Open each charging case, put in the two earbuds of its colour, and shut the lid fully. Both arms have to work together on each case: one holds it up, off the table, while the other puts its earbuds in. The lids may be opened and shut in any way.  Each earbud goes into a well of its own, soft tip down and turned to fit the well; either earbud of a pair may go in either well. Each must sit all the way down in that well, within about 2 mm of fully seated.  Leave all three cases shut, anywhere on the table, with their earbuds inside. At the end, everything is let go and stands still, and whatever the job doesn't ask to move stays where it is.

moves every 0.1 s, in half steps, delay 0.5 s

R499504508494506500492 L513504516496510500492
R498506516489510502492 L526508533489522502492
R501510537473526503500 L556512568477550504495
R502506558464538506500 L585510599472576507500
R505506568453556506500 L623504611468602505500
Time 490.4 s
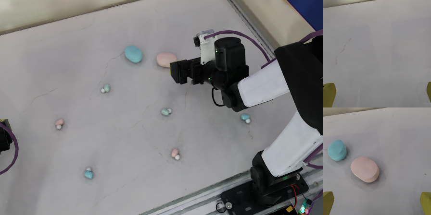C557 R515659395452544576587517546093 L385661343468542585595510531093

R515518563443570505500 L651508600464620504500
R528532546437582498500 L671498569467630498500
R539540533435590491500 L678488542471634492500
R549538516442598483500 L678466508480632480500
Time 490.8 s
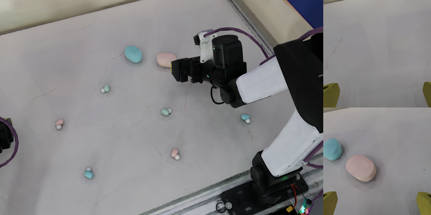C557 R515661398456550575590521539086 L387662349476547585597512520085

R556532504450602475500 L676448486487628472500
R564518489464602465500 L660430465493616461500
R569502481473602458500 L643418452497602456500
R575488474489596449500 L611430447498578459500
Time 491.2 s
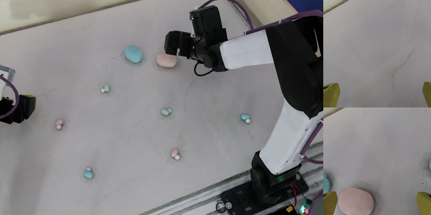C557 R514659411475565572595530506086 L405658369519557580593515467085

R578476473500590442500 L583444447497558463500
R580480474506572443500 L556468452493538472500
R578482480510558444500 L536482466492524480500
R576490483508538456500 L527490474493516485500
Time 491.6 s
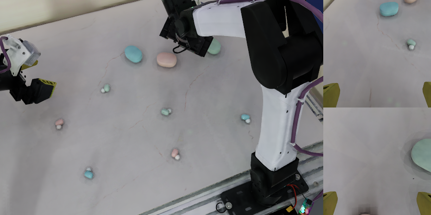C557 R516661417510579560589520458086 L426648375563554555561508421085

R567492493506524466500 L521490482494512487500
R550488493503514474500 L520492486496510488500
R537490492500508477500 L517492487495510490500
R533494491497506480500 L514494490495508492500
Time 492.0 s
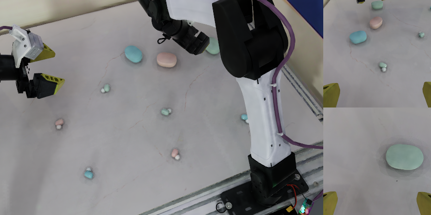C557 R521660419545574549568507427086 L436641371581545537540504408085

R531496490494506481500 L509494493496504494500
R529498490494504481500 L504496495
R529498490494504481500 L503500497
R524496492495504485500
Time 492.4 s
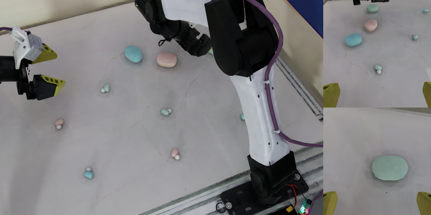C557 R526659418557568547560505420086 L437640370584543534537502407085

R517496494495502490500
R510494497498502493500
R503494499
R497496501
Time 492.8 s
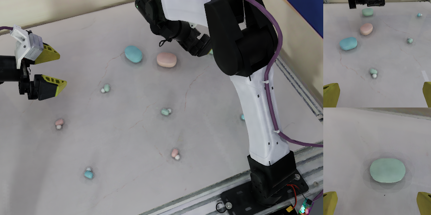C557 R527659418559566547559504420086 L439639369586541531535499406085

hold
R496502500
R496502500
R496502500
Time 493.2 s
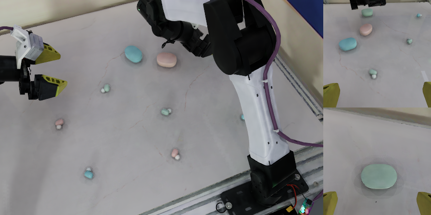C557 R530659417564563544558498419086 L439639369586541531534499406085

hold
hold
hold
hold
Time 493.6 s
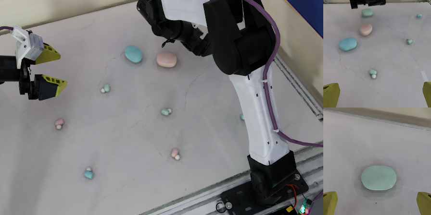C557 R530658417564563544558498418086 L439639369586541531534499406085

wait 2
L497496501
L497496501
L497496501
L497496501
R502504501
R504508501499498502500
R509520503
R513532505499498504500
R523544508
R529548515
R531548520
R530548524499496504500
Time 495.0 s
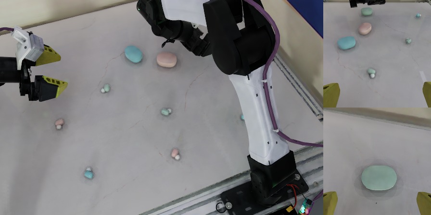C557 R530658417565563544558498418086 L439640368586541531535497406085

R522542521499494504500
R515536516497494503500
R505526510499494504500
R500522506498496506500
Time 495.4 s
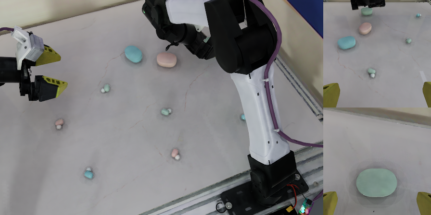C557 R534663418565562544557498418086 L439640368586541531535497406085

R499520502496496505500
R500520500496496505500
R501518498497496503500
R501518498
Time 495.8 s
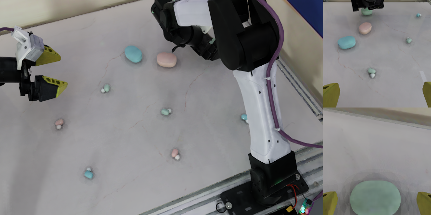C557 R538667421565562544557498418086 L439640368586541531535497406085

R501514498
R500506500
hold
hold
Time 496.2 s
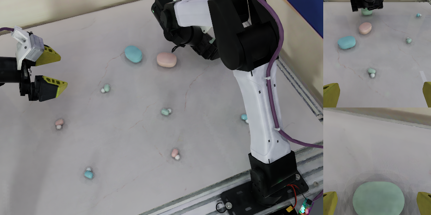C557 R538667422564562545558499419086 L439640368586541531535497406085

hold
hold
hold
hold
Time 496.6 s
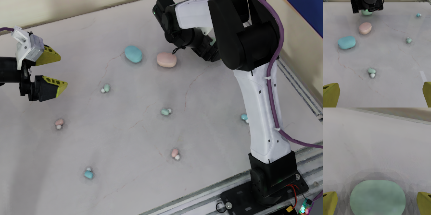C557 R538669422563563545559498419086 L439640368586541531535498406085

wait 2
R502494501
R504490501
R504490501
R506488502
R503488503
R503488503
R501488503
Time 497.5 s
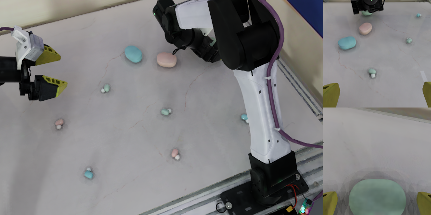C557 R538670422563564545559498419086 L439640368586541531535498406085

R501488503
R499488502
R499488502
R501488503
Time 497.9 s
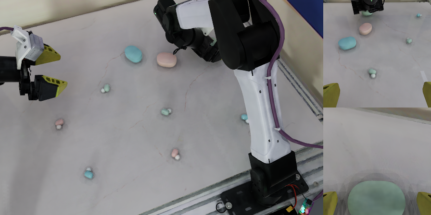C557 R538670422563564544559498419086 L439639368586541531535498406085

R501488503
R499488502
R499488502
R499488502501500503467
R499488502501500503467
R499490502502500501483
R499490502500500500494
R497492501500500500494
R497494501500500500494
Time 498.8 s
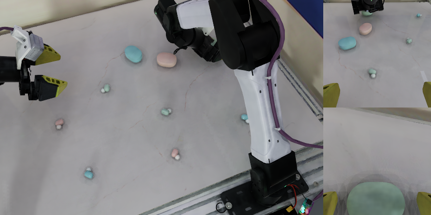C557 R539670422563564544559497419077 L439639368586541531535498406085

R497496501500500500504
hold
hold
hold
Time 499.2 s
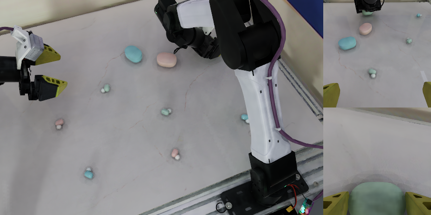C557 R539669422563564544559498419059 L439639368586541531535498406085

hold
hold
R498492499503500497500 L509508505
R496482499507500494500 L518516509501500503500
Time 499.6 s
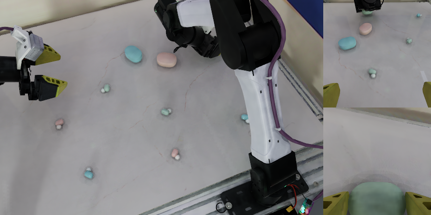C557 R539668422563564544559497419059 L439639368586541531535498406085

R496460500513500481500 L531524514
R501440503522500470500 L545532517
R493424502529496457500 L546536515
R485414501529492451500 L540544513494498498500
R469422503507478464500 L523540508492496497500
R456436505485466477500 L512538507492496497500
R434446501458446499500 L506538502492496499500
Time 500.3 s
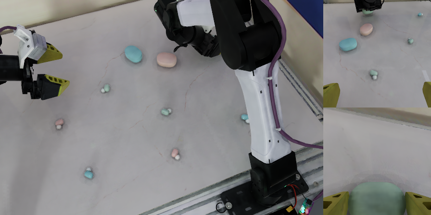C557 R539667422564563544559497419059 L440639369585541531535500406085

R410452497437430515500 L504538500492498499500
R385472483425412526500 L505540498490498498500
R369494469421400529500 L505540498490498498500
R356528451426388528500 L505536498492498499500
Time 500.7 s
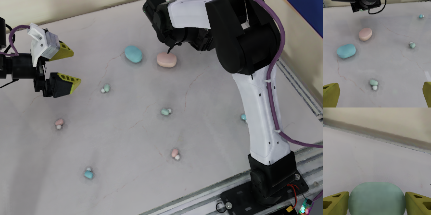C557 R535656422570548553564492424059 L446640371586541532533503406085

R345548445431380530500 L504528500494500500500
R337542438445374535500 L502522501
R332524436457372542500 L499518502
R328496428472368547500 L499512502
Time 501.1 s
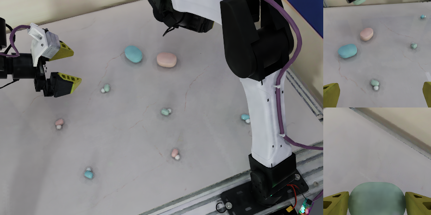C557 R525647424552563558582484444059 L446640372586540532534503406085

R326476423484366554500 L500504500
R330456418498366563500
R334444413507366569500
R346448409517368575500
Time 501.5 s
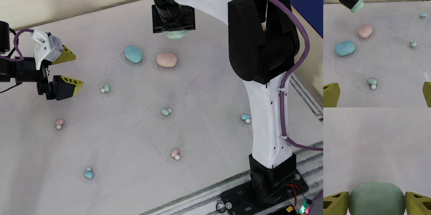C557 R507650417513587547599486498059 L447643371586541532535500406085

R354456404524368579500
R372474397532374586500
R385484396538378593500
R408484396539390595500
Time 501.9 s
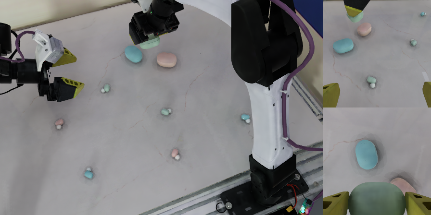C557 R485649405466591525579513560059 L447645371586541531535499406085

R424472404543400597500
R444472422537422584500
R460476436530438569500
R472486455518458549500
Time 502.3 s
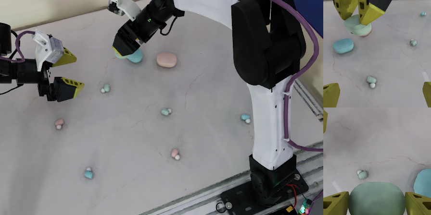C557 R469646392432573499528527592059 L447645371586541531535499406085

R479494469511470534500
R484506475504480523500
R487512478500484517500
R489516479497486514500
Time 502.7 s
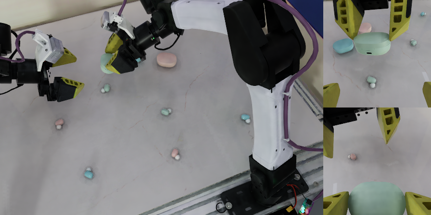C557 R461644380415548477481513597059 L447645371586541531535499406085

R489516479495486513500
R490516481494488511500
R492514486495492507500
R496510492497496503500
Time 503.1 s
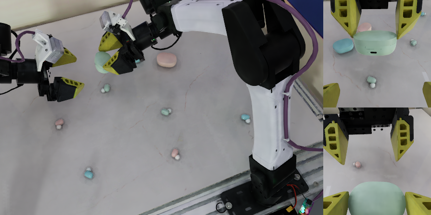C557 R459641378412539472471502596059 L447645371586541531535499406085

hold
hold
hold
hold
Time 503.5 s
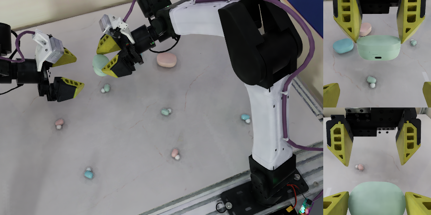C557 R458642376412535468466501594059 L447645371586541531535499406085

hold
L508498503501500498500
L518496504500502496500
L534502511500502494500
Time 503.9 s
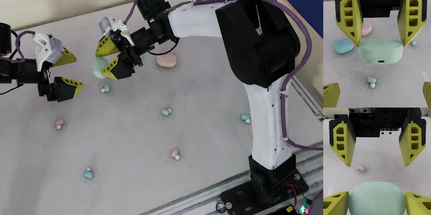C557 R458642375412533466465501594059 L447645371586541531535499406085

L551508519501502492500
L557516525503500492500
L557526530500498494500
L542530526500496496500
L528528523499494497500
L512522519498494499500
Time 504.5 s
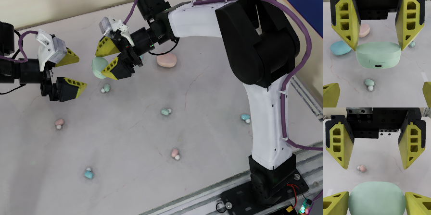C557 R458642375412533466465501594059 L449645371586541530534498406085

L506520513
L505518510
L503518510
L503516510
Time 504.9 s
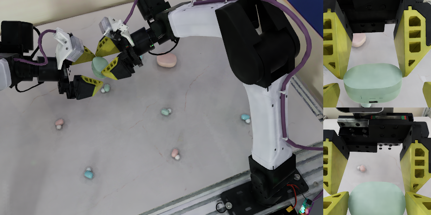C557 R458642375412533466465501594059 L459646373588538528531499405085

L503516510
L501514509
L500510506
L499506502
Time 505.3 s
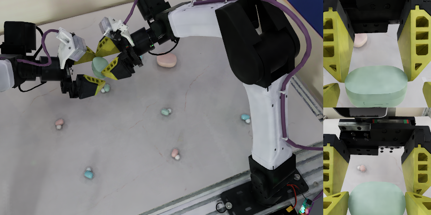C557 R458642375412533466465501594059 L460646374588538529532498405085

hold
L499502497500498500465
L500504496498500499465
L499504497500500500482
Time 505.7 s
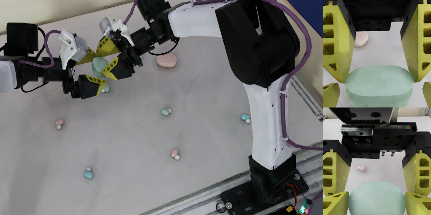C557 R458642375412533466465501594059 L460648375587538530533498406085

L501498496501502498492
L501496496501502498492
L501496498501500498492
L501498498
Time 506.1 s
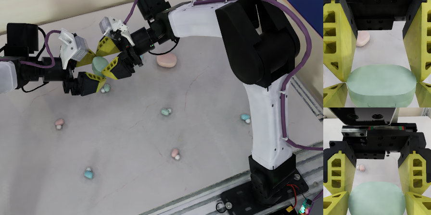C557 R458643375412534467465501594059 L460648376587538531534498406069

hold
L501496498
L501496498
hold
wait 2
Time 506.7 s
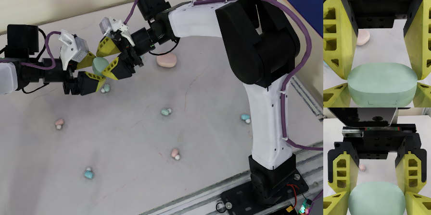C557 R458643375412534467465502594059 L460649376587538531534498406059

hold
hold
hold
hold
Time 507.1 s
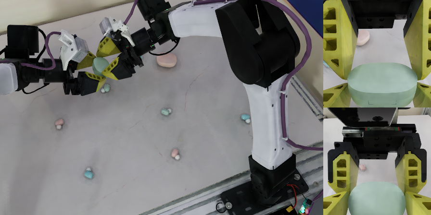C557 R458643375412534467465502594059 L460649376587538531534497406059

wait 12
R500498504500500506508 L498496499501500496490
R504498506497500509500 L496496500503500491490
R504496506494500515500 L497496501506502485490
R505498508492502521500 L499496502507502481490
R505494508493502525500 L500494504509502476490
R507490511492500529500 L504490508512502473490
R506486513493500531500 L504486512515502471490
R505486515495500532500 L506486513517504470490
R508492514495500532500 L507490511515504469490
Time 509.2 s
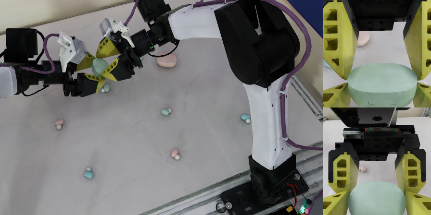C557 R458643375411531466465503594060 L460649375588535532535497406059

R508496514495502530500 L507496511516506468490
R507496511496504528500 L508496507515508469490
R507492509499504527500 L511492504517510472490
R506484507502504524500 L512486502518508475490
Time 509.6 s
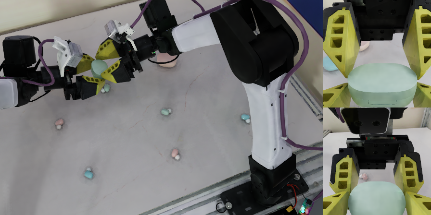C557 R458643374408518465465504594060 L460649375590525534537495407059

R507484505502506522500 L513486500516508478490
R506488502503506516500 L512488496514506486490
R506492502502504511500 L510494495510506491490
R503498503504504508500 L510498497507506494490
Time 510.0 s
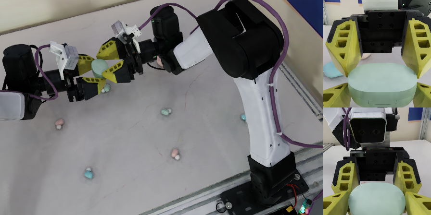C557 R458644376407503464464506593060 L460650376592512537537494407059

R502504505 L509506499504504495490
R501510503504502495504 L504512500502504501490
R499510502505502487500 L503514499498504506490
R497508501508502479500 L502514501495504513490
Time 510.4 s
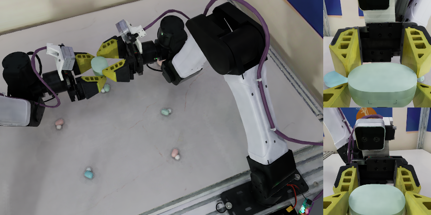C557 R458642376407494465465504593060 L460648377593502536536496407059

R497502501510502474500 L499510502494502517490
R498496499513502471500 L500502500494504521490
R497486497515502469500 L503494499495504524490
R497484497519504465500 L503492499497504526490
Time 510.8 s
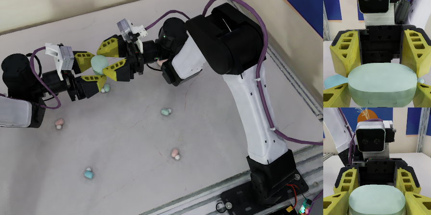C557 R459640376407493465465502594059 L461647376593499536536497407059

R498488493519504460500 L504496495496506528490
R497494490520504456500 L505500491493506531490
R500496489522504453500 L506504489493506531490
R501496485522502451500 L507502488492504533490
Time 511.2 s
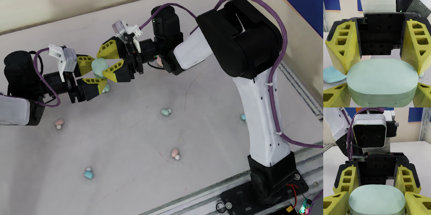C557 R458643376407506464464505593059 L460650376593507536536495407059

R503492486524502451500 L507498488494504534490
R504490489524502453500 L508494490496502535490
R506490489523502455500 L508492490496502535490
R506492489519500460500 L508494490495500532490
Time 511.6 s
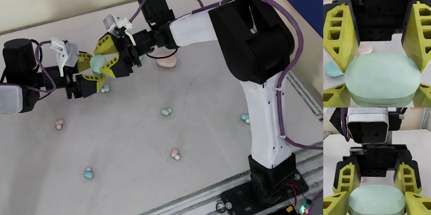C557 R457642377409522464464505593059 L459650377592519534536495407059

R506492489518500464500 L508494490493500531490
R505492491514500469500 L505494491492500529490
R503492492510500474500 L503494492492498527490
R501494492507498481500 L501494492492498521490
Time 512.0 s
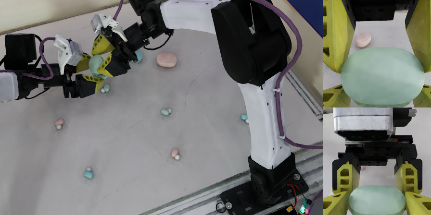C557 R455642376416543466465505593059 L458652377590531531534496406059

R499498491502498490500 L499496491493498514490
R500496494 L499492491494498511490
R500492496 L500488496497498509490
R499490497 L499486497497498508490
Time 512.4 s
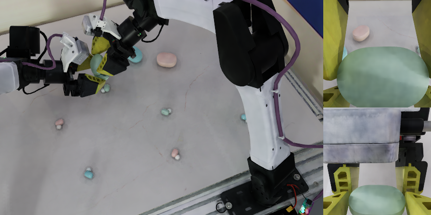C557 R456642375425559470466503594059 L459652376587540529533498406059

R496488499 L499486497498498506490
R496490499 L497486497
R497494497 L499490497
L501494498
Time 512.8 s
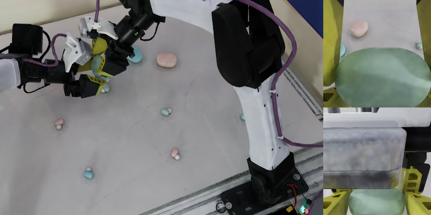C557 R456642375430565472466504594059 L460653376585545528533497406059

L503494499
L503494499
L503494499
L503494499
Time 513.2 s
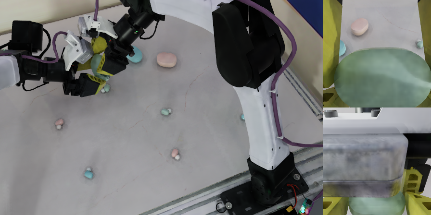C557 R456641375430566472465503594059 L459652376583548528533498406059

L503494499
L502496501
L502496501
L502496501
L502496501
L502496501
L502496501
R500500500500500500525 L502496501
R500500500500500500525 L502496501
R502502501501500498515
R509506503 L490498503
R511506504 L486498503506500500490
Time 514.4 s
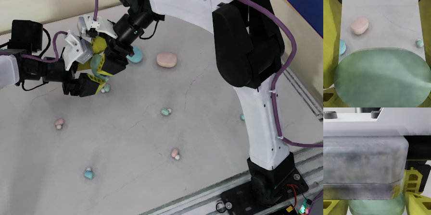C557 R456641374430566471465504594059 L459652375582549528534498406059

R511506504 L489500502506502500490
R509506503 L493500502506502502490
R510506502 L493502502
R515502506 L493502502
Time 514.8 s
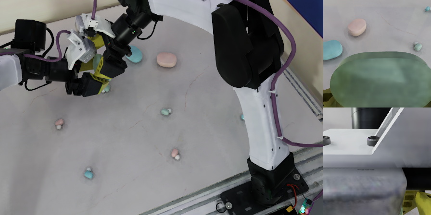C557 R454640374429564471465504594083 L461651375583549527534495406059

R522496510501500498500 L496502500
R539488516
R555480524
R566480530502504501500
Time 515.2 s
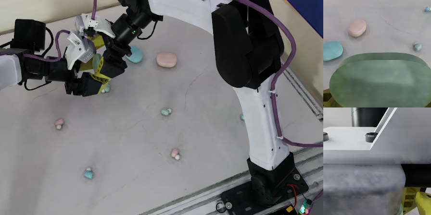C557 R454640374429564471465504594083 L461651375583548527534496406059

R566480529503504503500
R553502524504508506500
R540522519505512508500
R523546513508516514466 L483502505500496500490
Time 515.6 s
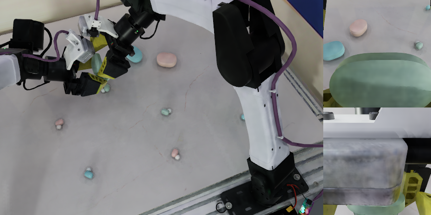C557 R457641375430565471465504593083 L460651375583548528533498406059

R506550519517522519466 L466502511500492500490
R495544519519526524483 L426502522500482500490
R486534520523526525500 L396504528498476499490
R475518527523524525500 L378504530500472500490
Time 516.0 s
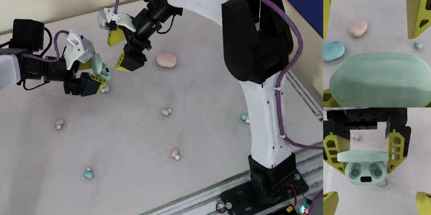C557 R466642381430566474469504595083 L460651375583548528533498406059

R467508526523522523500 L378508525497472501490
R464492529522518521500 L409508516497480501490
R461486524520512516500 L439508510498486499490
R466476524517508513500 L471508502498494499490
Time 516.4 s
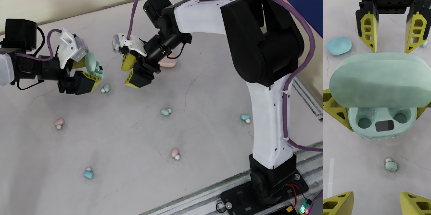C557 R472660377427565478478508597050 L454651377581548532538498407059

R478478520514506509500 L492508499
R488486515509506503500 L503508499
R493490512508506503500 L505508498
R494492511508506503500 L505508498
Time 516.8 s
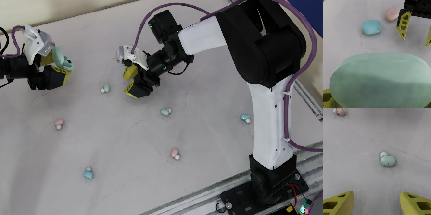C557 R470667378422561487486503599050 L434650382575548544551498414059

R495492509508504503500 L503508499
R495492507506504500500 L503508499
R497492503 L503508499
R497492501 L503508499
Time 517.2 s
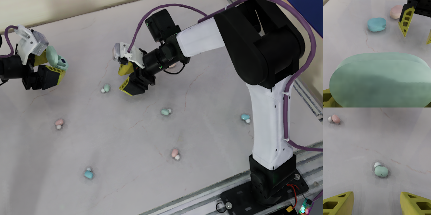C557 R468666380419558490487499599050 L431650382575548546553498415059

R499492502 L503508499
R499490502 L501508498
R499488502 L503508499
R500490500 L503508499
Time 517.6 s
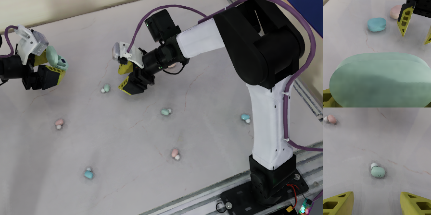C557 R467666381419558493489497599050 L431650382575548546553498415059

R500492500 L501508498
L503508499
L501506498
L501506498
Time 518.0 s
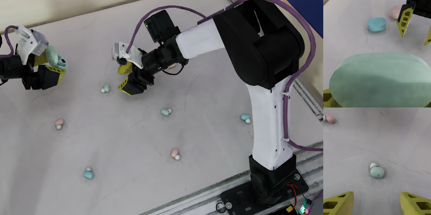C557 R467666381419559494490496599050 L431650382575548546553498415059

L501506498
L500506500
L500504500
L500504500
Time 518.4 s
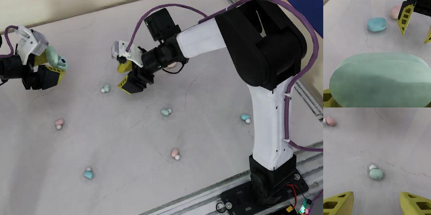C557 R467665381419558495490495599050 L431651382575548546553498415059

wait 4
R494506498497496501500
R489510496497492501500
R474520495497490501500
R461530496497486501500
R455542494496488500500
R460550494496492499500
R464546493496494500500
R461536501
R465528508
R471524509
R481522512
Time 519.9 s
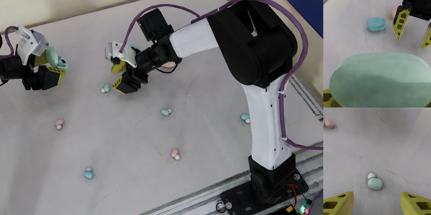C557 R462666380419558492486495599050 L431651382575548546553498415059

R485520512
R490520511
R490520511
R490522509
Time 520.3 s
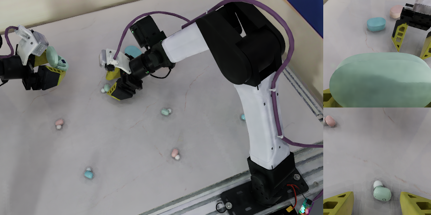C557 R458670378419558489484496599050 L431651382575548546553498415059

R490522509
R491518507
R494510504
R497500503
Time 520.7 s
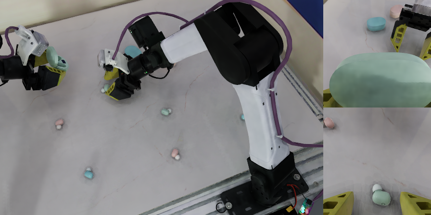C557 R457670379419558489484496599050 L431651382575548546553498415059

R499498504
hold
hold
hold
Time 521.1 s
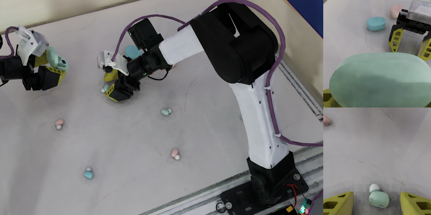C557 R457673379419558489484497599050 L431651382575548546553498415059

hold
hold
R503502499501502498465
R501502498501500498465
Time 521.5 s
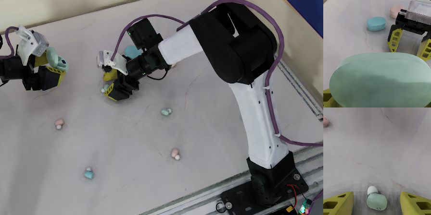C557 R456672380419557489484496599050 L431651382575548546553498415059

R501502498500500500483
hold
hold
hold
R501502498500500500506
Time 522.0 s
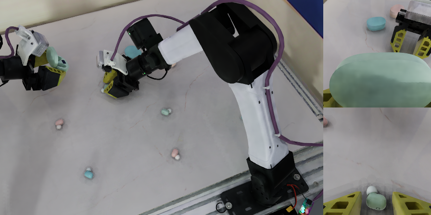C557 R456672380419557490484496599026 L431651382575548546553498415059

hold
hold
R501502496
R501502496
R501502496
R503504497
R503504497
R503502497
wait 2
R503492499 L494500504503498497490
R503484499 L488498509505496493490
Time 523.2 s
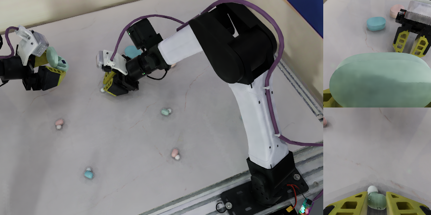C557 R456672380419557490484495599019 L431651382575548546553498415059

R497462484504496495500 L490498511507496486490
R492440469510492491500 L494494517509494480490
R489412432523482483500 L526492510512502474490
R486386405538474478500 L560488505515510471490
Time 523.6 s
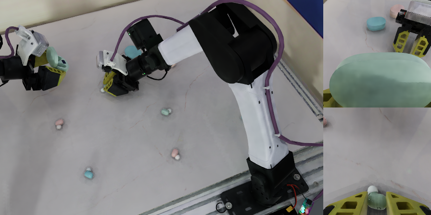C557 R456672380419557490484495599019 L432651382575548546553498415059

R499376380555464473500 L602482490515520471490
R517382366563458468500 L636476478515530471490
R552404364568454461500 L653472460515536471490
R579422367567454456500 L648470450513538471490
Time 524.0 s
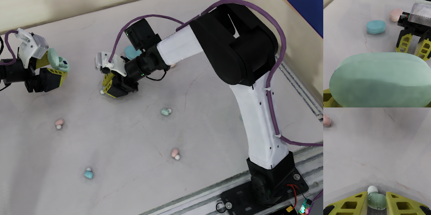C557 R455671377421560489482495598019 L432652382577542547553498415059

R611434379570452453500 L634472436510538474490
R629438387573450452500 L626472429510538474490
R650440404575448453500 L621472414508540477490
R665442416577446454500 L616474404508542477490
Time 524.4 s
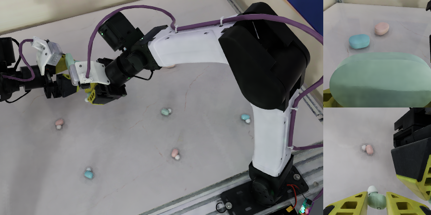C557 R451654359428568490465476591019 L444654380585531542546495411059

R680448438579444454500 L608476393508542479490
R691450455580442455500 L600476385507544481490
R689462484579444454500 L588478377506544483490
R685472502578446456500 L581478372506544485490
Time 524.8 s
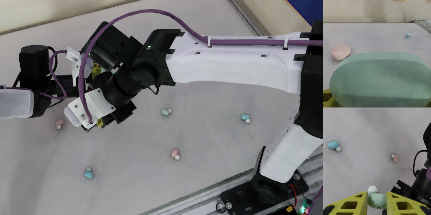C557 R459640336441581498438457565019 L468653369596518523524494403059

R651498524568458461500 L563482380505540487490
R620516533557466466500 L551484389503536491490
R575526538539480474500 L533484421503526492490
R541526534525488484500 L522484446502516494490
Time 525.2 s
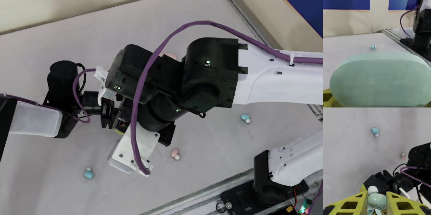C557 R484628318453587514415451519019 L489652348600507495495494400059

R523512525516494491500 L510486478501506496490
R515498518511496498500 L504490495
R509486516510500502500 L504494506
R509486516508500503500 L504496508497494501490
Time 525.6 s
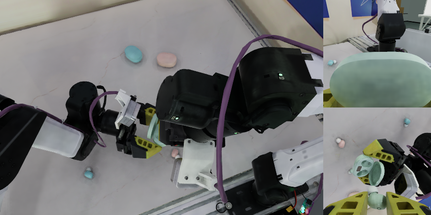C557 R503627318459587529409462486019 L500651327596501471471497404059

R507486515508502503500 L505496508496494500490
R507486515508502503500 L505498508496492500490
R506488513506502502500 L505496508496492500490
R505490508 L505498508497494501490
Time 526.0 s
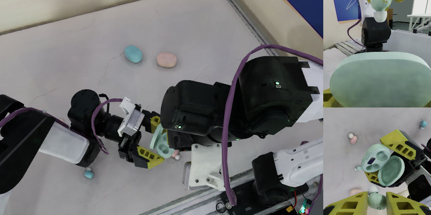C557 R506631319464588532407469479019 L502649322593500464464500407059

R504494506 L505496508
R502496501 L504496508
R502496501 L504494506
L503494503
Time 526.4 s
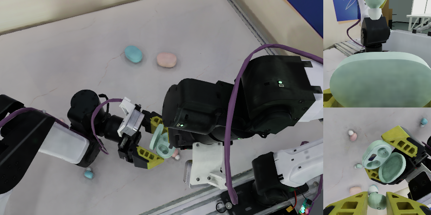C557 R507631320463587533407469478019 L502649321593500463463500407059

L501492503
L500490500
L500490500
L500490500
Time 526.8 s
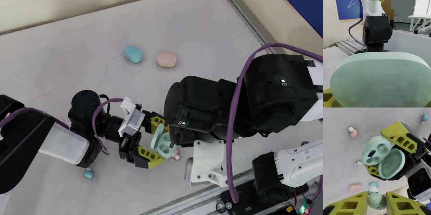C557 R507630321463586535407469478019 L502650322594500465465497406059

L500488500
L500488500
L500490500
L500494500
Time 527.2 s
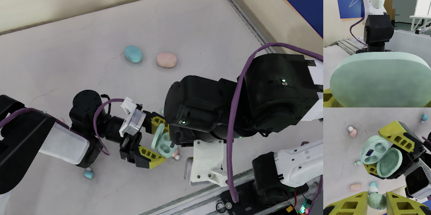C557 R507630321463586535408469478019 L502651322594500466466496406059

hold
hold
hold
R497508501
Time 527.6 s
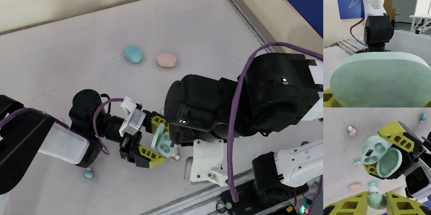C557 R507629321463586535408469478019 L502650322594500466466497406059

R496516505499500502500
R491538512500500506500
R487562517499500508500
R480568514498498510500
R471558510498496512500
R464538504495494513500
R465526498496494511500
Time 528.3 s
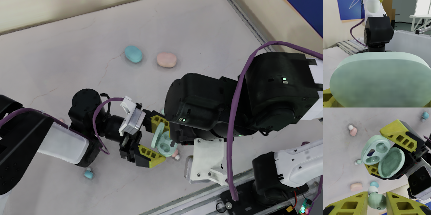C557 R507630322463586536407469479019 L502649322594500466466498406059

R468518495496494511500
R473522492495494507500
R477528492496494505500
R479530492494494504500
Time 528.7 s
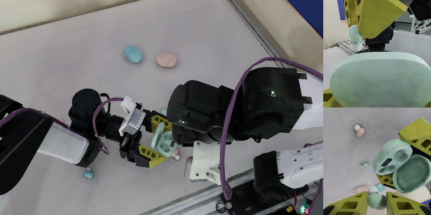C557 R508639326465585538407470482019 L502649322594500466466498406059

R481528493495496502500
R484524492495496502500
R484520492495496502500
R486520491495496502500
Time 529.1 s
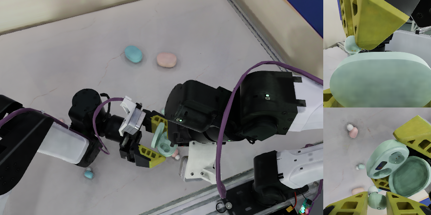C557 R506641327461584538408466481019 L502649322594500466466498406059

R486520491495496502500
R488520491495496502500
R490514492495496502500
R491506495
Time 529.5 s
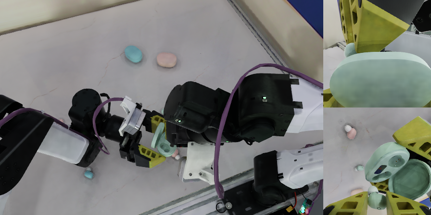C557 R505642327461584538408466481019 L502649322594500466466498406059

R493502495
R498504499
hold
hold
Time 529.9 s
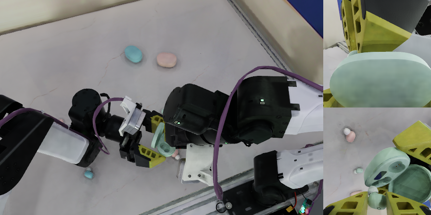C557 R505643327460584537408465481019 L502649322594500466466498406059

hold
hold
R502500501501500498514
R502500501501500498505
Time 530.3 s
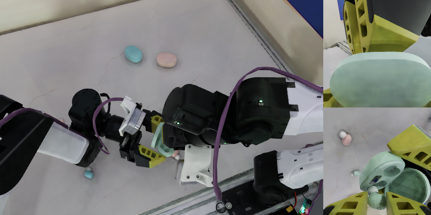C557 R503644326458584535409463480019 L502649322594500466466498406059

hold
hold
hold
hold
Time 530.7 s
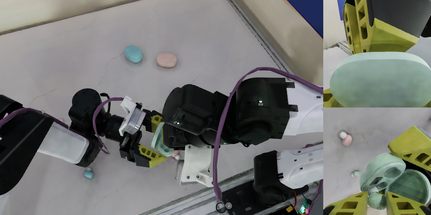C557 R503644326458584535409463480022 L502649322594500466466498406059

hold
hold
hold
hold
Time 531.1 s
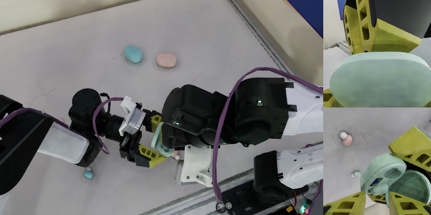C557 R504644326459584535409464480025 L502649322594500466466498406059

hold
R501496496
R503492497
R506484496
R506476496502500501500
R510458491
R515448488
R516442491500506496500 L486496508500494500490
R520444497498514493500 L472494518501490498490
R509466521494528483500 L439488527500480500490
R497492542489540472500 L409482533498470499490
R480532578482556463525 L376478531497460501490
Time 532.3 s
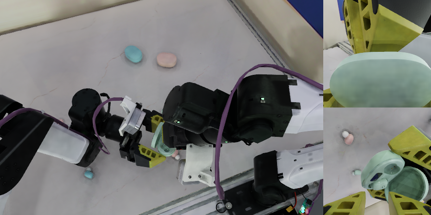C557 R504641325459584534409464479025 L502649322594500466466498406059

R471556602476568461525 L362472528500454500490
R473580614470570466514 L373474515501456498490
R476596613469568469500 L388480508503460499490
R489594594472558479500 L423488500501470498490
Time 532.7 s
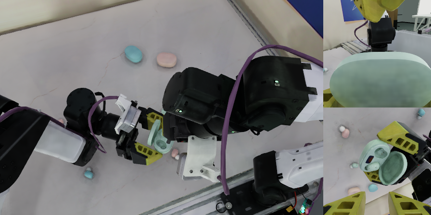C557 R504633325462586534408465484025 L498648325595500470470499405059

R493590576478546485500 L446492497498478499490
R497566544487530495500 L471494498500486500490
R494544523493518502500 L484498498498490499490
R491520507496508505500 L491502497496494500490
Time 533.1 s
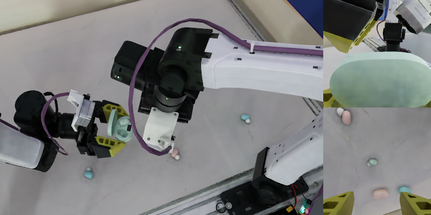C557 R499644343497595531403490521049 L477644329600500493493498400059

R494512500497506503500 L492506497496494500490
R499512497 L492506497494494500490
R501512496 L491506497494494500490
R504512495 L492504499496494500490
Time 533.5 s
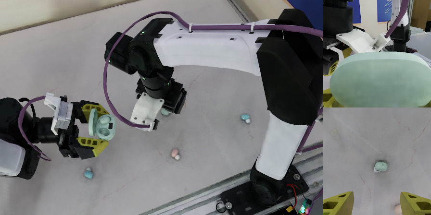C557 R499658355513597519410504543050 L469642329600499501501500400059

R504512495 L493500502
R504510495 L497500501
R503508497 L500504500
R503504497 L500508500
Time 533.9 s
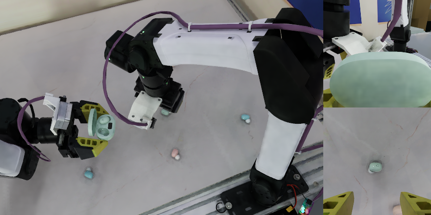C557 R498659357511598519410501544050 L469642329600499502502501400059

R503504497 L500506500
R503502499 L500504500
R503502499
hold
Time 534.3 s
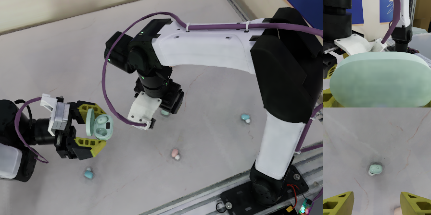C557 R498660356512598518411502546050 L468642329600499504504500400059

hold
hold
R504510501
R503518503501502498500
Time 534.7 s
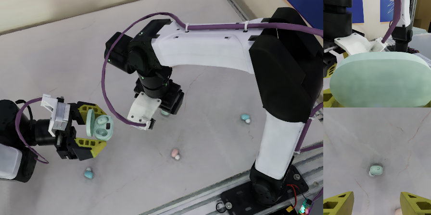C557 R498660356512598517411502546050 L468642329600499505505499400059

R505534508
R504546512504506501500
R501550515504504501500
R496546518506504502500
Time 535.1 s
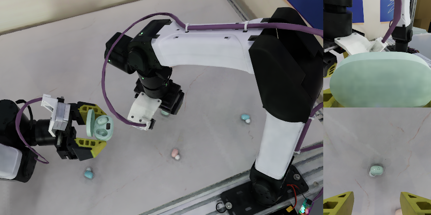C557 R498660356512598517411503546050 L468642329600500505505499400059

R491538520507502505500
R493534519507500505500
R494524517507500505500
R494518515505500504500
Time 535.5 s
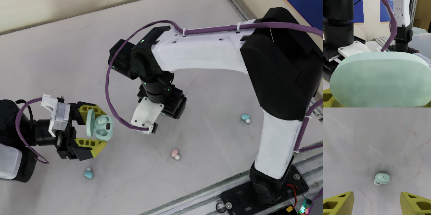C557 R500667356515598515412506548050 L468642329600500505505499400059

R493508512
R494502511
R495500507
R495500507
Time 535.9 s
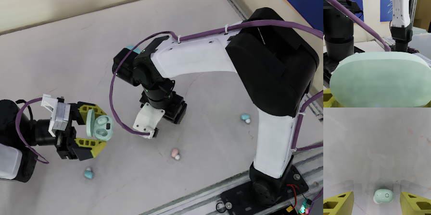C557 R501674357515598515413505549050 L468642329600500505505499400059

R495500507
R495500507
R495500507
R495500507
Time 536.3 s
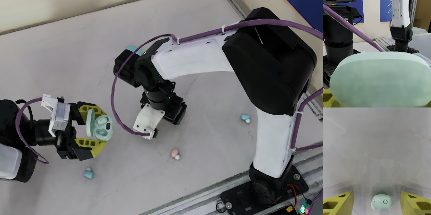C557 R501675358514598516413504550050 L468642329600500505505499400059

R495500509
R495500509
R494500511
R491500514
R490500516
R489500517
R491500514
R492500510
R493500508
R493500508
R495500507
R499500504
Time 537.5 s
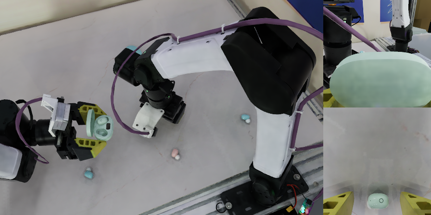C557 R500675359513598516413503550050 L468642329600500505505499400059

R499500504501498498465
R499500502501498498465
R505500498499498497482
R505498498
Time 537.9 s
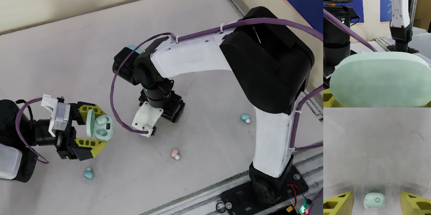C557 R499675360513598517413503550050 L468642329600500505505499400059

R505498498
R505498498
R506500496499500497506
R505498498
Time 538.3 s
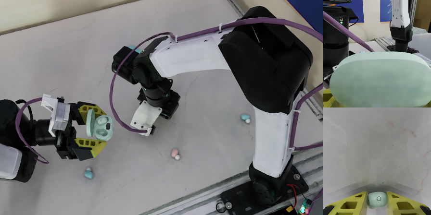C557 R498675360512598518413501549020 L468642329600500505505499400059

R505498498
R505498498
R505500498
R505500498
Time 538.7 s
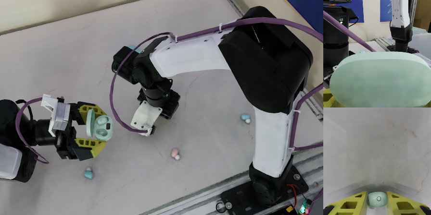C557 R498675361512598518413502549020 L468642329600500505505499400059

R505500498
R503500497
R503500497
R503500497
R503500497
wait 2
R501492498 L505492491500502500490
R501484498 L511486483498504499490
R493468489492500504500 L514474469
R484454486485500512500 L516460463500506500490
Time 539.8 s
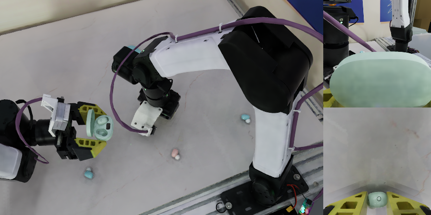C557 R499675360512598517413502549020 L468642329600500505505499400059

R467438462468498524500 L516458461500506500490
R461428439449496535500 L516466468498506499490
R448410409431494549500 L512488479494504500490
R439392388418494560500 L510500489491504501490
R431364381412496572500 L508500495494502500490
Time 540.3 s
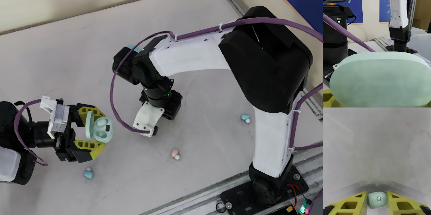C557 R501675359515598515413506549020 L468642328600500504504498400059

R425340379409498579500 L508498495494502500490
R426312390411504586500 L508498495
R425292398412508589500 L508498495
R429296414423510589500 L506498496
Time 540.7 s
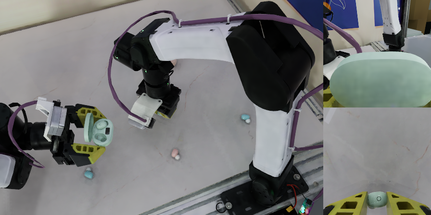C557 R498668354508600496413509548020 L470636323600499502502502400059

R434308425435512585500
R443350434452510572500
R449382443467506560500
R460420453481504546500
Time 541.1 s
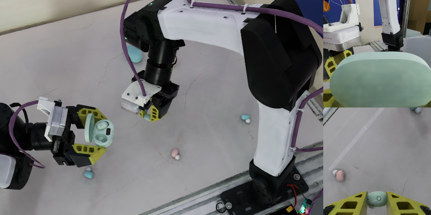C557 R488649340476584452412502548020 L470636322600499501501499400059

R467448462489502536500
R472460473493500530500
R476460485499500527500
R481460489499500525500
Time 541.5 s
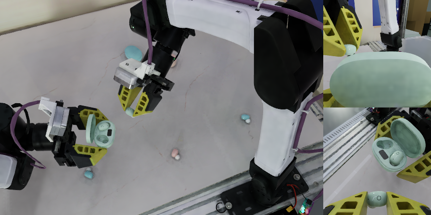C557 R480629331451556433416491554020 L471636322600499501501498400059

R483462489500500523500
R483462487500500523500
R483464487500500523500
R487466489499500519500
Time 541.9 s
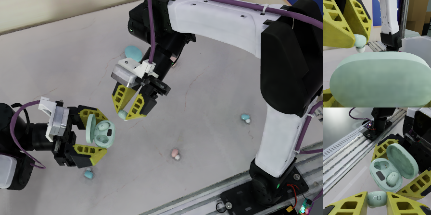C557 R478626327446548430418488556020 L471636322600499501501498400059

R492474493499502515500
R494486498499502508500
R496496499
hold
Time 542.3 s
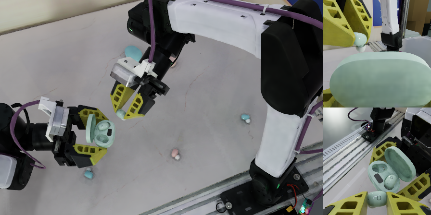C557 R477626327445547430418487556020 L471636322600499501501498400059

hold
R503504499
hold
hold
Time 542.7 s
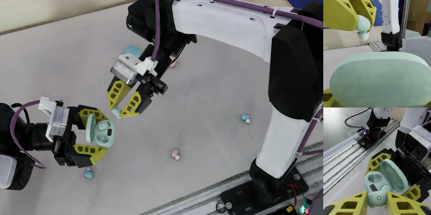C557 R476621326441542431420479556020 L471636322600499501501498400059

hold
hold
R499502497
R496506494
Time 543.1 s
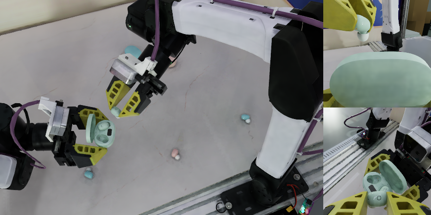C557 R475621326441541431420479556020 L471636322600499501501498400059

R487512483
R481518476
R476518472499502502500
R473516475
R472512483500504504500
R474506490500504506500
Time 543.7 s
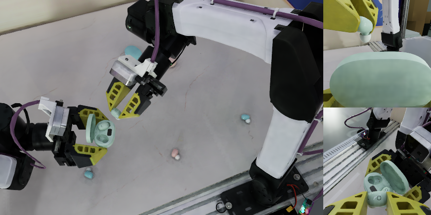C557 R475622325441541431420480556020 L471636322600499501501498400059

R477506500500504504500
R482506504
R483504505
R486506503
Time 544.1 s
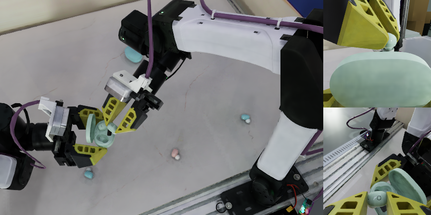C557 R473625319442541430419481556020 L471636322600499501501498400059

R487508501
R489510502
R489512502
R490516503
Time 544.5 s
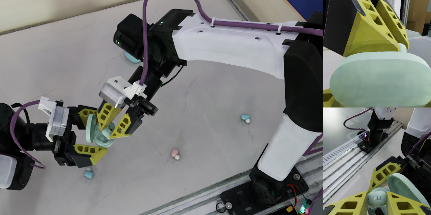C557 R471626317441541430420481557020 L471636322600499501501498400059

R490516503
R492514504
R492510504
R494510504
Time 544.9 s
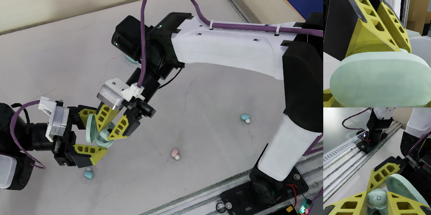C557 R470627317440540431420481557020 L471636322600499501501498400059

R494510504
R494510504
R494510504
R496510505
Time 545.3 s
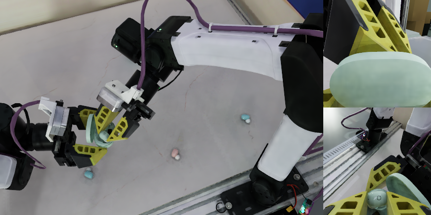C557 R469628317440540431420480557020 L471636322600499501501498400059

R497508503
R497508503
R497508503
R499508502
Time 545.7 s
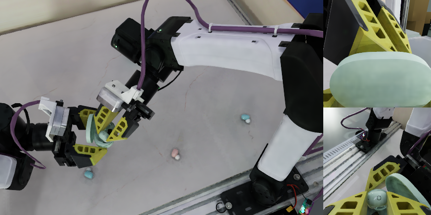C557 R469628317440540431421479557020 L471636322600499501501498400059

R499508502
R499504502
hold
hold
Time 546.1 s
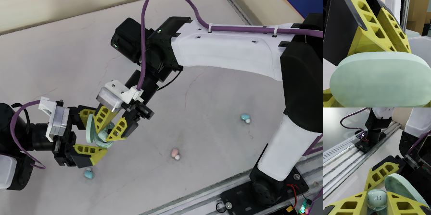C557 R469629317440540431421478557020 L471636322600499501501498400059

hold
hold
R500502500503502499514
R500502500503502499506
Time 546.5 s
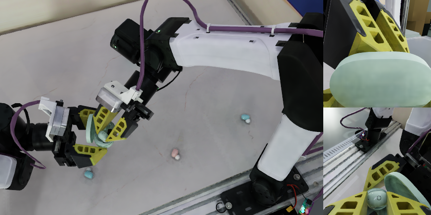C557 R469629317440540431421479557020 L471636322600499501501498400059

hold
hold
hold
hold
hold
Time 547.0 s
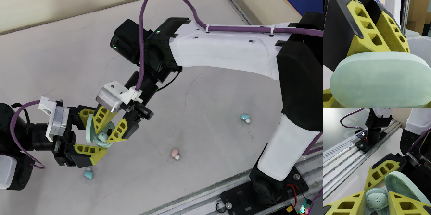C557 R469630317440540431420480557027 L470636322600499501501498400059

hold
hold
hold
hold
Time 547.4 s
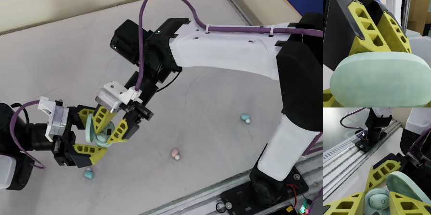C557 R469630317440540431421481558026 L470636322600499502502498400059

R500498504
R502496507
R504490508499500502500
R505484510
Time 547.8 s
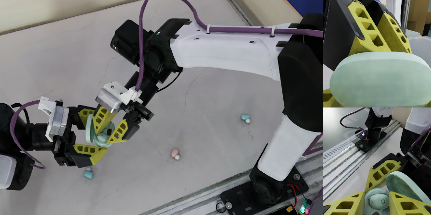C557 R469630317440540431421481558026 L471636322600499501501498400059

R508478514
R511474517
R515466523 L489498513500494500490
R519462528 L480500527500488500490
R527460531494500500500 L467498550500476500490
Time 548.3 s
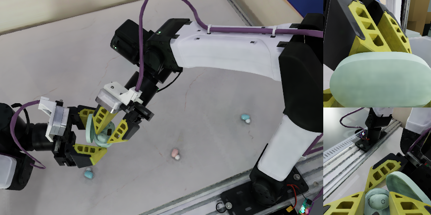C557 R469630317440540431421480558026 L471636322600499501501498400059

R529464530491500497500 L456498573500464500490
R533468538492504486500 L469498597500452500490
R534470547494510476500 L487496610498446499490
R538470565498524459540 L526498610498444499490
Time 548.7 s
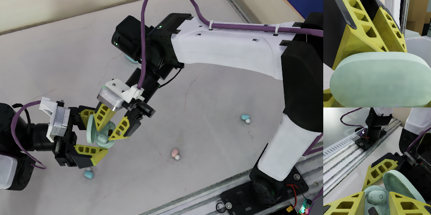C557 R470628318440542432420478557026 L471636322600499501501498400059

R541472581501536445540 L555504605496444500490
R546480589503552435533 L569510591495448502490
R549492593501562428513 L561518584492448504490
R541510573497560437507 L534526574492454505490
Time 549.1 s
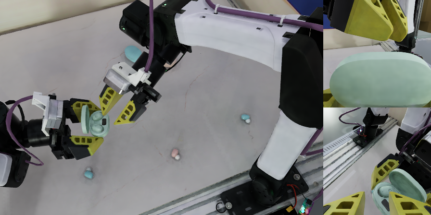C557 R473623325439545435422476557026 L467635329599498515515499401059

R529520553495552449500 L517530564492462505490
R518530528492536465500 L498532552493472506490
R506528513491524478500 L491532541493480506490
R502518507491514488500 L490532533493486506490
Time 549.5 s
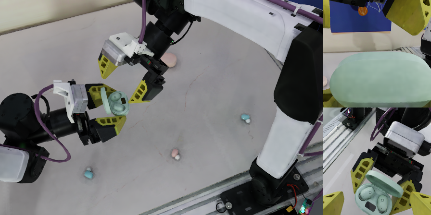C557 R476617338439563452429484569074 L479632339594497533533500406059

R499512502491508495500 L494530528493490506490
R497502501494504500500 L495528524495492507490
R496500499493502502500 L496526522496494505490
R496500499493502502500 L496522516496496505490
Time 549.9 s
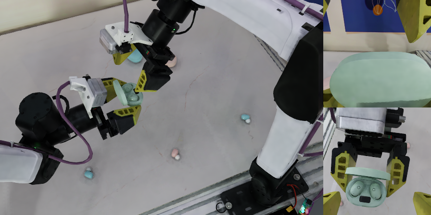C557 R480620346446577467445497583078 L483632345589497546546500411059

R497498497493500502500 L497516509
R497498497495500502500 L496506505
R496498499 L496500505
R496498499
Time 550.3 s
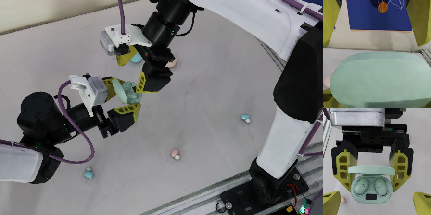C557 R480622347448579469449500586078 L483634347587499549549499413059

R496498499
R496498499
R496500499
hold
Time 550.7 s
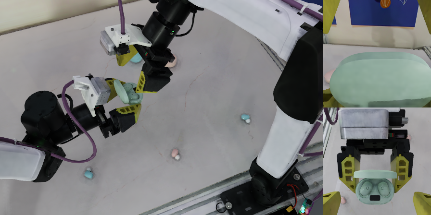C557 R480622347448579469449500586078 L483636348586501550550499414059

hold
hold
hold
R494508498
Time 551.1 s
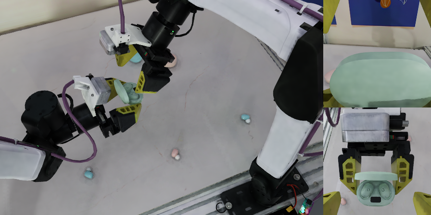C557 R480622347447579468449501586078 L483636348586501550550499414059

R489516494
R481530489499502497500
R473540481
R471536481
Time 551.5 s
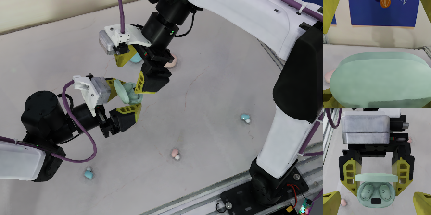C557 R480621347447578467449501586078 L483636348586501550550499414059

R474526488
R483510500506504500500
R490502505506504500500
R496498505507502498500
R499500502507502498500
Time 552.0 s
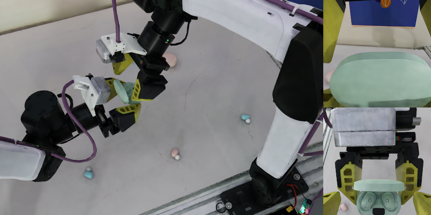C557 R477627344448578465449505586078 L483636348586501550550499414059

R501500503507500498478
R501500503507500498478
R504500501505500498488
R504500501
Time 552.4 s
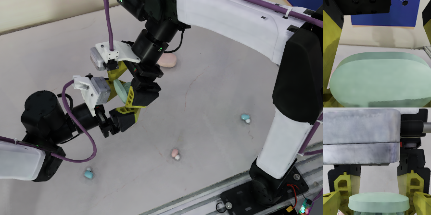C557 R475629343447578465450505586078 L483636348586501550550499414059

R504500501
R504500501
R505500504497500508506
R505498504492502516500
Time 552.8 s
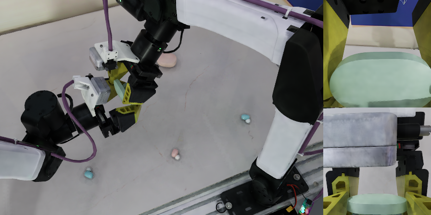C557 R474629343447578466450504586060 L483636348587501550550499413059

R510498508481502535500
R511492506470500553500 L500492500
R509486510465498566500 L499488502
R510486512466498570500 L499486502
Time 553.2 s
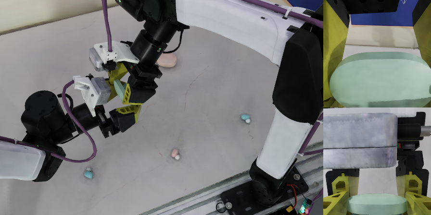C557 R474629343447578466450504586060 L483637348587502550550499413059

R514486514466500570500 L499484502504498495490
R516488514465500572500 L499484502506498496490
R519486513473500561500 L499484502508498496490
R519486513479500550500 L497484501508498496490
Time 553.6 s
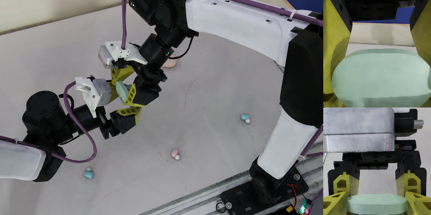C557 R475630343435565460451504587060 L483638348587503549549498413059

R513490511488500534500 L495486502507498498490
R511494510492500523500 L496490500
R509498512495500513500 L496494500
R509498510497500509500 L496494500
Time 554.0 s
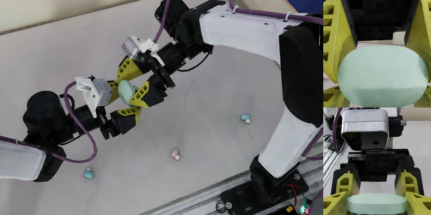C557 R477630344419532452450505587060 L483638347587504549549497413059

R511500510497502509526 L496496500
R510498512495502507526 L496498500
R514496514493502506515
R514492514495500507500 L504504495
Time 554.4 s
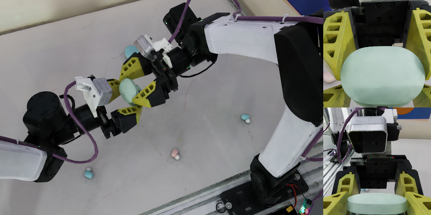C557 R478628345415517450450502586060 L484637348587502550550499413059

R516488514493500506500 L505506493
R516482514492500505500 L505506493
R517480511492500505500 L504506495
R518478509490502505500 L502506494
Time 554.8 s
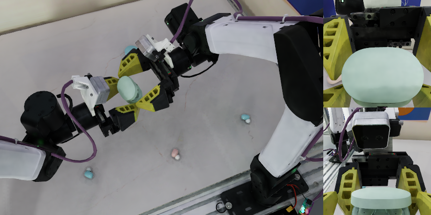C557 R479629345415517451450501587085 L483636348586500551551499414059

R518476509490502505500 L501504496
R518474509488502504500 L501506496
R513474511490502505500 L501506496
R514478509488504504500 L501508498
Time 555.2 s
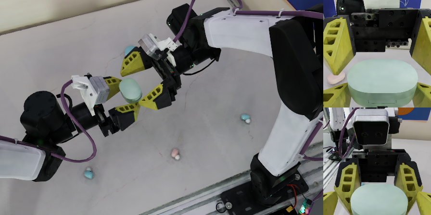C557 R480629347415517450449499586085 L482636349586500551551500414059

R511482506488504504500 L501506498
R507484509488504504500 L501504498
R505484510488504504500
R505484510488504504500
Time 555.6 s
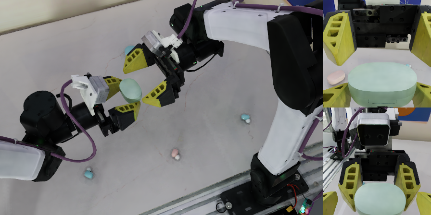C557 R482627347415518450449498586085 L482635349586500551551500414059

R504484512488504504500
R503486510490504505500
R500486504490502505500
R500488500493502506500
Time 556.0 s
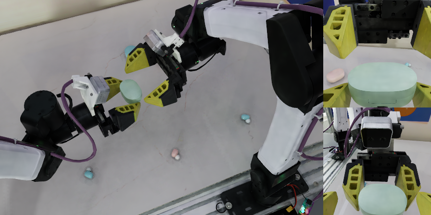C557 R483627347416517449448498586085 L482636349586501551551499414059

R500492500496500505500
hold
hold
hold
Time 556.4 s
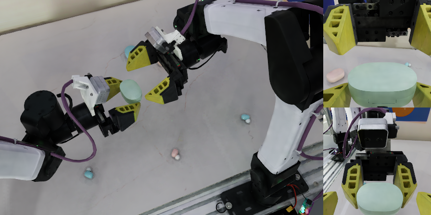C557 R483626348415517450449500586085 L482636349586501551551499414059

hold
hold
R501500503501500498500
R505502504500500496500
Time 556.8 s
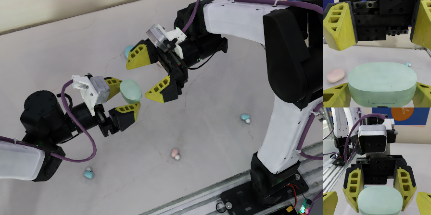C557 R483625348414513450450502586085 L482636349586501551551499414059

R511498506496502492500 L491504512497494501490
R515496506491502490500 L482510525496488500490
R526502503486502480500 L462520556488476504490
R536510500482500468500 L446532583483464506490
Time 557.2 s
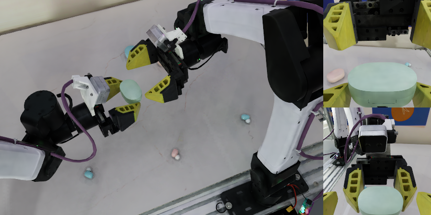C557 R484625348414513450450501586085 L482636349586501551551499414059

R557534491477502447465 L417546615475448510490
R571552481472504430465 L400556634472438513490
R587572479466512413482 L383576632466434517490
R598578476466518402500 L371596625461430520490
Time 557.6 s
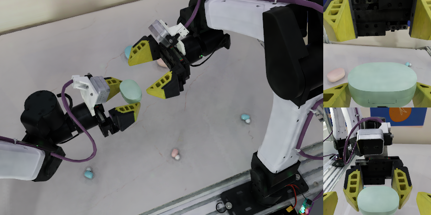C557 R485623350414512451451504587085 L482637349585502552552498415059

R608582478464530395500 L359610610456430522490
R612586484467538392500 L353614599456430522490
R620590493470550391500 L348610583458432523490
R624590505474560392500 L349608568459434523490
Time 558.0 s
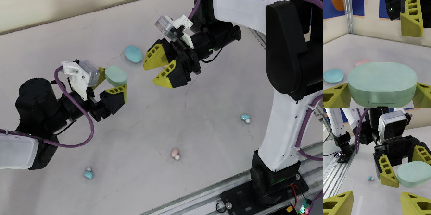C557 R492626353415524453458523588051 L471638363571509570570495429059

R630586516479572394500 L368610547465444521490
R635580522484580394500 L387612535470454519490
R640572524491588397500 L421608522476468514490
R645564528495596398500 L448600515483478511490
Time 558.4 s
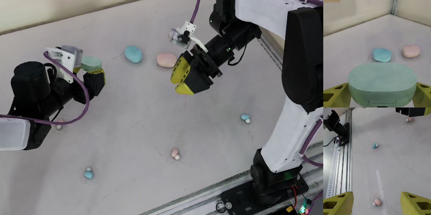C557 R506635351425552458488552585051 L451648379543527586590493457059

R650558527501602404500 L470578512491488507490
R651552530508606409500 L480560514497492503490
R633552526512594421500 L484540515501494503490
R616552526517582432500 L485528518504494501490
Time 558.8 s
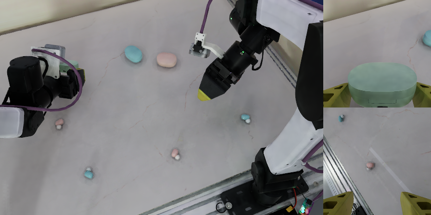C557 R522645353444577470541557571051 L433660386516543589599497483059

R585548525517556449500 L487518519506494500490
R561542527516538461500 L487518519506496500490
R542526526517522472500 L487518517504496500490
R532516524516514478500 L488520515
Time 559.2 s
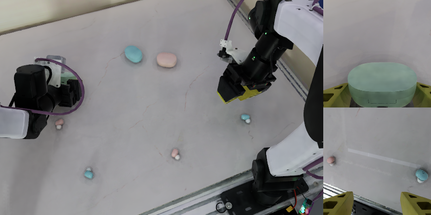C557 R541652354470594485587533537051 L430670385510551586599500488059

R528510521515508482500 L488520515
R525508518513506483500 L488520515
R524508515513506483500 L489516513
R525508513513506483500 L491502512
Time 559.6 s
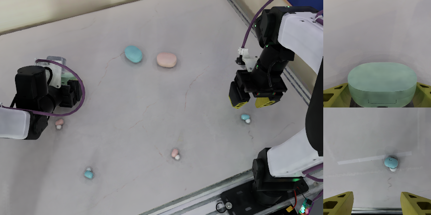C557 R550659355485598490598516514051 L430671385510550586599500489059

R523504513512504485500 L497496509
R517500513509502488500 L498496506
R512498509505500493500 L500496504
R505500504
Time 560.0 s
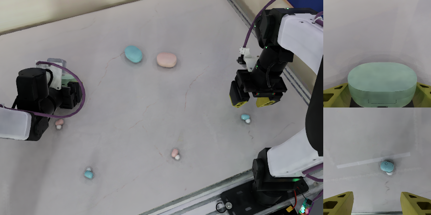C557 R551660356487599492598514511051 L429673386509550586599500489059

hold
hold
hold
hold
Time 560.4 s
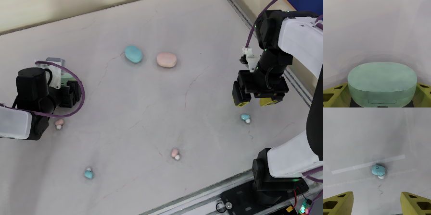C557 R553661357493600497599507509051 L428673387509549587600500490059

R494508498
R490516498499498504500
R488534498
R488548498499502504500
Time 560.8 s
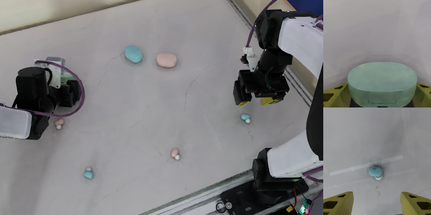C557 R554661358494600498599506509051 L428673387508548587600500490059

R487554501
R487554506
R486550508
R486546508
R487536506
R488528504
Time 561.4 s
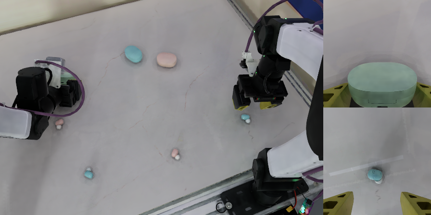C557 R554665357494600498599506509051 L428673387508548587600500490059

R489518502
R489514500
R490512498
R489512496
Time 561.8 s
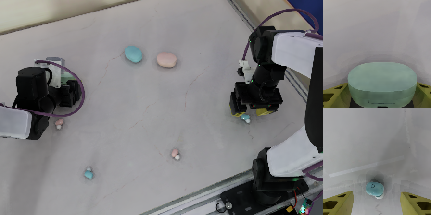C557 R554672357494600498600506508051 L428673387508548587600500490059

R489512494494498504500
R490510492494498504500
R492508493
R493504495
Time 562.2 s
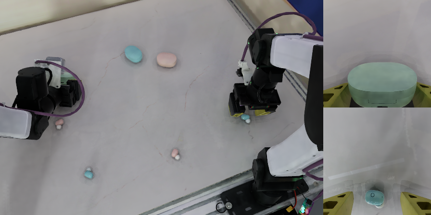C557 R553673358494600500600506508051 L428673387508548587600500490059

R494502498
R494500498
R496500499
hold
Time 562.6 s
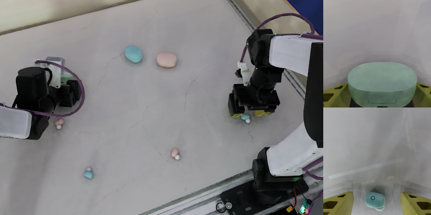C557 R553674358494600498599506508051 L428673387508548587600500490059

hold
hold
hold
R500500500500500500465
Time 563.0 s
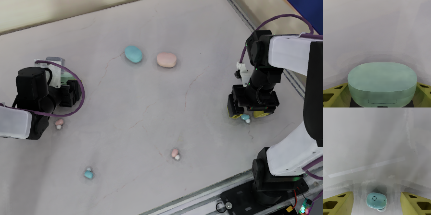C557 R553675357494600497599507508051 L428673387508548587600500490059

R500500500500500500465
R500500500501500498482
hold
hold
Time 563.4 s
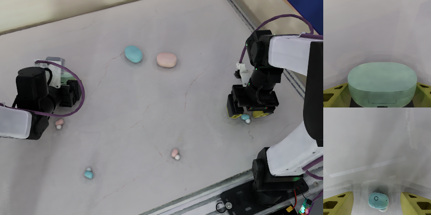C557 R552675357493600497599507508051 L428673387508548587600500490059

hold
R502500501500500500506
hold
hold
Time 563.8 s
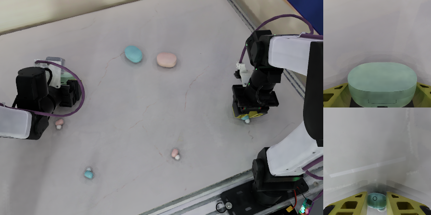C557 R552675357493600497599507509020 L428673387508548587600500490059

hold
R502492501 L500502500499500502522
R502484501 L500500500499500502522
R497468503501494498500 L500502500499500502515
R493450506501488498500
R475438516501464496500 L500500496
R460432522501444496500 L498496493
R432444522501416496500 L499482487
R417460516498398495500 L499470480
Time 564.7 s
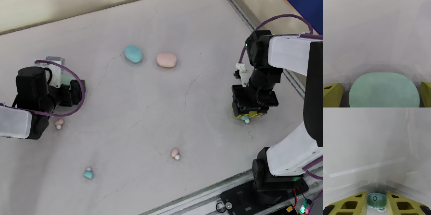C557 R552675357493600497599507509020 L428673388508548587600500490079

R405478510495384492500 L499450474
R402482506497378490500 L497428469
R397482503499376491500 L497418467
R394482497501374492500 L497424467
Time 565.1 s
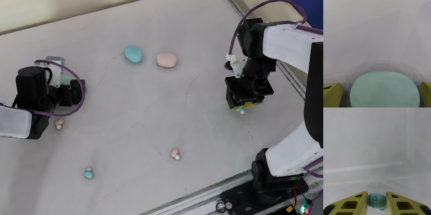C557 R548669360493600498597507522020 L428673388508548587600500491080

R390486485501374492500 L497450467
R390488475501374492500 L497472467
R392492463499374491500 L498488470
R394494457501376492500 L499492474
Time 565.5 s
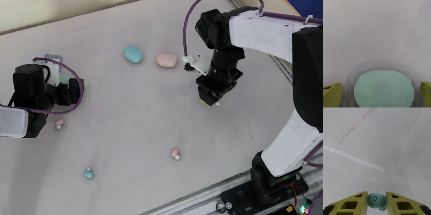C557 R530665363494600495571507570020 L428670386508549587600500491080

R411508457501392492500 L498488476
R430520459501408492500 L499484480
R460532475501436492500 L499482480
R477538492502456494500 L499480480
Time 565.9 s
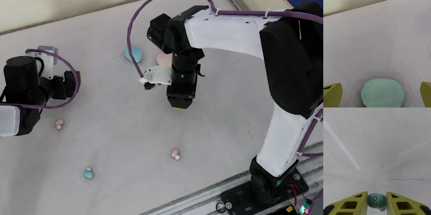C557 R506664360499600494506506600020 L428660385508547588600500491080

R486532508505476498500 L499480487
R493530512507486498500 L500486494
R501524509505490498500 L499498497
R504520508503492497500 L500506496
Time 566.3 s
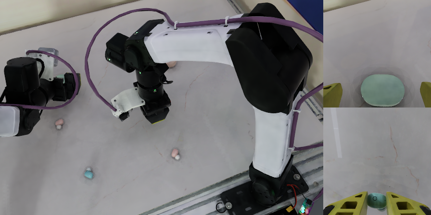C557 R491668350503600493454508589020 L427662384508549587600500491080

R502512507503494497500 L499506497
R502510507503496497500
R504508506502496494500
R507508505502496494500
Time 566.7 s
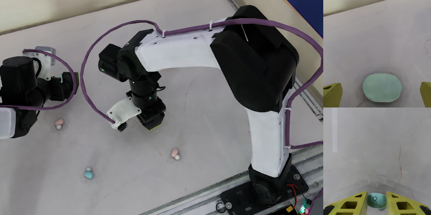C557 R489672349504600494444507583020 L427658382508548587600500491080

R507506505502496494500
R507506505502496494500
R506504502501496496500
R504502501
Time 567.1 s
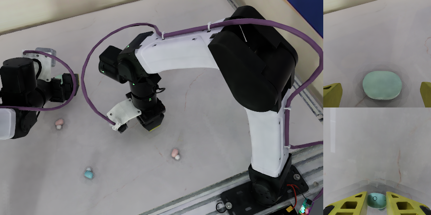C557 R488673350503600495443506582020 L427659382508549587600500491080

hold
hold
hold
R502500501500500500518 L517500511498508499505
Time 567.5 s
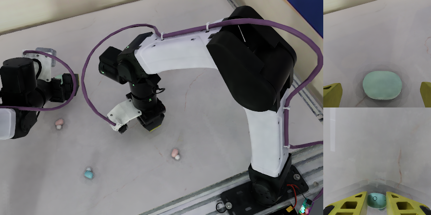C557 R489674350505600495443507582020 L427659382508549587600501490080

R502500501500500500518 L533500521498516499505
R501500498500500500511 L564498547496530500500
L592498570493546502500
R501494498 L630510582489564502500
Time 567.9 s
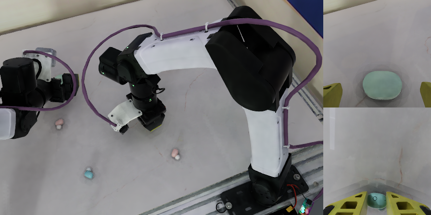C557 R489674350505600496442507581020 L427659382508549587600501490080

R502488501 L652532573482576504500
R502470501 L661546555480582503500
R499452502 L661552538478582502500
R499432502 L640558519478570501500
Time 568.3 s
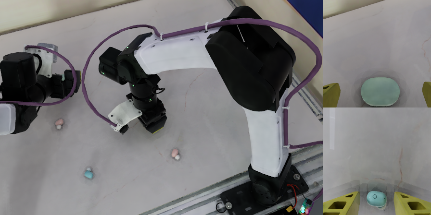C557 R489674350505600496442507581037 L430656386512548587599502485084

R499418504 L622564509481558499500
R502422501500502500540 L589568496481542499500
R507430498500502500540 L562568493484528498500
R510444497500502500528 L538558490484518498500
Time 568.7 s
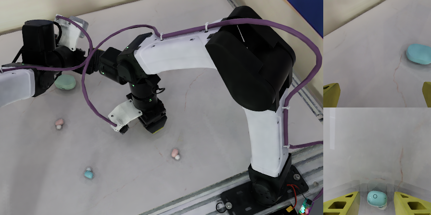C557 R489674350506600496442507581037 L447652401534548581591504459084

R510456497501502503509 L524546492488512498500
R507462498 L522538493491510497500
R502462501502502505500 L522534493492510497500
R502464501 L522536493491510497500
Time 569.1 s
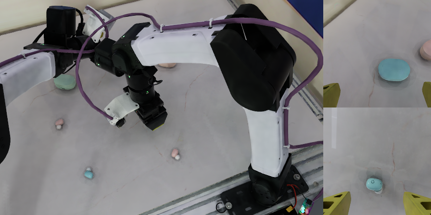C557 R488668351506600495442508581056 L464654407554551567576504435084

R502464501 L521536495491508497500
R499468502502502505500 L517532494492508497500
R499478504 L514524492494506498500
R499492502 L508508496
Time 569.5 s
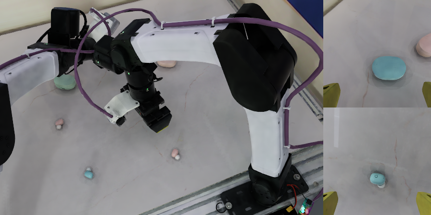C557 R489666351508600494442509581085 L466657406556553563574503433084

hold
R501504498 L501494503
R498504499 L499496504
R498504499
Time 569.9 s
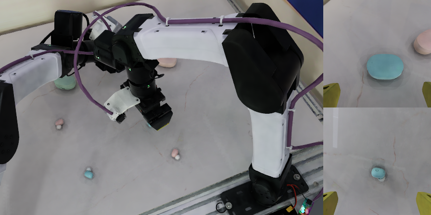C557 R489662351506600495442508581085 L468660406558554560572500431084

R500504500
R499504502
R499504502
R500504500
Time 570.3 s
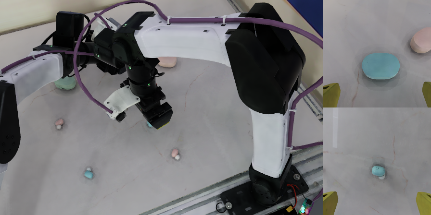C557 R489661351506600495442507581085 L469661405560555559571499429084

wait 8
L502504505
L505510510502498501500
L514518520
L525526526
L532526529
L532526524
L527526520
L521526518495496502500
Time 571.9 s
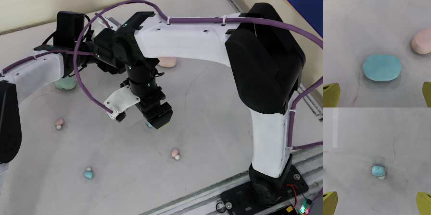C557 R489661351506600495442507581085 L469662406560555559571499429084

L513524511493496502500
L507524505493494502500
L503520499491494501500
L501514496491494501500
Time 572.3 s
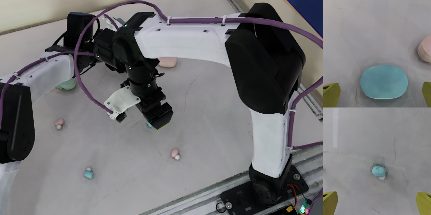C557 R489661350506600495442507581085 L474666411561553559569501428084

L501510498493494502500
L500510496493494502500
L500510496493494502500
L500510496493496502500
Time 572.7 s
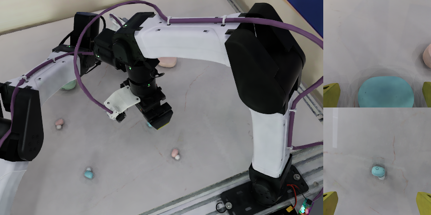C557 R489661351506600496442507581085 L477668414561552559569502428084

L500508496494496500500
L501506498
hold
hold
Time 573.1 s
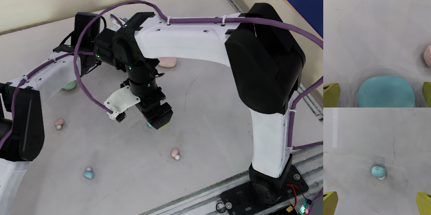C557 R489661351506600496442507581085 L477668414561553559569502428084

hold
hold
L500500500500500500468
L500500500500500500468
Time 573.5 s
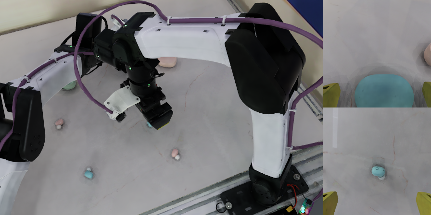C557 R489661351506600496442507581085 L477669413559554559570500429084

L500500500500500500484
L500500500500500500494
L500500500500500500494
L500500500500500500494
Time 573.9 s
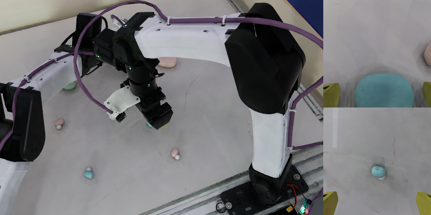C557 R489661351506600496442507581085 L477669413559555559571500429077

L500500500500500500504
hold
hold
hold
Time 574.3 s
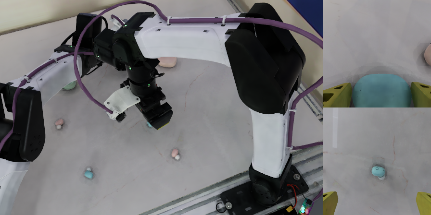C557 R489661351506600496442507581085 L477669413559555559571500429059

R495502509495506507500 L497490501503500499500
R489504517488512515500 L495480502504500495500
R480500544476526536500 L494466504510500489500
R472498564463538555500 L494452504517500483500
R469480597458546580500 L494436504524502475500
R464462617457548599500 L496424500530502471500
R461432622467540612500 L495410496535504464500
R460410620476530617500 L496398492540506461500
R444398584487510610500 L494386470538520465500
R432392556494496604500 L490374452537530469500
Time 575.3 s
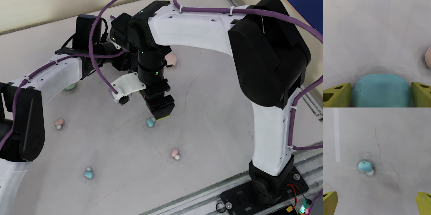C557 R490661357495599488453508588085 L477669414560552561571500430059

R425402519499486583500 L482362410531550475500
R423416495504480565500 L476348380528564481500
R443436494505482544500 L474334363530570483500
R457452495505486532500 L474332356532572482500
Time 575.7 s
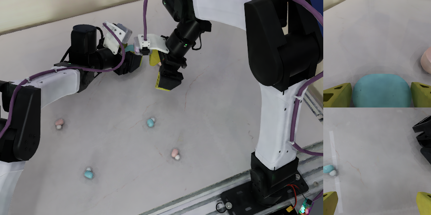C557 R492656379444580481481510598085 L477668412566537565571497430059

R470464500504490523500 L482362374531560486500
R477468504506492519500 L488398393524550487500
R480472503505492517500 L493436427518534492500
R480472503505492517500 L493454450512522496500
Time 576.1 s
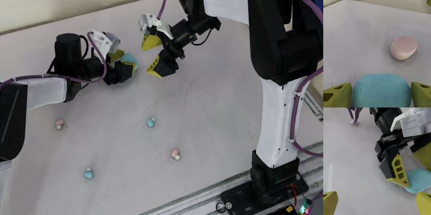C557 R486648383422559479480507598085 L475666402579530554559489420059

R482476502505494515500 L491456467511512498500
R487484500503496510500 L488454474511508498500
R494492500502498505500 L487454476510506497500
R498496499 L489454479510506497500
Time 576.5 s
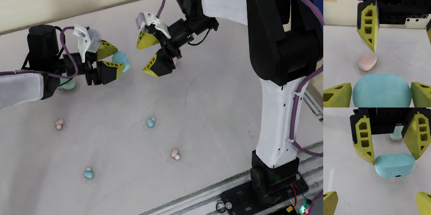C557 R483646382419553477476506597085 L471648385593518532534494406059

L491454484511504498500
L495462492511504500500
L498480495506502500500
hold
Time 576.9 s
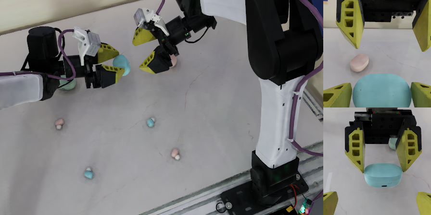C557 R481643383416549476474503596085 L472648382595517527529494404059

L500508500
L499510502
L499508502
L499508502
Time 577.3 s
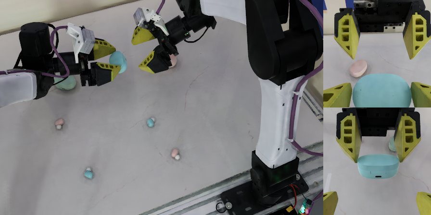C557 R481642383416548476473502596085 L470643381595514526527498404059

L499506502
L499506502
L499506502
L499506502
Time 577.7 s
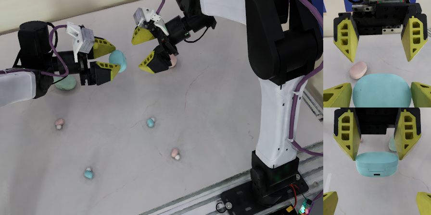C557 R481642383416548476473502596085 L470642380596514526526499403059

L499506502
L499506502
L499506502
L499506502
L499504502
L499504502
L499504502
R498504499 L499504502
R494506498503500499500 L499504502
R482510496 L499504502
R473514492505502498500 L499504502
R464518493 L499504502
R460518494505504498500
R459512502506506500500
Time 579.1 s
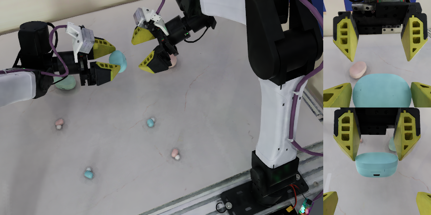C557 R480642383416548476473502596085 L470642380596514526526499403059

R460512504506506502500
R469508508504506501500
R479506509504506501500
R490504511503506499500
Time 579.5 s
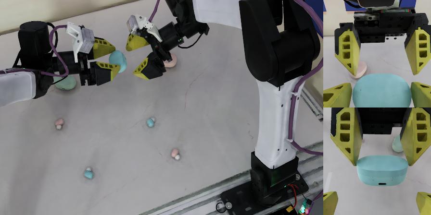C557 R476646380417549474472502596085 L470642380596514526526499404059

R497506509
R497504509
R497504508
R498504506
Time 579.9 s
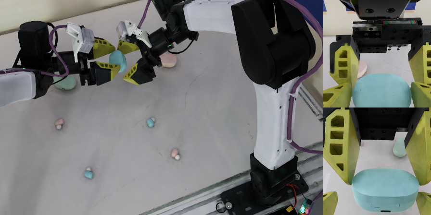C557 R470648378416549476472500596085 L470642380596514526526499404059

R500504506
R500504506
R500504504
R499502502
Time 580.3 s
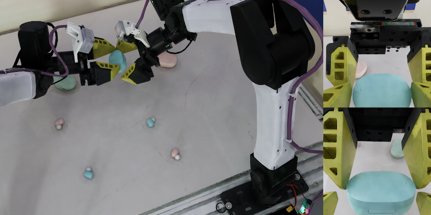C557 R469648379416549477473500596085 L470642380596514526526499404059

hold
R500502500500500500465
R500502500500500500465
R500502500500500500483
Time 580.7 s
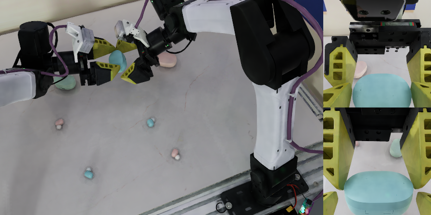C557 R469648379416550478474499597085 L470642380596514526526499404059

R501502498500500500492
R501502498500500500492
R500502500500500500492
hold
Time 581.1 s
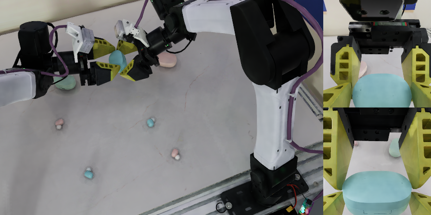C557 R469648380416550478475499597068 L470642380596514526526499404059

hold
hold
hold
R502500501497498508490 L500500500501500496508
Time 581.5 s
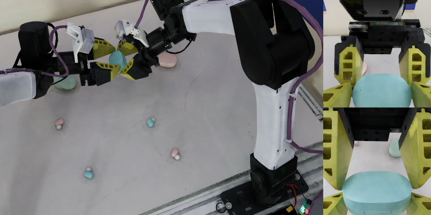C557 R469648380416550478475499597059 L470642380596514526526498404059

R501498503496498516490 L500500500502500494500
R499498502493498525490 L500500500503500491500
R496494499490498533490 L500496500503498486500
R492486497489496541490 L497490501506498485500
R490482498490494545490 L497484503506498483500
R489476500490492550490 L496480505509498482500
R487474501490492552490 L496478505511496481500
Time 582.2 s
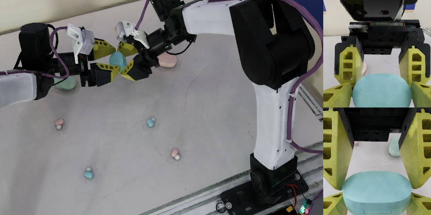C557 R469650379415549479475499597059 L470643380596513526526499403059

R487474500490490550490 L497478503511496481500
R490470498492490546490 L497474503513496481500
R492466497496490541490 L499470502514496484500
R494464493499490538490 L504468500516498487500
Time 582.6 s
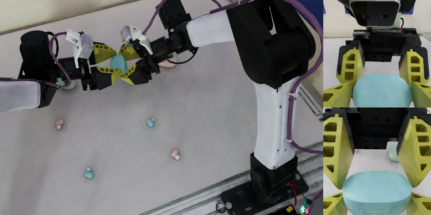C557 R469651379409536479477500597059 L471645380596507525526496403059

R498466493500490528490 L507468498514498490500
R502470494502492518490 L505474498513498494500
R505474493505494510490 L505476498512500496500
R505480493504494506490 L505482498510500497500
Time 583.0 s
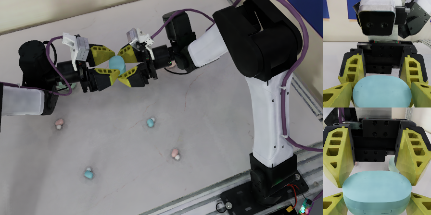C557 R467652379404515478478503598059 L469646380596500527527494404059

R505488498504496500490 L510490495504502506504
R506492500503496492490 L513492494500502513500
R506494500505496487490 L514492497495502524500
R506488500506496483490 L513482499495500530500
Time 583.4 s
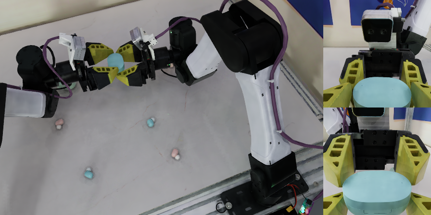C557 R466650380403504477477502597059 L469644381596495528528495404059

R503478499509496480490 L510472495497500537500
R503478499511496476490 L510472497496500541500
R503486497510498472490 L512478496494502547500
R507494494509498469490 L514484492490502550500
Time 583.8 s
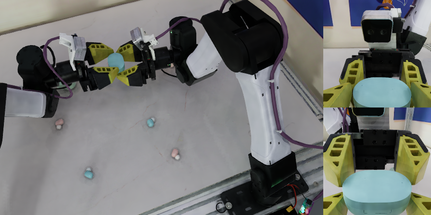C557 R467651380403505477477501597059 L469645381596496528528496404059

R509498488507496469490 L516490487487500553500
R508498484508494467490 L514490484486498555500
R507492481510494467490 L513488481488498555500
R507490481510496467490 L511484481489498553500
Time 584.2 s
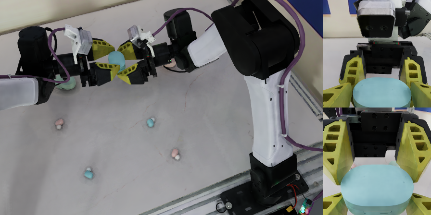C557 R467650381404515477477500597059 L470643382595512528528498404059

R505492481509496469490 L509488482488500549500
R505498481507498469490 L509496482486500544500
R504504482505498468490 L509504482486500538500
R507504481505498470490 L509504482486500531500
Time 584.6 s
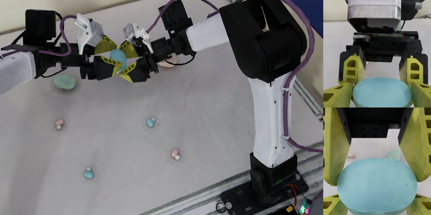C557 R468652382407530478477500597059 L471643383591534526528498404059

R504498482502498477490 L506498483491502520500
R504492484501498485490 L506494485493502512500
R503488486500498489490 L506492485494502504500
R504484489500498494490 L506490489
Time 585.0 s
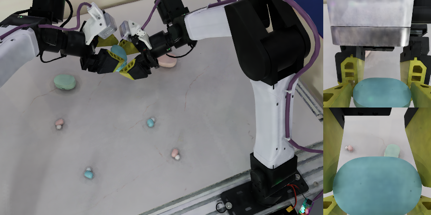C557 R468651382411541479475497597059 L472640383580555525529502404059

R503482492 L507486492
R503482492 L507486492
R503484492 L507488492
R500490494 L505494493
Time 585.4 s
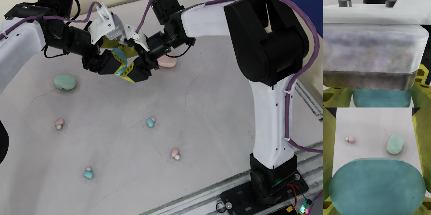C557 R469653381415549479475498597059 L472642382573564523529502404059

R500492494 L504498495
R498494495 L501498496
R497494497 L501498496
R496494499
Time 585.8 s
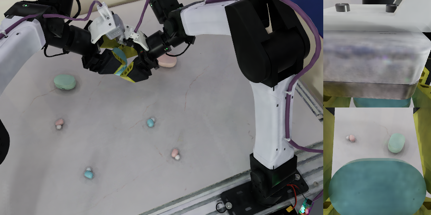C557 R469652381417551479475499597059 L473641382573565523529501404059

R498494499
R498494499
R496494499
R496496499
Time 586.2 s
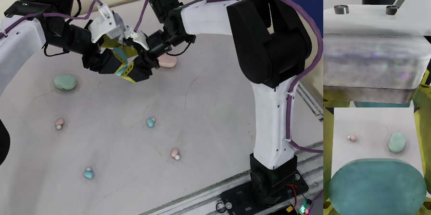C557 R469652380417552479475500597059 L473641381573565522529501404059

R498496499
R498496499
R498496499
R498496499
R498496499
R498496499
R498496499
R498496499
R498496499
R498496499 L503500499500502500525
R499496497 L501500498500502500525
L500502500500500500516
R506510507500506494490
R507512509501506492490
R507512509501506492490
R506512507500506494490
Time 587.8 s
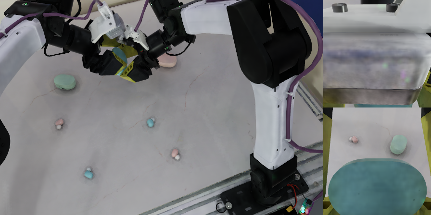C557 R469650379416550477473499596059 L473640381573565522528501404075

R505512508500506494490
R506512507500506494490
R505510504500504496490 L489498500
R505508504 L479494499
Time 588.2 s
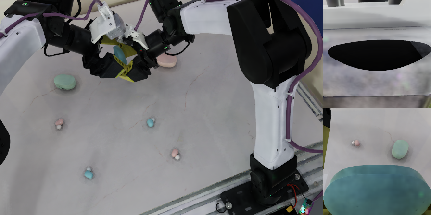C557 R468649379416548476472499596059 L473640381574564521527502404084

R504506501 L458486493
R503506499 L442478485
R501504498 L432478477500496500500
R501504498 L434474470502494501500
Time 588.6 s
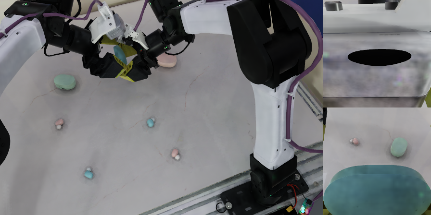C557 R469650379416550477473499596059 L473640381574564521527501404084

L477480458504492500500
L520482458513490499500
R511502510500504500490 L548498456518484498466
R521502523500508500490 L565512458520478497466
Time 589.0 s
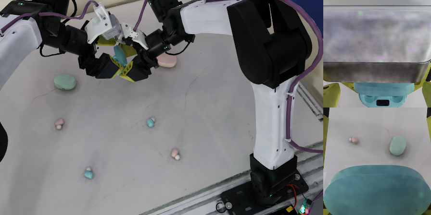C557 R469650380417551478474499596059 L471641381573565521528500404084

R542502547500516500490 L564514453524470494482
R564500570500524500490 L553510455527464491500
R577498580500528500490 L540500455529462485500
R580500578500528500490 L535490457533460480500
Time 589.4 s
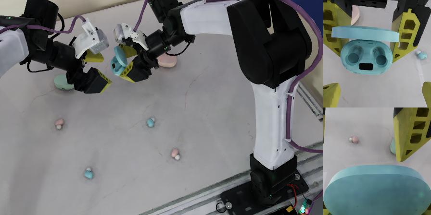C557 R469651379417551478474499596059 L463647373571568519533492406084

R562500557502520501490 L533482474534464478500
R545498540502514501490 L535474492532468478500
R522498521502506501490 L533460527533476480500
R507498509 L527454544530480483500
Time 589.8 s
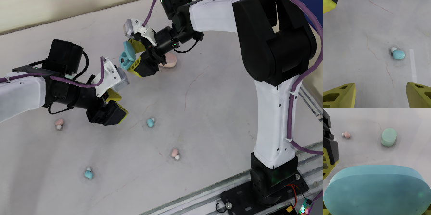C557 R476651386415551485482500598059 L474661353568570522541488410050

R502498505 L517448547528484487500
R502498505 L510458538522488491500
R502498505 L505468527517492494500
R500498504 L501474522514494497500
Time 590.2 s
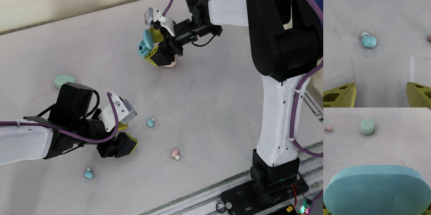C557 R486651395414551495494501600059 L479670340568566531551488415050

R500498504 L501476520514494497500
R500498504 L499478519513494499500
R500498504 L501480515511494498500
R500498504 L501484509509496499500
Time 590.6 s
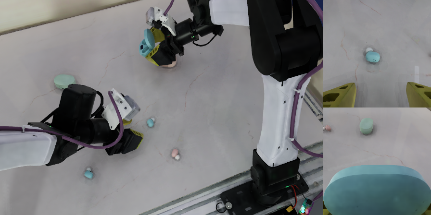C557 R486651396414551495495501600059 L482667343569561539555490417050

L500486504507498498500
L499488502
L499488502
L500488500
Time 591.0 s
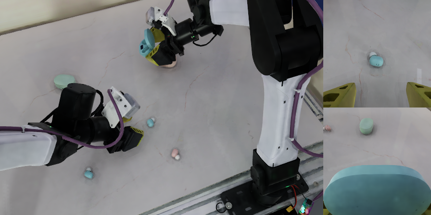C557 R486651396414551495495501600059 L482666345569559541556492418050

L500490500
L500494500
hold
hold
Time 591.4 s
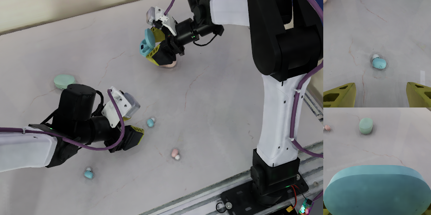C557 R487651396414551495495500600059 L482665346568558544558495418050

hold
hold
L505508504
L510514508497502501500
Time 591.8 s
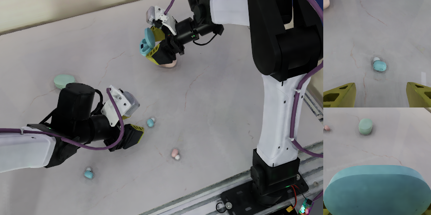C557 R486651396414551496495500600059 L482664346569557545558495418050

L520526516
L530538522
L538544529
L539544533
L536534535
L534530536
L529526530
L523526525
L516522521
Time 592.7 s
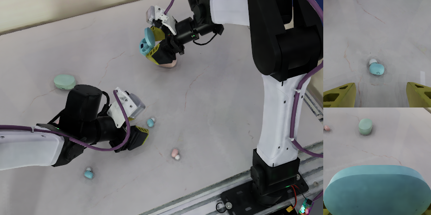C557 R486651396414551496495499600059 L486668347569558544556495418050

L511520517
L509518516
L508518514
L508518514
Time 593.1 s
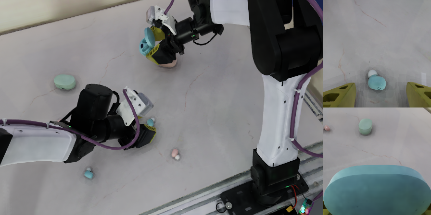C557 R486651396414551496495499600059 L489670350569557544556495418050

L508520514
L507516509
L505510504
L503502503
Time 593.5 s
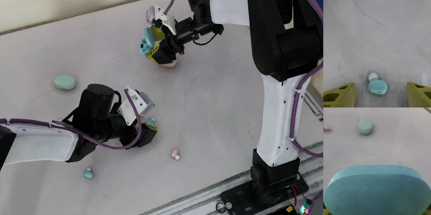C557 R486651396414551496495499600059 L490671351569557544557495418050

hold
hold
hold
hold
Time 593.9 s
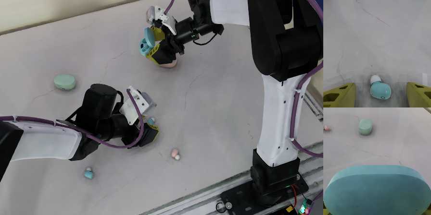C557 R486651396414551496495499600059 L491673352569558544557495418050

hold
hold
hold
L498500499500502500465
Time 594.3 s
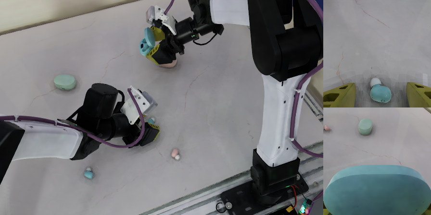C557 R486651396414551496495499600059 L492673352569557544557495418050

L498502499500502500465
L498500499500502500482
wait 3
L501502498498502499506
hold
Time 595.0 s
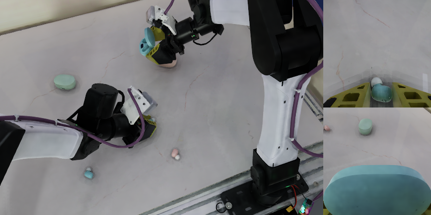C557 R486651396414551496495499600059 L492673352569557544557495418020

hold
L501502496
hold
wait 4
R487502495499498502490 L498494499
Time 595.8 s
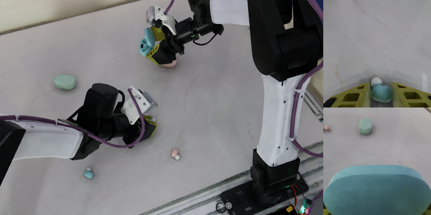C557 R486651396414551496495500600059 L492673352569557544556495418020

R473504492500496506490 L498486499
R446508484500494513490 L488468504493494502500
R423510478499494521490 L477452511489488500500
R400514455499488527490 L452426514475476497500
R389514442495486532490 L430402517463464495500
R393504431495482537490 L406382512450448492500
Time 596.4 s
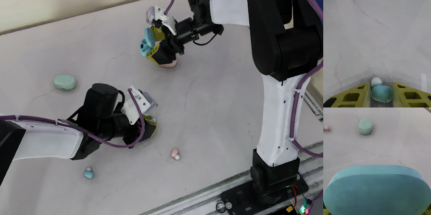C557 R486651396414551496495500600059 L492673352570557543556494417020

R395490425496482539490 L391382500440438491500
R407480410496478539490 L377394470429432491500
R415472401494474538490 L370408448421428490500
R429468385494470538490 L368412419418424491500
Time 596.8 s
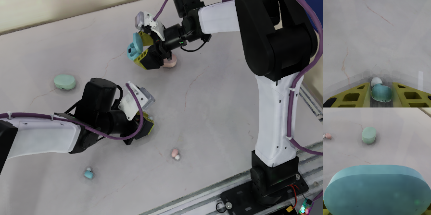C557 R476654393411544492491500600059 L489671354567562542560489421020

R442466374493468536490 L369408403418422491500
R454466359493466531490 L372406378420420492500
R459466351493464530490 L374404362422418493500
R464466342495460524490 L388420348426422494500
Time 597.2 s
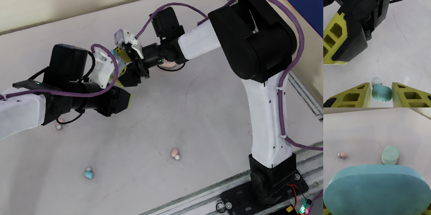C557 R462656382407531482482503598059 L476653359560566545576471441020

R469470340497460520490 L402436343427426495500
R481474350496462516490 L431470362439440497500
R489480362497466514490 L451494384449450500500
R499488397497476509490 L475512418465466502500
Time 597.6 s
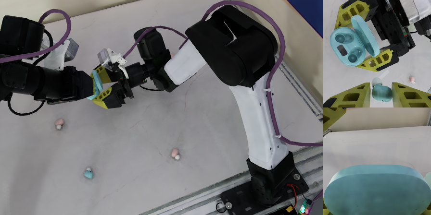C557 R451654360408514463463505593059 L455636350549579538587451491020

R503492427497486508490 L487522442477478504500
R506494462498494506490 L491522456483486505500
R505496481 L488516464487490506500
R505500487 L488508468492492505500
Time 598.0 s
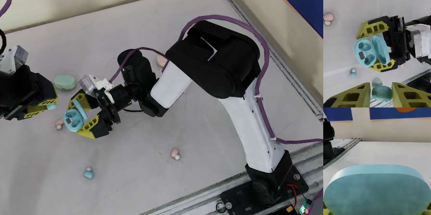C557 R445651335418505442443504582059 L442625334542586529580450532020

R504500489 L488508468493494506500
R504502489 L490508469493494506500
R504502489 L490506469493496506500
R501502492 L491502473495496507500
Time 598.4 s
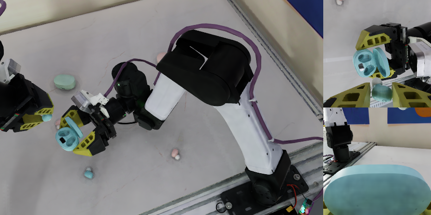C557 R444649325424502435435503576059 L441627330541588525576452544020

R500500496 L494500481
L499504487
L498506493
R496500505 L501504498
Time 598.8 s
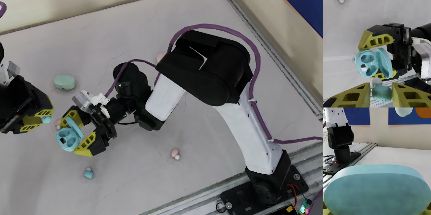C557 R445649324425501434434502575059 L441628329540588524576453546020

R496500505
R496500505
R497500503
hold
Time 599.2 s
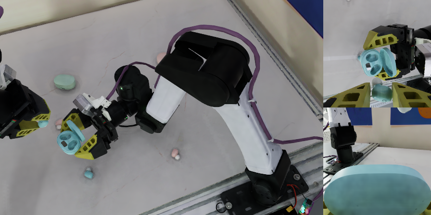C557 R446649323425501433434502575059 L440627326537590524576456547020

hold
hold
hold
L503510503
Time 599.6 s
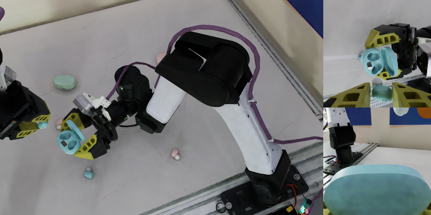C557 R446649323425501434434502575059 L440628326537590524576456548020

L504520506
L510542508498498499500
L514560514498494499500
L518562521503494499500
L516558527507494498500
L512540532509494499500
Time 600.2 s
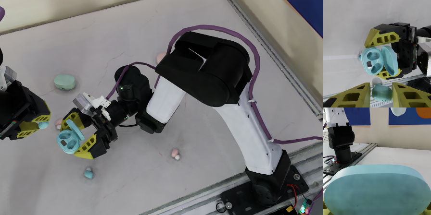C557 R445649323424501435435502576059 L440628326537590524576456548020

L509526533509494499500
L509516533509496499500
L506518530507498498500
L504526523
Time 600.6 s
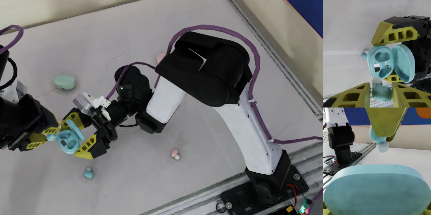C557 R445649323424501435435502576059 L442636323537591518576459551019

L505528521
L504526518
L504522518
L502518518
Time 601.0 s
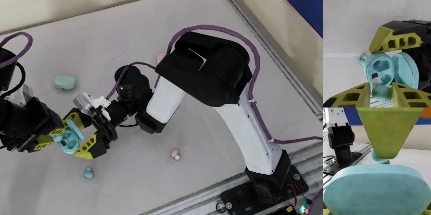C557 R445649323424501435435502576059 L443640325537591521575458551019

L502514518
L503514516
L503514516
L501512513
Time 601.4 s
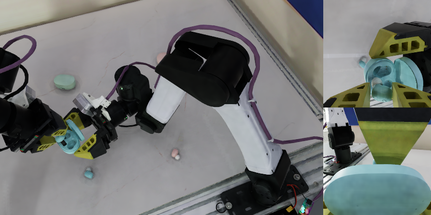C557 R445649323424501435435502576059 L444642326537590522575458551019

L502508507
L499504502
hold
hold
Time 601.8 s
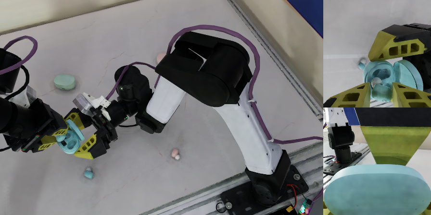C557 R445650323424501435435503576059 L444643327537590522575457551019

hold
L500498500499500502514
L500498500499500502505
hold
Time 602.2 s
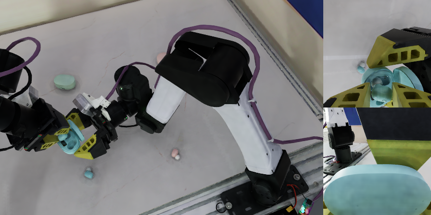C557 R445650323424501435435503576059 L444644328537590523574457551019

R499496497 L504496501
R500496500 L504496501
R500496500 L504496501
R500496500 L504496501
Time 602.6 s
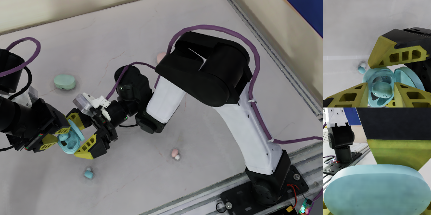C557 R445650323424501435435504576059 L444645328536591523575458551026

R500496500 L504496501
R500496500 L502496501
R500496500 L502496501
R500496500 L504496501
R500496500 L501492503
L497490501501498498500
L498480499
L496472499501500496500
L491456497
L484444490
R505500517499504497490 L482444479500508504500
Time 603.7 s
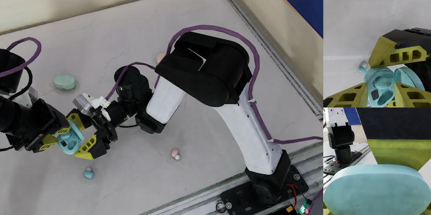C557 R445650323424501435435503576059 L444645328535591522575458551025

R509500533499508497490 L480452467500514511500
R521500570499514497490 L494482453502536522500
R534502600499520497490 L503510446509554533500
R554502633499526497490 L516542440515578546525
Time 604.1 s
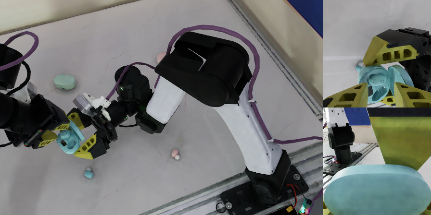C557 R445649323424501435435502576059 L444641329537590524574456551024

R569500643499528497490 L520566435520594556525
R576500624499522497490 L513586435522602561514
R575500604499518497490 L506586449527604559500
R559500566499510497490 L497576473529588549500
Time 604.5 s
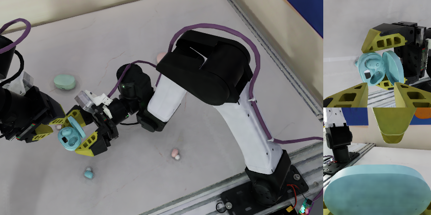C557 R446649325423501436436502577059 L444635329537590523577457546024

R544500542499504497490 L491568488530574541500
R528500517 L486554503523548530500
R518500502 L485542512518530521500
R513498499497496497490 L484524515514516514500
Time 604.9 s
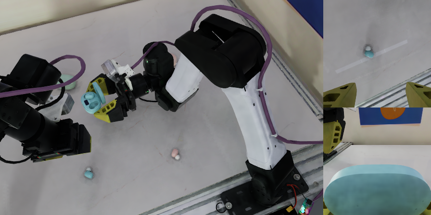C557 R454650349412501453453502588059 L452645317526596512596474505049

R513498500497496497490 L483520511509510510500
R513498500497496497490 L482516504507506511500
R513498500497496497490 L481514499505504510500
R510496502 L480514497503502510500
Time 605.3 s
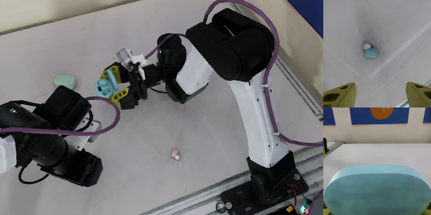C557 R461650359409501459459501591059 L454657311512598513593493463050

R506494500 L481514495501502509500
R503494499 L482510496502502507500
R501496498 L489502500
L493500502
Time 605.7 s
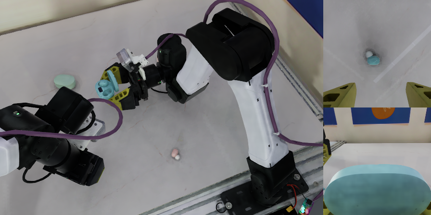C557 R461650359409501458458502591059 L455658313512598517591496459050

L497496503
L497496501
L500496500
L500496500
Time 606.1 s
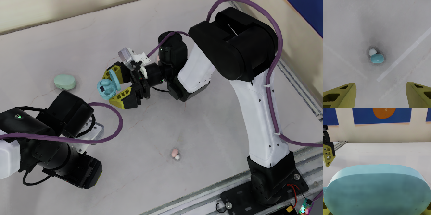C557 R462649359410501457457503590059 L453660312509598517591499458050

L500496500
L500496500
L500496500
L500496500
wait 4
L499510502
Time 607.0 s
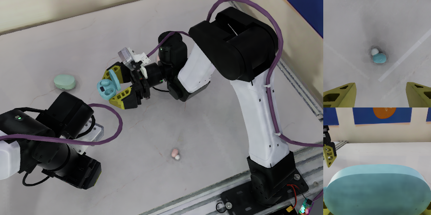C557 R462649359410501457457503590059 L452660313508598518590501457050

L499518504
L502536507
L505550510498500499500
L508558514
L508562514
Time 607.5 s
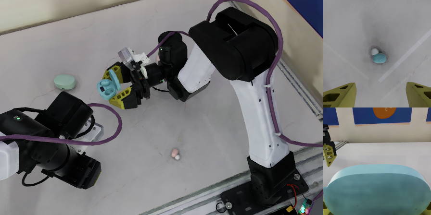C557 R462649359410501457457503590059 L452660313508598518590501457050

L508558514
L508552514
L506542513
L505536510
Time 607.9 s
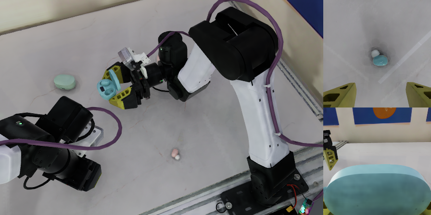C557 R462649359410501457457503590059 L452664313508598519590500457050

L502528507
L501522503
L500520500
L499520497493500502500
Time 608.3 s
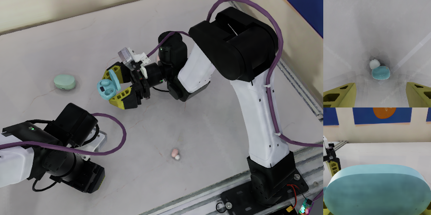C557 R462649359410501457457503590059 L453671314508598519590501457050

L499520497493500502500
L499520497493500502500
L499516497
L501508498
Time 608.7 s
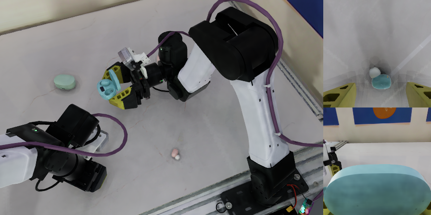C557 R462649359410501457457503590059 L453672315509598520591500457050

hold
hold
hold
hold
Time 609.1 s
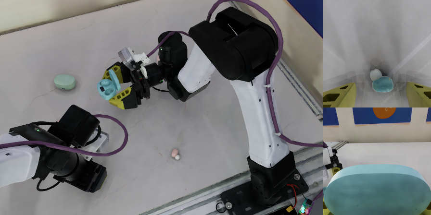C557 R462649359410501457457503590059 L453674315508598518591501458050

hold
hold
L500500500500500500465
L500500500500500500465
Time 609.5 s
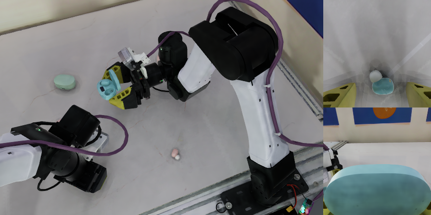C557 R462649359410501457457503590059 L453675315508598518591500458050

L500500500500500500482
hold
hold
hold
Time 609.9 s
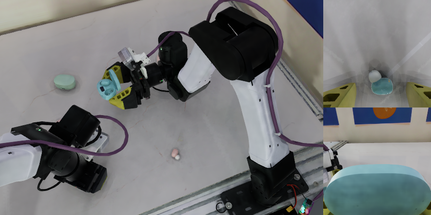C557 R462649359410501457457502590059 L453675315508598517591500457050

L500500500500500500506
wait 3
L500492500
L500484500
L503468499495494496500
L504452495488488491500
L509434493473472480500
L512424485462458469500
L515418476445440458500
L518420462428430452500
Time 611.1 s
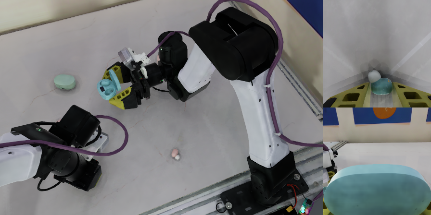C557 R462649359410501457457502590059 L453675315509598517591500457020

R497494484498498499490 L523412460417424446500
R495488468498494499490 L529404457412420444500
R497472433500486500490 L529386462406420442500
R495456404499480502490 L532372471405420440500
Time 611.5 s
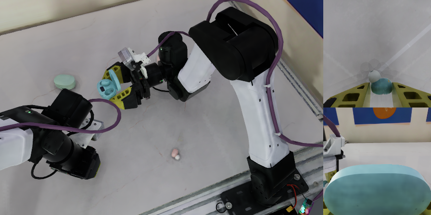C557 R462649359410501457457502590059 L454667317518598510594486470020

R501448370500474500490 L527358484401420438500
R507448358498472499490 L522348491400420436500
R518456364496472499490 L522350498401424438500
R521470378495474496490 L523354502405430440500
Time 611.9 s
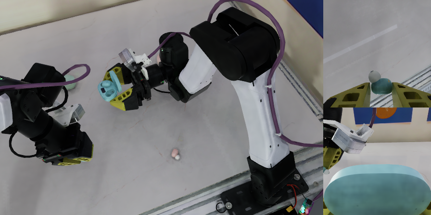C557 R463649357410501456456503590059 L455655318543590492590459514020

R519486413492482493490 L532384495417446448500
R514494439494486493490 L538412490429460457500
R507502469493492491490 L539444482445476471500
R502510484491496490490 L535464479458486480500
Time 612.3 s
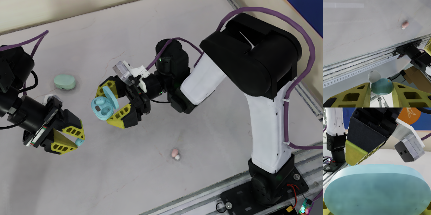C557 R463640339416501446446500584059 L456640321568571485565450557020

R499512491491498490490 L527476478471492487500
R499512491493498491490 L522480480480496491500
R498510493495496492490 L514476484486496491500
R498510493495496492490 L512476485490498492500
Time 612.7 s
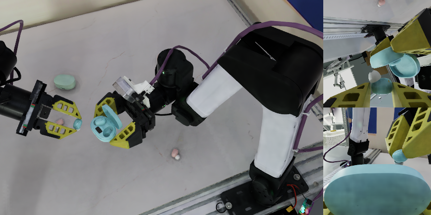C557 R467634323423500437437497577059 L458625324588546488531463588020

R498508493496498494490 L513476483490498492500
R499504497 L512476485492498493500
L510480484493500495500
L507480488
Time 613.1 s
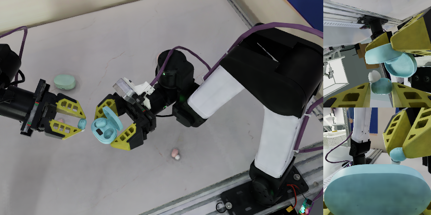C557 R467634322423500436436498577059 L461625323590541487526473593020

L503484491
L501490492
L500494494
L500498496
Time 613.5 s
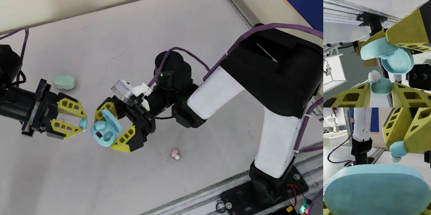C557 R467636321424501435435503576059 L461624323591539487524475594020

hold
hold
hold
hold
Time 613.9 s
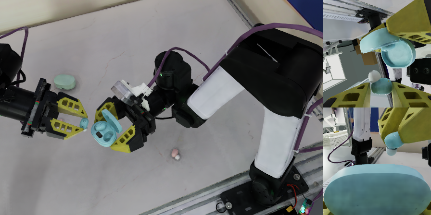C557 R467636321424501435435503576059 L462622322592538487524475594020

hold
L504502500
L511504500
L525510496
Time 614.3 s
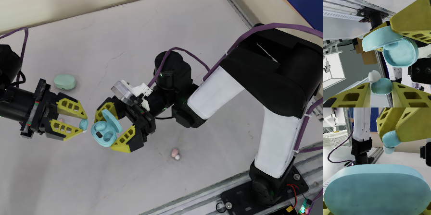C557 R467636321424501435435503576059 L462622322592538486524476594020

L536518494504502501500
L539524497
L539524504506502500500
L527520512506500500500
L517518517507498498500
L511516517506496500500
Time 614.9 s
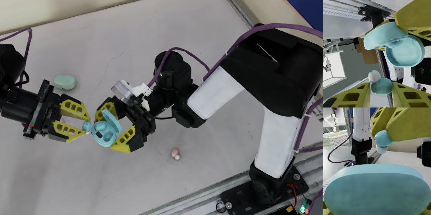C557 R467636321424501435435503576059 L465622320591538485525478594020

L507516515506496500500
L508514514508498501500
L506514513509498499500
L506518513508498501500
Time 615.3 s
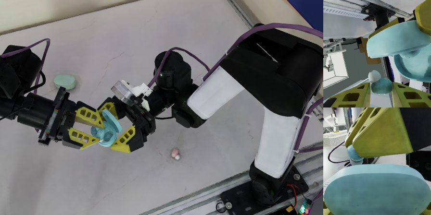C557 R467636321424501435435503576059 L471624318591538482528479594020

L504522512508500501500
L504524512508500501500
L502528511508500501500
L502530511506500500500
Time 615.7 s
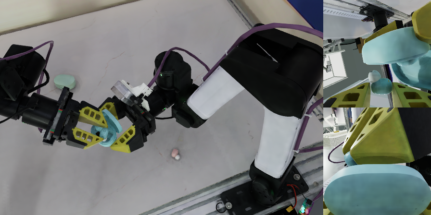C557 R467636321424501435435503576059 L472625318591538483527479594020

L502526511506498500500
L502522511506498500500
L502520511506500500500
L502516511508500501500
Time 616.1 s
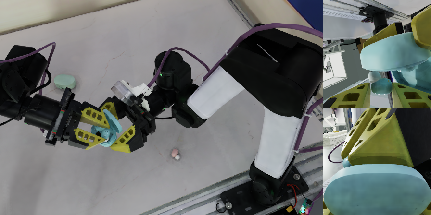C557 R467636321424501435435503576059 L472626319591538483527479594020

L500516511506500500500
L500516511506500500500
L501516509
L499516508
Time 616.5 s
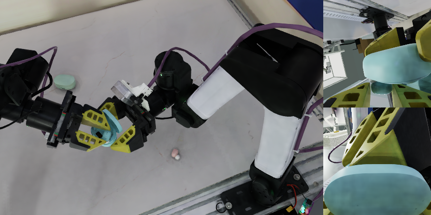C557 R467636321424501435435503576059 L472627319591538483526479594020

L498514506
L499514504
L499512502
L497510501
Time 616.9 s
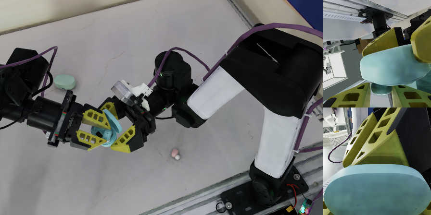C557 R467636321424501435435503576059 L473627319591537484526477594020

L499506502
hold
hold
hold
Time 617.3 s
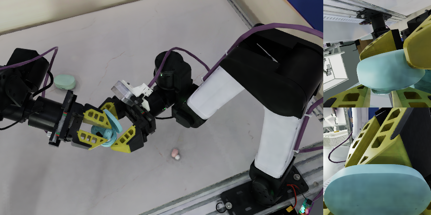C557 R467636321424501435435502576059 L473628320591538484526475593020

L500500500499500502514
L500500500499500502506
hold
R498500495
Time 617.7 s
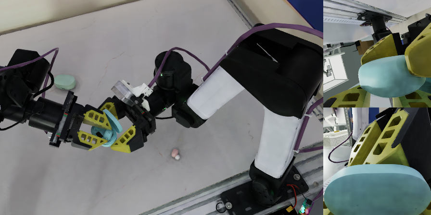C557 R467636321424501435435502576059 L473629320591538484526476593020

hold
hold
hold
hold
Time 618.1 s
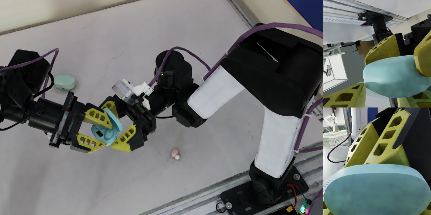C557 R467636321423501436436502577059 L473629320591539484526477594028

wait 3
L497496503
L494496504500498500500
L492490505
L492484505
L485478507
L478474507
L469466508
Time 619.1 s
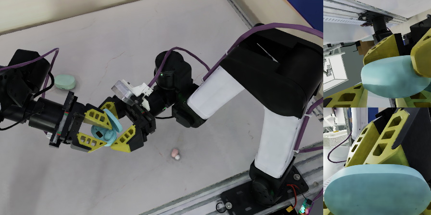C557 R467636321424501436436502576059 L473629320591539484526477594026

L462464505
R502500505 L461462496501502496500
R502500507 L460462487503504497500
R502500507 L471460468519516505500
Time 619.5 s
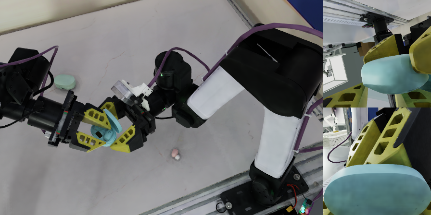C557 R467636321424501436436502576059 L472629320590541483527478594025

R502500505 L479460452534526511500
L487462436561540520540
L492462424582550526540
L491460420600560530534
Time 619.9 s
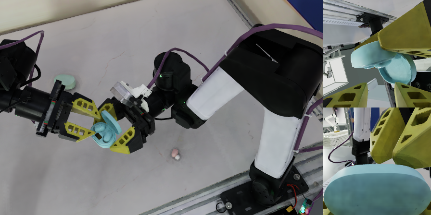C557 R467636320424501435435502576059 L467624323590541486527474593025

L485462424607564533514
R492500499 L475476442608564536507
R484500498501498498490 L470488455608564537500
R467500486503494497490 L466494470610564538500
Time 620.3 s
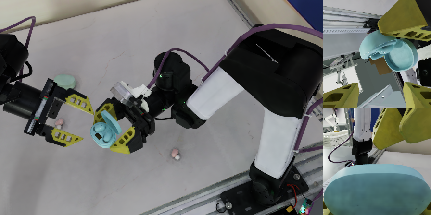C557 R467636320424501435435502576059 L464622320584551484541460582054

R454502475504490495490 L463496480609564540500
R444508450506486489490 L460494494612562543500
R437514439509484486490 L459490502614562544500
R444518439510486484490 L459494513612558543500
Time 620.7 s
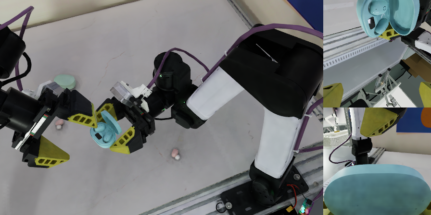C557 R467636320424501435435502576059 L464617310571569489566439544078

R454518440510486484490 L461498524610552543500
R472522455509492486490 L474508537593540536500
R483520466507494488490 L485514546579532529500
R492520480505498491490 L498512551558518517500
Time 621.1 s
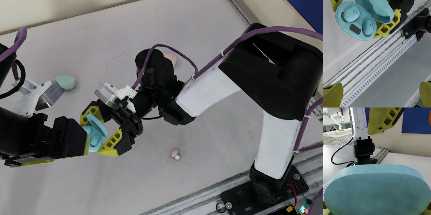C557 R461634317428503430430501572059 L460616303555583507583446488078

R493512489 L506510547540510506500
R496506492 L510494538530506498500
R496502494 L509484527525504496500
R496500494 L508482520521504495500
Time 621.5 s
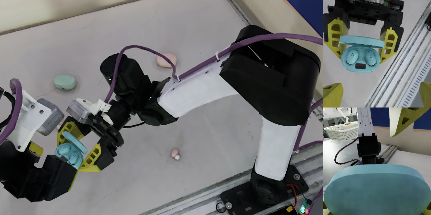C557 R453634307435510424424502565059 L454619301542584534581483443078

R496498494 L505484515517502494500
R496498494 L504484512515502495500
R498500495 L503486510515502495500
L503486510513502494500
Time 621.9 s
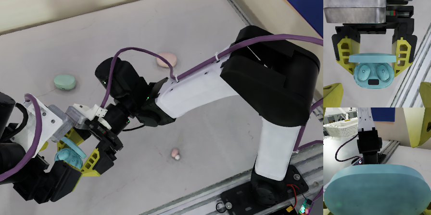C557 R452636306436513424424505565059 L454623305538582543578497437078

L502488507510500495500
L502492505506500496500
L501496503
hold
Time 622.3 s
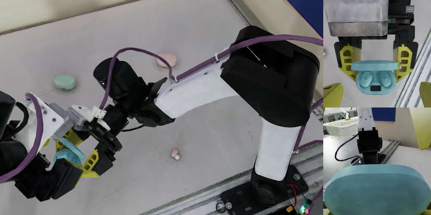C557 R452636305436514424424503565059 L454623306539581545577499436078

hold
hold
L500508504
L505514510
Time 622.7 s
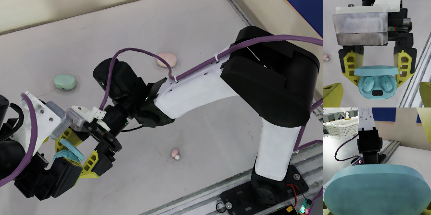C557 R452636305436514424424503565059 L455621306541577549576500436078

L510530519496502500500
L513540528
L515542529494502500500
L515536523494504498500
L514518514497504497500
L512510509497504497500
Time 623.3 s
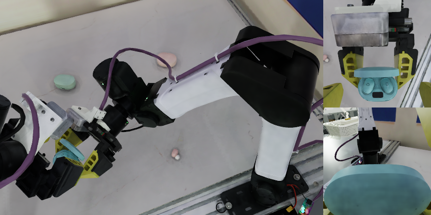C557 R452636305436514424424503565059 L455622307541577549576501435078

L511508504497504497500
L510510502494504498500
L508510501494502498478
L508510501492502497478
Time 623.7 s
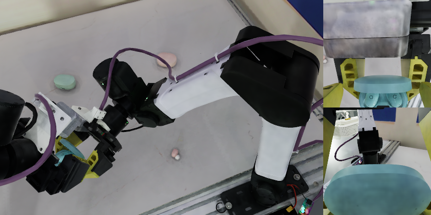C557 R452636305436514424424503565059 L455628310539578548577501436078

L506508500494502498488
L504506501
L504506500
L504504500
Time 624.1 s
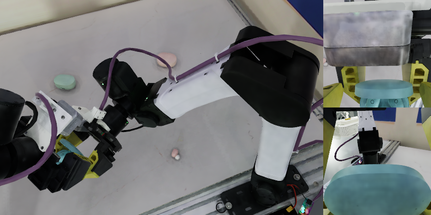C557 R452636305436514424424503565059 L456627311540577549576501435078

L503502499505500491507
L501502496515500482500
L496502492533500469500
R500492500 L493496489547500458500
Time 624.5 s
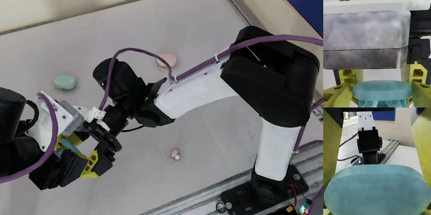C557 R452636305436514425424503565059 L456628311541578548576500435060

R501490498 L494496487553498454500
R501490498 L495496490553498455500
R503490499 L495498490550500457500
R502492501 L494496487547500458500
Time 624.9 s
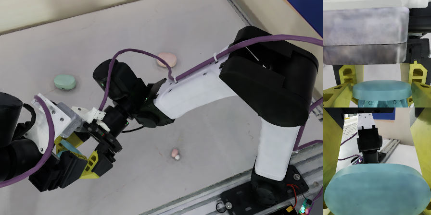C557 R452637305436515425424504565059 L456629311543576549576499435060

R504492501 L494494487540502466500
R504492500 L497496486532502471500
R505494498 L498496489517504483500
R505494498 L502496490508504490500
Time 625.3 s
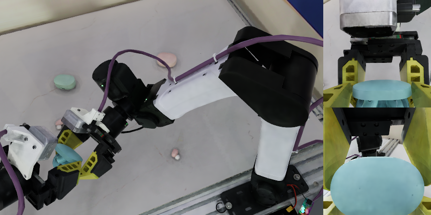C557 R451637305436515425425503566059 L455629309558543569577500436060

R507494498 L503498492502504494500
R507496498 L503498492
R508496496 L500494489500502496527
R507496494498494499490 L497492486499502497527
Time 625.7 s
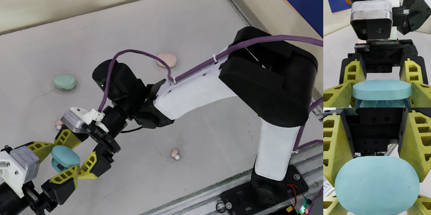C557 R451637305435515426425502566059 L453629308563516576577501436060

L488488481499500497515
R497502503 L480484478
R496506505501506496490 L480484480
R496508505500506496490 L483484481
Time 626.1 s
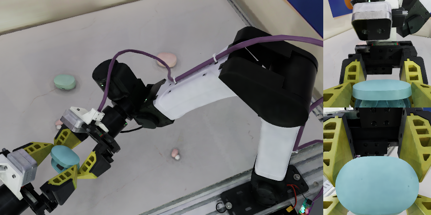C557 R451636305436514425424502565059 L453629308564512576576501436065

R496506505501506496490 L490482486
R496506505501506496490 L493476489
R496506505501506498490 L496474494
R496506505 L495472496
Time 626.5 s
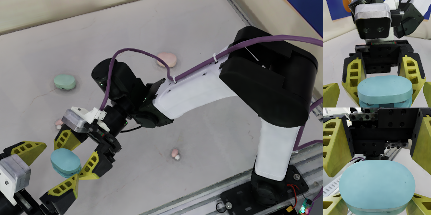C557 R452635304438513422422502562059 L452627306565511575576501435086

R497506503 L494468498
R499504502 L494468498
R500504500 L494472498
R502504501 L494486500
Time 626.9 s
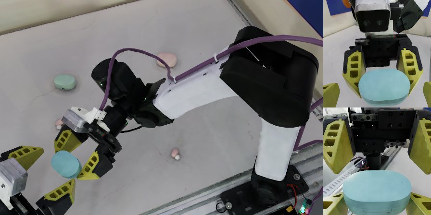C557 R452635304438513422422502563059 L451629304565514574575499434086

L496498500
L497502503
hold
hold
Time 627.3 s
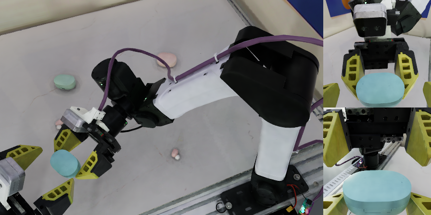C557 R452636304437514424423502564059 L451627304566513574575499434086

hold
L496492499
L493486495
R503506520501504498490 L487470500496496499500
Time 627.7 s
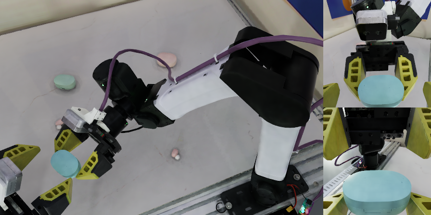C557 R452636304436513424423502564059 L451625303565512575575500434086

R507510539501510496490 L485458505494496500500
R520518584504524495490 L494442528487494500500
R534528617505536491490 L504444548480492501500
R558536645509548488490 L518452579476488502500
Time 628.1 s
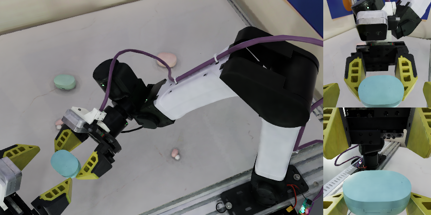C557 R452636304436513424423502564059 L450625303565512575576500435086

R572538658510554489490 L522458597475484504500
R590542655511556487490 L529466617478480502500
R602548646510554484490 L531468631482478504500
R615550628507552481490 L540478640486476503500
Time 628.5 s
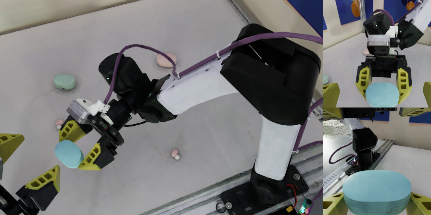C557 R452636310433514427427501568059 L447615305561510579579500439086

R622550613508550479490 L549480646492476504500
R632550593504548478490 L560498650495476502500
R637552580502548477490 L566506650497476503500
R641552558499546478490 L574528651499476504500
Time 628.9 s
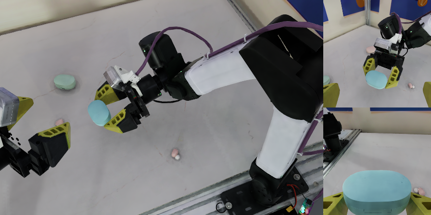C557 R465642340413521455455501589059 L452607321556525579583493444086

R642552544498544478490 L581546651499476504500
R642548525495542479490 L586572642498476506500
R640546513492540480490 L590590638500474506500
R628550494490538481490 L595614624500474506500
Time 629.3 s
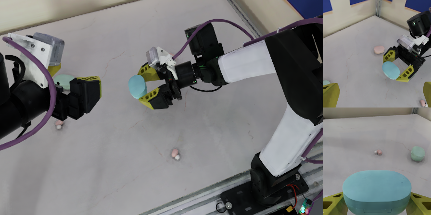C557 R485649361406530486485499599059 L461608344546537580588491454086

R615550483488534485490 L596630614502476507500
R584556473487524489490 L591648600501476509500
R561560473490516492490 L586656589503476510500
R529560474491506495490 L570642575504480508500
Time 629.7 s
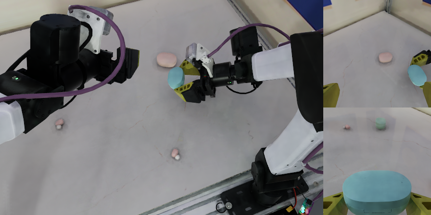C557 R509655372409539514514498599059 L475618368536544582593493463086

R512564479492500499490 L557628566504482506500
R501552485496496500490 L528588551506486502500
R500538494 L510558542506490500500
R501522498 L502534524504494500500
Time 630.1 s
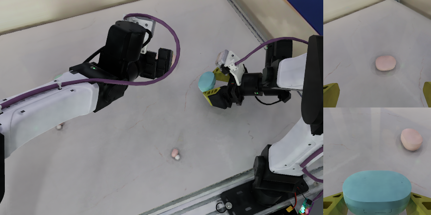C557 R528662373417546532535498594059 L491641385525549583596498473086

R501516498 L500522517504496500500
R500512496 L500524511
R499510491 L500532506
R500508489 L500534506
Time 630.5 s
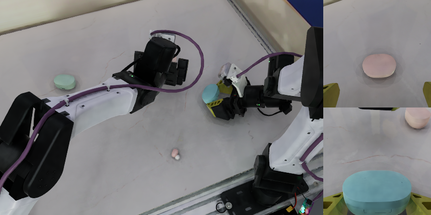C557 R530671370419549532537502593059 L500659394517551584598502479086

R500510489495498502490 L500534506
R500508489494498504490 L499532504
R498508489492498504490 L499522502
R497504490495498502490 L499506502
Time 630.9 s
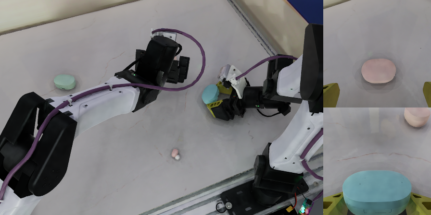C557 R530672371419549533537499593059 L501658396517549585598502480086

R496500494
R496500494
R496500494
R496500494
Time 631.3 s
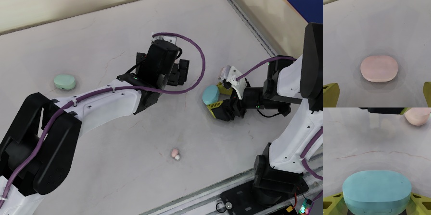C557 R531673371419549533537499593059 L500662396516549585598502481086

R498500495
L499502497
hold
L499504497
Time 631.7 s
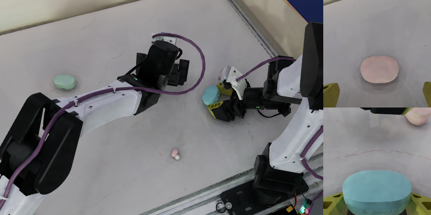C557 R531673371419549532536499593059 L500662397516548586598502481086

L499502497
hold
L499502497
hold
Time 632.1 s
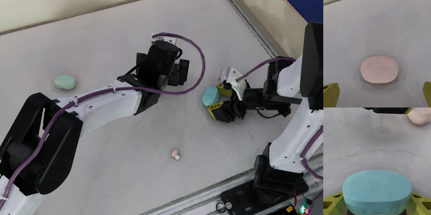C557 R530673370419549532536500593059 L500662397516548586598502481086

L499504497
hold
hold
hold
hold
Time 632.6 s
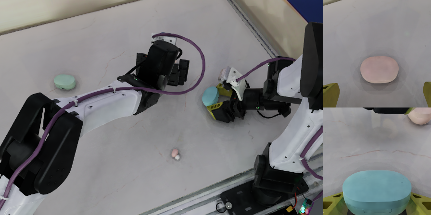C557 R530673370418549531536500593059 L500662397516548586598502481086

hold
L500508504
L503510510498500499500
L506518524
L510526536497498497500
L509528544
L504526542
L501524537
L503522533
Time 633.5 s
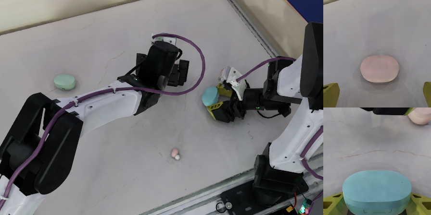C557 R530673370418549531536501593059 L501663397516549586598502481086

L504520523496504500500
L505520515493504502500
L504516508493504502500
L504510506496504500500
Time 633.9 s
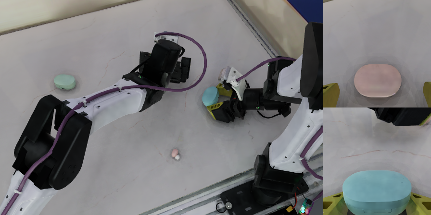C557 R530673370418549531536501593059 L502666403515548587598501483086

L503508503496504500500
L503508503
L503506503
L503506503
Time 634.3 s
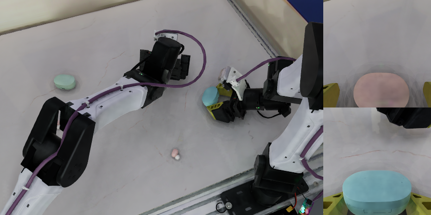C557 R530673370418549531536501593059 L502668407514548587599501484086

L501506503
L499506502
L500506500
hold
hold
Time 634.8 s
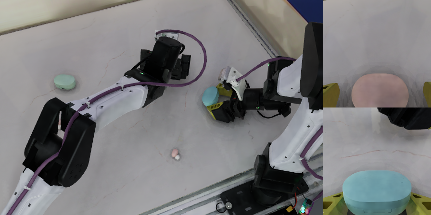C557 R530673370418549531536501593059 L502669407514548586599501483086

hold
L502496501
L502496501
hold
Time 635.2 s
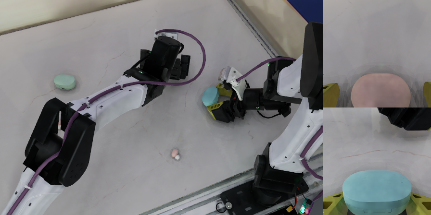C557 R530673370418549531536501593059 L502670407515550585598501482086

hold
hold
hold
L500500500500500500467
L501500498500502500467
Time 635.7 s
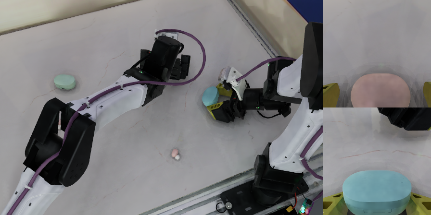C557 R530673370418549531536501593059 L502669407515550585598501482086

L501500498500500500483
L500500500500500500494
L500500500500500500494
L501500498500500500494
L500500500500500500504
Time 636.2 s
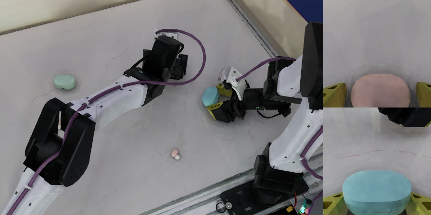C557 R530673370418549531536501593059 L502669407515550585598501482065

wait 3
R498500499500500500522 L503490499504500500500
R496500499500500500522 L505482498506500500500
R496502499500500500515 L505468498513500499500
L504452501523500496500
R502498501 L502438501532500493500
R504494500 L501424498541498492500
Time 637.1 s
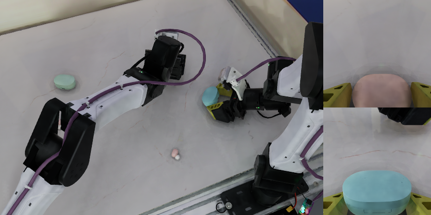C557 R530673370418549531536501593059 L502669407515550585598501482059

R507486498502500501500 L504410495548500490500
R508480496 L506398496554502488500
R512470496 L507382492550514486500
R515460495 L506366489548526486500
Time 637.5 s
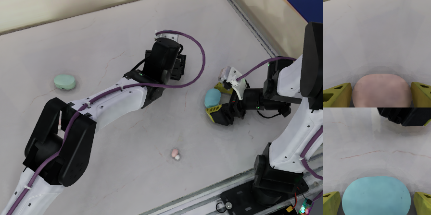C557 R530673370418548531536502593079 L503669408516545588598501481059

R515450495506498500500 L514350473537548486500
R512448490506498500500 L523334460531568486500
R507444486506496502500 L520320439525580484500
R504440482503494503500 L521312418524590481500
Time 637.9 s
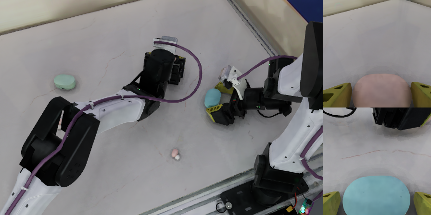C557 R531673370418549530537504593079 L502669407519531593598502479059

R483428483503486503506 L521324386521596482500
R465418481502478505506 L519342360520602482500
R434400471502466505500 L508360333517604483500
R410388461500456504500 L495370317517604483500
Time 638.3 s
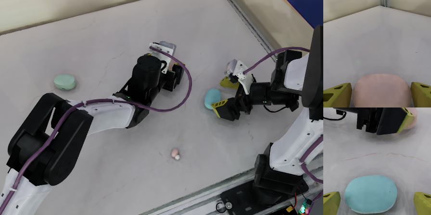C557 R534667370419550532538502593079 L503665401540527588591503458059

R394378440499452504500 L480378316518596481500
R393374425497452503500 L474382322518588479500
R409384411494458504500 L477398355520570482500
R424396410492464504500 L481416384518556485500
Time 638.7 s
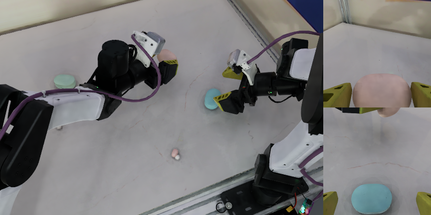C557 R533658371418550528533501594085 L502649388574522564566497425059

R450424422490474503500 L488432423517536489500
R467442434490482503500 L491446450514522492500
R484464456493490502500 L491452467513512494500
R494476470495494502500 L492454476513508494500
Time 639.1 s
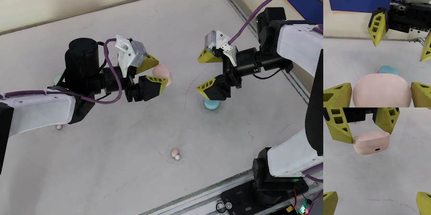C557 R516640365413550507506497600085 L498639365595515528529492405059

R497480480 L491454478512506496500
R497482484 L491456479510504495500
R497482486 L493458485510502495500
R496482488 L496470492508502496500
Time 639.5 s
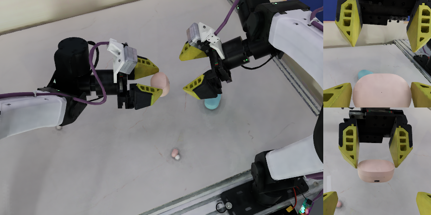C557 R508629356413549493492500600085 L497635356599511511512493401059

R497484490505498504500 L499490497
R496486492
R498490495 L499506502
R497496497 L499506502
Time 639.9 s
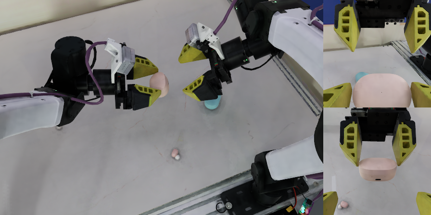C557 R507628355414550491491503600085 L497631354599509509510496401059

L499506502
L501506503
L499506502
L500506500
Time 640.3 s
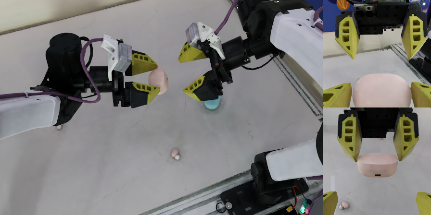C557 R507627353413549491491501600085 L496628353599507508509499400059

L500506500
L502506501
L501504503
L501504503
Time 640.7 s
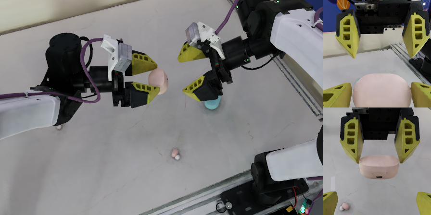C557 R507626353413549491490501600085 L496628353599507508509499400059

L501504503
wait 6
R497506501
R493510502
R484516503501502498500
R477522504
R472524507503504497500
R470526512504508495500
R470528517505508493500
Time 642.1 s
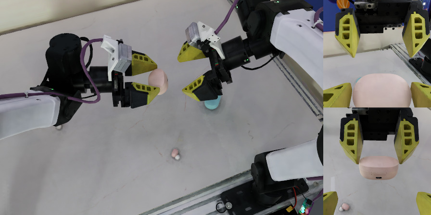C557 R507626353413548491490501600085 L496628353599507508509499400059

R472528519505510493500
R473526522507510494500
R473524522507510494500
R479518522508510495500
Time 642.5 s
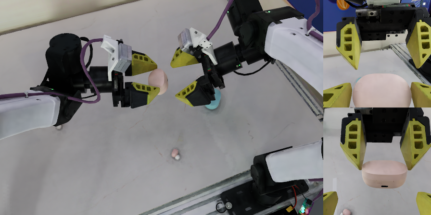C557 R502629351413547489488502599085 L496628353599507508509499400059

R485514524508510496500
R494512523508510496500
R498508523508508496500
R499506521508506495500
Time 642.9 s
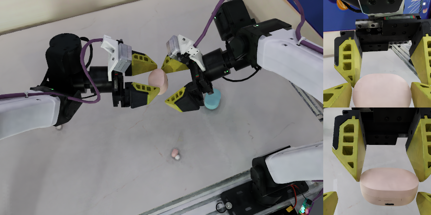C557 R497632350413548488488504599085 L496628353599507508509499400059

R499506519508506495500
R500506517508506495500
R502506518508506495500
R501504515506504496500
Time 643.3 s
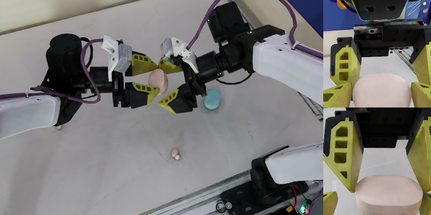C557 R495634350413547489490504599085 L496629353599508509509498400059

R502504511503504497500
R502502507
R500502504
R501500503500500500465
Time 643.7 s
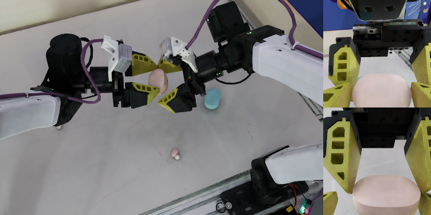C557 R494634351413548491491503600085 L496629353599508509509498400059

R500500500500500500465
R500500500500500500482
R501500498498500499492
R501500498498500499492
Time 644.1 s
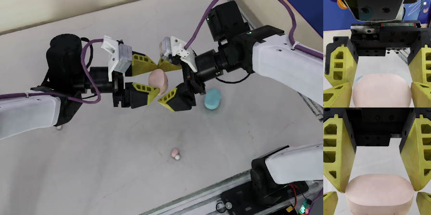C557 R495634352413550493492501600085 L496629353599508509509498400059

R501500498498500499491
hold
hold
hold
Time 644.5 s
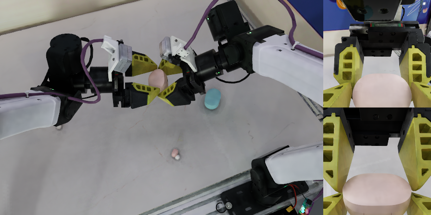C557 R495634353413550494493500600059 L496629353599508508508498400059

hold
R500498500498500506490 L500498500501500498508
R500498500498500512490
R498498499497500520490 L500500500502500494500
R495498496496498528490 L500498500501500492500
R493494495498498533490 L498496499503500491500
R491486497499496538490 L499488497507498488500
R489484494500496540490 L497486497509498486500
R489484494501494543490 L495486496509498486500
R491484495501494543490 L495486496509498486500
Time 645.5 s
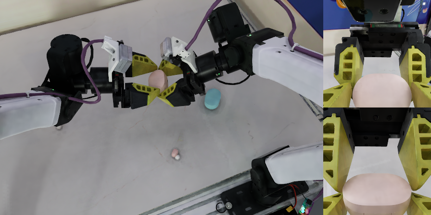C557 R495635353412547494493501600059 L496630353599507508508497400059

R491480495502494541490 L495482496510496484500
R491480495501494539490 L496484494512496485500
R492482493501492537490 L498484495511496487500
R493480491503492533490 L497484497511496487500
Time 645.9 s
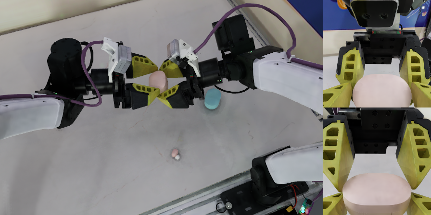C557 R494636353406533495495503600059 L496631354600504508508495400059

R496478488504492529490 L498482493513496488500
R499478487505494521490 L499480491514496490500
R500480483506494513490 L502482490514498492500
R502486484505494508490 L502488488511498493500
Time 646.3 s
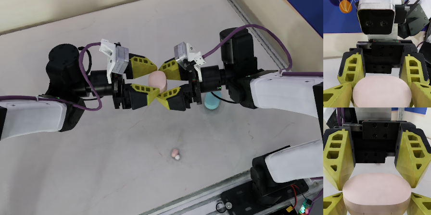C557 R493636354401516496496503600059 L496631354600500508508494401059

R502494484503494503490 L502496490508498496500
R502500488499496497490 L504500489504500506504
R503504492499498491490 L506500489501502515500
R502504494499498485490 L507498492499502525500
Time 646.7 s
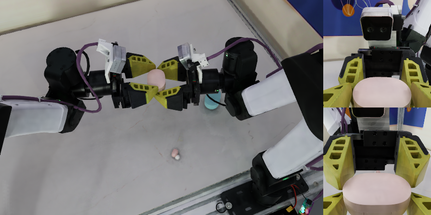C557 R492635355400504495495503600059 L495630355599496510509494401059

R501502496501498479490 L508494495500502534500
R501504498501498475490 L507496498498500540500
R501510498498498471490 L507500498496502545500
R502518494497498467490 L508506495495502549500
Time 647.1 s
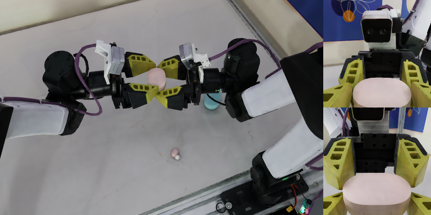C557 R492634354400502495495500600059 L496628354599493510510497401059

R503522491496498464490 L510510491493500553500
R506522485499496463490 L511510487493500555500
R505520481499496463490 L511510483494498557500
R505518481501496462490 L511508483494498557500
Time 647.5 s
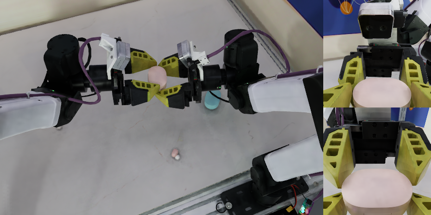C557 R493633354401510495495499600059 L496626354599506510510500400059

R505520481501498462490 L511510483495500556500
R508520484501498462490 L512512485494502551500
R510522484499500463490 L511514487494502547500
R509518486500500466490 L511512487494502538500
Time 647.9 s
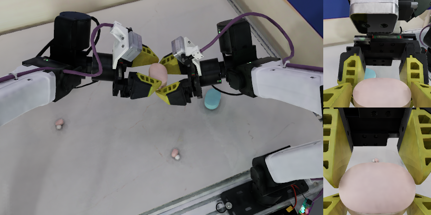C557 R493634355403524495495500600059 L497626356596527509509499400059

R507516486498500471490 L509510488492500533500
R507512488498500478490 L508508490494500521500
R506506489497500486490 L505506491494502511500
R503502491495498490490 L505502493494502504500
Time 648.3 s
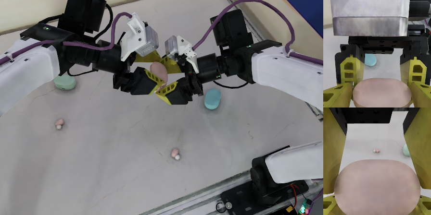C557 R494635355408538494493499600059 L498625355586551509510501401059

R503498492496500492490 L506498496
R502496494498500495490 L504496495
R502498494 L504498495
R502498494 L504498495
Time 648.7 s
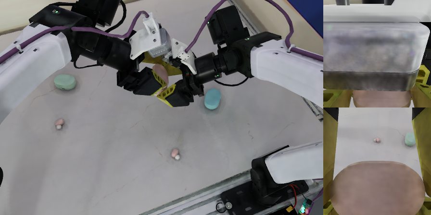C557 R494637354412548495493499600059 L499627354576564509510502401059

R501496496 L504498495
R500496496 L503498497
R499496497 L503498497
R499496497
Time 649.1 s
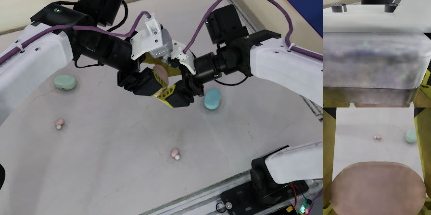C557 R494637354414550495493499600059 L499627354575565508510501400059

R499496497 L501498496
R499496497
R499496497
R499496497
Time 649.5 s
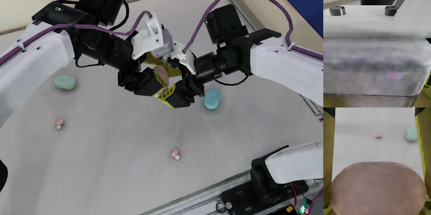C557 R495637353414551494493500600059 L499627354575566507509500400059

R499496497
R499496497
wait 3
L500500500501500498525
L500500500501500498525
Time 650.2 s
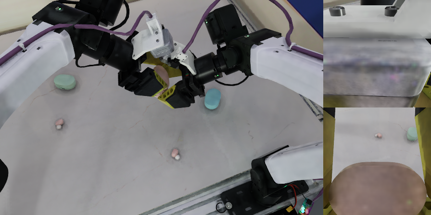C557 R495637353414551494494501600059 L499627354575566507509500400059

L499500497500500500515
R502502505 L498504495
R502504505 L496504494
R502504507 L496504494
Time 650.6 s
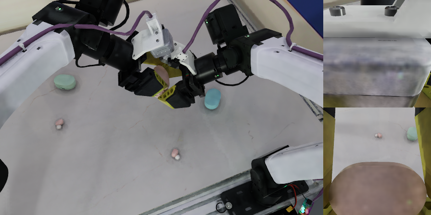C557 R495637353414551494494501600059 L499627354575566507509500400059

R502504507 L496504494
R502504505 L498502495
R502504505 L487498495
R500504504 L478494496496498500500
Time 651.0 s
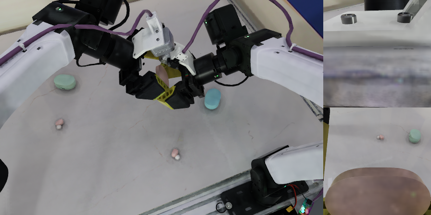C557 R494637352414550493492501600059 L500626354576564508509501400083

R501504503 L457486495
R501504503 L437476492
R499502502 L406472500
R499504502 L383462506504498501500
R501504503 L380480513506502500467
R499504502 L390502515506508502467
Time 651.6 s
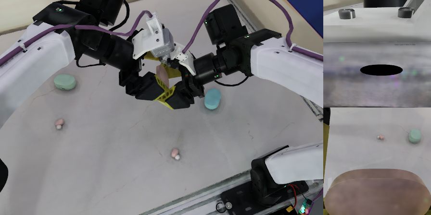C557 R494637352414550493492501600059 L499627354576565507509500400083

R511504517501506498490 L441542493504530501483
R525504531499514497490 L484576475502548501500
R545504553499524497490 L536610447500568496500
R559504564499532497490 L566628424499582491500
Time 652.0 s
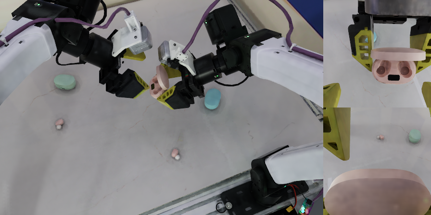C557 R494637352414550493492501600059 L489628356575566507512496401083

R556504557499528497490 L585620403499586485500
R545502544498524499490 L587604396502584477500
R526502522498512499490 L574582404503568475500
R511502510498506499490 L561566416500554477500
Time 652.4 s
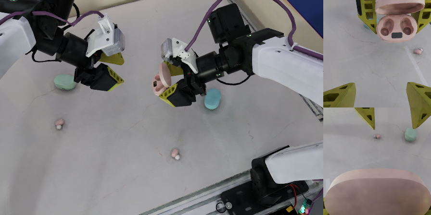C557 R496637355414550497497501600059 L476634358575566501502500400051

R503502503 L541540441500534483500
L525530454496520488500
L508518471492508493500
L501512485493504495500
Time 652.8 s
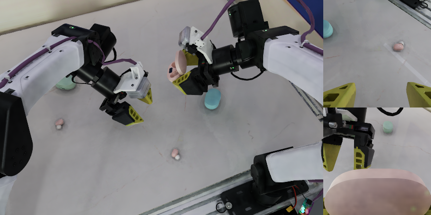C557 R505637364414551510512501599059 L490656345572562470461500408051

L500504496
L498504495
L498504495
L498504495
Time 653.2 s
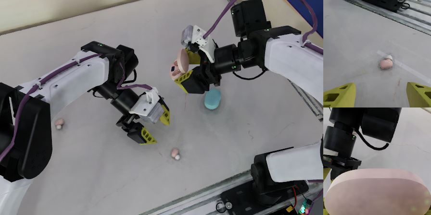C557 R506637365414551511514501599059 L497663336570558458445505416051

L497504497
L497506497
L497504497
L497500497
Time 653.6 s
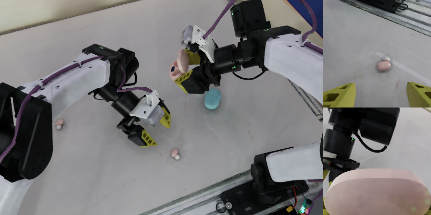C557 R506637365415551511514501599059 L498663336570557457445505417051

L496494499
L498492499
L500494500
L500496500
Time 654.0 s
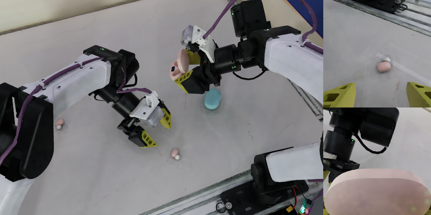C557 R506637365415551511514501599059 L498664335571556456444506417051

hold
hold
L502500501
L503502499
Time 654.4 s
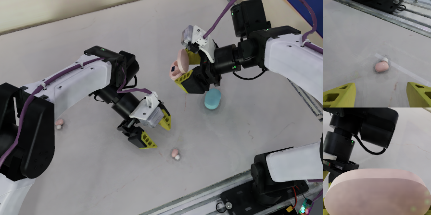C557 R506637365415551511514501599059 L498664335570555455444504417051

L505510498502496501500
L508516495
L512522491502494501500
L515516493505494498500
L522508493510494497500
L527500495512494496500
L535492498515496495500
L540486500515496493500
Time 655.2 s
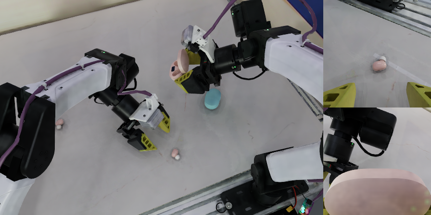C557 R506637365415551511514501599059 L497667334570555454445501417051

L542490496515498493500
L539498493513498494500
L532498495511498498500
L525500496511498500500
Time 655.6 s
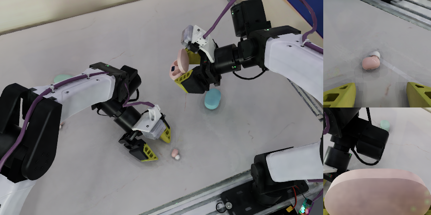C557 R506637365415551511514501599059 L498674331569555454446497416051

L518500498511498500500
L513500500512498502500
L508500501512500502500
L508500503512500502500
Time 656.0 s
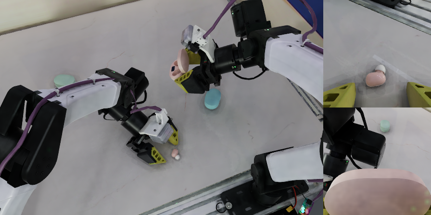C557 R506637365415551511514501599059 L503674329572554455447500415051

L506500502512500502500
L506500502512500502500
L506500502512500502500
L505502504512500502500
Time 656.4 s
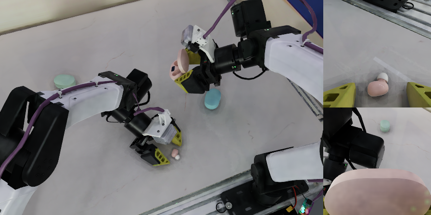C557 R506637365415551511514501599059 L505674328573552456448500415051

L502502505508500503500
L498502506
L497502508
L498502506
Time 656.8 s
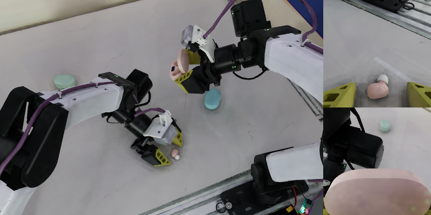C557 R506637365415551511514501599059 L506674328573553457448501415051

L498502506
L498502506
L498502506
L498502506
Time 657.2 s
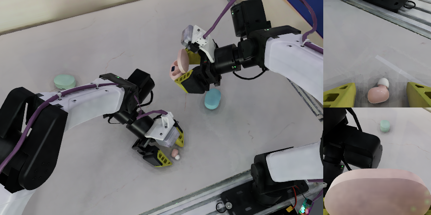C557 R506637365415551511514501599059 L506674328572555458448503415051

L498502506
L498502506
L498502506
L498502506
L499500504
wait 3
L500500500500500500465
L500500500500500500465
L500500500501500498481
hold
hold
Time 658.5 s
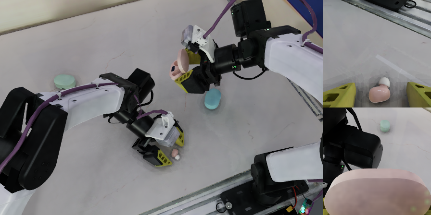C557 R506637365415551511514501599059 L506674328572555458448504415051

hold
L501500498500502500506
hold
hold
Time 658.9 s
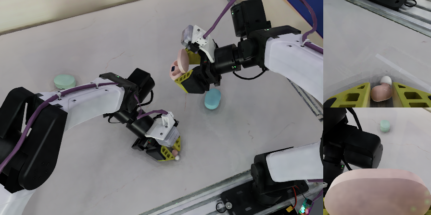C557 R506637365415551511514501599059 L506674328572556458448503415020

hold
R501498509501502503490 L500492500
R501498520502506507490 L500486500
R497496537503508514490 L497464501506502502500
R491494552507508522490 L495442502512502507500
R464492544508500531490 L484406503529506513500
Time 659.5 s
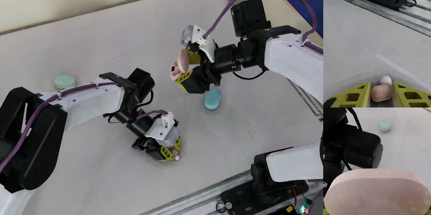C557 R506637365415551511514501599059 L506674328572556458448504415020

R442488530509490540490 L477370498541508517500
R412484495508474543490 L466338494556512523500
R392476469509462546490 L456326486564514528500
R386468439509452546490 L438332477567514533500
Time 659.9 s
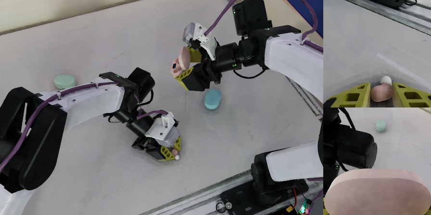C557 R506637367415550514517502599059 L506674328571557459447505415020

R394466423507450545490 L423344472565512537500
R407466404506446543490 L405352467564508541500
R417470391506444541490 L395352466566504541500
R431472375506440536490 L392366464562502540500
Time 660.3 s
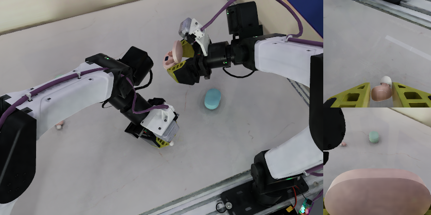C557 R499639374408538514517505598059 L502658333563574476443523421020

R444474362505438534490 L392380464558500538500
R464476365504442529490 L410424471544498531500
R479482371506446525490 L431466479531498526500
R495484398506458519490 L458510487514500520500
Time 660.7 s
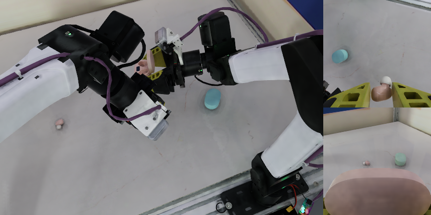C557 R483638364402520492493507599059 L492632332549587506434541437020

R502486420507468515490 L483530494504500512500
R507490447507480511490 L499520497
R509498463504486508490 L508504496
R508504471500490504490 L512494496502504494500
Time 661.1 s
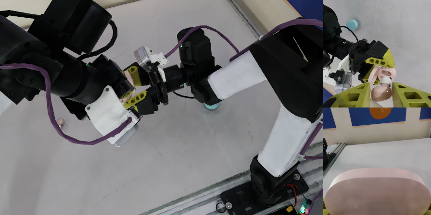C557 R473637346407507465465507593059 L477612328535587536427549452020

R508506473501492503490 L513494494500504494500
R507506475501494503490 L512494491500504494500
R507506475502494501490 L512494491500504494500
R505504481 L511496493
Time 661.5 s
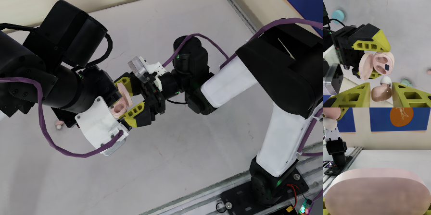C557 R471634338412502453453502588059 L472616328526588539423543452020

R504500489 L509496493
R502498494 L507496494
R501498496 L505496493
L504498495
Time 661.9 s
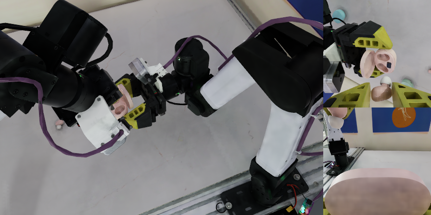C557 R472635336413501451451502587059 L473616328526588540423544453020

L503500497
R502496501
hold
hold
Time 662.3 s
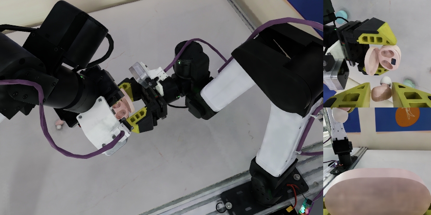C557 R472635334414501450450503586059 L473615328527587540423545454020

hold
hold
hold
hold
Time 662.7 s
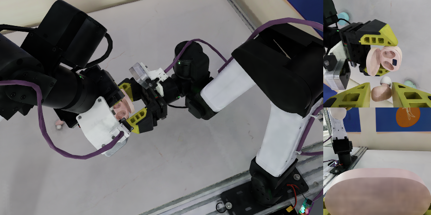C557 R472635334414501449449501586059 L474615327529587539424546455020

L500510504498498499500
L499520508
L503540516494498498500
L504554525493498495500
L505556527496498494500
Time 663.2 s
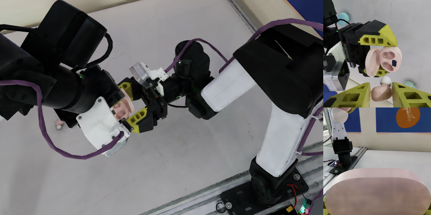C557 R473635334414501449449501586059 L474615327529587539424546455020

L505556532496498494500
L509542529
L512530526
L511528523
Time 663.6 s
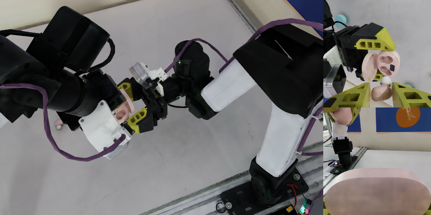C557 R473635334414501449449501586059 L474618327529588537423545454020

L508532520
L505536517
L503538516496498505500
L501536513496498505500
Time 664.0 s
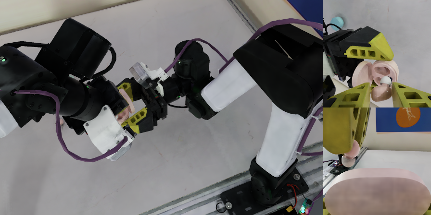C557 R473635334414501449449501586059 L475624329531588536425546453020

L501532513
L499528515496498505500
L498526512496498505500
L498526512496498505500
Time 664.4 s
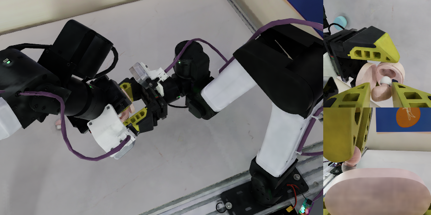C557 R473635334414501449449501586059 L476626330533587537425548454020

L498526512496498505500
L497522509
L496514505
L497504503
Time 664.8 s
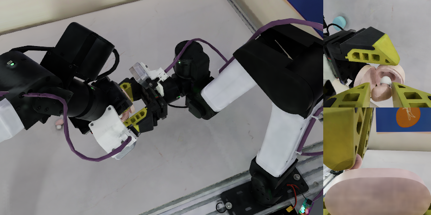C557 R473635334414501449449501586059 L476627331533587537425548454020

L495502502
L495502502
L495502502
L497502503
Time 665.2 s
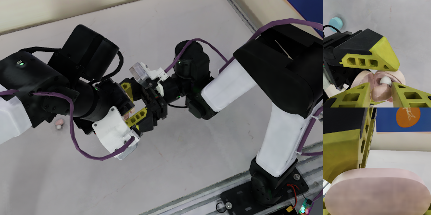C557 R473635334414501449449501586059 L477630331532588536425546453020

hold
hold
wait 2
L498500499500500500514
L498500499500498500506
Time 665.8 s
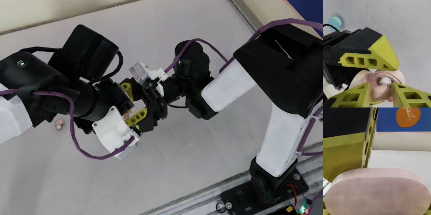C557 R473635334414501449449501586059 L477630332531588536425546453020

hold
L504498500
L504498500
hold
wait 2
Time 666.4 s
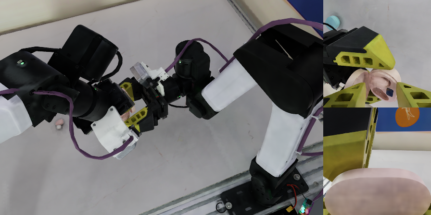C557 R473635334413501450450502587059 L476630332530588536425545452029

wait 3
L498496499
L498494499
L494484498
L492476497
L488456491
L487436484
L478428484495492496500
L469434480489484496500
L455460488477458492500
L449484498469438486500
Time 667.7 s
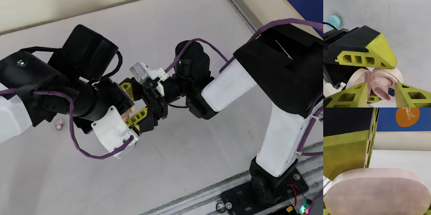C557 R473635334414501449449502586059 L476630332530588536425545452026

L445514512458414480524
L444536524453396476524
L443542528452384474513
L443540528453378470500
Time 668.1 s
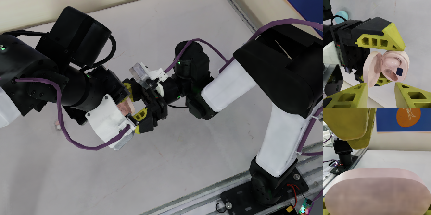C557 R473635334414501449449502586059 L475622332531587538427547451026

L443534528457374471500
L441532527460372470500
L442534524461372473500
L441534521463370474500
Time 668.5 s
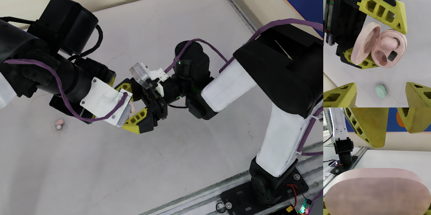C557 R473635334414501449449501586059 L467624337524591534461541418049

L440534518464370476500
L439534516466368477500
L438536511467368479500
L437536509469366480500
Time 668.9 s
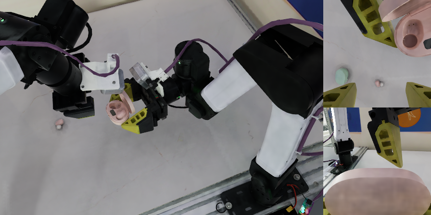C557 R473635334414501449449501586059 L459631343516594529514527405049

L438536507470366483500
L436536506469366485500
L438538505471368487500
L440542501473372488500
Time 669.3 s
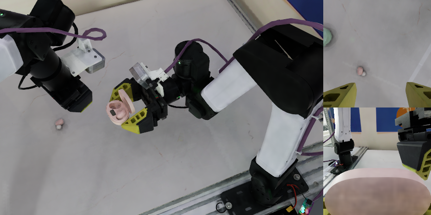C557 R473635334414501449449501586059 L448640349509597521577507437049

L451546493476390491500
L463548491479408492500
L481542489485438494500
L492542486487462495500
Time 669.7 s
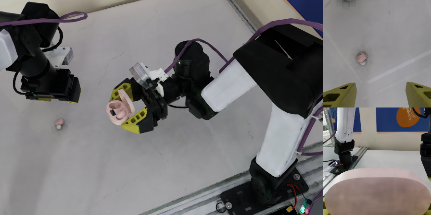C557 R473635334414501449449501586059 L437648353505599514600496497049

L498528489491480497500
L499516491492488497500
L499508491495494496500
L500508489494496498500
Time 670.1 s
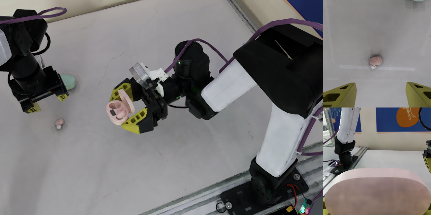C557 R473635334414501449449501586059 L429656355503600506587495549049

L500508487492498497500
L500506487492498497500
L500506487492498497500
L498504489494498498500
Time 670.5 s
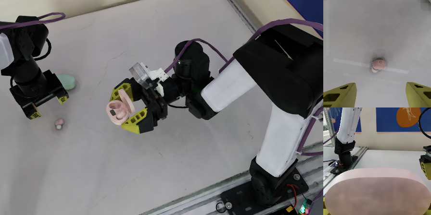C557 R473635334414501449449501586059 L428659354502600505581495558049

L498502489
L500502489
L500502489
L499500491
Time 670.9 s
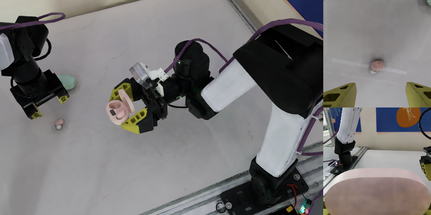C557 R473635334414501449449501586059 L428660355503600505580494559049

L500500494
L500498496
hold
hold
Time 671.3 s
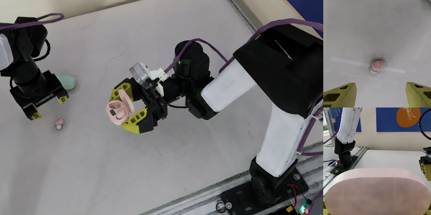C557 R473635334414501449449501586059 L428660354504600504580494560049

hold
hold
L504508500500506500500
L508516501500510500500
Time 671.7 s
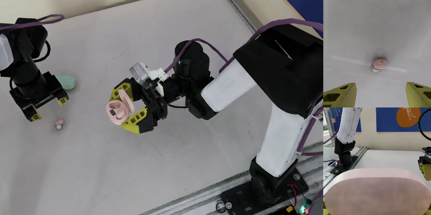C557 R473635334414501449449501586059 L428660353504600503580495560049

L510532502500514500500
L512544509503518499500
L512552515504516500500
L511554523507514498500
L513546528511512498500
L513542528511510498500
L513532528513510499500
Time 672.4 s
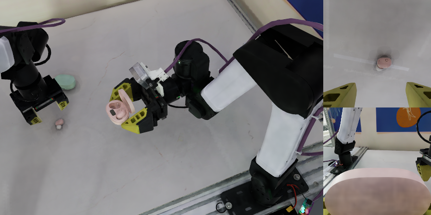C557 R473635334414501449449501586059 L428663351504600500581497559049

L513524528511508498500
L512516526511508498500
L512510526511508500500
L511506521509508499500
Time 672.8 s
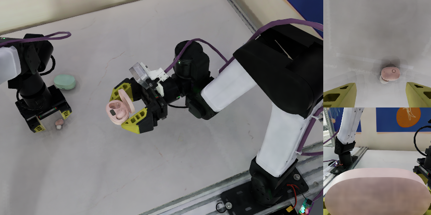C557 R473635334414501449449501586059 L428671350504600497582499557049

L511506521509508499500
L512506519509508499500
L512506519509508499500
L509504516506508500500
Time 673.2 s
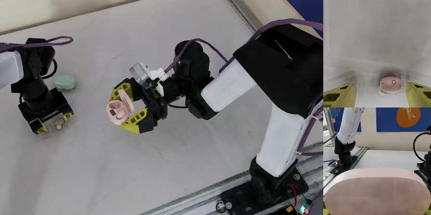C557 R473635334414501449449501586059 L428674351504600498582498557049

L507504511504506500500
L502502507
L500498504
L501498503
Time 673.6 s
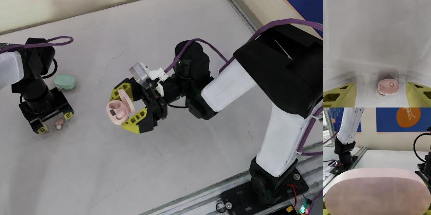C557 R473635334414501449449501586059 L428674351504600499583497556049

hold
L499498502500500500466
L499498502500500500466
L499498502500500500482
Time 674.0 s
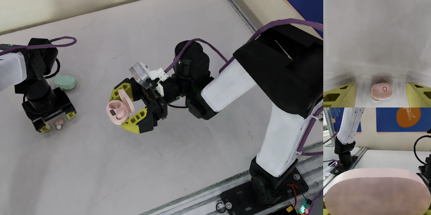C557 R473635334414501449449501586059 L429675353504600501584496553049

hold
hold
hold
L500498500500500500506
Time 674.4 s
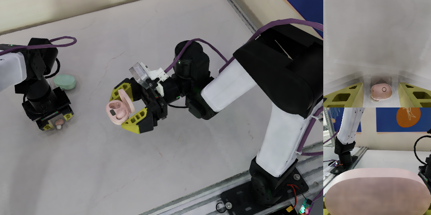C557 R473635334414501449449501586059 L429675353504600502585496553027

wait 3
L500488500
L500480500
L508452503505504504500
L514428503510506508500
L532388501520516514500
L546354498532522518500
L562320493551528523500
L570302494565532526500
L575310481574532525500
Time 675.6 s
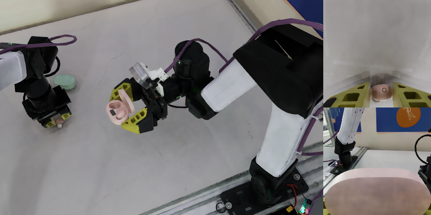C557 R473635334414501449449501586059 L430673354504600503585495552020

L574332467578530525500
L572352456585526518500
L573352457594522511500
L564356453599516498500
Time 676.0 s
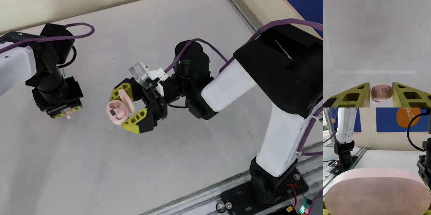C557 R473635334414501449449501586059 L439662354500599512591495542020

L557360450600512488500
L538390454594504477500
L529414457588500470500
L514440480574494467500
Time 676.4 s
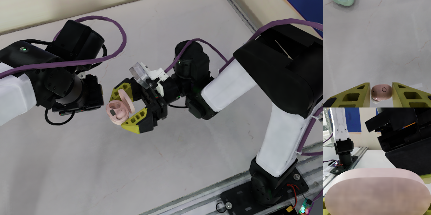C557 R473635334414501449449501586059 L456638345498590543598494518020

L507450498562492465500
L502446524548488467500
L498444533538488471500
L497436531531490475500
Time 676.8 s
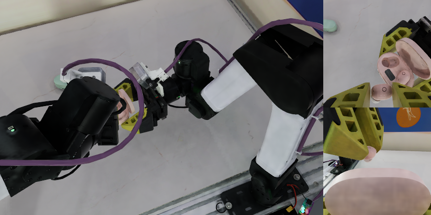C557 R473635334414501449449501586059 L469626329510565576599491495020

L494446523525490479500
L487458517518490485500
L484466513515490488500
L483468513514490490500
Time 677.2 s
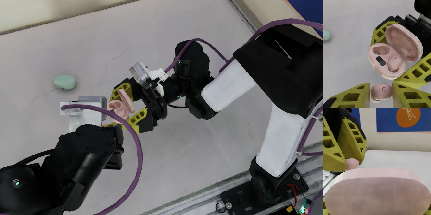C557 R473635334414501449449501586059 L472629326516548586598486490020

L483470513512490490500
L486472510512492490500
L490474505510494491500
L496478500507498492500
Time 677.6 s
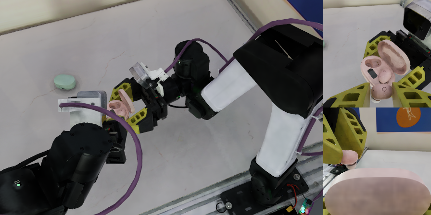C557 R473635334414501449449501586059 L474626328518542589598481489020

L498482499504498495500
L500492500
hold
hold
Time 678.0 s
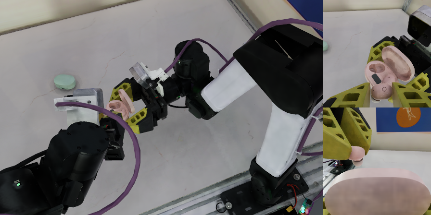C557 R473635334414501449449501586059 L472625329516539591598480491020

hold
L503502510
L502504518
L503510539499498497500
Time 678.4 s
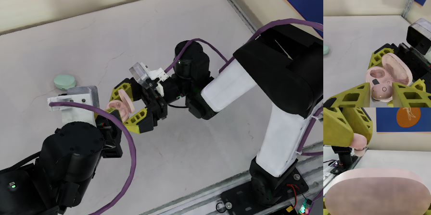C557 R473635334414501449449501586059 L471622329516535592597477492020

L509516557
L520520556499502497500
L527512548501506498500
L533496533504508495500
L532490524504508495500
L529496519502508494500
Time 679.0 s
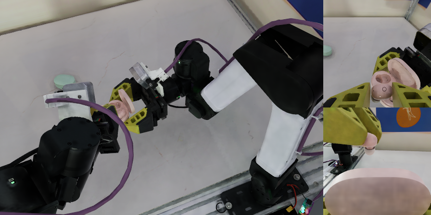C557 R473635334414501449449501586059 L469623333512535593597477496020

L526502516501508496500
L525510513501506498500
L524514511501506498500
L520516509500506500500
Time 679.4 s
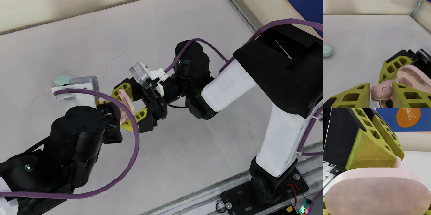C557 R473635334414501449449501586059 L469627338510537592598478498020

L519518507498506499500
L516518504497506501500
L514520503497506501500
L514522503495506502500
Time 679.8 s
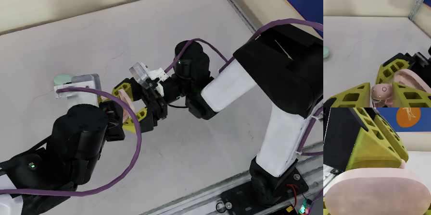C557 R473635334414501449449501586059 L470627340511535593597476497020

L514522503495506502500
L513526500494506504500
L510520502497506503500
L508510501
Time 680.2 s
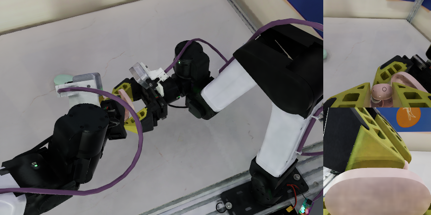C557 R473635334414501449449501586059 L471627340512534593597475497020

L504508500
L501506498
L498504499
L498504499
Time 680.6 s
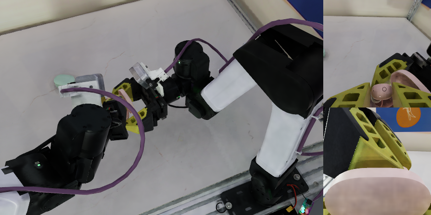C557 R473635334414501449449501586059 L472628341513535593597475496020

L498504499
hold
hold
hold
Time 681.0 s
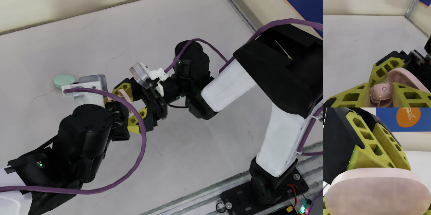C557 R473635334414501449449501586059 L473629341514535593597476494020

L498500499500498500514
L500500500500500500506
hold
L504498500
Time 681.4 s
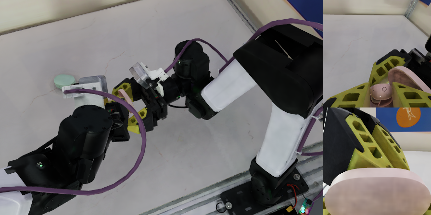C557 R473635334414501449449501586059 L473629341514535593597476494020

L505498498
L503498499
hold
hold
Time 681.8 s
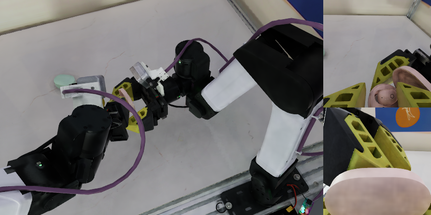C557 R473635334414501450450501586059 L472630341513535593597476495028

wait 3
L501494498
L502492494
L500484487
L499476480
L496464464
L491452450499500502500
R489500494500498500490 L476446449494504511500
R481500487500496500490 L462448452489510519500
R460498464500486500490 L446456455476524536540
R442502449498480499490 L441466451468540548540
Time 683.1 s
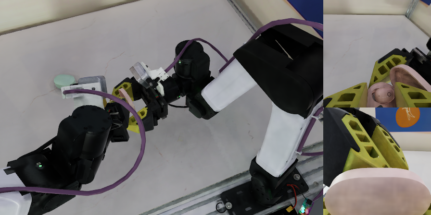C557 R473635334414501450450501586059 L473629340515536592597477494026

R423508425497472497490 L429478431458556555533
R414518409494470493490 L426490407451568557514
R421520407493472491490 L432502377450574548507
R432522413491478488490 L439506358449576539500
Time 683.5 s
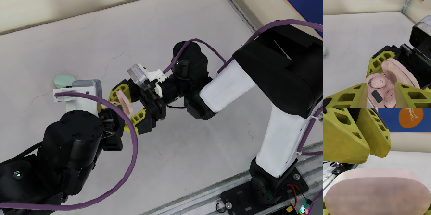C557 R472635332415501448448501585059 L472624333517538591597479490026

R449526441492488486490 L460522366456568527500
R463526463492494486490 L476530385463558518500
R474528488492502486490 L497536420473540509500
R482528504492504486490 L507530451483528505500
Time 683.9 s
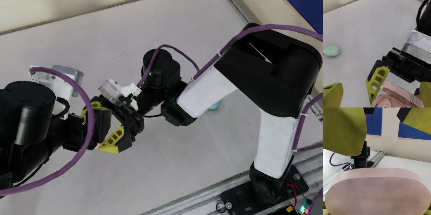C557 R460632316428500430430495571059 L460616327526557578595499469078

R486528510494506487490 L507518470491516501500
R488524510493506489490 L499514478493508502500
R488524510495506490490 L496512482493504502500
R488524510495506490490 L495510483494502500500
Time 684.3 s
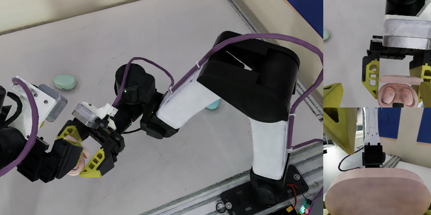C557 R454632304438499422422495562059 L453618312537574556582503443078

R490520509495506490490 L495510483494502500500
R493512506496504492490 L495510485
R496506505 L492506486
R499504504 L493502489
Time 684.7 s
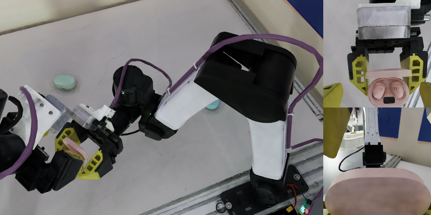C557 R453632303438499422422497562059 L455620309541576551577501436078

L496500492
L498500495
hold
hold
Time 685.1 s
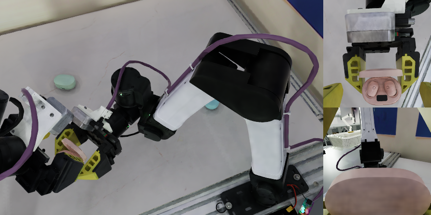C557 R452635304436500423423501564059 L455621308541577549576500435078

hold
hold
L504508508499498502500
L505514515499496502500
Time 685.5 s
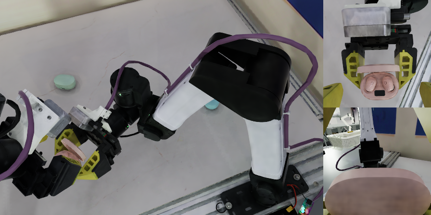C557 R452635304436501423423502564059 L454621307541577548576499435078

L512532526497494501500
L518544539495492502500
L522542544496492500500
L522530544501490498500
L517510536506492496500
L512500530506492496500
L512496526505494498500
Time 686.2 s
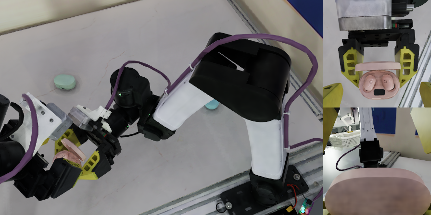C557 R452635304436501423423502564059 L454624307540579546576499435078

L509498522505494498500
L509496522505494498478
L509496522505494498478
L506498517504496500488
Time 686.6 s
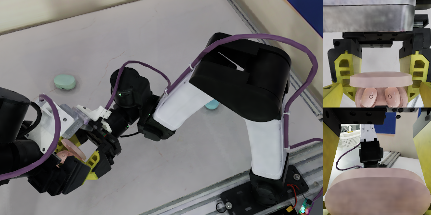C557 R452635304436501423423502564059 L455630309539582543577497436078

L505496515
L506496513
L504496512
R496496499 L501492509514496492506
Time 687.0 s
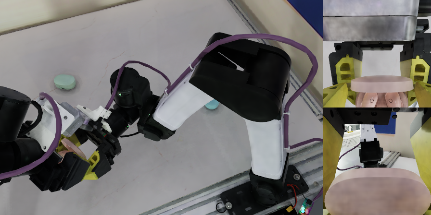C557 R452635305436501423423502564059 L456630310539581544578497437064

R496496499 L499492508521496482500
R496496499 L497490503539496470500
R496496499 L494486500551496459500
R496494499 L492486499557498455500
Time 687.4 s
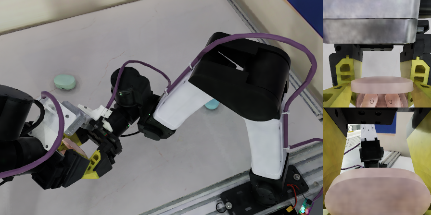C557 R452635305436501423423503564059 L456630311539581544578496438060

R496494500 L492486499557498455500
R497496501 L492488497556498457500
R499496502 L491488495556498457500
R499496502 L491486495547498464500
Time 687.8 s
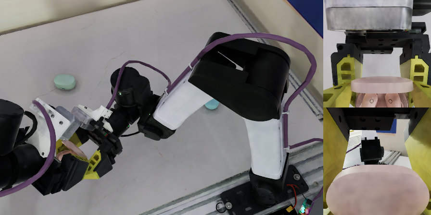C557 R452636305437501423423502563059 L456630310545571554578497438060

R499496504 L491482495540500472500
R500496504 L492482497525500484500
R500496504 L494482498516500491500
R501496503 L494482498510500497500
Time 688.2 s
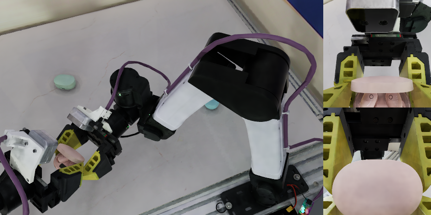C557 R452636304437501423423503563059 L455630309557544570578496438060

L494484498510500497500
L492480497509500499527
L489478494509500499527
L486476486506500500515
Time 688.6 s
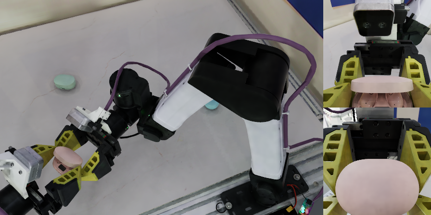C557 R452636304436501423423504564059 L455631308562519577578495438060

R503498497 L485474477
R503498497 L488482474
R503498499 L492486476496506505500
R503498499 L499492480494508504500
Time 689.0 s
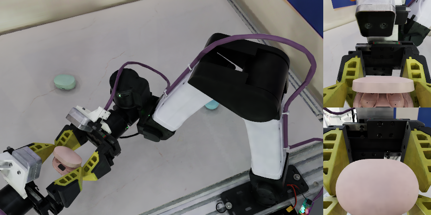C557 R451636304436501423423504564059 L454630309561517577579496439078

R503498497 L500492483496506505500
R503498497 L503492486499506504500
R503498499 L503490486499506504500
L502486488501506503500
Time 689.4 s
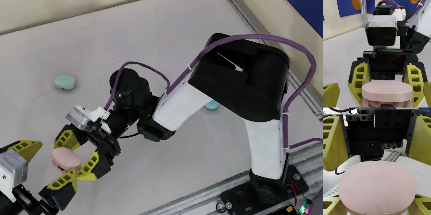C557 R451636304436501423424504564059 L451626307559512580580497441086

L504486489501506503500
L503486491501506503500
L502496494
L501502496
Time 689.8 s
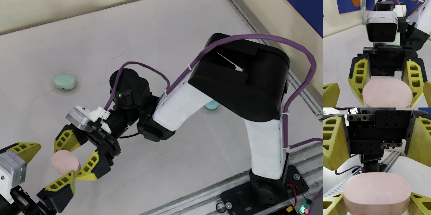C557 R451636304436501423424504564059 L450627306559514579580496441086

L501504498
hold
hold
hold
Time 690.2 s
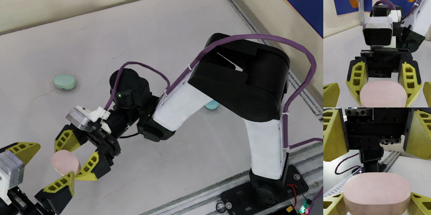C557 R451636304436501423424503564059 L451625305561514578579496439086

hold
L496492499
L493488495
R492504505501506498490 L491484490
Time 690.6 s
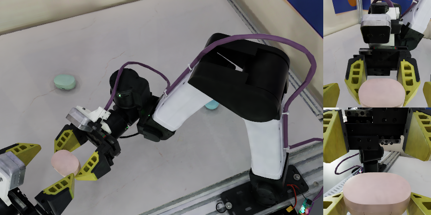C557 R451636304436501423424503564059 L451625305562515577578497438086

R483510513501512496490 L490484486
R465534532506530485490 L490488486
R448560549510546474490 L492494486
R445600567520560456490 L495502490
R449632579530568443490 L501508492
R474656578536562437490 L501508496
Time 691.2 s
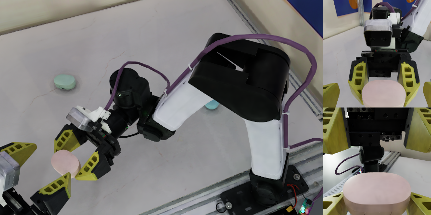C557 R451635304436501423423502564059 L450623304561514578579497439086

R495670571539552435490 L501506498
R511658547533534446490
R515642529523522460490
R512622515513512471490
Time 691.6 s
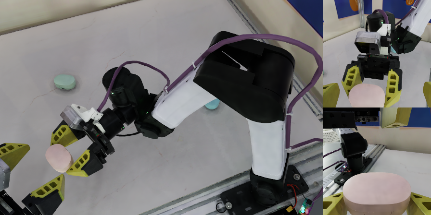C557 R445641310424511436436502577059 L448620302561513578579497439086

R513608505506508477490
R511584498502504482490
R510562495502504488490
R509552493502502490490
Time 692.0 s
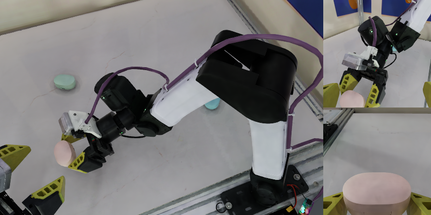C557 R443658320417538460457501590059 L448621302562515577578497438086

R509546493501502492490
R510546491500502489490
R512548491500502489490
R512548491500502489490
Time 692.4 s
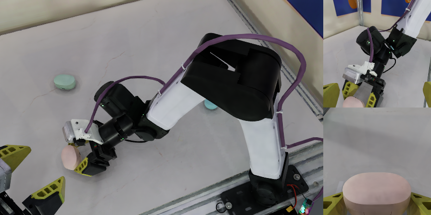C557 R444667322419546464460500591059 L448621302562515577578497438086

R512542491499502491490
R508526495500502494490
R503508499
hold
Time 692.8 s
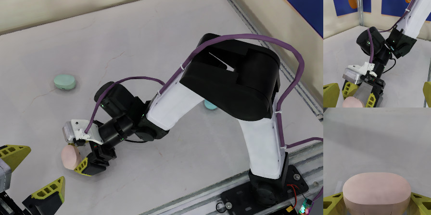C557 R443668322418546465460499592059 L448621302562515577578497438086

hold
hold
hold
R501500498498498499522
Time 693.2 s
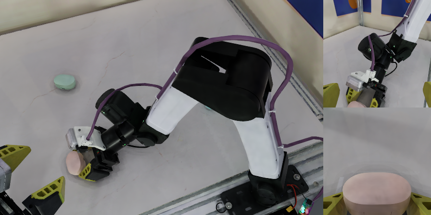C557 R445673321420549465461501592059 L448621302562515577578497438086

R501500498498498499522
R501500498498500499514
hold
hold
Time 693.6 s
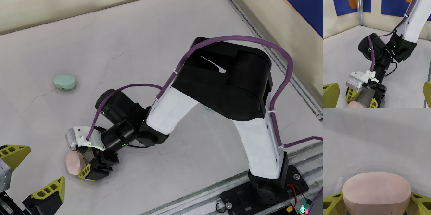C557 R445673321420549466461501592059 L448621302562515577578497438086

hold
hold
hold
R504494501
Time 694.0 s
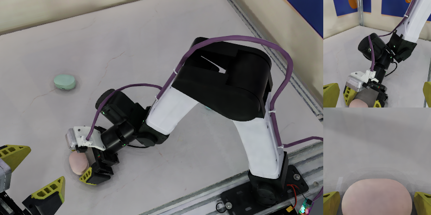C557 R445673321420549466461501592080 L448621302562515577578497438086

R507490505
R512478507
R516466508
R523446506
R526428510
R527426512
R531436509
R526456503
R523466502497496497500
R516476502
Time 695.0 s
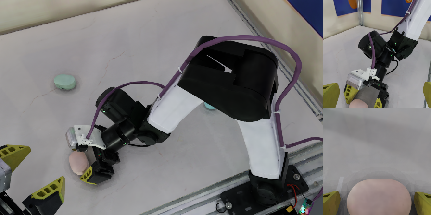C557 R445672321420550466461501592080 L448621302562515577578497438086

R514478503
R509476503
R507472505
R505472504
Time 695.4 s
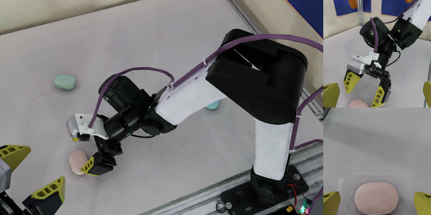C557 R448662323420549466461500592080 L448621302562515577578497438086

R505472504
R503474503
R501484503
R499494502
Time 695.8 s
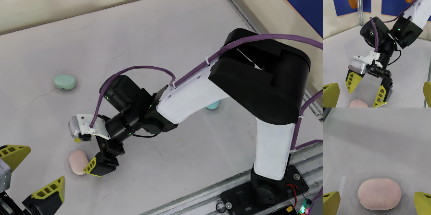C557 R449663323421550465461502592080 L448621302562515577578497438086

hold
R497496503
R495496502
R497498503
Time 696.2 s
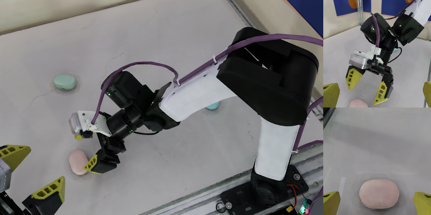C557 R450660323420549465460502592080 L448621302562515577578497438086

hold
hold
hold
hold
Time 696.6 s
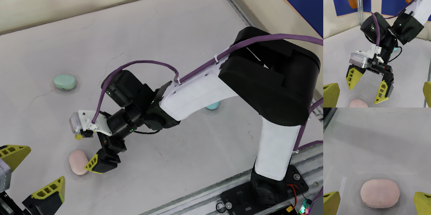C557 R450659323421549464460502592080 L448621302562515577578497438086

hold
hold
hold
hold
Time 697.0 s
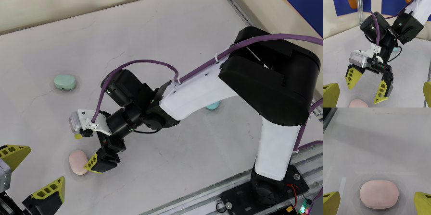C557 R450659323421549464460502592080 L448621302562515577578497438086

hold
hold
hold
hold
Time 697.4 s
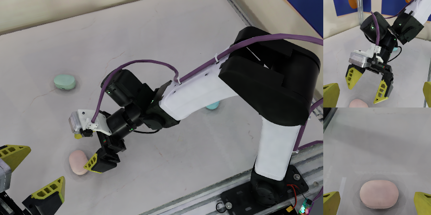C557 R450659323421549464460502592080 L448621302562515577578497438086

hold
hold
hold
hold
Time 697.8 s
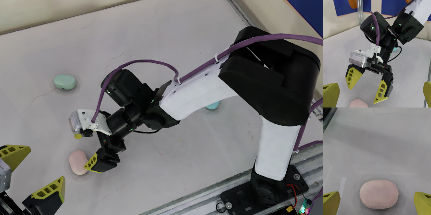C557 R450659323421549464460502592080 L448621302562515577578497438086

done
